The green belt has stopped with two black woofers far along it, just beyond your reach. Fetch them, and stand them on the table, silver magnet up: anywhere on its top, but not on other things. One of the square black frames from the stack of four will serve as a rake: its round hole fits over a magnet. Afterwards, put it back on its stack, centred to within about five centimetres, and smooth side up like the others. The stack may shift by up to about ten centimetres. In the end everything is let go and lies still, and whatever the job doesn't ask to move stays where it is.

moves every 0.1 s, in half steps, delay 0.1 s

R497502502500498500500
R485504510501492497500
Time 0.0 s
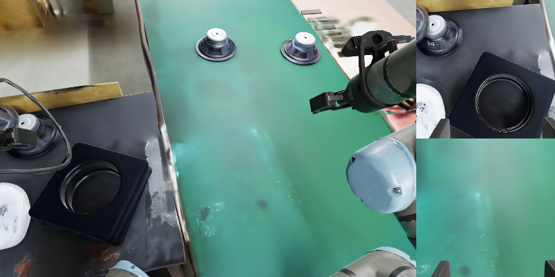C555 R571620358493588548599500514088 L400620332491588546599501517087

R469510518501482494500
R450516529502472492500
R432522536502462489500
R414528541504454488500
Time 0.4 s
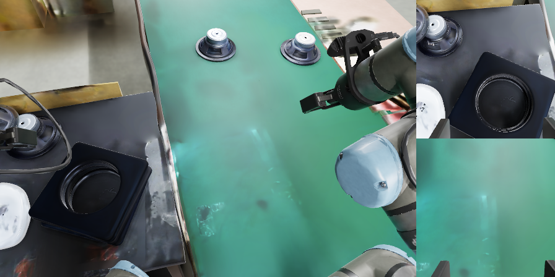C555 R563622363490588547596495529088 L400620332491588546599501517087

R400534541504446485500
R385542541506438484500
R373546537507432481500
R361552533508428480500
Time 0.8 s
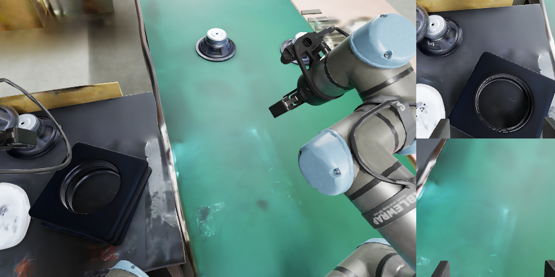C555 R543629371481587545577485562088 L400620332491588546599501517087

R353558524511424481500
R344564516513422479500
R340568502515418480500
R336570490515418480500
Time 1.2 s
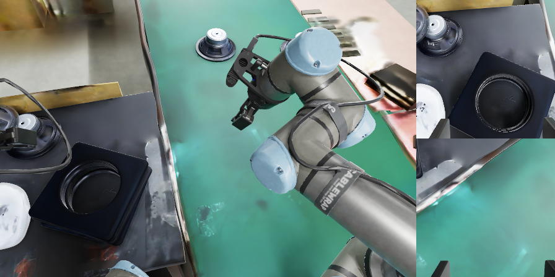C555 R515640374472587540536471589088 L400620332491588546599501517087

R339574478517416482500
R340578466517416482500
R345580455519416482500
R352578445520420484500
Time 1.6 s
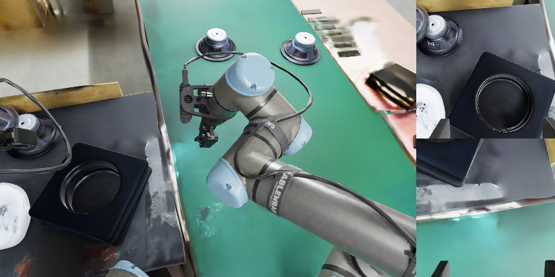C555 R485654368462587532482459590088 L400620332491588546599501517087

R364576437520422487500
R375576432518426488500
R386574427519430489500
R399568428518436491500
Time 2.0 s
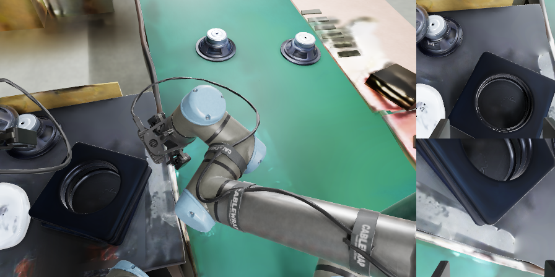C555 R461668357456587523441452565088 L400620332491588546599501517087

R413562428517440493500
R427554434514448493500
R441548441514456496500
R453538452511466495500
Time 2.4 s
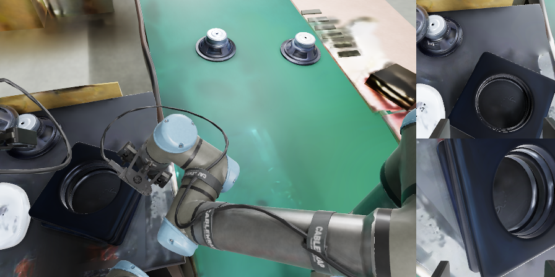C555 R446679343453587516420450533088 L400620332491588546599501517087

R468528464508474497500
R480516477504484499500
R491506489503492501500
R498504497
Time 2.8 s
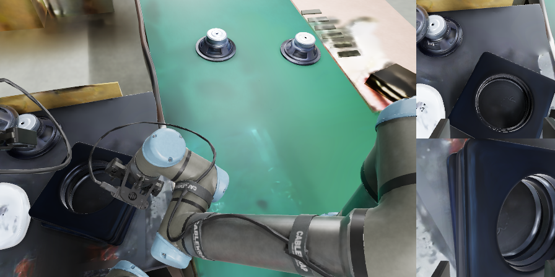C555 R443681339452586514417450524088 L400620332491588546599501517087

hold
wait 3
R496512501
R489522502
R488530503500502500500
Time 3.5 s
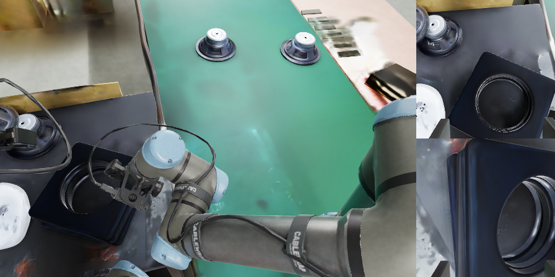C555 R442683339452587514417450523088 L400620332491588546599501517087

R488530503
R491522501
R491524501
R489524502499502498500
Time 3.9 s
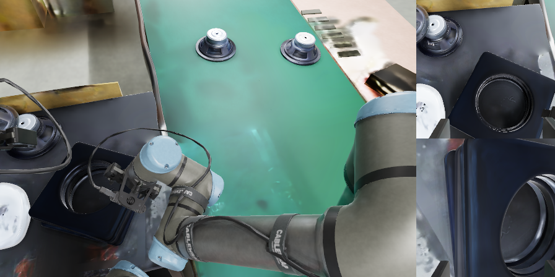C555 R440688340452586514417450524088 L400620332491588546599501517087

R487532502
R487528502
R488522501
R492522503
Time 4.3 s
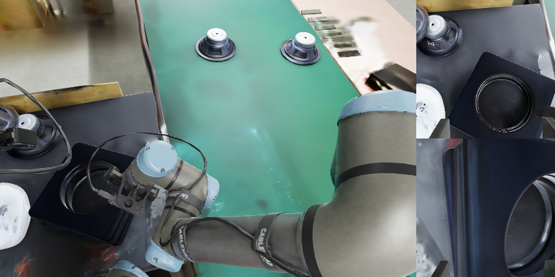C555 R438693340453587514417451525088 L400620332491588546599501517087

R491526501
R491530504
R492532503
R491532504
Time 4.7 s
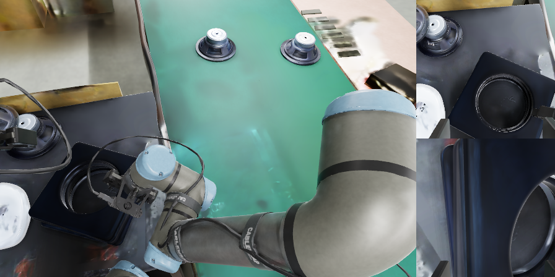C555 R437698341453587514417451525088 L400620332491588546599501517087

R491532504
R489530502
R489528502
R494518502
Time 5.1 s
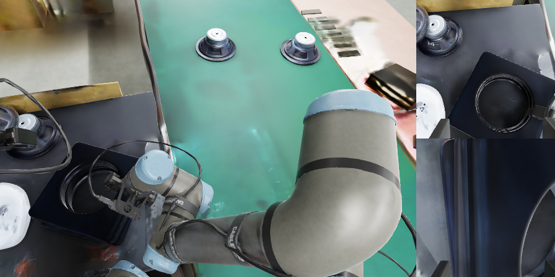C555 R435704341453587514417451525088 L400620332491588546599501517087

R498520501
R503522498
R506532498
R506532498
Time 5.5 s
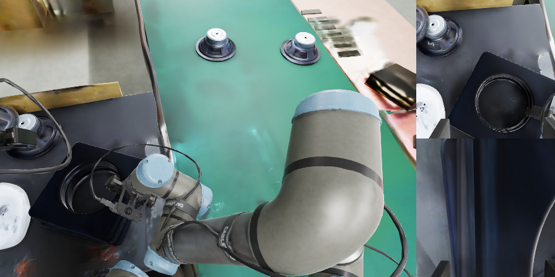C555 R435708341453587514417451525088 L400620332491588546599501517087

R514520496
R526508492
R532498490
R532498490
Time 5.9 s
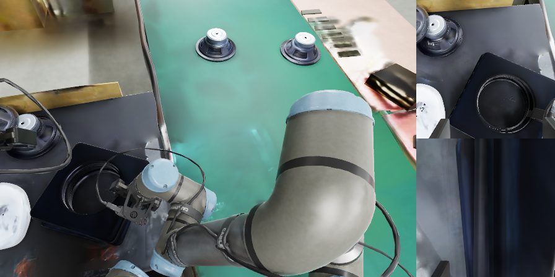C555 R439711340453587514417451525088 L400620332491588546599501517087

R523498494
R524500493
R526500492
R532500490
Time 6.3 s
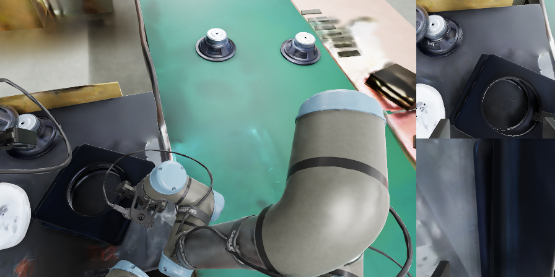C555 R444711339453587514417450525088 L400620332491588546599501517087

R530500492
R524500493
R517500496
R511500498
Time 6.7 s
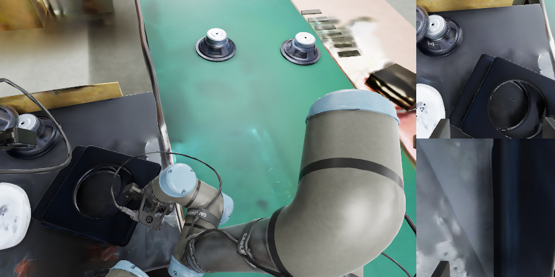C555 R448711337453587514417450525088 L400620332491588546599501517087

R500492500504502517500
R494486502510502532500
R488482503512500543500
R488484503512500540500
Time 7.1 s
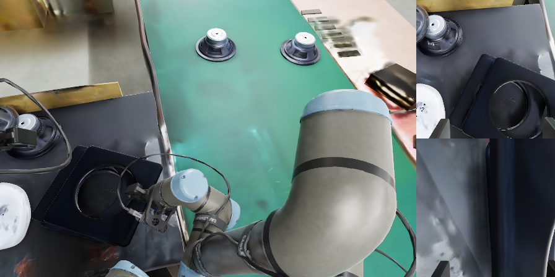C555 R448709337439577519426437523088 L400620332491588546599501517087

R488484503512500540500
R489484502512500540500
R489484502513500542500
R488484503512500540500
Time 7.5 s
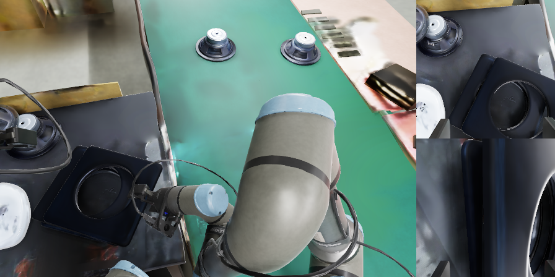C555 R445705338421557524445418517088 L400620332491588546599501517087

R489484505512500540500
R488482503512500540500
R494488502508500526460
R496496501502500511460
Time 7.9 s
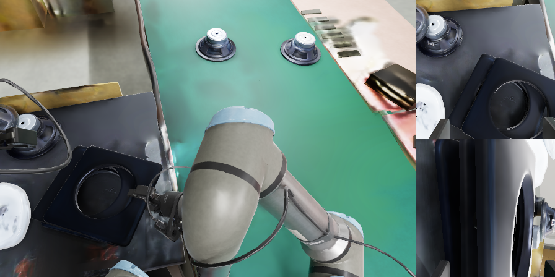C555 R443702339410535528467406510078 L400620332491588546599501517087

R498500501500500500460
R498498501500500500460
R500498500501500502460
R500498500500500500460
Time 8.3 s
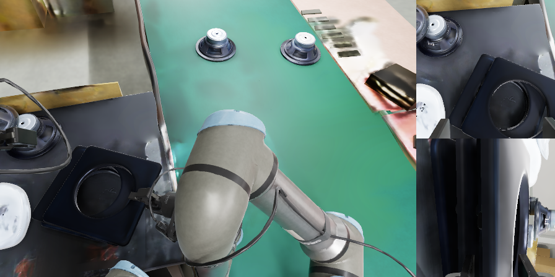C555 R443702339410535528467406510038 L400620332491588546599501517087

R500500500500500500462
R500500500500500500463
R500502500500500500463
hold
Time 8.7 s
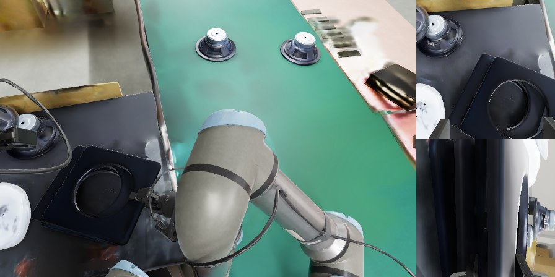C555 R443702339410534528467406510038 L400620332491588546599501517087

hold
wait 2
R500454500
R500408500
R500368500
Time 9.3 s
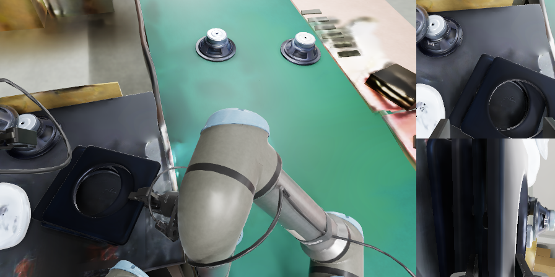C555 R443695339410535528467406510033 L400620332491588546599501517087

R500370500499500503467
R502370499499500503471
R502372499500500500475
R500416500500500500475
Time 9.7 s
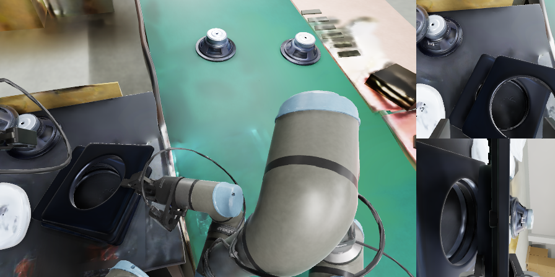C555 R443672339410535527467406510025 L400620332491588546599501517087

R498462501501500502475
hold
hold
hold
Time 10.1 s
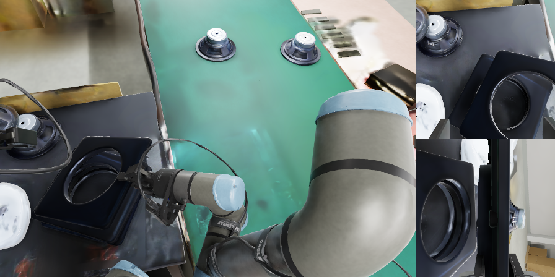C555 R443668339410535527467406510025 L400620332491588546599501517087

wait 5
R507498532500508500490
R528496616502530503490
R572496729506562506490
R632496818508588509490
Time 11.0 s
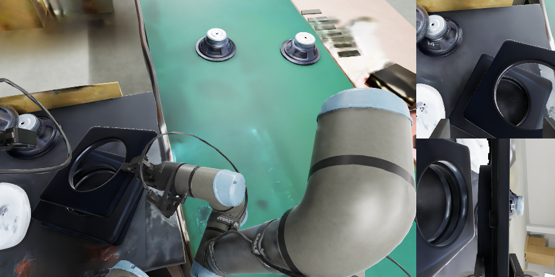C555 R448667358416532543471405514025 L400620332491588546599501517087

R605498721506562506490
R650500730507568507490
R705502741510578508490
R686502712507570507490
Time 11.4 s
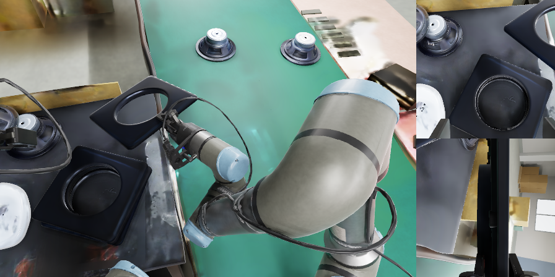C555 R477666406446525580484403520025 L400620332491588546599501517087

R686504662506560506490
R680506632506554506490
R691506630508554504490
R587504550504522502490
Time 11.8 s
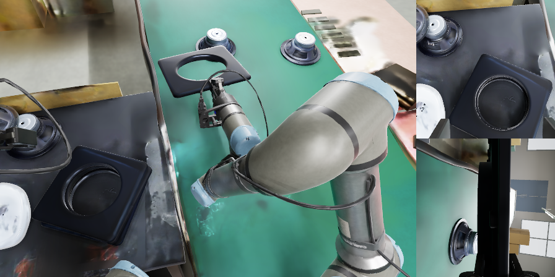C555 R512667434478520596495402519025 L400620332491588546599501517087

R519500511
hold
hold
hold
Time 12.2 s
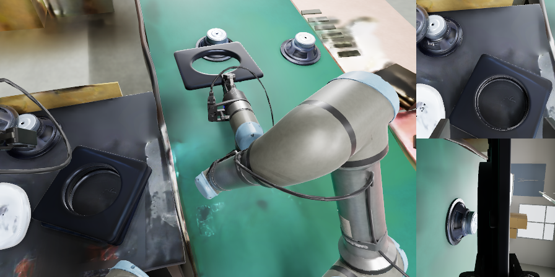C555 R514667435480519596496402519025 L400620332491588546599501517087

R498502504
R492504517498502501490
R483506536498504501490
R477508556497506499490
R471510572497508499490
R468512589496508501490
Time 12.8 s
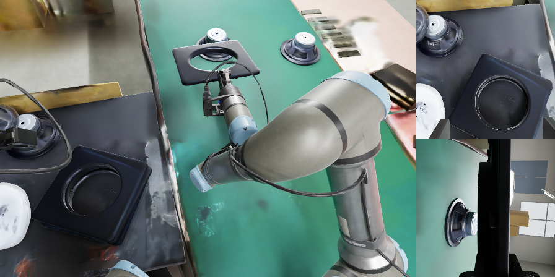C555 R511669444483521596496402520025 L400620332491588546599501517087

R463514602496510501490
R463516614496512501490
R462516619496514501490
R466514624494514502490
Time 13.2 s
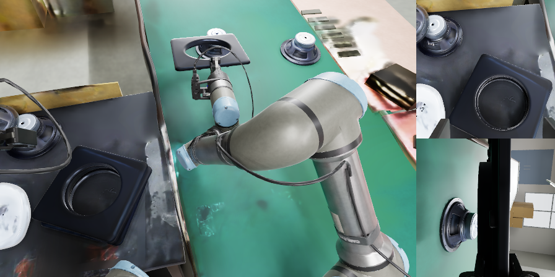C555 R503671464489523597499403523025 L401620332491588546599501517087

R468514628493514500490
R473514629493514500490
R478514625494514499490
R487512620496514501490
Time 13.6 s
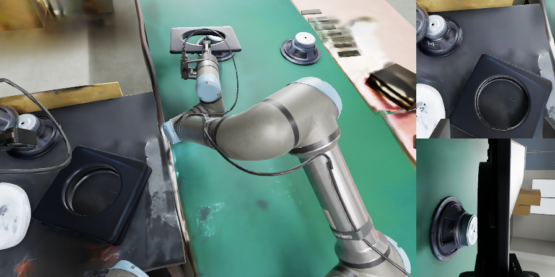C555 R498674488498527596501404527025 L401620332491588546599501517087

R492510614494516499490
R499508607494516499490
R504506596494516499490
R512506586496514501490
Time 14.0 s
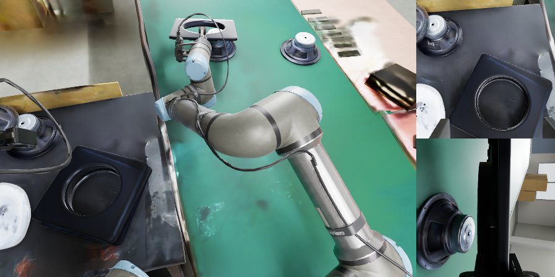C555 R497675508507530595503405530025 L401620332491588546599501517087

R517506575496514501490
R520506566496514501490
R522504555496512501490
R526504545497512499490
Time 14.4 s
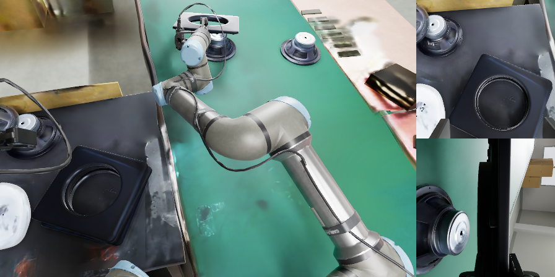C555 R500675521515533593506406532025 L401620332491588546599501517087

R526502535497510499490
R523504528497510499490
R521502520497506499490
R516502513
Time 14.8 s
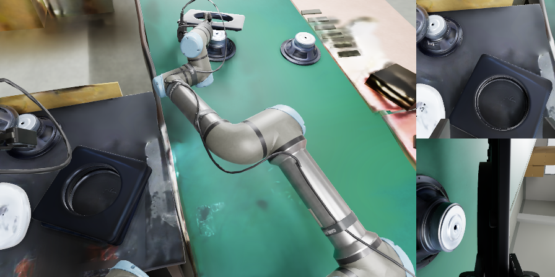C555 R504676526521534592508406533025 L401620332491588546599501517087

R510500508500502500490
R502502503
R501502502
hold
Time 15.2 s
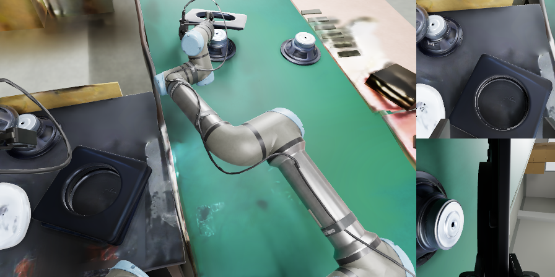C555 R506676527521534591508406533025 L401620332491588546599501517087

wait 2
R501512497
R499524496
R499532496
R498526497
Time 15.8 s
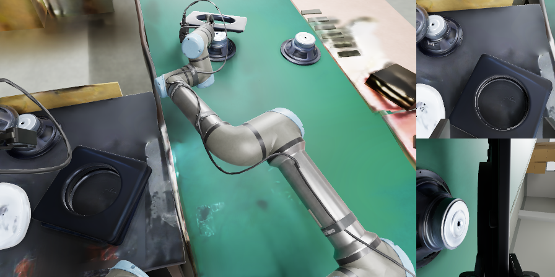C555 R506679527522534591508406533025 L401620332491588546599501517087

R497532495
R497534495
R498534494
R498532494
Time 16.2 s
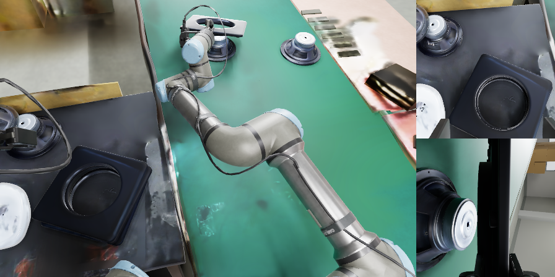C555 R506685526522534591508406533025 L401620332491588546599501517087

R496532491
R495530489
R494530487
R496526486
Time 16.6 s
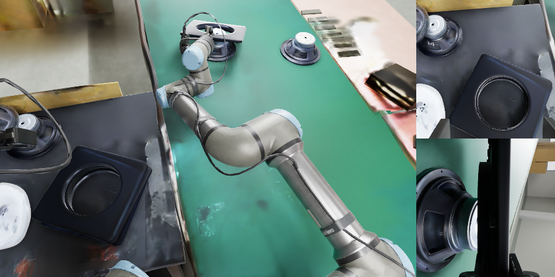C555 R505691524522535591508406534025 L401620332491588546599501517087

R496512491
R494502484
R492492477
R490492468
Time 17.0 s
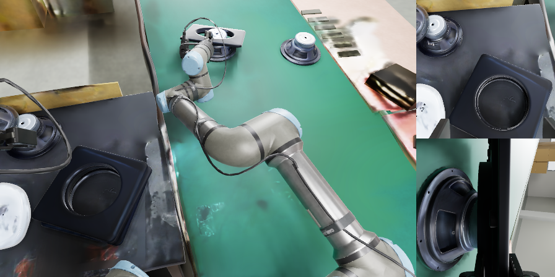C555 R505694521522535591508406534025 L401620332491588546599501517087

R488492467
R488492467
R488492467
R488492467
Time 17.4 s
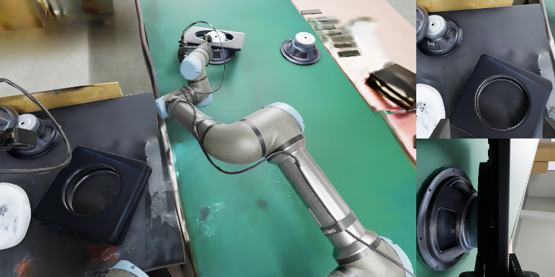C555 R504694516522535591508406534025 L401620332491588546599501517087

R489492473
R489492473
R489494473
R488494467
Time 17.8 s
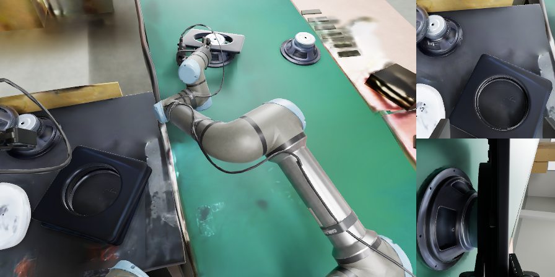C555 R502694510522535591508406534025 L401620332491588546599501517087

R488492467
R488492467
R489492469
R488494467
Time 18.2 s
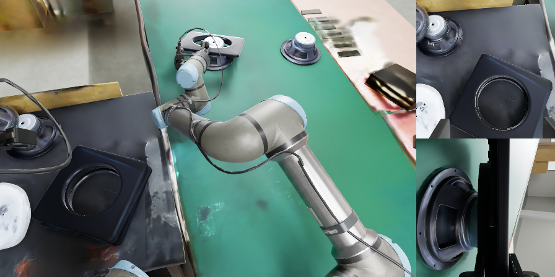C555 R501693505522535591508406534025 L401620332491588546599501517087

R489494473
R489494473
R491494472
R489492466
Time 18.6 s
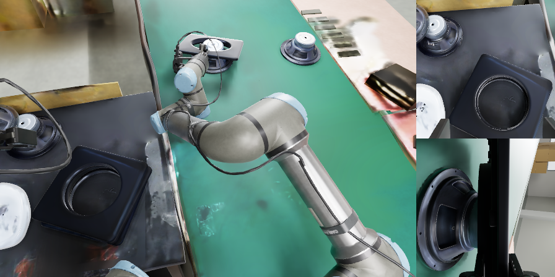C555 R500693500522535591508406534025 L401620332491588546599501517087

R488492467
R488494467
R489494469
R490494468
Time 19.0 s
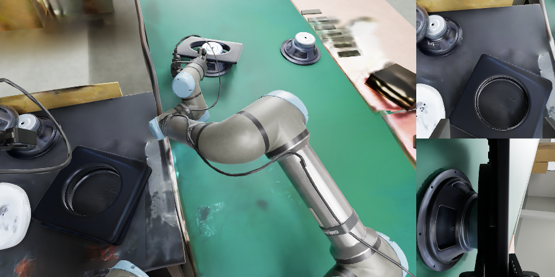C555 R498693494522535591508406534025 L401620332491588546599501517087

R489494473
R489494473
R488494472
R489494466
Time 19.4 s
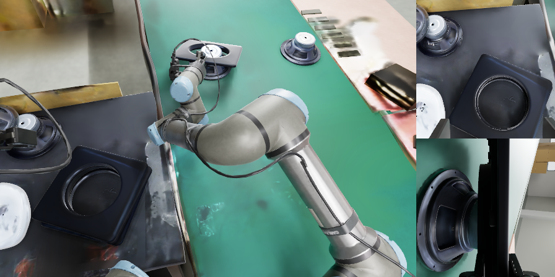C555 R497693489522535591508406534025 L401620332491588546599501517087

R489494466
R490494468
R489494469
R489494469
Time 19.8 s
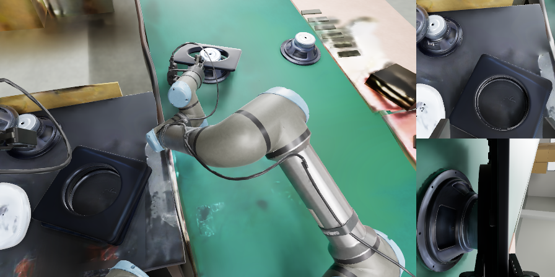C555 R496693483522535591508406534025 L401620332491588546599501517087

R489496473
R491494472
R490496471
R488494467
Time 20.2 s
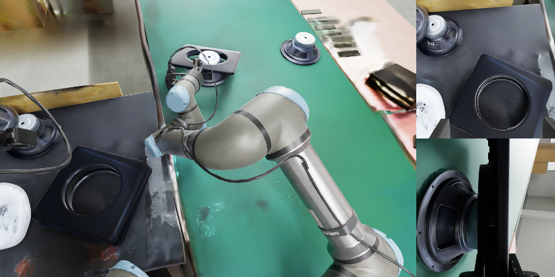C555 R494693478522534591508406534025 L401620332491588546599501517087

R489496469
R490494468
R490494468
R489494466
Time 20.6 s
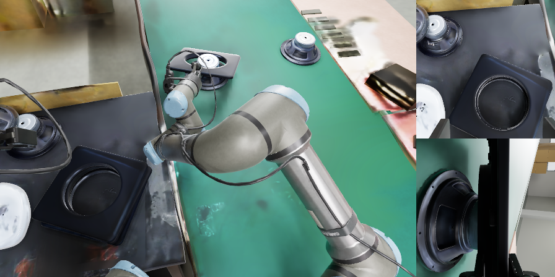C555 R493693472522535591508406534025 L401620332491588546599501517087

R489496473
R489496473
R491496472
R489494466
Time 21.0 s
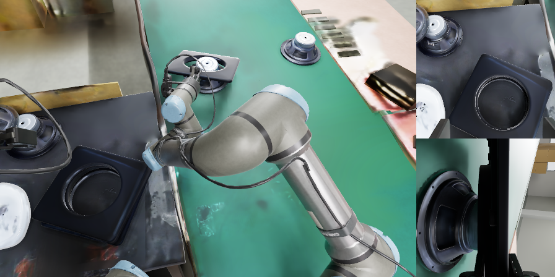C555 R492693467522534591508406534025 L401620332491588546599501517087

R489494466
R488494467
R489496469
R489496469
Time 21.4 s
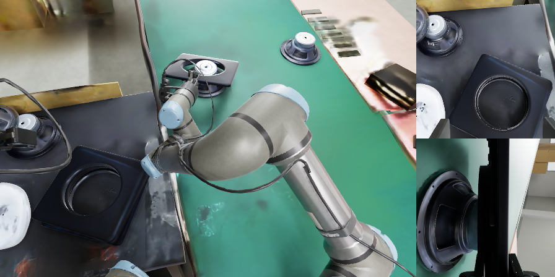C555 R490693461522534591508406534025 L401620332491588546599501517087

R491496472
R491496472
R491496472
R490496468
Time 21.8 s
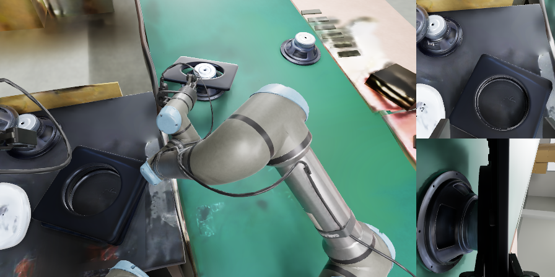C555 R489693456522534591508406534025 L401620332491588546599501517087

R489494466
R489494466
R488496467
R490496468
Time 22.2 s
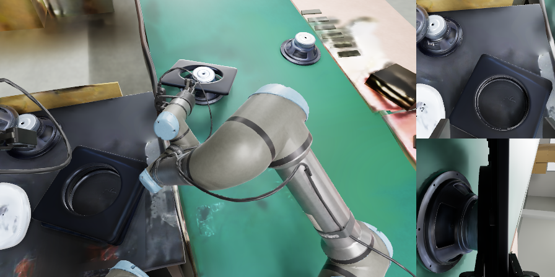C555 R488693450522534591508406533025 L401620332491588546599501517087

R491496472
R491496472
R491496472
R490498468
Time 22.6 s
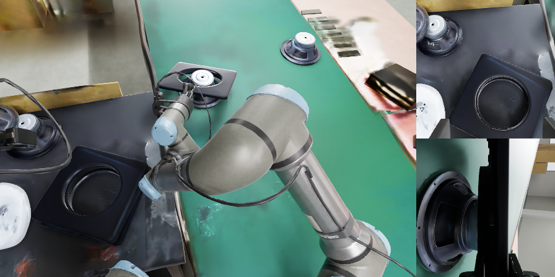C555 R486693445522534591508406533025 L400620332491588546599501517087

R490496468
R489496466
R488496467
R489496466
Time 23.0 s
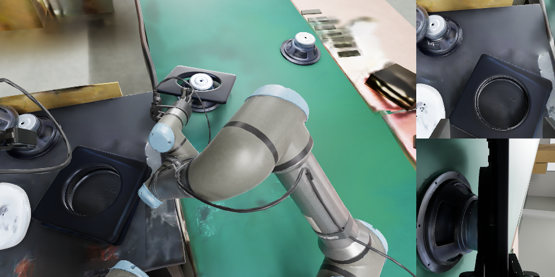C555 R485693439522534591508406533025 L401620332491588546599501517087

R491498472
R491496472
R491498472
R489496469
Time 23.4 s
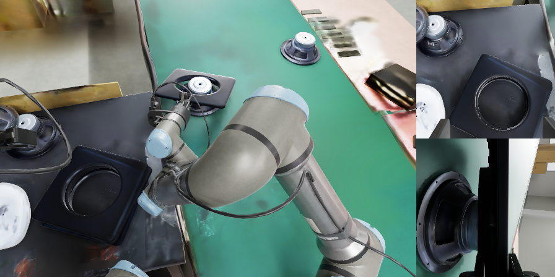C555 R484693434522534591508406533025 L401620332491588546599501517087

R490498468
R489496466
R489498466
R490496468
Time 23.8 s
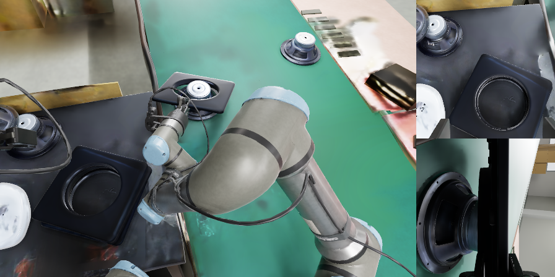C555 R482693428522534591508406533025 L401620332491588546599501517087

R492498474
R497482499
R504468524
R505434525
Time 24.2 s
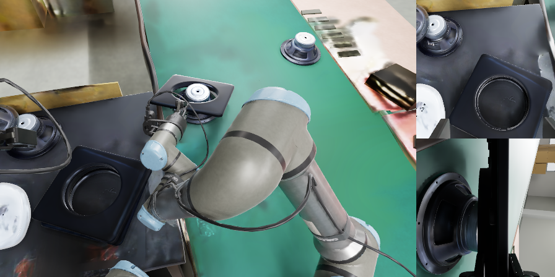C555 R482690427522534591508406533025 L401620332491588546599501517087

R502416511
R497400499
R497402499
R497434499
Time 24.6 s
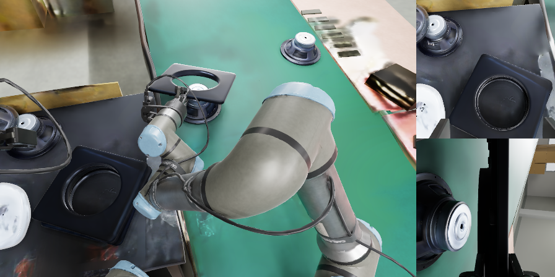C555 R482673429522534591508406533025 L400620332491588546599501517087

R498470501
hold
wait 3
R502500506
R505500525500504500490
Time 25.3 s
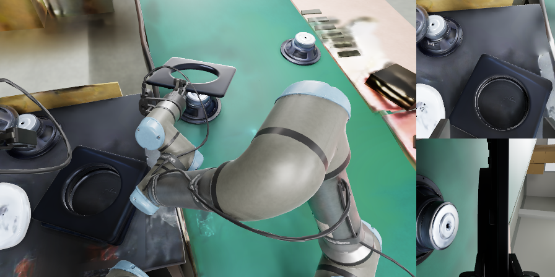C555 R482671429522534591508406533025 L400620332491588546599501517087

R514502556497506499490
R524502590496510501490
R539502619496510501490
R557502642497512502490
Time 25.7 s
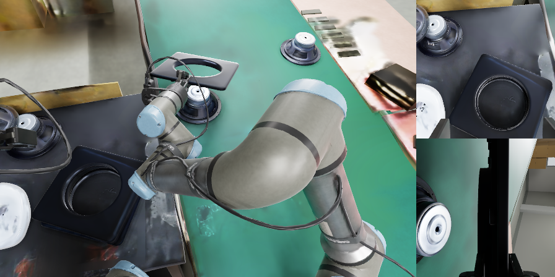C555 R486671443526536590510407535025 L400620332491588546599501517087

R578504662497514502490
R602504677497516502490
R627504685497516502490
R655504685498514501490
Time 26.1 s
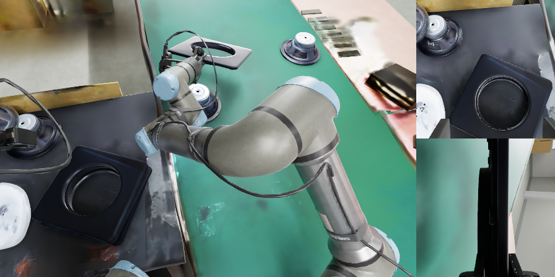C555 R507671479535538586516408535025 L400620332491588546599501517087

R681504680498514501490
R703504670500516500490
R719504654500516500490
R730504635502514499490
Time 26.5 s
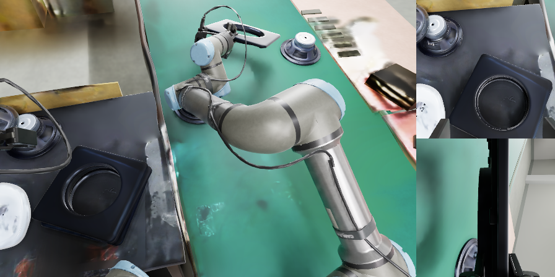C555 R539672507542538582519408533025 L400620332491588546599501517087

R733502611502512496490
R729500587502512496490
R715500565502512496490
R692500545502510496490
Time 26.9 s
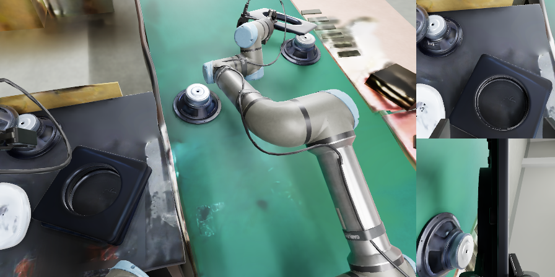C555 R581671524549536579520407530025 L400620332491588546599501517087

R660502530502508496490
R620502518
R573502509
R531500503
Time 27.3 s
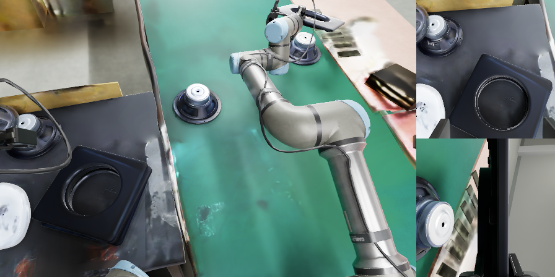C555 R605671529552534578519406529025 L400620332491588546599501517087

R507500500
hold
hold
hold
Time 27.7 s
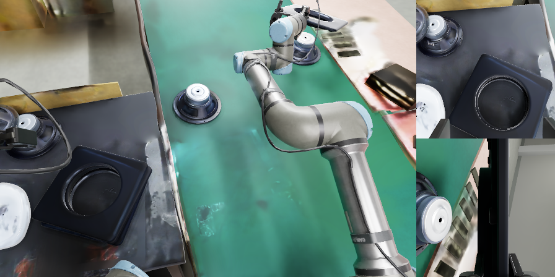C555 R606671529552535578519406529025 L400620332491588546599501517087

hold
R500512500
R501524502
R501534502
R502536503
R499532503
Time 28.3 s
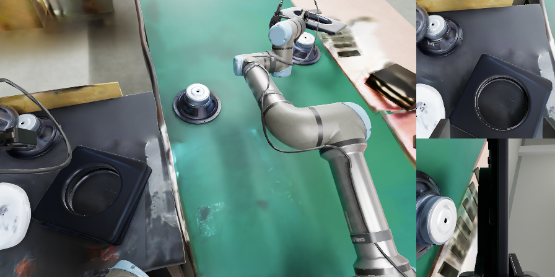C555 R606676529552534578519406529025 L400620332491588546599501517087

R499534503
R499532503
R499532503
R499534503
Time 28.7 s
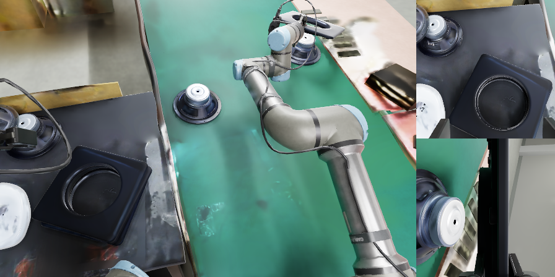C555 R606682529552535578519406529025 L400620332491588546599501517087

R501534502
R501534502
R502532503
R501534504
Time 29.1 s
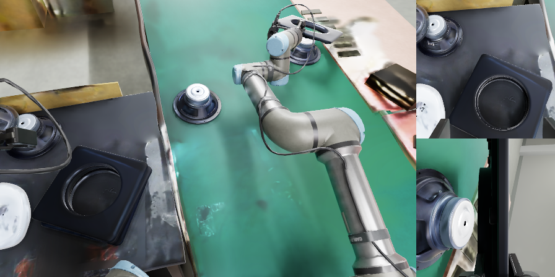C555 R606688530552535578519406529025 L400620332491588546599501517087

R499532503
R497532495
R492528488
R487530485
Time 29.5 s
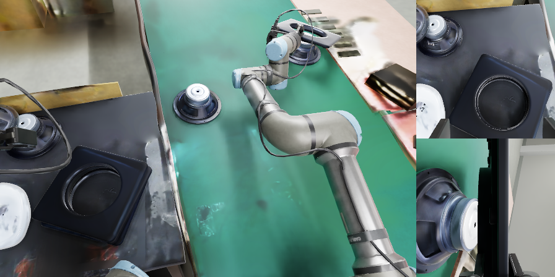C555 R606695529552535578519406529025 L400620332491588546599501517087

R486520486
R489516488
R489506483
R484496480
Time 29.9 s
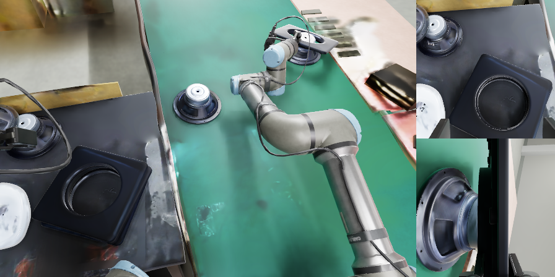C555 R604698526552535578519406529025 L400620332491588546599501517087

R479492473
R478492474
R479494473
R478494474
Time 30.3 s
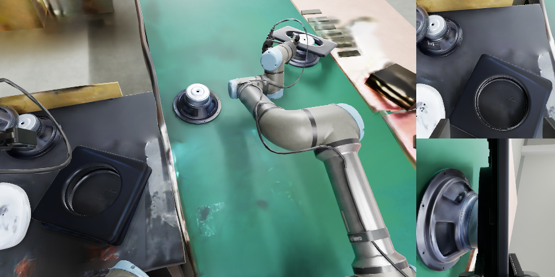C555 R601698521552535578519406529025 L400620332491588546599501517087

R478494474
R479494476
R479496476
R479496476
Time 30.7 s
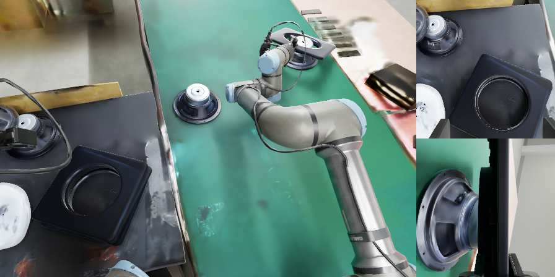C555 R598698517552535578519406529025 L400620332491588546599501517087

R478496474
R478494474
R479494473
R478494474
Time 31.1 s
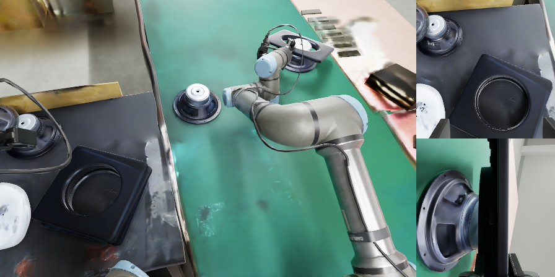C555 R594698512552535578519406529025 L400620332491588546599501517087

R479494473
R479496476
R479496476
R479496476
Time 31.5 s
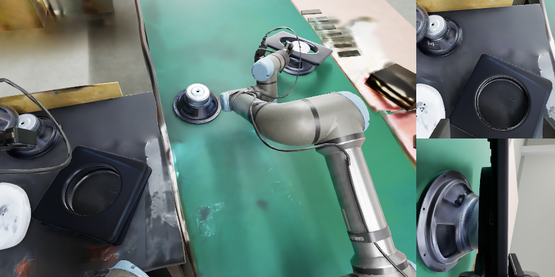C555 R591698507552535578519406529025 L400620332491588546599501517087

R478494474
R478494474
R478496474
R478496474
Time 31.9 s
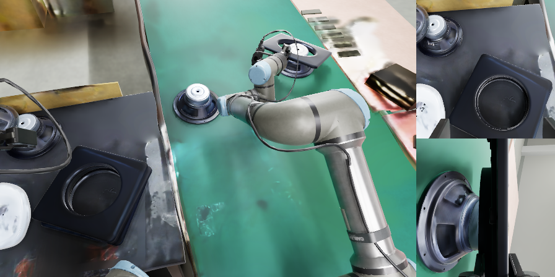C555 R588697502552535578519406529025 L400620332491588546599501517087

R478496474
R479494476
R480494475
R479496473
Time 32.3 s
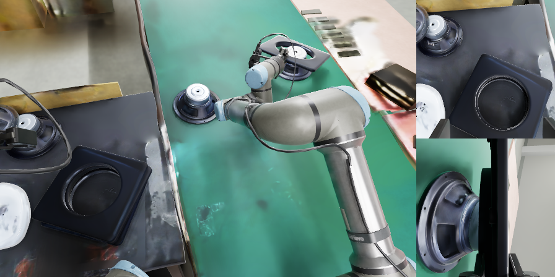C555 R585697497552535578519406529025 L400620332491588546599501517087

R477496472
R478496474
R478496474
R479496473
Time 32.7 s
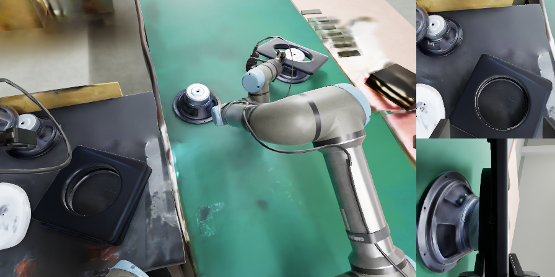C555 R581697492552535578519406529025 L400620332491588546599501517087

R478496474
R479496476
R479496476
R479496473
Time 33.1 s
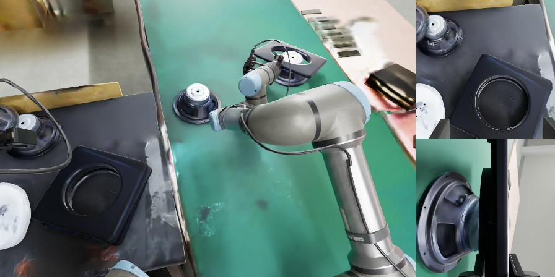C555 R578697488552535578519406529026 L400620332491588546599501517087

R479496473
R478496474
R478496474
R478496474
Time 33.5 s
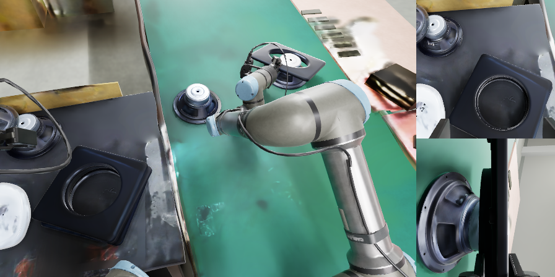C555 R575697483552535578519406529025 L400620332491588546599501517087

R479496473
R480496475
R480496475
R479496476
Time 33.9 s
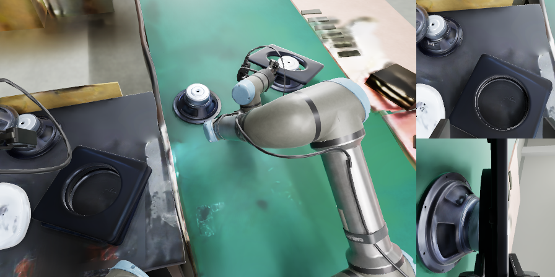C555 R572697478552535578519406529025 L400620332491588546599501517087

R478496474
R477496472
R478498471
R479496473
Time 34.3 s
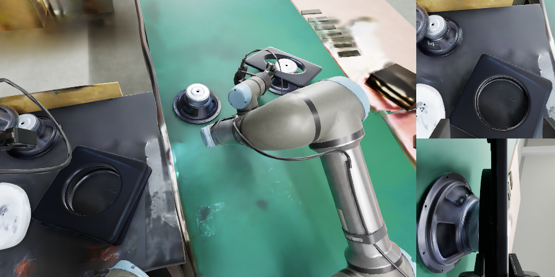C555 R568697473552535578519406529026 L400620332491588546599501517087

R479496473
R479496476
R479498476
R480498475
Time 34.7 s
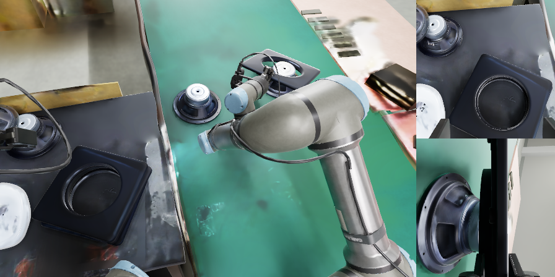C555 R565696469552534578519406529026 L401620332491588546599501517087

R479498473
R479498473
R479498473
R478498471
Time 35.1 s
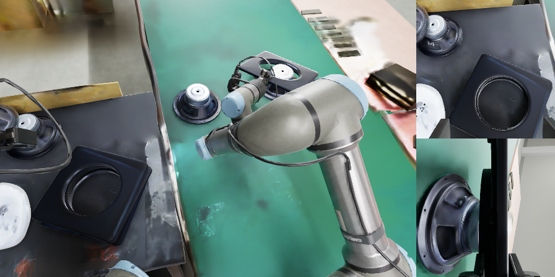C555 R562696464552534578519406529026 L401620332491588546599501517087

R478498471
R479500476
R480502475
R479500476
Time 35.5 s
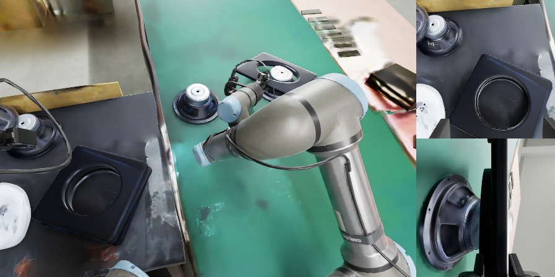C555 R559696459553534578519406528026 L401620332491588546599501517087

R477500472
R478500474
R477500472
R477500472
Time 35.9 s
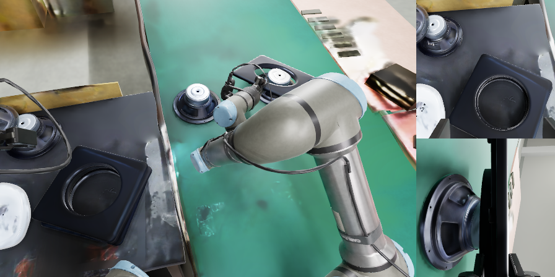C555 R556696454553534578519406528026 L401620332491588546599501517087

R477500472
R480500475
R480500475
R479500473
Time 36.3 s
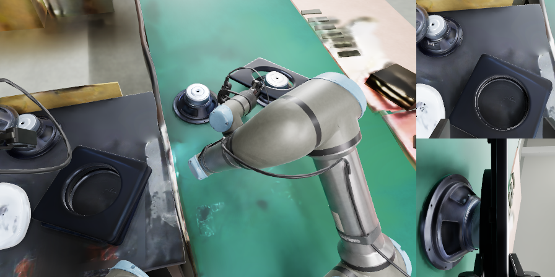C555 R552696449553534578519406529026 L401620332491588546599501517087

R477500472
R477500472
R477500472
R478500471
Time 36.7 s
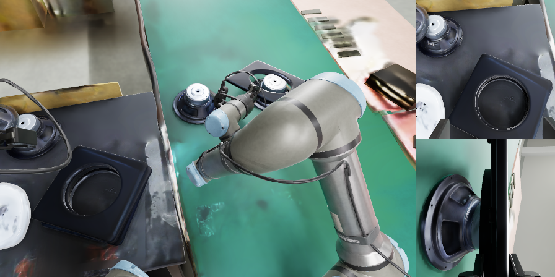C555 R549696444553534578519406529026 L401620332491588546599501517087

R479498473
R480498475
R500500500
R500500500
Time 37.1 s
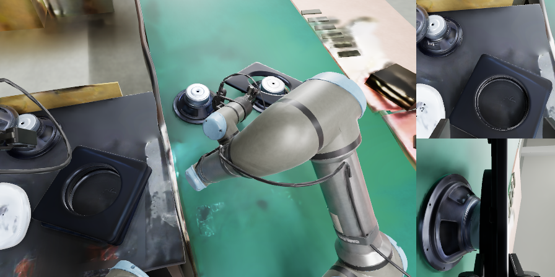C555 R547695441553534578519406528026 L401620332491588546599501517087

R516502520
R504500509
R504500507
hold
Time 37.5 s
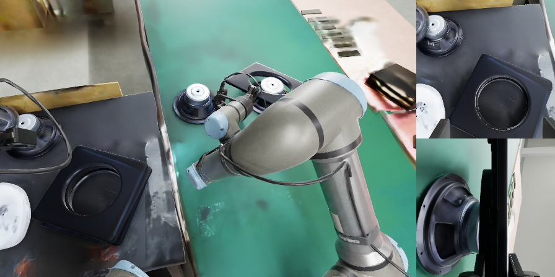C555 R549696444552534578519406529026 L401620332491588546599501517087

hold
R492500491
R485500481
R479498473
R479498473
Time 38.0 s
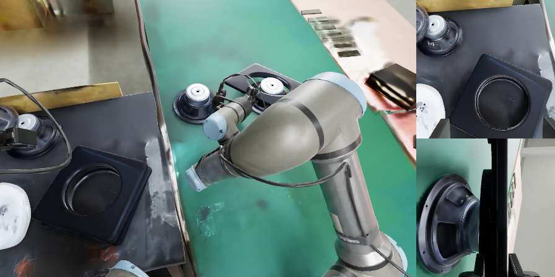C555 R547696441552534578519406529026 L401620332491588546599501517087

R478498471
R479498473
R482498476
R483498478
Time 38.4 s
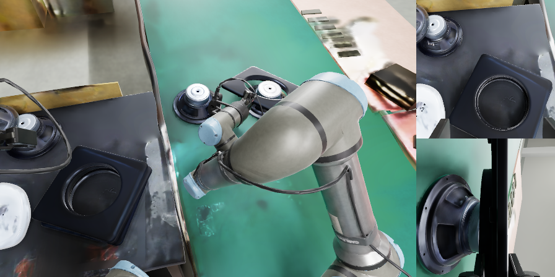C555 R544695436552534578519406529026 L401620332491588546599501517087

R482500476
R479500473
R479502473
R478500471
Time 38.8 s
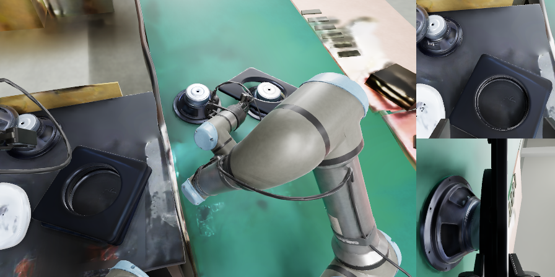C555 R540695431553534578519406528026 L401620332491588546599501517087

R478500471
R482500476
R483500478
R482500476
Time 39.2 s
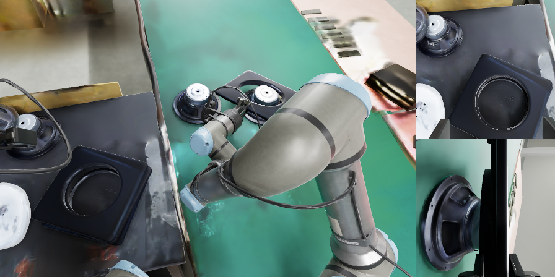C555 R538695428553534578519406528026 L401620332491588546599501517087

R477500472
R477500472
R477500472
R479498473
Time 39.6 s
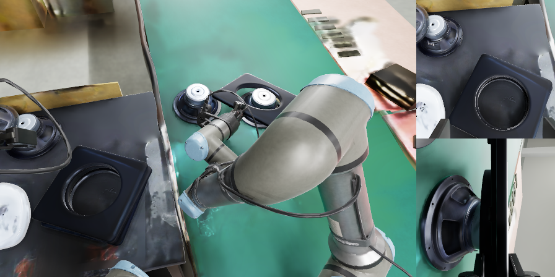C555 R534695423553534578519406528026 L401620332491588546599501517087

R483500478
R482500476
R480500475
R478500471
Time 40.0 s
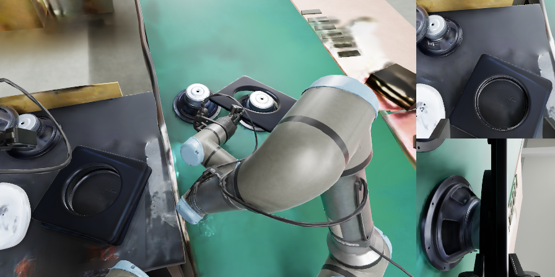C555 R531695418553534578519406528026 L401620332491588546599501517087

R479500473
R479500473
R478500471
R482500476
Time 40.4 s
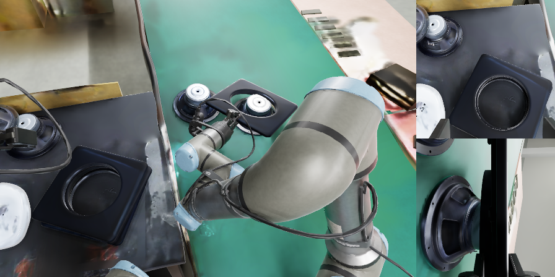C555 R528695414553534578519406528026 L401620332491588546599501517087

R497486499
R513470520
R515438522
R506416508
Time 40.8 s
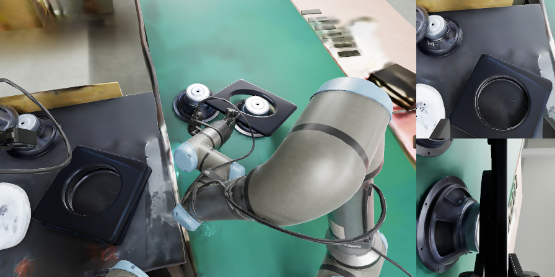C555 R529690415552534578519406529026 L401620332491588546599501517087

R498402501
R500404500
R498438501
R500472500
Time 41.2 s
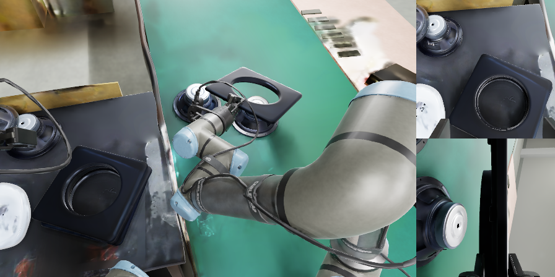C555 R529674415552534578519406529026 L401620332491588546599501517087

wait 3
R496500498
R486502497498496501490
R472500495497490502490
R459498489493482504490
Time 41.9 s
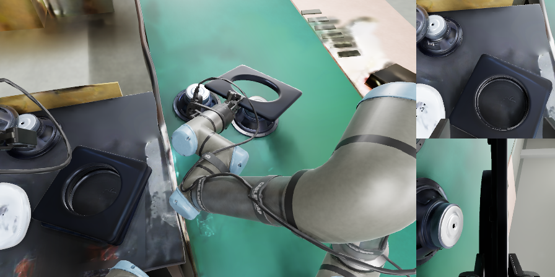C555 R527674415550535579519407530026 L401620332491588546599501517087

R448498484493476504490
R437494482492468506490
R431490479493464504490
R426482475494460502490
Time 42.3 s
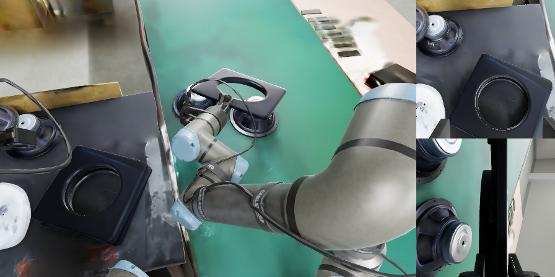C555 R516673412534541585516409538026 L401620332491588546599501517087

R425476471498458501490
R426470468503456501490
R429466466506458501490
R436462466506460498490
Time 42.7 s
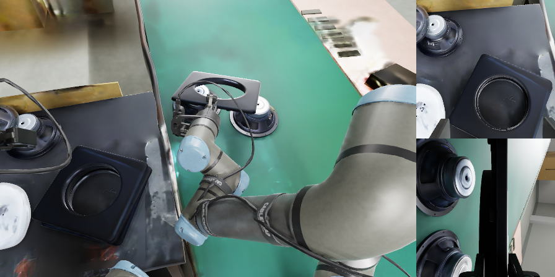C555 R501667405507540591504408540025 L401620332491588546599501517087

R446462466509464499490
R457464471511470498490
R467472476509478499490
R480484485504486499490
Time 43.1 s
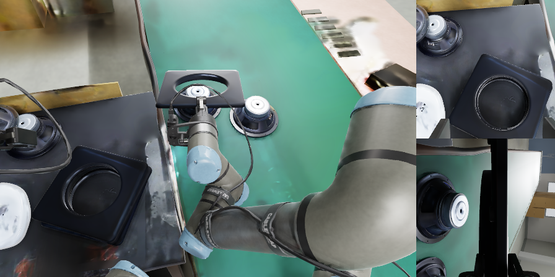C555 R494661401492535593497406535026 L401620332491588546599501517087

R492492491502494499490
hold
hold
hold
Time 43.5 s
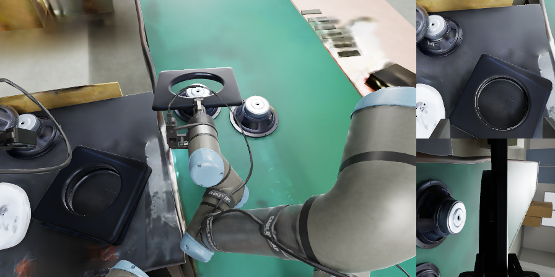C555 R493660400489535593496406534026 L401620332491588546599501517087

hold
R493502497498496501490
R476510490496488501490
R451522477493476500490
R428532461492464498490
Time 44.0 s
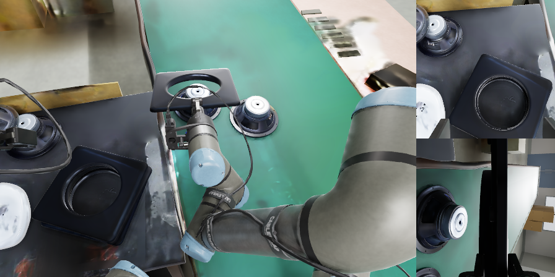C555 R489662398483536592494407536026 L401620332491588546599501517087

R409540443490454499490
R395540426490444499490
R387536410492438498490
R384528392494432499490
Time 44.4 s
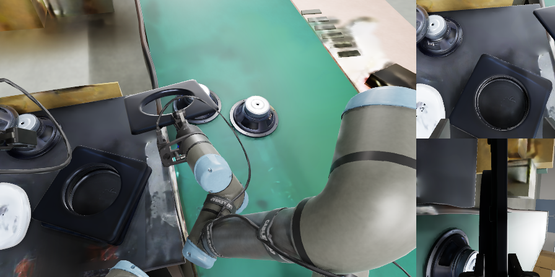C555 R470668386454541579481409537025 L401620332491588546599501517087

R390522376498430501490
R401514367501428504490
R415506362503432505490
R431498365506436506490
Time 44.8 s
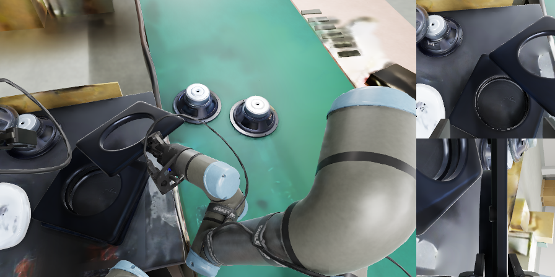C555 R451670362424540550469408525026 L401620332491588546599501517087

R449494373508444504490
R465494394509452506490
R478494416506464506490
R487496448505478504490
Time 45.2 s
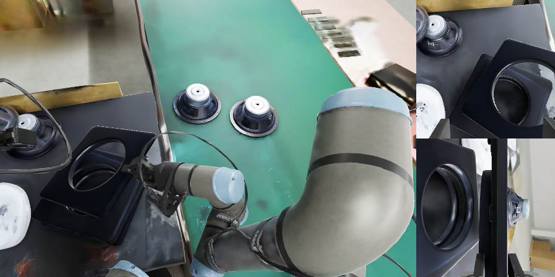C555 R443669342410535526467406510025 L401620332491588546599501517087

R496500476501490502490
R498502494
hold
hold
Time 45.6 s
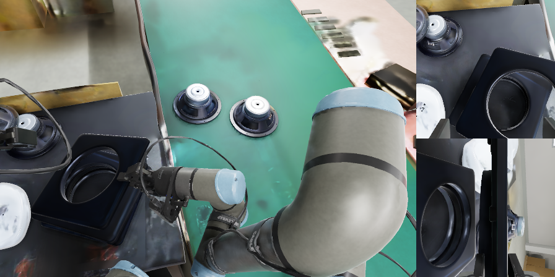C555 R443669339408534522467406508026 L401620332491588546599501517087

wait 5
R500512500
R501524502
R501534502
R501534502499498498490
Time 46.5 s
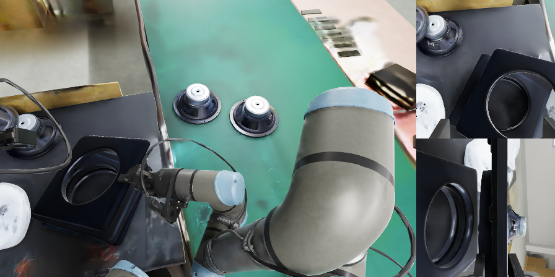C555 R443672339408534522467406508026 L401620332491588546599501517087

R500534500
R501532502
R500532500
R501520502
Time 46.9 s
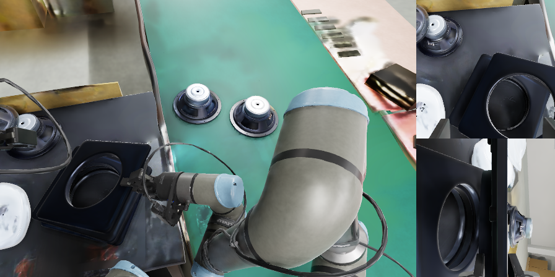C555 R443678339408534521467406508026 L401620332491588546599501517087

R500522500502498499514
R500524500500498500514
R500534500500500500514
R501530502500500500507
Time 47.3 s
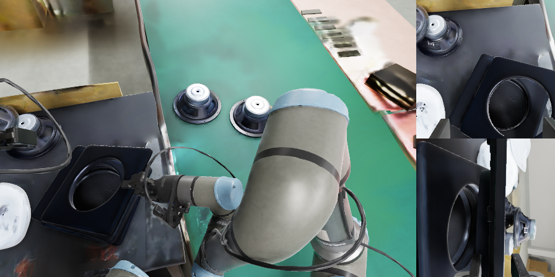C555 R443683339408534520466406508040 L401620332491588546599501517087

R501530502
R500532500
R500534500
R500534500
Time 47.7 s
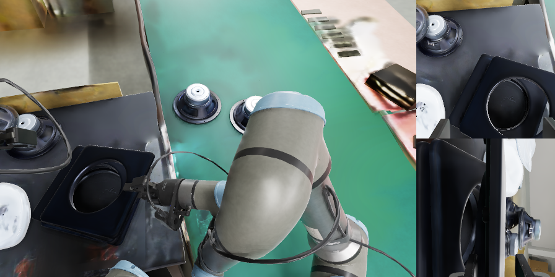C555 R443688339408535520466406508040 L401620332491588546599501517087

R500530500
R500530500
R500530500
R500534500
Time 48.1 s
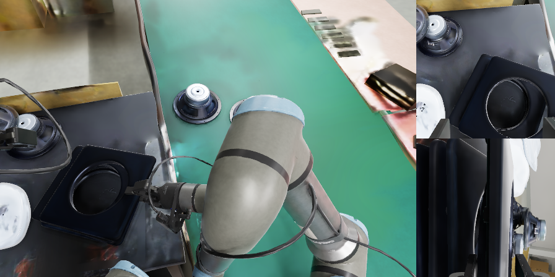C555 R443694339408535520466406508040 L401620332491588546599501517087

R498534501
R498530501
R500526500500500500504
R500522500
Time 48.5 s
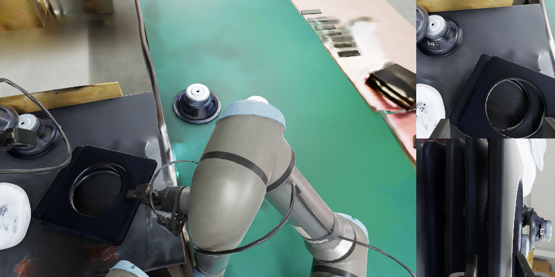C555 R443699339408535520466406507040 L401620332491588546599501517087

R512514497500500500530
R523502494500500500527
R532496490500500500525
R532494493500500500512
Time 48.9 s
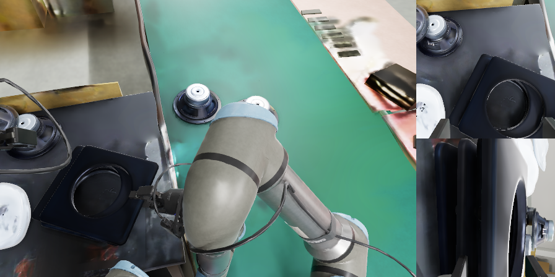C555 R446701338408534520466406508070 L401620332491588546599501517087

R527496494
R521464495500500500518
R516432494500500500518
R498440501500500500516
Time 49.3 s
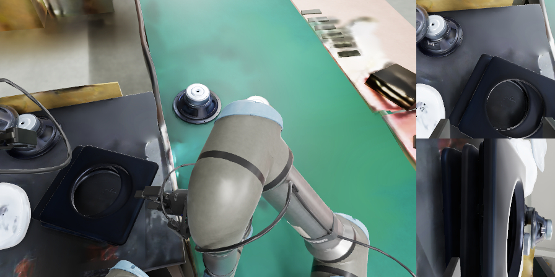C555 R450695337408534520466406508084 L401620332491588546599501517087

R480476506
R468502510
R468502510
R472502509
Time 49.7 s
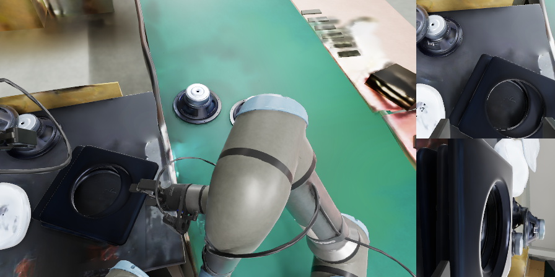C555 R446692338408534520467406508088 L401620332491588546599501517087

R471502510
R470502508
R468502510
R470502508
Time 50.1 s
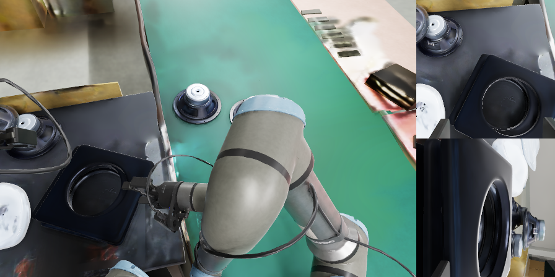C555 R440692340408534520467406508088 L401620332491588546599501517087

R472502509
R502464499
R532426490
R542402487
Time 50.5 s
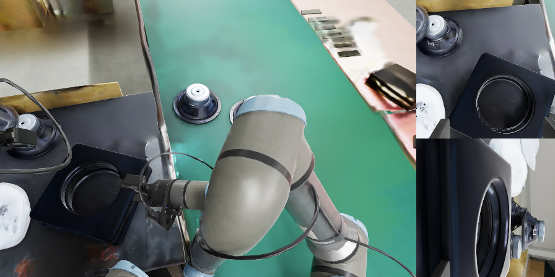C555 R439686340408535520466406508088 L400620332491588546599501517087

R529412493
R521418495
R523418494
R515448497
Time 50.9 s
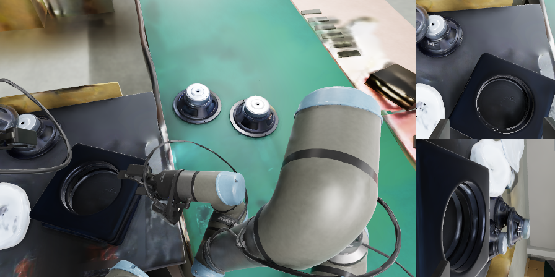C555 R444670338408534520466406508088 L401620332491588546599501517087

R506478498
hold
hold
hold
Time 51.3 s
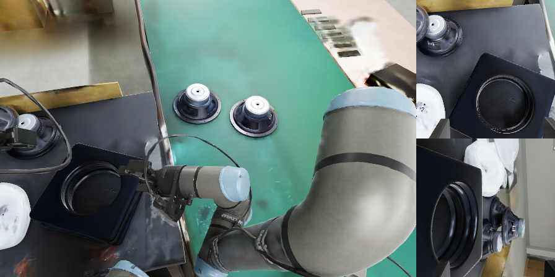C555 R445668338408534520466406508088 L400620332491588546599501517087

R499500503
R498502508496504501500
R495506518488506501500
R493512529480510499500
R491516540476512500500
R487518549471514500500
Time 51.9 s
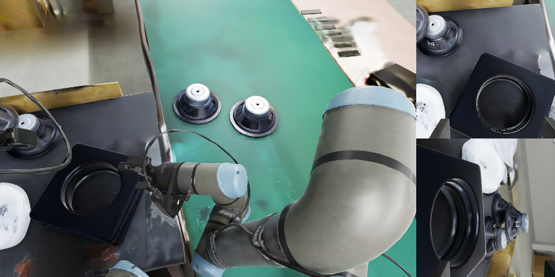C555 R444669343409537521467407519088 L401620332491588546599501517087

R487522559466518499500
R489524570460520501500
R492526578455524501500
R496528587451526502500
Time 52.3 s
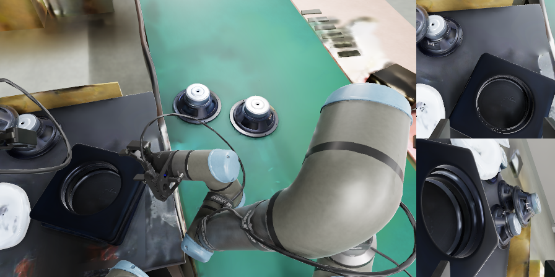C555 R442673355412541523472415544088 L401620332491588546599501517087

R499528592446530502500
R505530600445532504500
R509532607441536506500
R517532614438538505500
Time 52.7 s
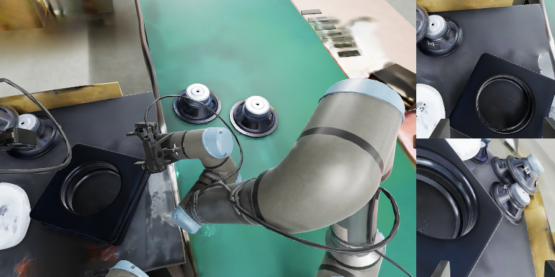C555 R442678373416548525485436575088 L401620332491588546599501517087

R524532619437540506500
R533530620435542507500
R541530622433544509500
R551530622432546510500
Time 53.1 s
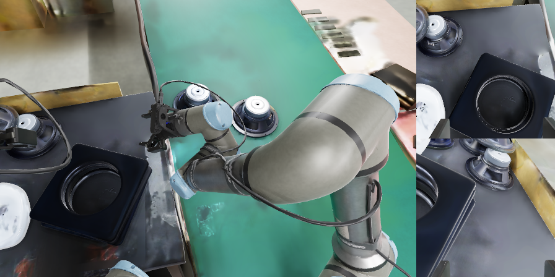C555 R447683395420555525511472595088 L401620332491588546599501517087

R558530622432546510500
R567528621433548511500
R572524618435548510500
R579522613436550512500
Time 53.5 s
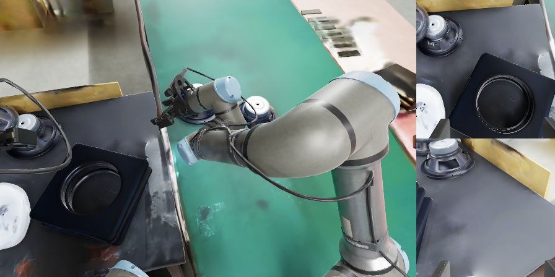C555 R459688418424560524541515590088 L401620332491588546599501517087

R582520608436550512500
R588520602437550514500
R592518597440546514500
R594516589442546515500
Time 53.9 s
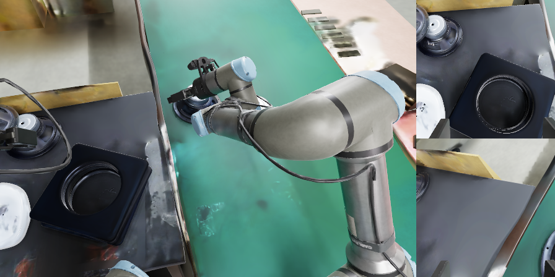C555 R474691437426563523562550560088 L401620332491588546599501517087

R592514583446544512500
R590512572448542513500
R587510565453538512500
R581508556456534513500
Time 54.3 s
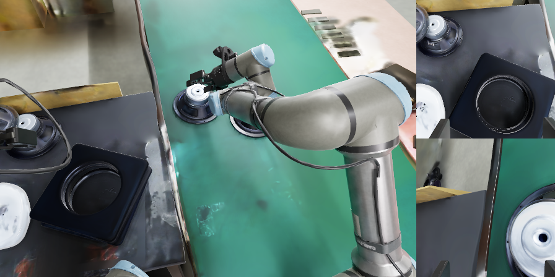C555 R491693451427565522568570522088 L401620332491588546599501517087

R575506551462532511500
R567506542466528511500
R558506533471524507500
R547506526476518507500
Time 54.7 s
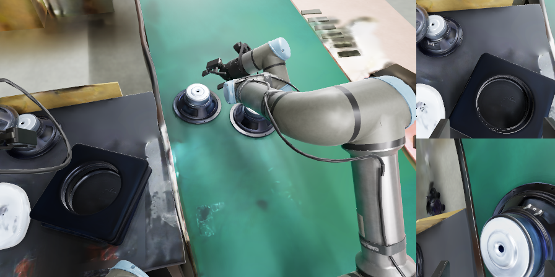C555 R504694459426565521565576493088 L401620332491588546599501517087

R535504520482514505500
R521504513491508504500
R509502503
hold
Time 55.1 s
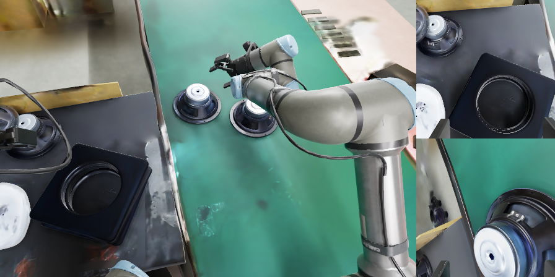C555 R508694462426564520562577483088 L401620332491588546599501517087

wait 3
L499498506
L497494521502500496500
L494488545503502491500
L493484572504504485500
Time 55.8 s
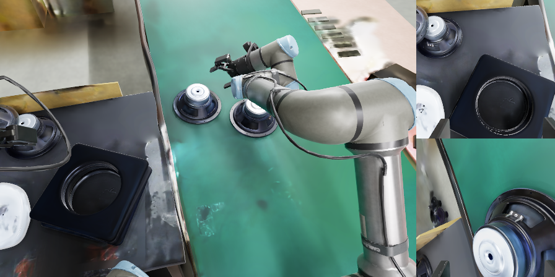C555 R508694462426564520562577483088 L400618338495588548599497516087

L493484597505504482500
L494488620504504478500
L499494643504506473500
L507504664503506469500
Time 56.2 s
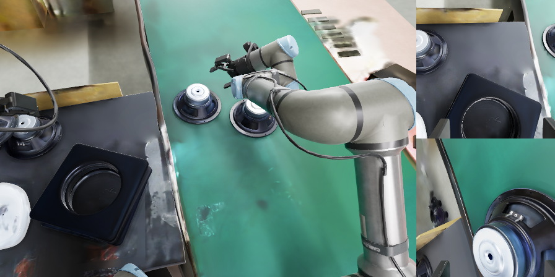C555 R508694462426564520562577483088 L399616356507587550598485514087

L519520682502506467500
L532538695500506464500
L549556706497508463500
L568576709494508463500
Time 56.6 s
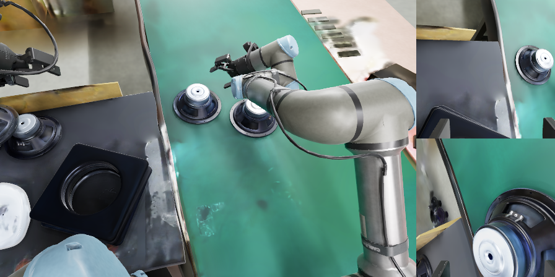C555 R508694462426564520562577483088 L404622391528582549593463510087

L589598708490508463500
L609618702487506463500
L626634688484506462500
L640648669484506465500
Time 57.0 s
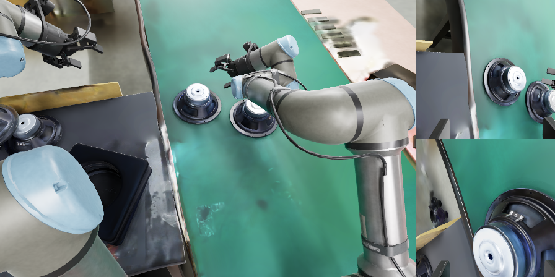C555 R508694462426564520562577483088 L423642429549577542582443509087

L650656645483508468500
L655658623483508471500
L653654599482506473500
L642646575482506476500
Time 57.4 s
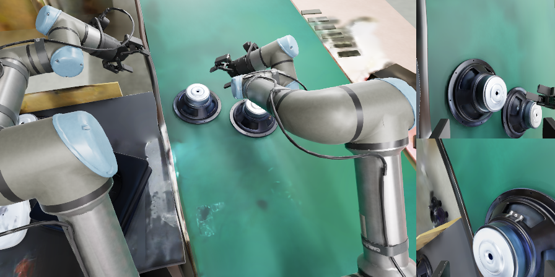C555 R508694462426564520562577483088 L450670453565570531570430513087

L628630554482504481500
L607608537486504486500
L582582522491502489500
L549552513496502493500
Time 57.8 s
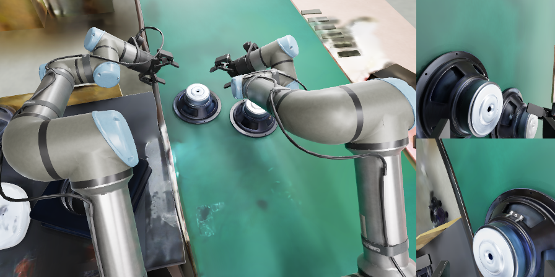C555 R508694462426564520562577483088 L471691461572565523563424518087

L522524504
L507506503
hold
hold
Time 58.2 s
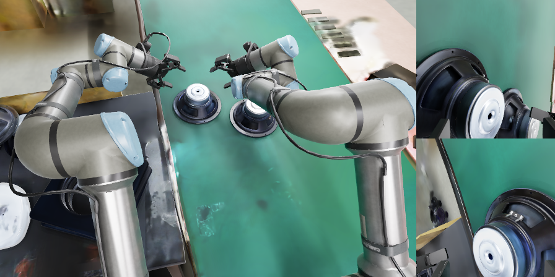C555 R508694462426564520562577483088 L474694461573564523562423518087

hold
R493510500500500500464 L502510499500500500464
R486520500500500500464 L503518498500500500464
R480530499500500500466 L503524498500500500466
R479534497499500498483 L506526498497500499483
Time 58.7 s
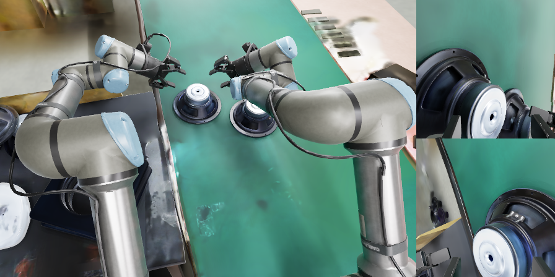C555 R507696462426564521562577483054 L474696461573564523562423518053

R481532496 L506524498
R482528498 L505522497
R484528498 L504520499
R487526499 L507524500
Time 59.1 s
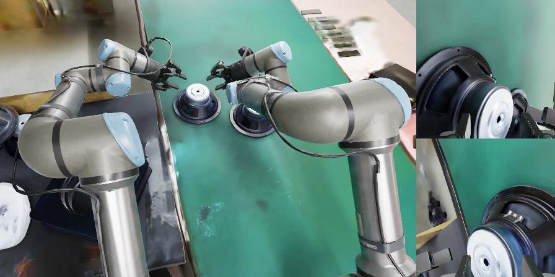C555 R503701461426565520562576483052 L475700461573564522562423519051

R490524499 L510522501
R490524499 L509520499
R490524499 L508518497
R492520498 L506518498
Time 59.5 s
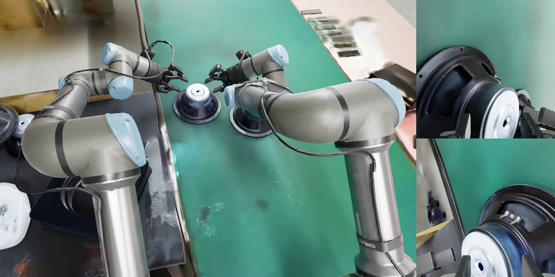C555 R502704461426564520562576483052 L476703461573564522561423519051

R493518500 L507516500
R493516500 L507516500
R494516499 L504512499
R493510500 L504508499
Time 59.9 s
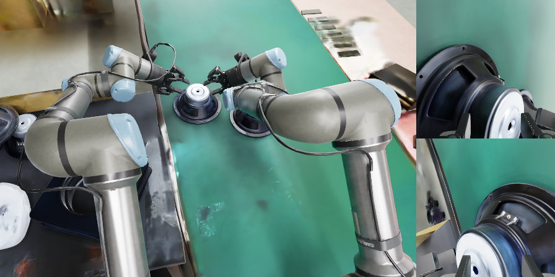C555 R501706461426565520562576483052 L478705461573564522561423519051

R493510500 L506508498
R490510499 L509508499
R493508500 L506508498
R491506501 L504506499
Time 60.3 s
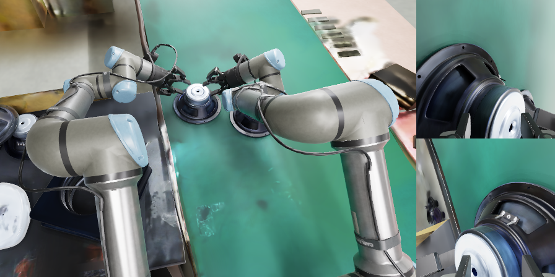C555 R500707461426565520562576483052 L479706461573564522561423519051

R493504500 L504504499
R493504500 L504502499
R494504499 L504502499
R493504500 L504502499
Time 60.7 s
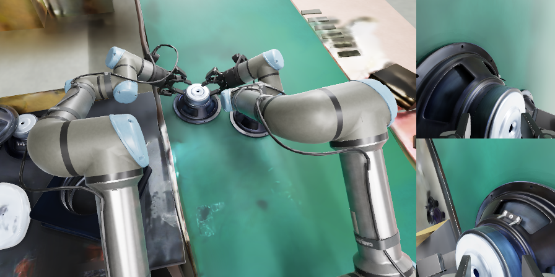C555 R499707461426564520562576483052 L479706461573564522561423519051

R493504500 L504502499
R493504500 L504502499
R493504500 L504502499
R492504498 L504502499
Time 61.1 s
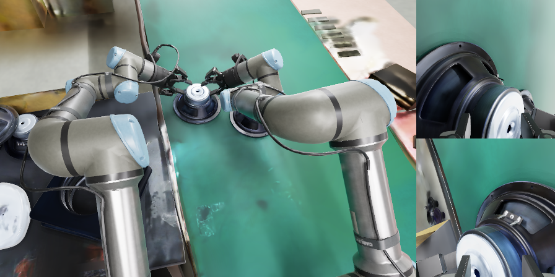C555 R498707461426565520562576483052 L480706461573564522561423519051

R492502498 L504500499
R493500497 L504500499
R492498498 L507498500
R491496497 L509496499
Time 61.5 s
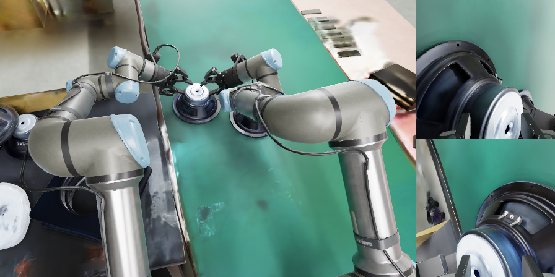C555 R498707461427565521562576483053 L481706461573564522561424519052

R491496497 L509496499
R491496497 L509496499
R491496497 L509496499
R491496497 L509496499
R491496497 L509496499
R491496497 L509496499
R491496497 L509496499
R491496497 L509496499
R491496497 L509496499
R491494497 L509494499
R491494497 L509494499
R491492497 L511492498
R491488497 L511488498
R491484497 L511484498
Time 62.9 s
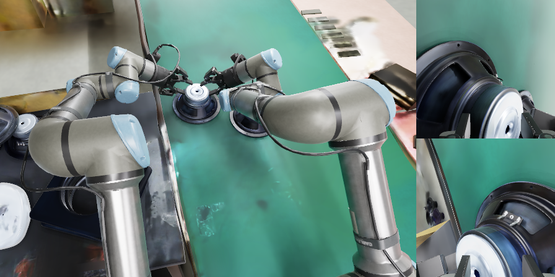C555 R498707461427565520563576482053 L481706461573565522562424520052

R491478497 L509478499
R491474497 L509474499
R491470497 L509470499
R491470497 L509470499
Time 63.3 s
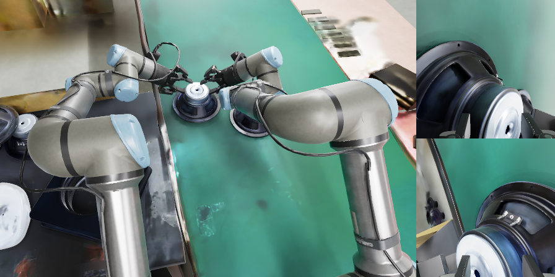C555 R498704461427565520563576482053 L481703461573565522562424520052

R491470497 L509470499
R489472498 L509470499
R490478499 L509476499
R490486499 L509484499
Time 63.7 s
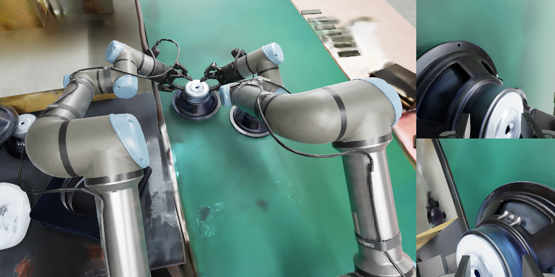C555 R498701461427565520563576482053 L481700461573565522562424520052

R492490498 L510490501
R491490497 L510490501
R491490497 L510490501
R491492497 L509492499
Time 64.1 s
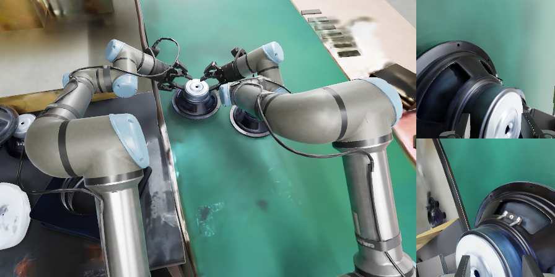C555 R498701461427565520563576482053 L481700461573565522562424520052

R492492498 L509492499
R492492498 L509492499
R486490497 L506492498
R482490495 L502490496
R477488494 L497488495
R474486493501496502500 L494488494
R471486493 L491488494
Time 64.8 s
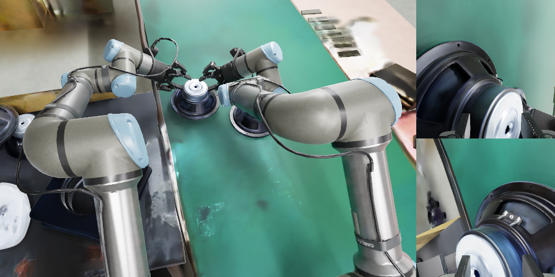C555 R496700461427565520563576482053 L479699460573565522562424520052

R471486493 L490488492502500499500
R470486491 L487486492
R470486491 L487486492
R470486491 L488486493502500499500
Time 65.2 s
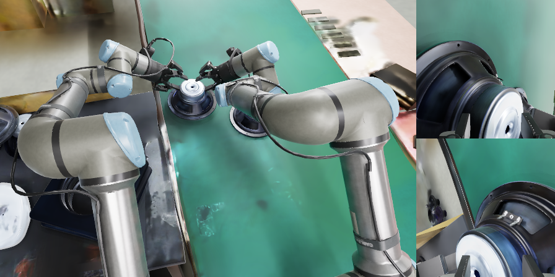C555 R492699460427565520563576483053 L475698459573565523562424520052

R470486491501496502500 L488488493
R470486491 L488486493
R468486492 L487486492502498499500
R468484492 L487486492
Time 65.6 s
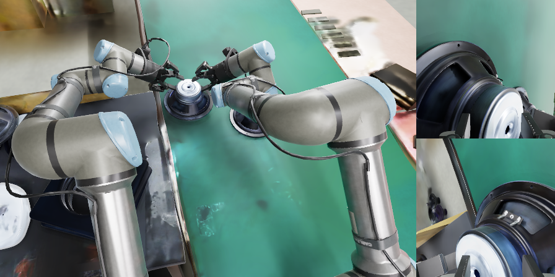C555 R489699459427565519563576483053 L471698458572565523562424520052

R469484494 L488486493
R471484493 L488488493
R470486491 L488490493
R470486491501496502500 L488490493
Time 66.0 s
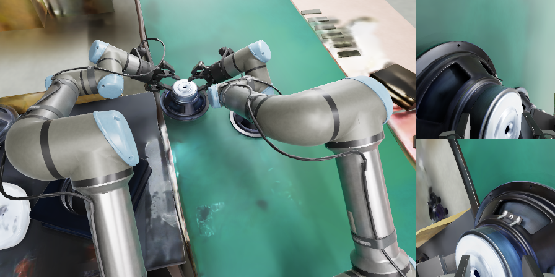C555 R485698458427565519563576483053 L468697457572565524562424520052

R470488491 L488490493
R470488491 L487490492
R467490491 L487490492501498497500
R468490492 L487490492
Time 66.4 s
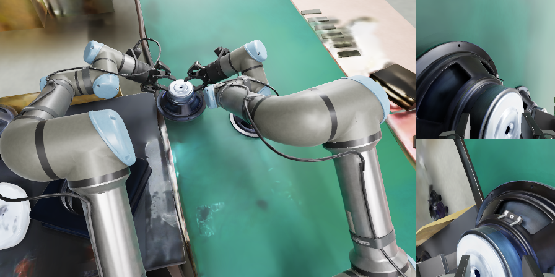C555 R481697457426565518563576484053 L464697456572565524562424521052

R468490492 L488490493
R470490491501496502500 L488490493
R470490491 L488490493
R469490490 L488490493
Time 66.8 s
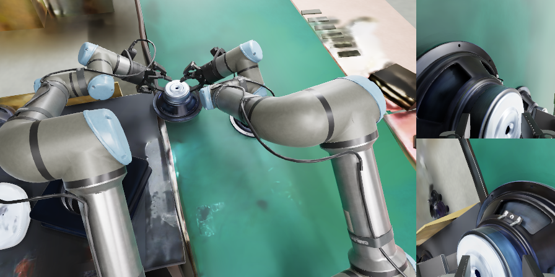C555 R478696456426565518563576484053 L460696455572565525561424521052

R473492492 L491490494
R473492492 L491490494
R473492492 L491492494500498500500
R468494492501496502500 L488492493
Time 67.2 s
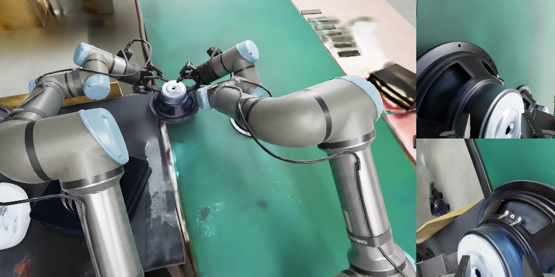C555 R474696455426565517563576484053 L457696454572565525561424522052

R468494492 L487492495
R467494491 L486492493
R469494490 L487492492
R469494490 L487492492
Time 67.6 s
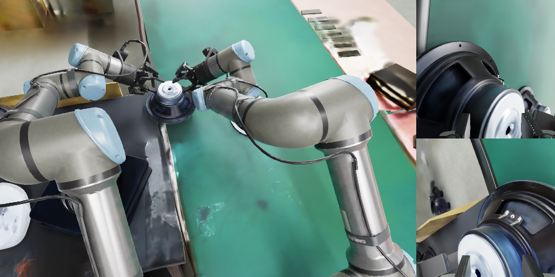C555 R470696454426565517563576485053 L453696453572565526561424522052

R470494491 L488492493
R470494491 L487492495
R469494490501496502500 L487494495502498499500
R473494492 L491494494
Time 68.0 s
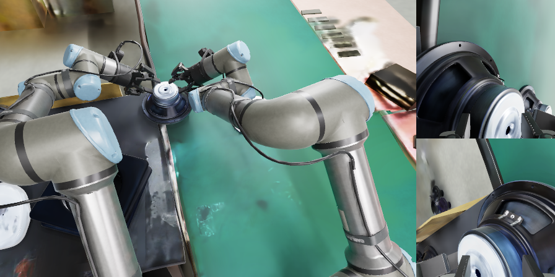C555 R467696453426565517563576485053 L449696452571565526561424522052

R473494492 L491492494
R473494492 L491492494
R470496491 L488492493
R470496491 L488492493
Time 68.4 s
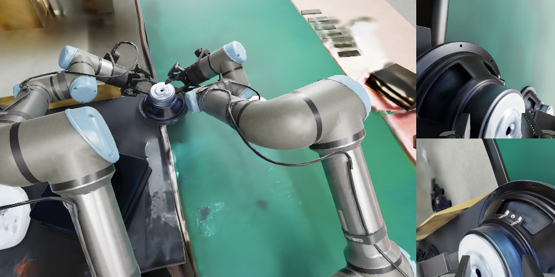C555 R463696452426565516563576486053 L446696451571565527561424523052

R470496491501496502500 L488492493
R469496490 L486492493
R469496490 L486492493501498497500
R469494490 L486494493
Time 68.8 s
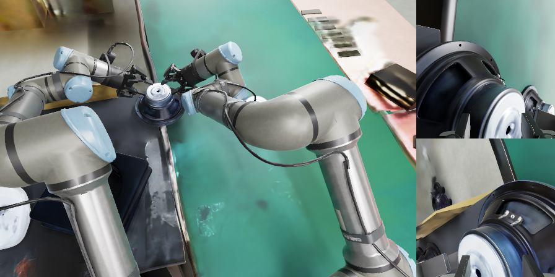C555 R459696451425565515563576487053 L442696449571565527561424523052

R470494491 L487492495
R470494491 L487492495
R473496492501496502500 L489492495
R473496492 L489492495
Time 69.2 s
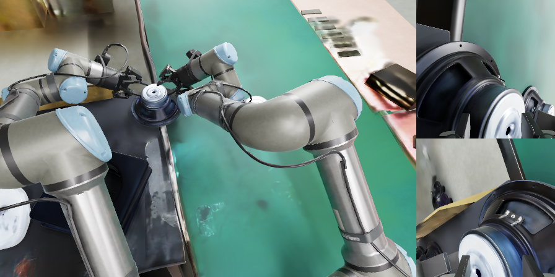C555 R456696450425565515563576487053 L439696448571564527560424524052

R472496490 L489494495
R469494490 L487492495500498500500
R469494490 L486494493
R467494491 L486494493
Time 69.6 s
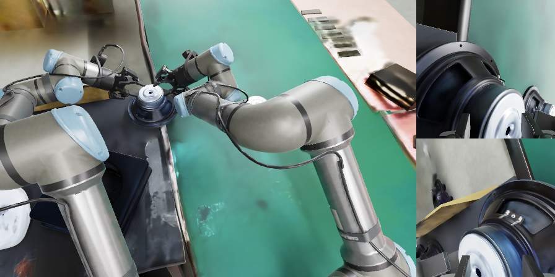C555 R452695449425565515563576487053 L435696447571565528560424525052

R469496490500496500500 L486494493
R470496491 L487494495
R470494491 L488492493
R469496490 L487492495
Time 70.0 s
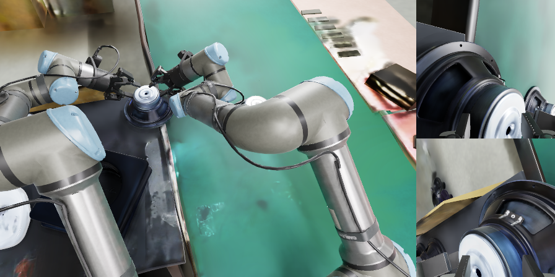C555 R448696448425565514564576488053 L431696446571565528560424525052

R469494490 L486492493502498499500
R472496490 L489494495
R473494492 L489492495
R473494492501496502500 L489492495
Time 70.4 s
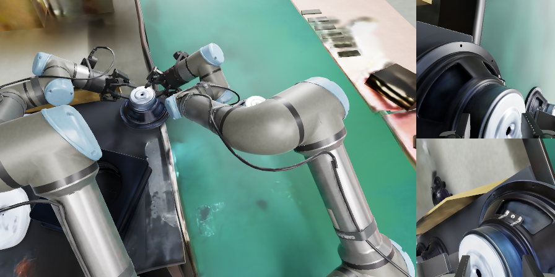C555 R445696447425565514564576488053 L428696445570565529560424525052

R469494490 L487492495
R469496490 L487492495
R468496488 L485494496
R469496490 L485492496
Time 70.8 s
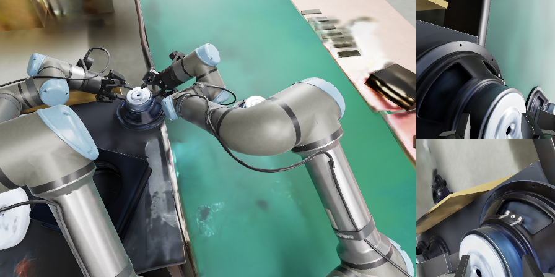C555 R441695446425565513564576488053 L424696444571565529559424525052

R469494490 L485492496502498499500
R469496490501496502500 L487492495
R469496490 L487492495
R471496488 L487494495
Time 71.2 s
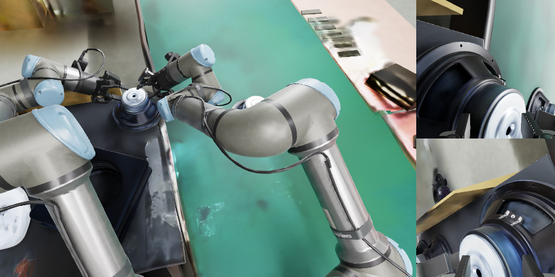C555 R437695445425565513564576489053 L420696443570565530559424526052

R476496490 L491494497
R474494491 L492492498
R473494492 L491492497
R469496490500496500500 L487494495
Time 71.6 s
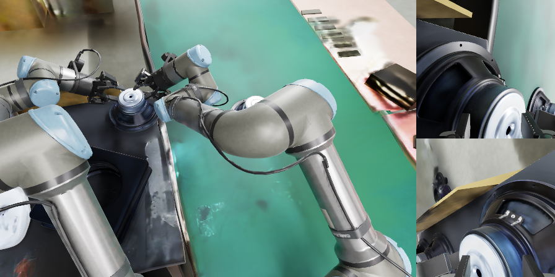C555 R434695444425565513564576489053 L417696442570564530559423526052

R468496488 L487494495500498500500
R468494488 L485494496
R469494487 L485492496
R471496488 L487494495
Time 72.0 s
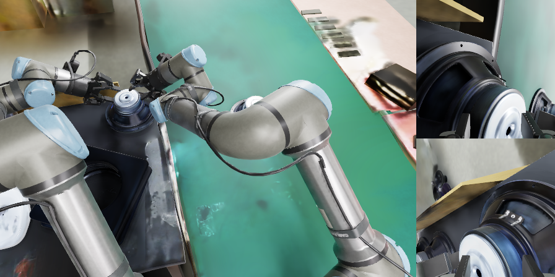C555 R430695443425565512564576490053 L413696441570565531559424527052

R471496488 L487494495
R469496490501496502500 L485494496
R469494490 L485494496
R474496491 L491494497
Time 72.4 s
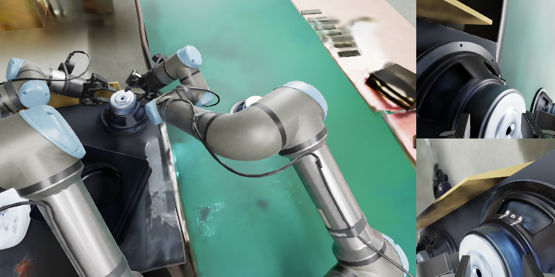C555 R426695442425565511564576491053 L409696440570565531559424526052

R473496489 L491496497502498499500
R473496489 L488496496
R469496490 L485494496
R469494490 L487492495
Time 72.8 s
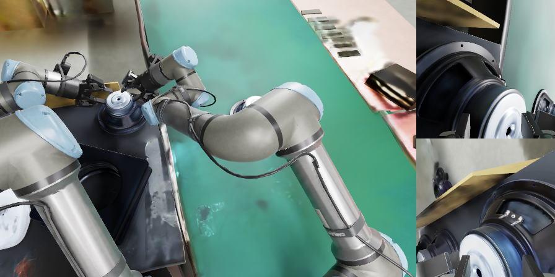C555 R423695441425565511564576491053 L406696439570565532559424527052

R470494491499496503500 L486494497
R471496488 L485496496
R471496488 L486496497500498500500
R469496487 L485498496
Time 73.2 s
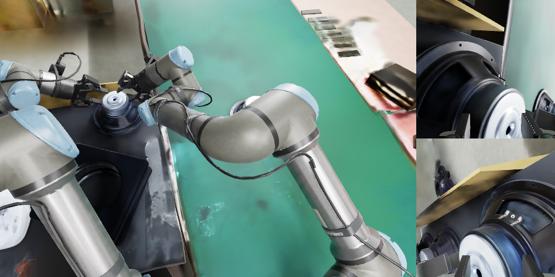C555 R419695440424565510564576491053 L402696438569565532559424527052

R469496490 L485498496
R469494490 L485494496
R472496490 L489496498
R473496489500496500500 L489496498
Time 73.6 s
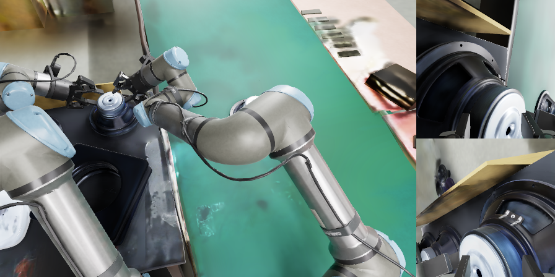C555 R415695440424564510564576491053 L399695437569565532559424528052

R472498490 L489498498
R469496490 L484498498
R469496490 L484500498502498499500
R469496490 L484500498
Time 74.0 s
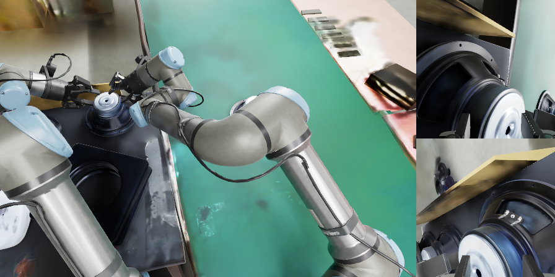C555 R412695439424565509564576492053 L395695436569565533559424528052

R470496491 L486498497
R468496492501496502500 L484494498
R470496491 L484498498
R469496490 L484498498499498498500
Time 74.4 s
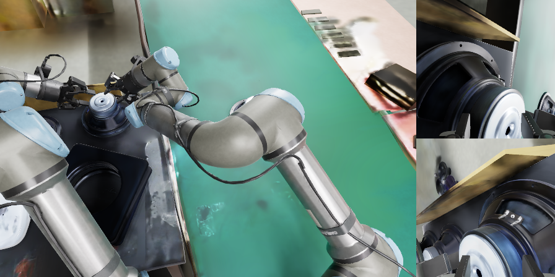C555 R408695439424565509564576492053 L391695436569565534558424528052

R469496490 L484498498
R473496492 L489498498
R473496492 L489498498
R472496490 L489500498
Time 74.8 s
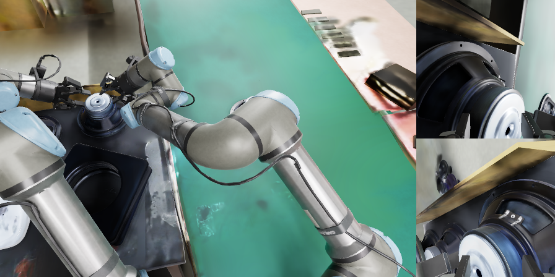C555 R404695438424565508564576492053 L388695435568565534558424529052

R469496490501496502500 L484500498
R469496490 L484500498
R469496490 L484498498
R469496490 L484498498
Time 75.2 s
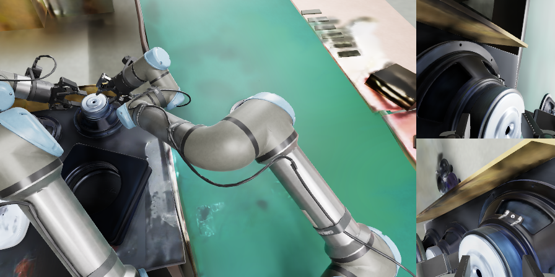C555 R400695438424565508564576493053 L383695434568565534558424529052

R469496490 L484498498500498500500
R469496490 L484500498
R469496490500496500500 L484500498
R470494491 L486498497
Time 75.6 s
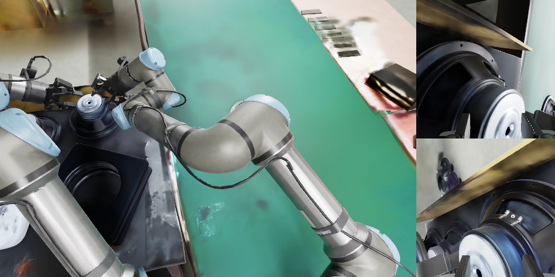C555 R396695437424565508564576494053 L379695434568565535558424529052

R474496491 L492498498
R476498490 L490500499
R473498489 L488502501501498497500
R471500488 L486502500
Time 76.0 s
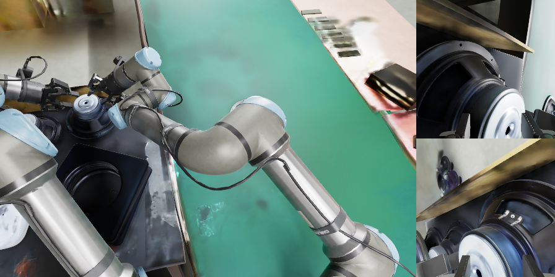C555 R393695437424565507565576494053 L376696433568565535558424530052

R474500491 L489502498
R477500491501496502500 L493504500
R477500491 L493504500
R480502492 L496506501
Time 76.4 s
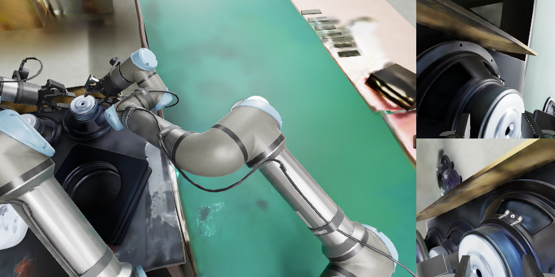C555 R390696437424565507565576495053 L373696433568564536557423530052

R482504491 L497508499
R486506490 L503508501
R487506492 L503508501
R490504492 L506506501
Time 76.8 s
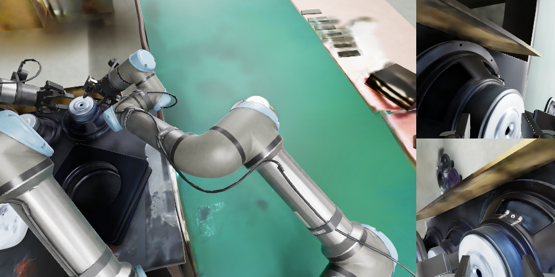C555 R389698436424565507564576495053 L372698433568564536557424530052

R490504492 L506508501
R492502491 L506508501
R493502493 L506508501
R494502494 L506506501
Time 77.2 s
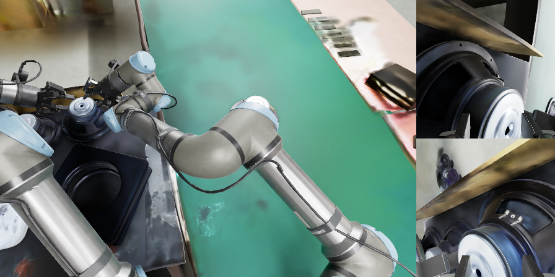C555 R389699436424565507564576495053 L372699433568564536557423530052

R494502494 L503504501
R494500494 L503504501
R495498496
R496500498 L503502501
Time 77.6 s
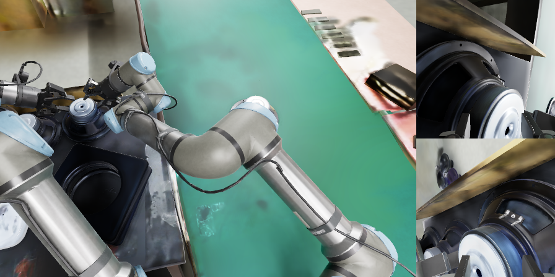C555 R389700436424565507564576495053 L372700433568564536557423530052

R496502498 L502502499
R499502498 L500502500
hold
R502502499 L500500500
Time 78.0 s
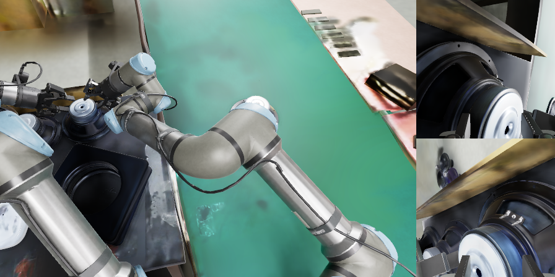C555 R389700436424564506564576495052 L372700433568564535557423530052

L499500498
R503502501 L497500499
R506500501 L494500499
R507500503 L494500499
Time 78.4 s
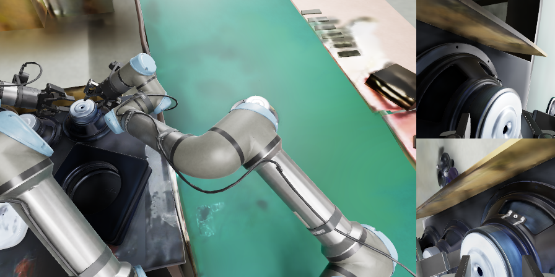C555 R389701436424564506564577495052 L372700433568564535557423530052

R507500503 L493500497
R504498502 L494500499
L497500499
hold
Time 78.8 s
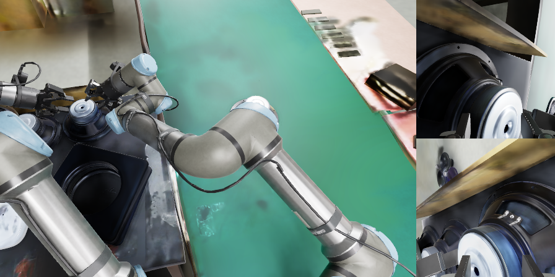C555 R390701436424564506564577495052 L371700432568564536557423530052

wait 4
R509496503 L489498498
R519492504 L479494495
R525474505 L475474495
R522458504 L478458496
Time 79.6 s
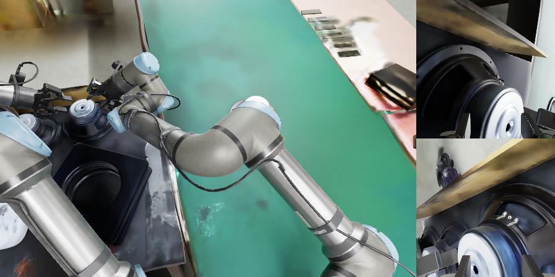C555 R392699437424564506564577495052 L368699432568564535557423530052

R517444503 L482442498
R514440503 L482434498
R514438503 L484432498
R515440504 L483434497
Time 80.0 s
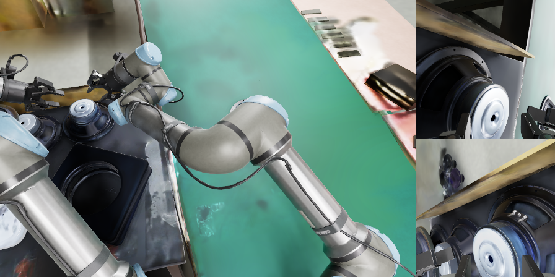C555 R395688438424564506564577495052 L365689431568564535556423530052

R511462502 L489456498
R503484501 L493478500
L498494501
L498494501
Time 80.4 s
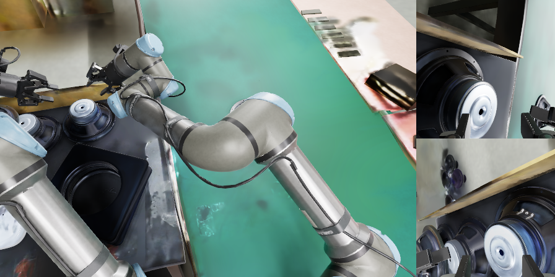C555 R397683438424564506564577496052 L364684431568564535557423530052

hold
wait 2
R523506513
R589514546498502497500
R686524590498506494500
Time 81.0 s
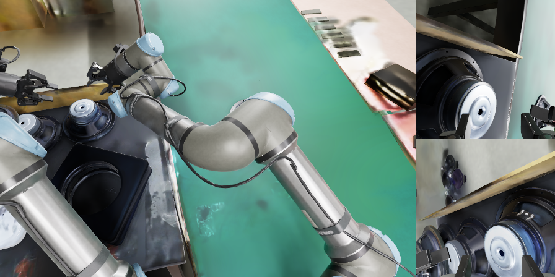C555 R401685440424565506564576495052 L364683431568564535557423530052

R782526619500510493500
R706516581502508496500
R748520572501510497500
R814524559501512497500
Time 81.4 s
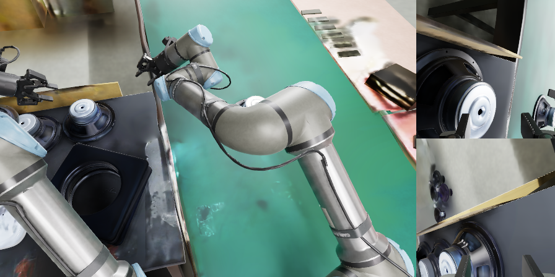C555 R441689456427567510567574492052 L364683431568564535557423530052

R780520551501510497500
R781516516500510500500
R814522487499514503500
R781518487499514503500
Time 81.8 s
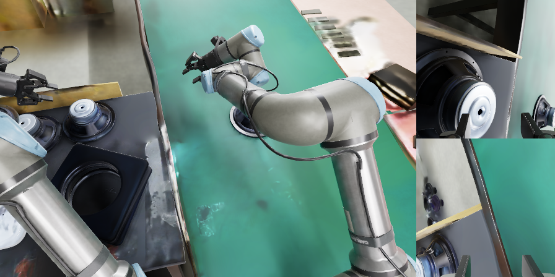C555 R503694463428568515566573486052 L364683431568564535557423530052

R746510460502512503500
R746512436501512504500
R716510442501512504500
R662504439501510504500
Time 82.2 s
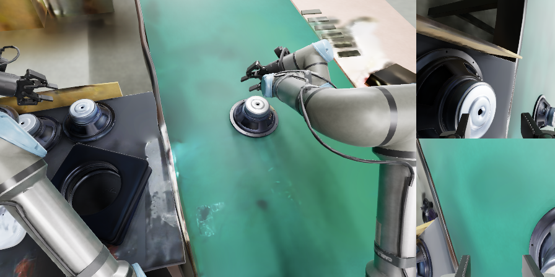C555 R548697453428566521563575480052 L364683431568564535557423530052

R633504440502508503500
R635504438502508503500
R555500470
R512500492
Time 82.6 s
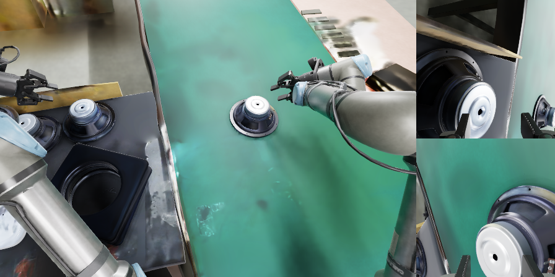C555 R567698444428564525561577479052 L364683431568564535557423530052

hold
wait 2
L519504511
L571514541498504504500
L651526582496508505500
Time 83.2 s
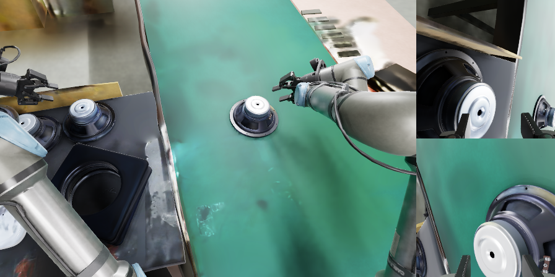C555 R567698444428564525561577479052 L368684433568564535557424529052

L735538610496512505500
L807548616496514505500
L718534573497510502500
L750534561498512501500
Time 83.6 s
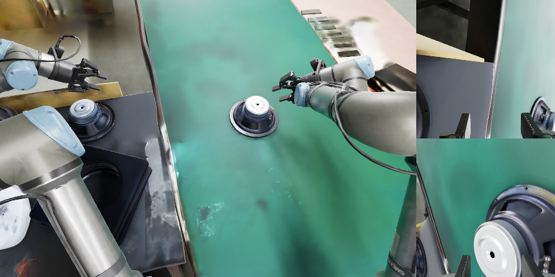C555 R567698444428564525561577479052 L416690453568568528563426526052

L811536547500512500500
L776532538500512500500
L778528508499510498500
L808526486501514497500
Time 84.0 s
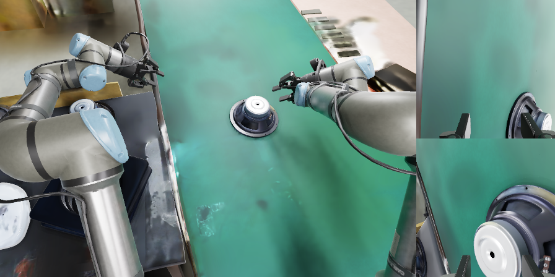C555 R567698444428564525561577479052 L457693459569568525564426522052

L775522482501512497500
L738520460499510496500
L733518445498510494500
L703516448498508494500
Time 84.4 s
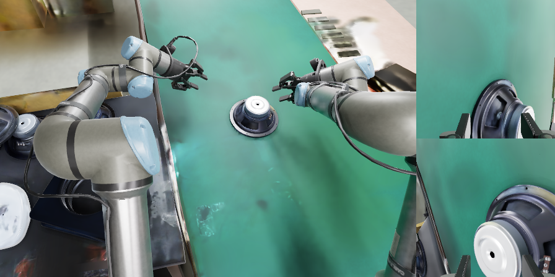C555 R567698444428564525561577479052 L512696453573566520564425516052

L641512456498506497500
L589512467
L576508473
L518508491
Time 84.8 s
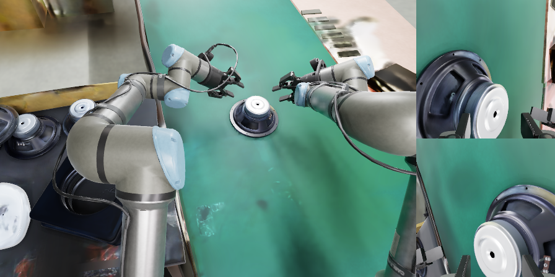C555 R567698444428564525561577479052 L532697447574565518563424514052

L503508498
L502508499
L502506499
L502506499
L501506497
L502504499
hold
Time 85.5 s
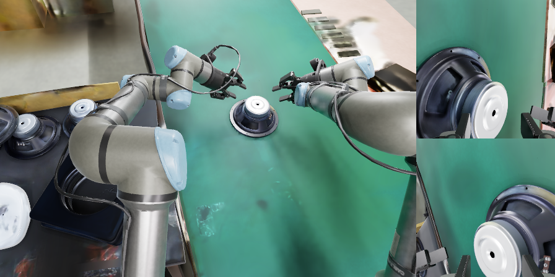C555 R567698444428564525561577479052 L532697446574565517563424515052

hold
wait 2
R497510502 L506510501
R491520504 L510518501
R488532503 L514524503
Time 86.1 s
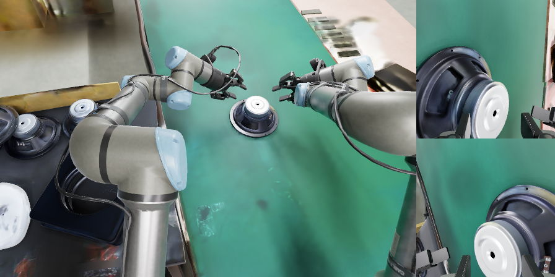C555 R566698445428564525561577479052 L533699446574565517563424515052

R487534502 L514524503
R489532502 L512522504
R488532503 L513524501
R487534502 L513526501
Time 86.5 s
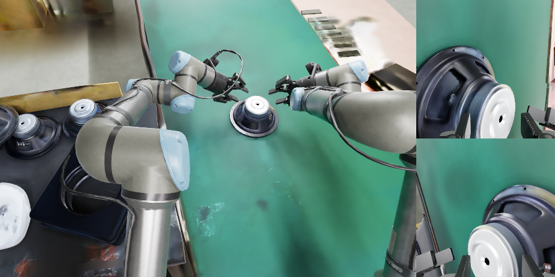C555 R564704445428564525561577479052 L535703447574565517563424515052

R486536500 L514530500
R487534499 L514528500
R491528501 L512522499
R491520501 L512516499
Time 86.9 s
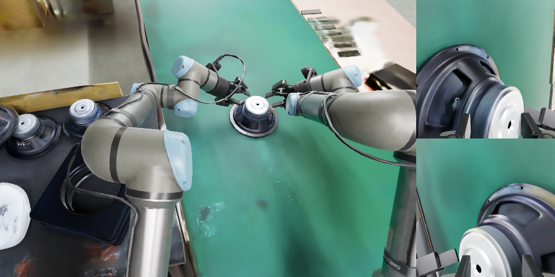C555 R561709445428564525561577479052 L538708447574565517563424515052

R488516501 L512510499
R488510501 L512506499
R492508498 L510502501
R494504499 L506500501
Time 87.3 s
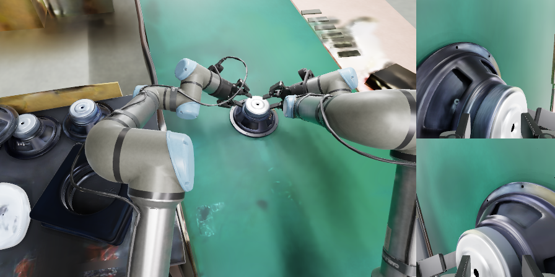C555 R559710446428564525561577479052 L540710447574565517563424515052

R496504501 L506500501
R496504501 L504500499
R496504501 L504500499
R496502501 L504498499
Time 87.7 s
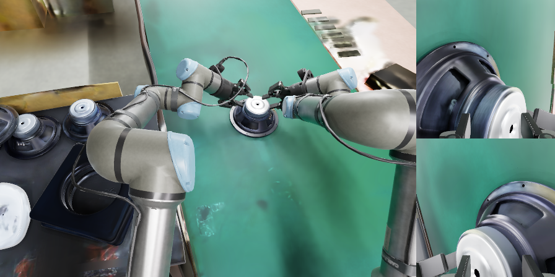C555 R559710446428564525561577479052 L541710447574565517563424515052

R494502499 L504498499
R493502500 L504496499
R493500500 L504496499
R493498500 L506494501
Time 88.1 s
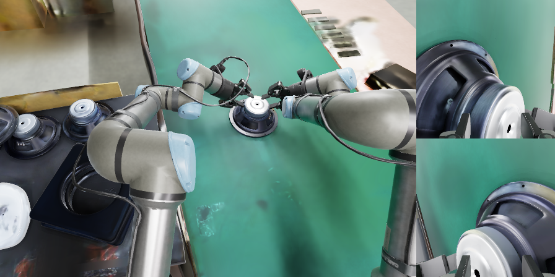C555 R558710446428564525561577479052 L541710446574565517563424515052

R493498500 L507492500
R491496501 L507492500
R491496501 L509490496
R493494500 L509490496
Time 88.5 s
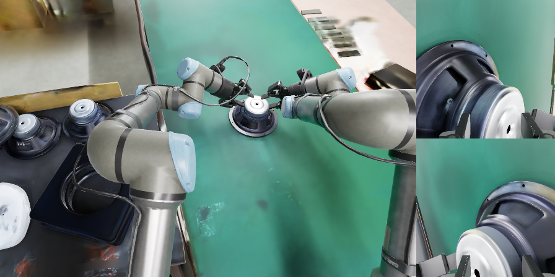C555 R558710446428565525561576478053 L541710447574565518563424516052

R492494498 L509490496
R492490498 L509486496
R493486500 L509482496
R491480501 L509476496
R491478501 L509472496
R492476503 L509470496
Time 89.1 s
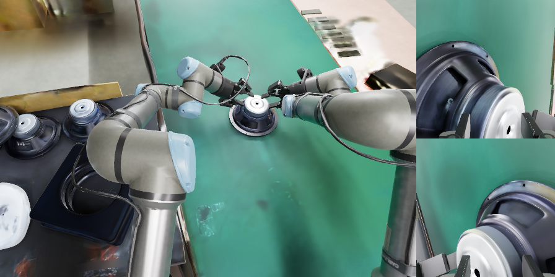C555 R558708445428565525561576478053 L541708447574565517563424516052

R492474503 L509468496
R492474503 L511468498
R493474500 L511468498
R493482500 L511476498
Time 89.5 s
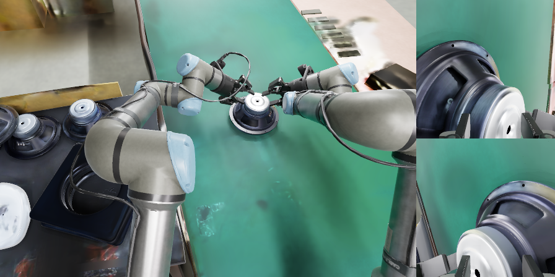C555 R558705446428565525561576478053 L541704447574565517563424516052

R493488500 L509482496
R493494500 L509488496
R493496500 L509488496
R493496500 L509488496
R493496500 L509488496
R493496500 L509488496
R493496500 L509488496
R488496501 L507488496
R484496498 L503488493
R479494497 L497488492
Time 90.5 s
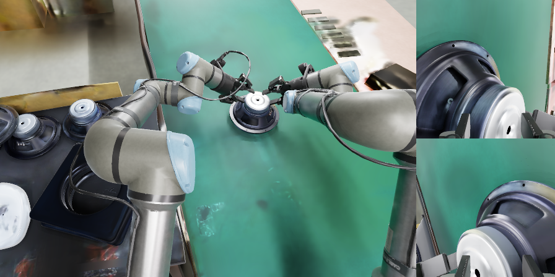C555 R558704445428565525561576478053 L541703447574565518564424516052

R476494497 L494488492
R473494496 L490488492
R472494495 L489488491
R471494493 L489488491
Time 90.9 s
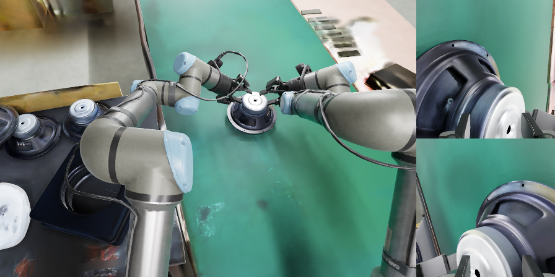C555 R555704445428565525561576478053 L537704446573566517564424516052

R469492494 L489488491
R469494494 L487488492
R469492494 L487488492
R469494494 L487488492
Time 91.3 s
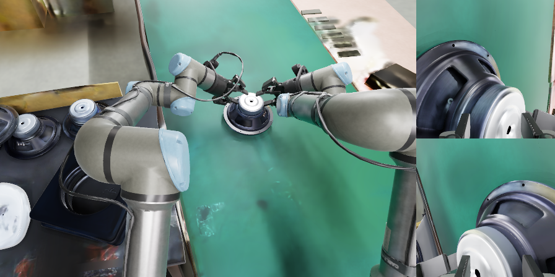C555 R551704443428565525561576478053 L534703445573566518564424516052

R469494494 L487488492
R469494494 L488488489
R472494495 L489486491
R475494495 L492488491
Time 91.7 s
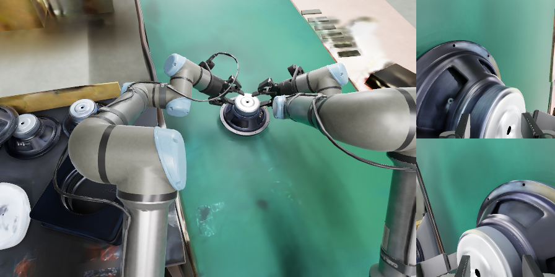C555 R547703442428565525561576478053 L530703443573566518564425516052

R475494495 L493488493
R472494495 L490488492
R469492494 L487488492
R469494494 L487488492
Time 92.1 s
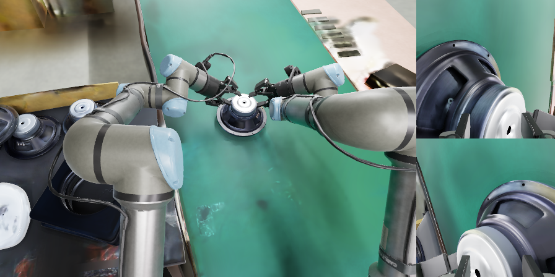C555 R543703441428565525561576478053 L526703442573566518564424516052

R471494493 L489488491
R471494493 L487488492
R471494493 L486488490
R469494494 L487488492
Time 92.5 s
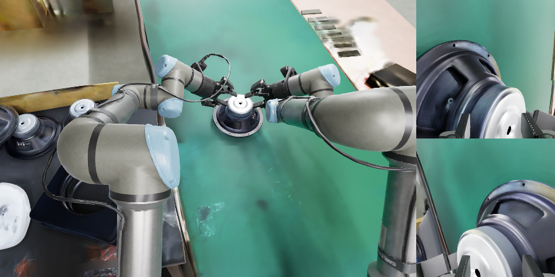C555 R540703440428565525561576478053 L523703442574566517564424516052

R471494496 L487488492
R472492495 L487488492
R477494494 L493488493
R477494494 L493488493
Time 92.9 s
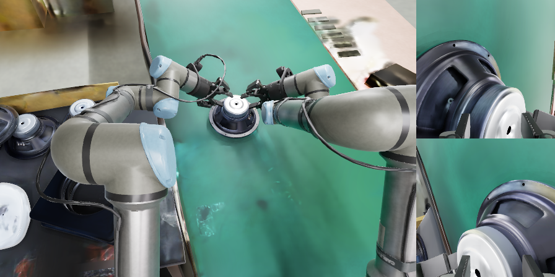C555 R536703439428565525561576478053 L519703440574565517564424516052

R475494495 L492490491
R469494494 L487488492
R472494495 L487488492
R471494493 L487488492
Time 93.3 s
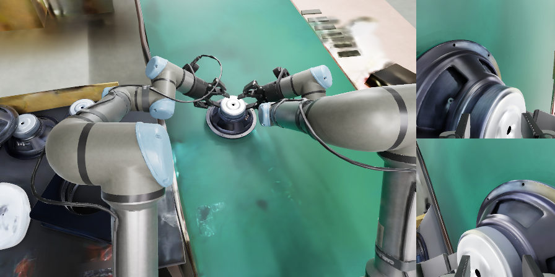C555 R533703439428565525561576478053 L516703440573566517564424516052

R471494493 L487490492
R471494493 L487490492
R471492493 L487490492
R471492493 L487488492
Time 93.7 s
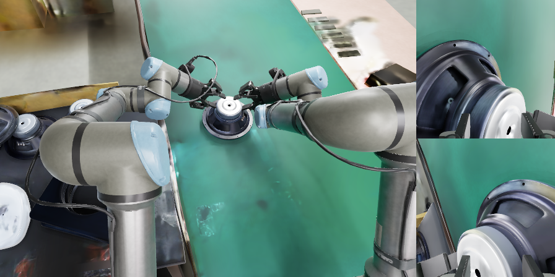C555 R529703437428565525561576478053 L512702438574565517564424516052

R472492495 L487488492
R475494495 L490490492
R475494495 L490490492
R474494493 L490490492
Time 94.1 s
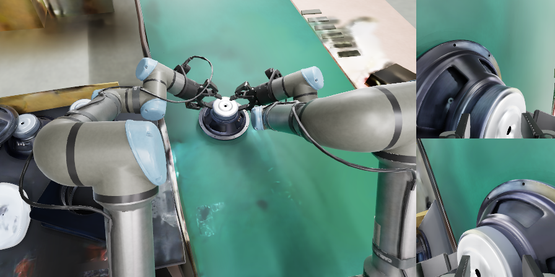C555 R526702436428565525561576478053 L508702438574565517564424515052

R471494493 L487490492
R471494493 L487490492
R469494494 L486490493
R472492495 L487488492
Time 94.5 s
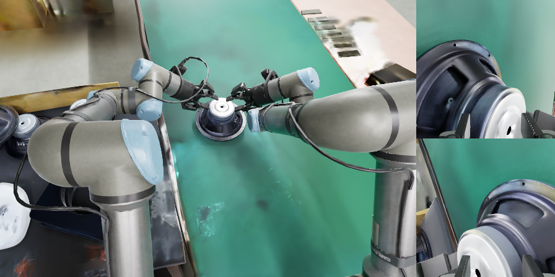C555 R522702435428565525561576478053 L505702436574565517564424516052

R472492495 L487488492
R472492495 L487490492
R471494493 L486490493
R471494493 L487490492
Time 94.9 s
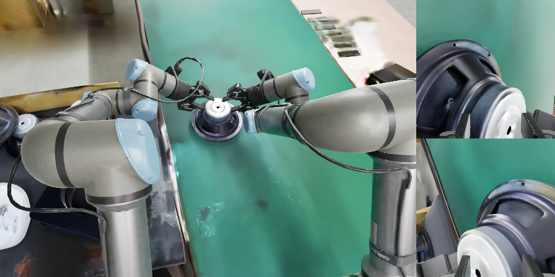C555 R518702434428565525561576478053 L501702435574565517564424515052

R474494493 L491490494
R475492495 L491490494
R474492493 L490488492
R471490493 L487486492
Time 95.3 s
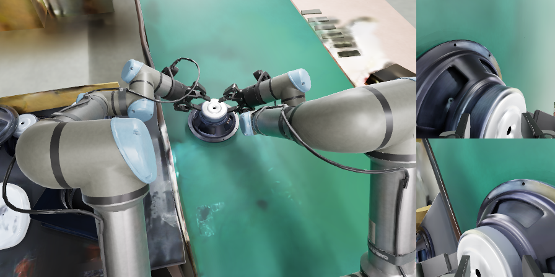C555 R514702434428565525561576478053 L497702435574565517564424515052

R471490493 L487486492
R472490495 L487486492
R471490493 L487488492
R471490493 L487488492
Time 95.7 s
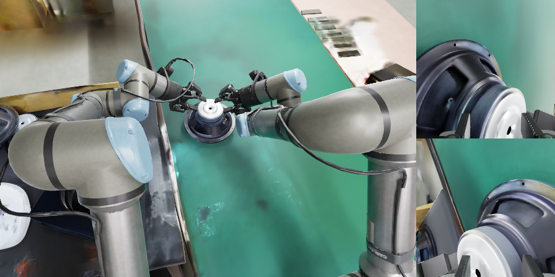C555 R511701433428565525561576478053 L494701433574565517564424515052

R473490492 L488488493
R471490493 L486488493
R471490493 L487488495
R474490493 L488488493
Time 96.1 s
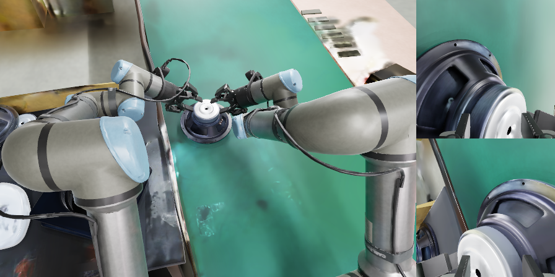C555 R507700431428565525561576478053 L490700432574565517564424515052

R477490494 L491486494
R474490493 L490486492
R472490495 L487486492
R471490493 L487486492
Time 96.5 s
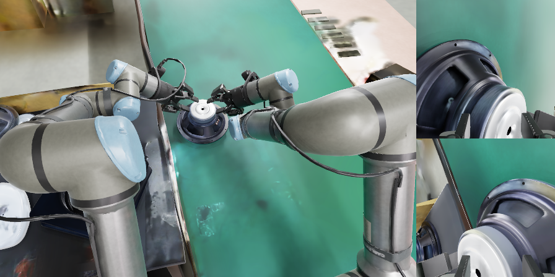C555 R503699430428565525561576478053 L486700431574565517564424515052

R472488495 L487486492
R473488492 L487486495
R473488492 L487486495
R473488492 L487486495
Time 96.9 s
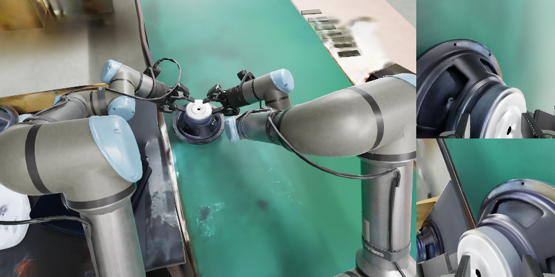C555 R500698429428565525561576478053 L483699430574565517564424515052

R472488495 L487486492
R472488495 L487486492
R475490495 L490488492
R475490495 L489488495
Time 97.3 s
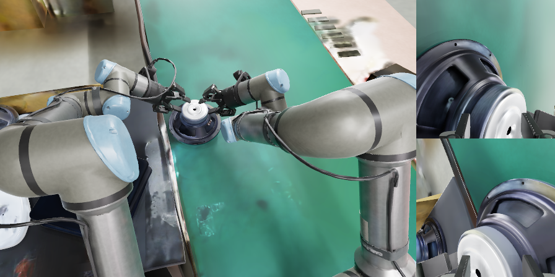C555 R496697428428565525561576478053 L479698429574565517564424515052

R474492493 L488490493
R473490492 L486490493
R473492492 L486490493
R471490493 L487490495
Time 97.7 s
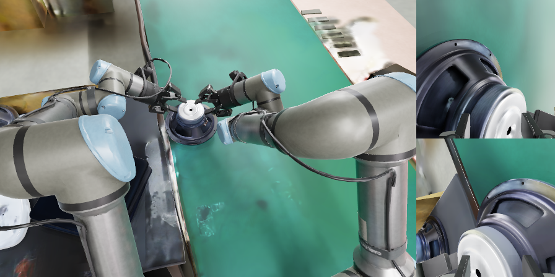C555 R493697427428565525561576478053 L475697428574565517564424515052

R471492493 L486490493
R471492493 L486490493
R473492492 L486490493
R474492493 L487490495
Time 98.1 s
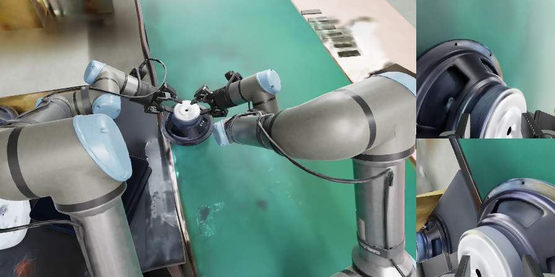C555 R489696426428565525561576478053 L472697427574565517563424515052

R473492492 L486490493
R475492495 L488490493
R475492495 L488492493
R475492495 L488492493
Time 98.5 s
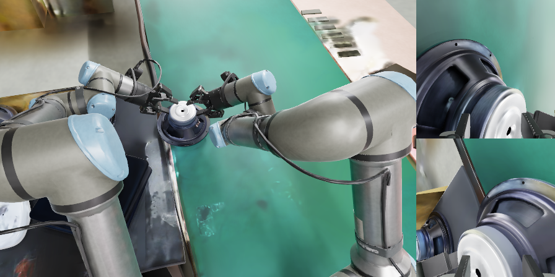C555 R485696425428565525561576478053 L468696426574565517563424515052

R471492493 L486494493
R471492493 L486494493
R471492493 L486494493
R471492493 L486494493
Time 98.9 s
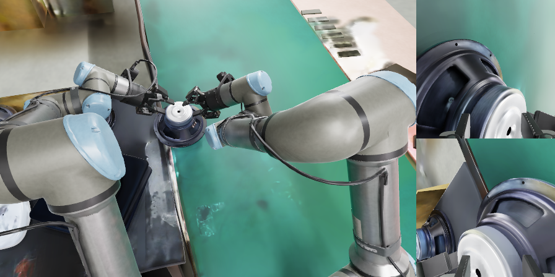C555 R482696424428565525561576478053 L465696425574565517563424515052

R471494493 L486494493
R471494493 L486494493
R471494493 L486492493
R471494493 L486494493
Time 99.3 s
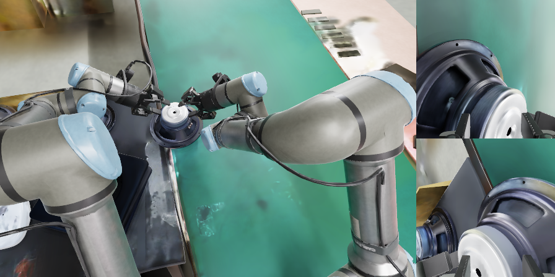C555 R478696423428565525561576478053 L461696424574565517563424515052

R475494495 L488494493
R475494495 L488494493
R473494496 L487494495
R472496495 L486494493
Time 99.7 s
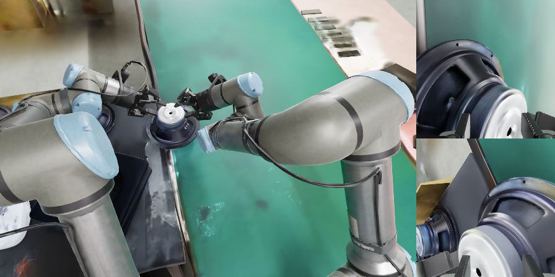C555 R474695422428565525561576478053 L457696423574565517563424515052

R472496495 L486494493
R471496493 L486494493
R471496493 L484494494
R471496493 L484494494
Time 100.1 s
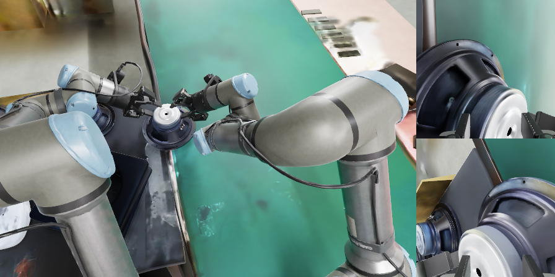C555 R470695421428565525561576478053 L453696422574565517563424515052

R472496495 L486494493
R472496495 L484494494
R471496493 L486494493
R475496495 L488494493
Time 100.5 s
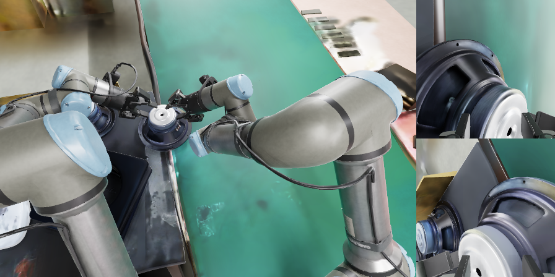C555 R466695420428565525561576478053 L449696421574565517563424515052

R475496495 L487494495
R475496495 L487494495
R471496493 L484494494
R472494495 L484494494
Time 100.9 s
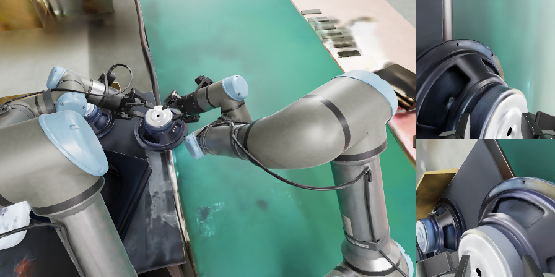C555 R463695419428565525561576478053 L446696420574565517563424515052

R471494493 L484494494
R472494495 L484494494
R471496493 L484494494
R472496495 L484492494
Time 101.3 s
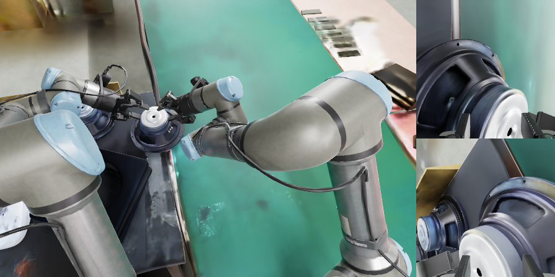C555 R459695418428565525561576478053 L442696419574565517563424515052

R472496495 L484492494
R472496495 L485492496
R477496494 L491494497
R477496494 L491494497
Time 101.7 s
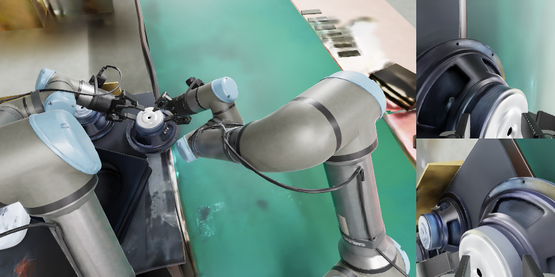C555 R456695417428565525561576478053 L439696418574565517563424515052

R475496495 L488494496
R471496493 L484494494
R471496493 L484492494
R471496493 L484492494
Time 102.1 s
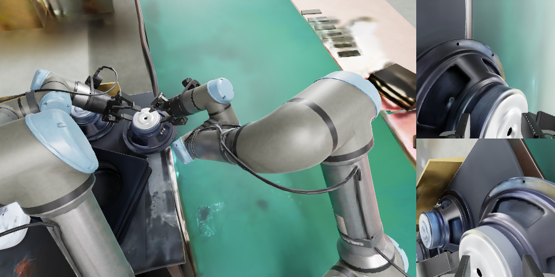C555 R452695416428565525561576478053 L435696417574565517563424515052

R471496493 L484494494
R472496495 L485494496
R471496493 L485494496
R471494493 L485492496
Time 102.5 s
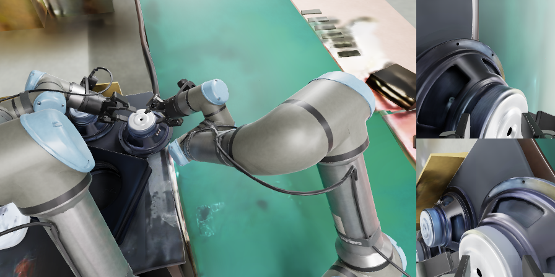C555 R449695415428565525561576478053 L432696416574565517563424515052

R471496493 L484494494
R475496495 L488494496
R475498495 L488496496
R476498492 L488498496
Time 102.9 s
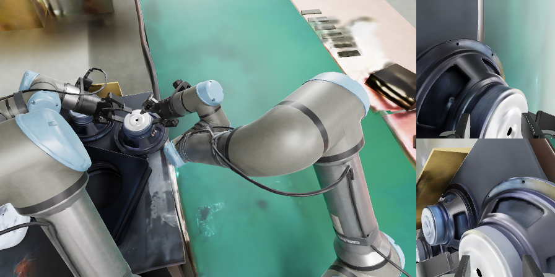C555 R445695414428565525561576478053 L428696415574565517563424515052

R473500492 L484500494
R476500492 L488500496
R478500496 L491502497
R481500496 L492502496
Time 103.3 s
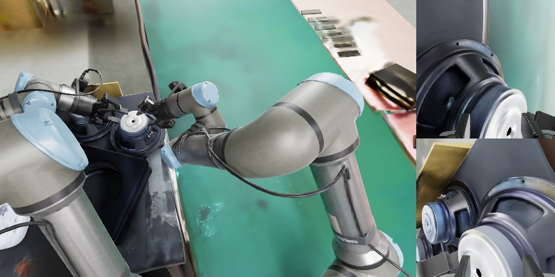C555 R442696413428565525561576478053 L425697414574565517563424515052

R483498497 L496500498
R488502496 L499504498
R489504498 L502506499
R489504498 L502506499
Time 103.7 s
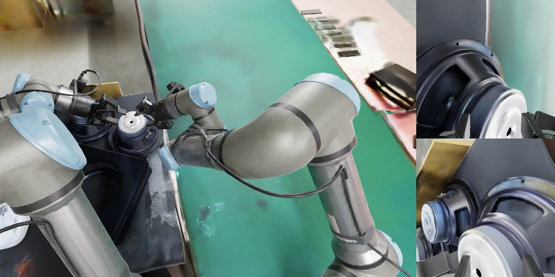C555 R440697413428565525561576478053 L424697414574565517563424515052

R492502498 L503506498
R492502498 L503506498
R492504498 L503506498
R492504498 L504506499
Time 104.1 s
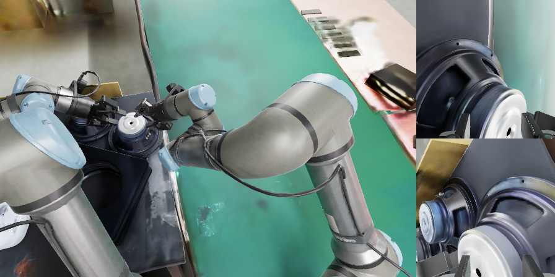C555 R440698413428565525561576478053 L423699414574565517563424515052

R494504499 L504506499
R494502499 L504506499
R496502501 L504506499
R496502501 L503504501
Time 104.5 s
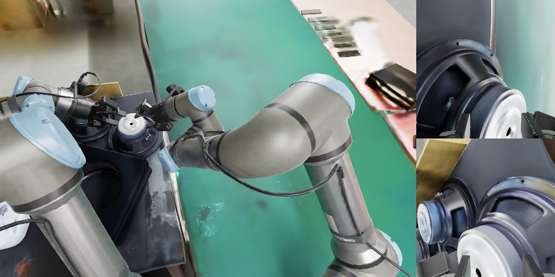C555 R440699413428565525561576478053 L423700414574565517563424515052

R496502501 L504502499
R497500499 L502502499
R498500501
R498502501
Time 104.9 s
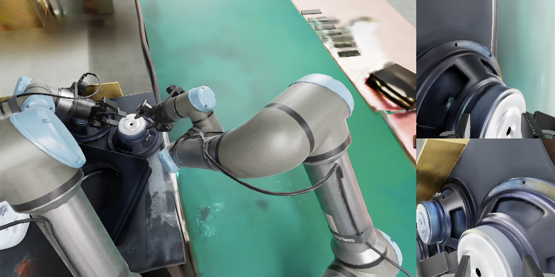C555 R440700413428565525561576479053 L423700414574565517563424515052

R500504500 L500500500
R500504500 L500502500
R503504501 L497502499
R503504501
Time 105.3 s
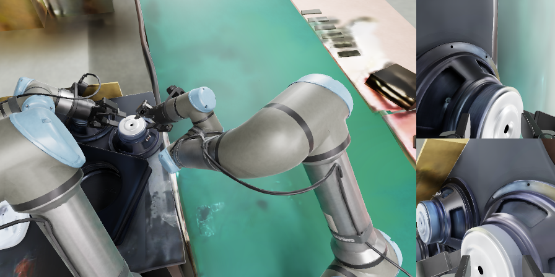C555 R440700413428564525561577479052 L423701414574565517563424515052

R504504502 L496500501
R506504501 L496498501
R507504500 L494498502
R507504500 L494500502
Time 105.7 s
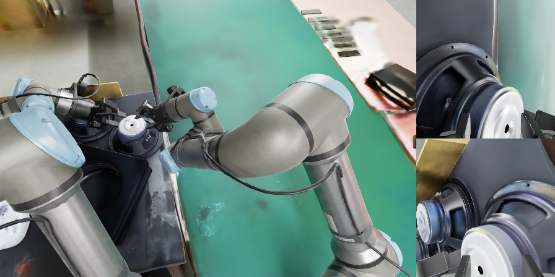C555 R441701413428564525561577479052 L423701414574565517563424515052

R504500502 L494500502
hold
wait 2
R511496502 L488496501
R522494500 L479492502
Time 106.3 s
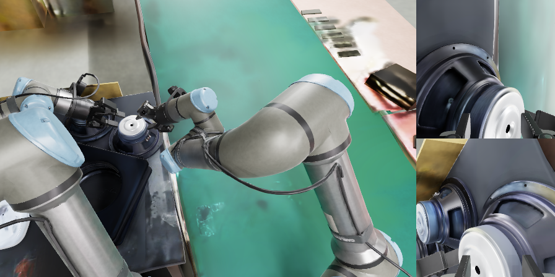C555 R441700413428564525561577479052 L422700414574565517563424515052

R525476498 L477474501
R522460497 L479458502
R523436499 L477436501
R529428497 L472422502
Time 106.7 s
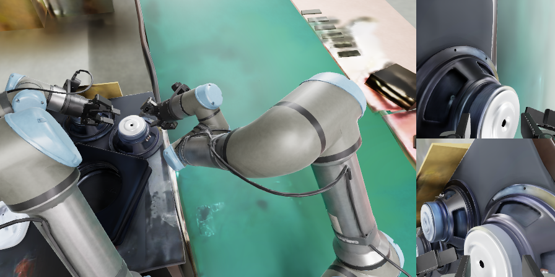C555 R446694413428564525561577479052 L417694414574565517563424515052

R534408497500500500536 L465402502502502499535
R538396496500500500536 L461390502502502499535
R539388498500500500534 L461384502500500500534
R537392497500500500521 L465388502501500502521
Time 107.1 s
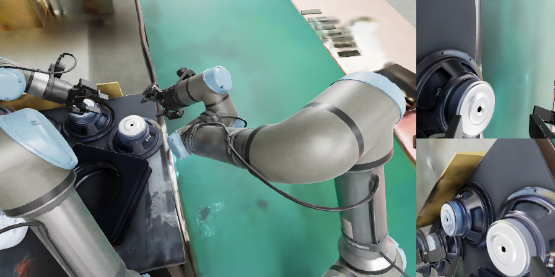C555 R452675412428564525561577479079 L411676415575564517562423514079

R521432498500500500508 L479428502501500502508
R507470500 L491468501
hold
hold
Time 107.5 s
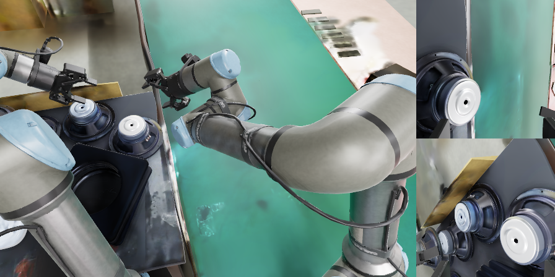C555 R455666412428564525561577479088 L408667415575564517563424514087

hold
hold
hold
hold
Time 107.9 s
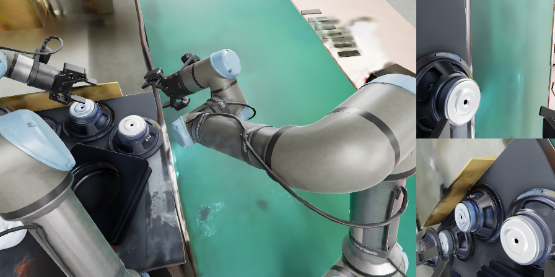C555 R455667412428564525561577479088 L408667415575564517563424514087

hold
hold
hold
hold
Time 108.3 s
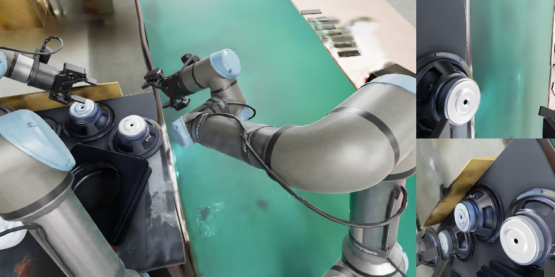C555 R455667412428564525561577479088 L408667415574565517563424514087

hold
hold
hold
hold
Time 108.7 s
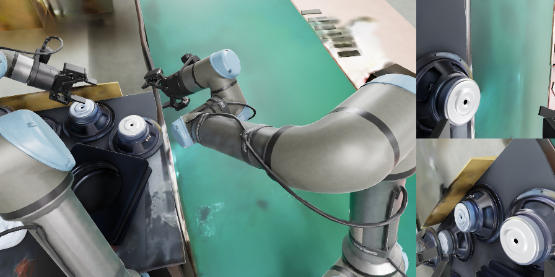C555 R455667412428564525561577479088 L408667415574565517563424514087

done
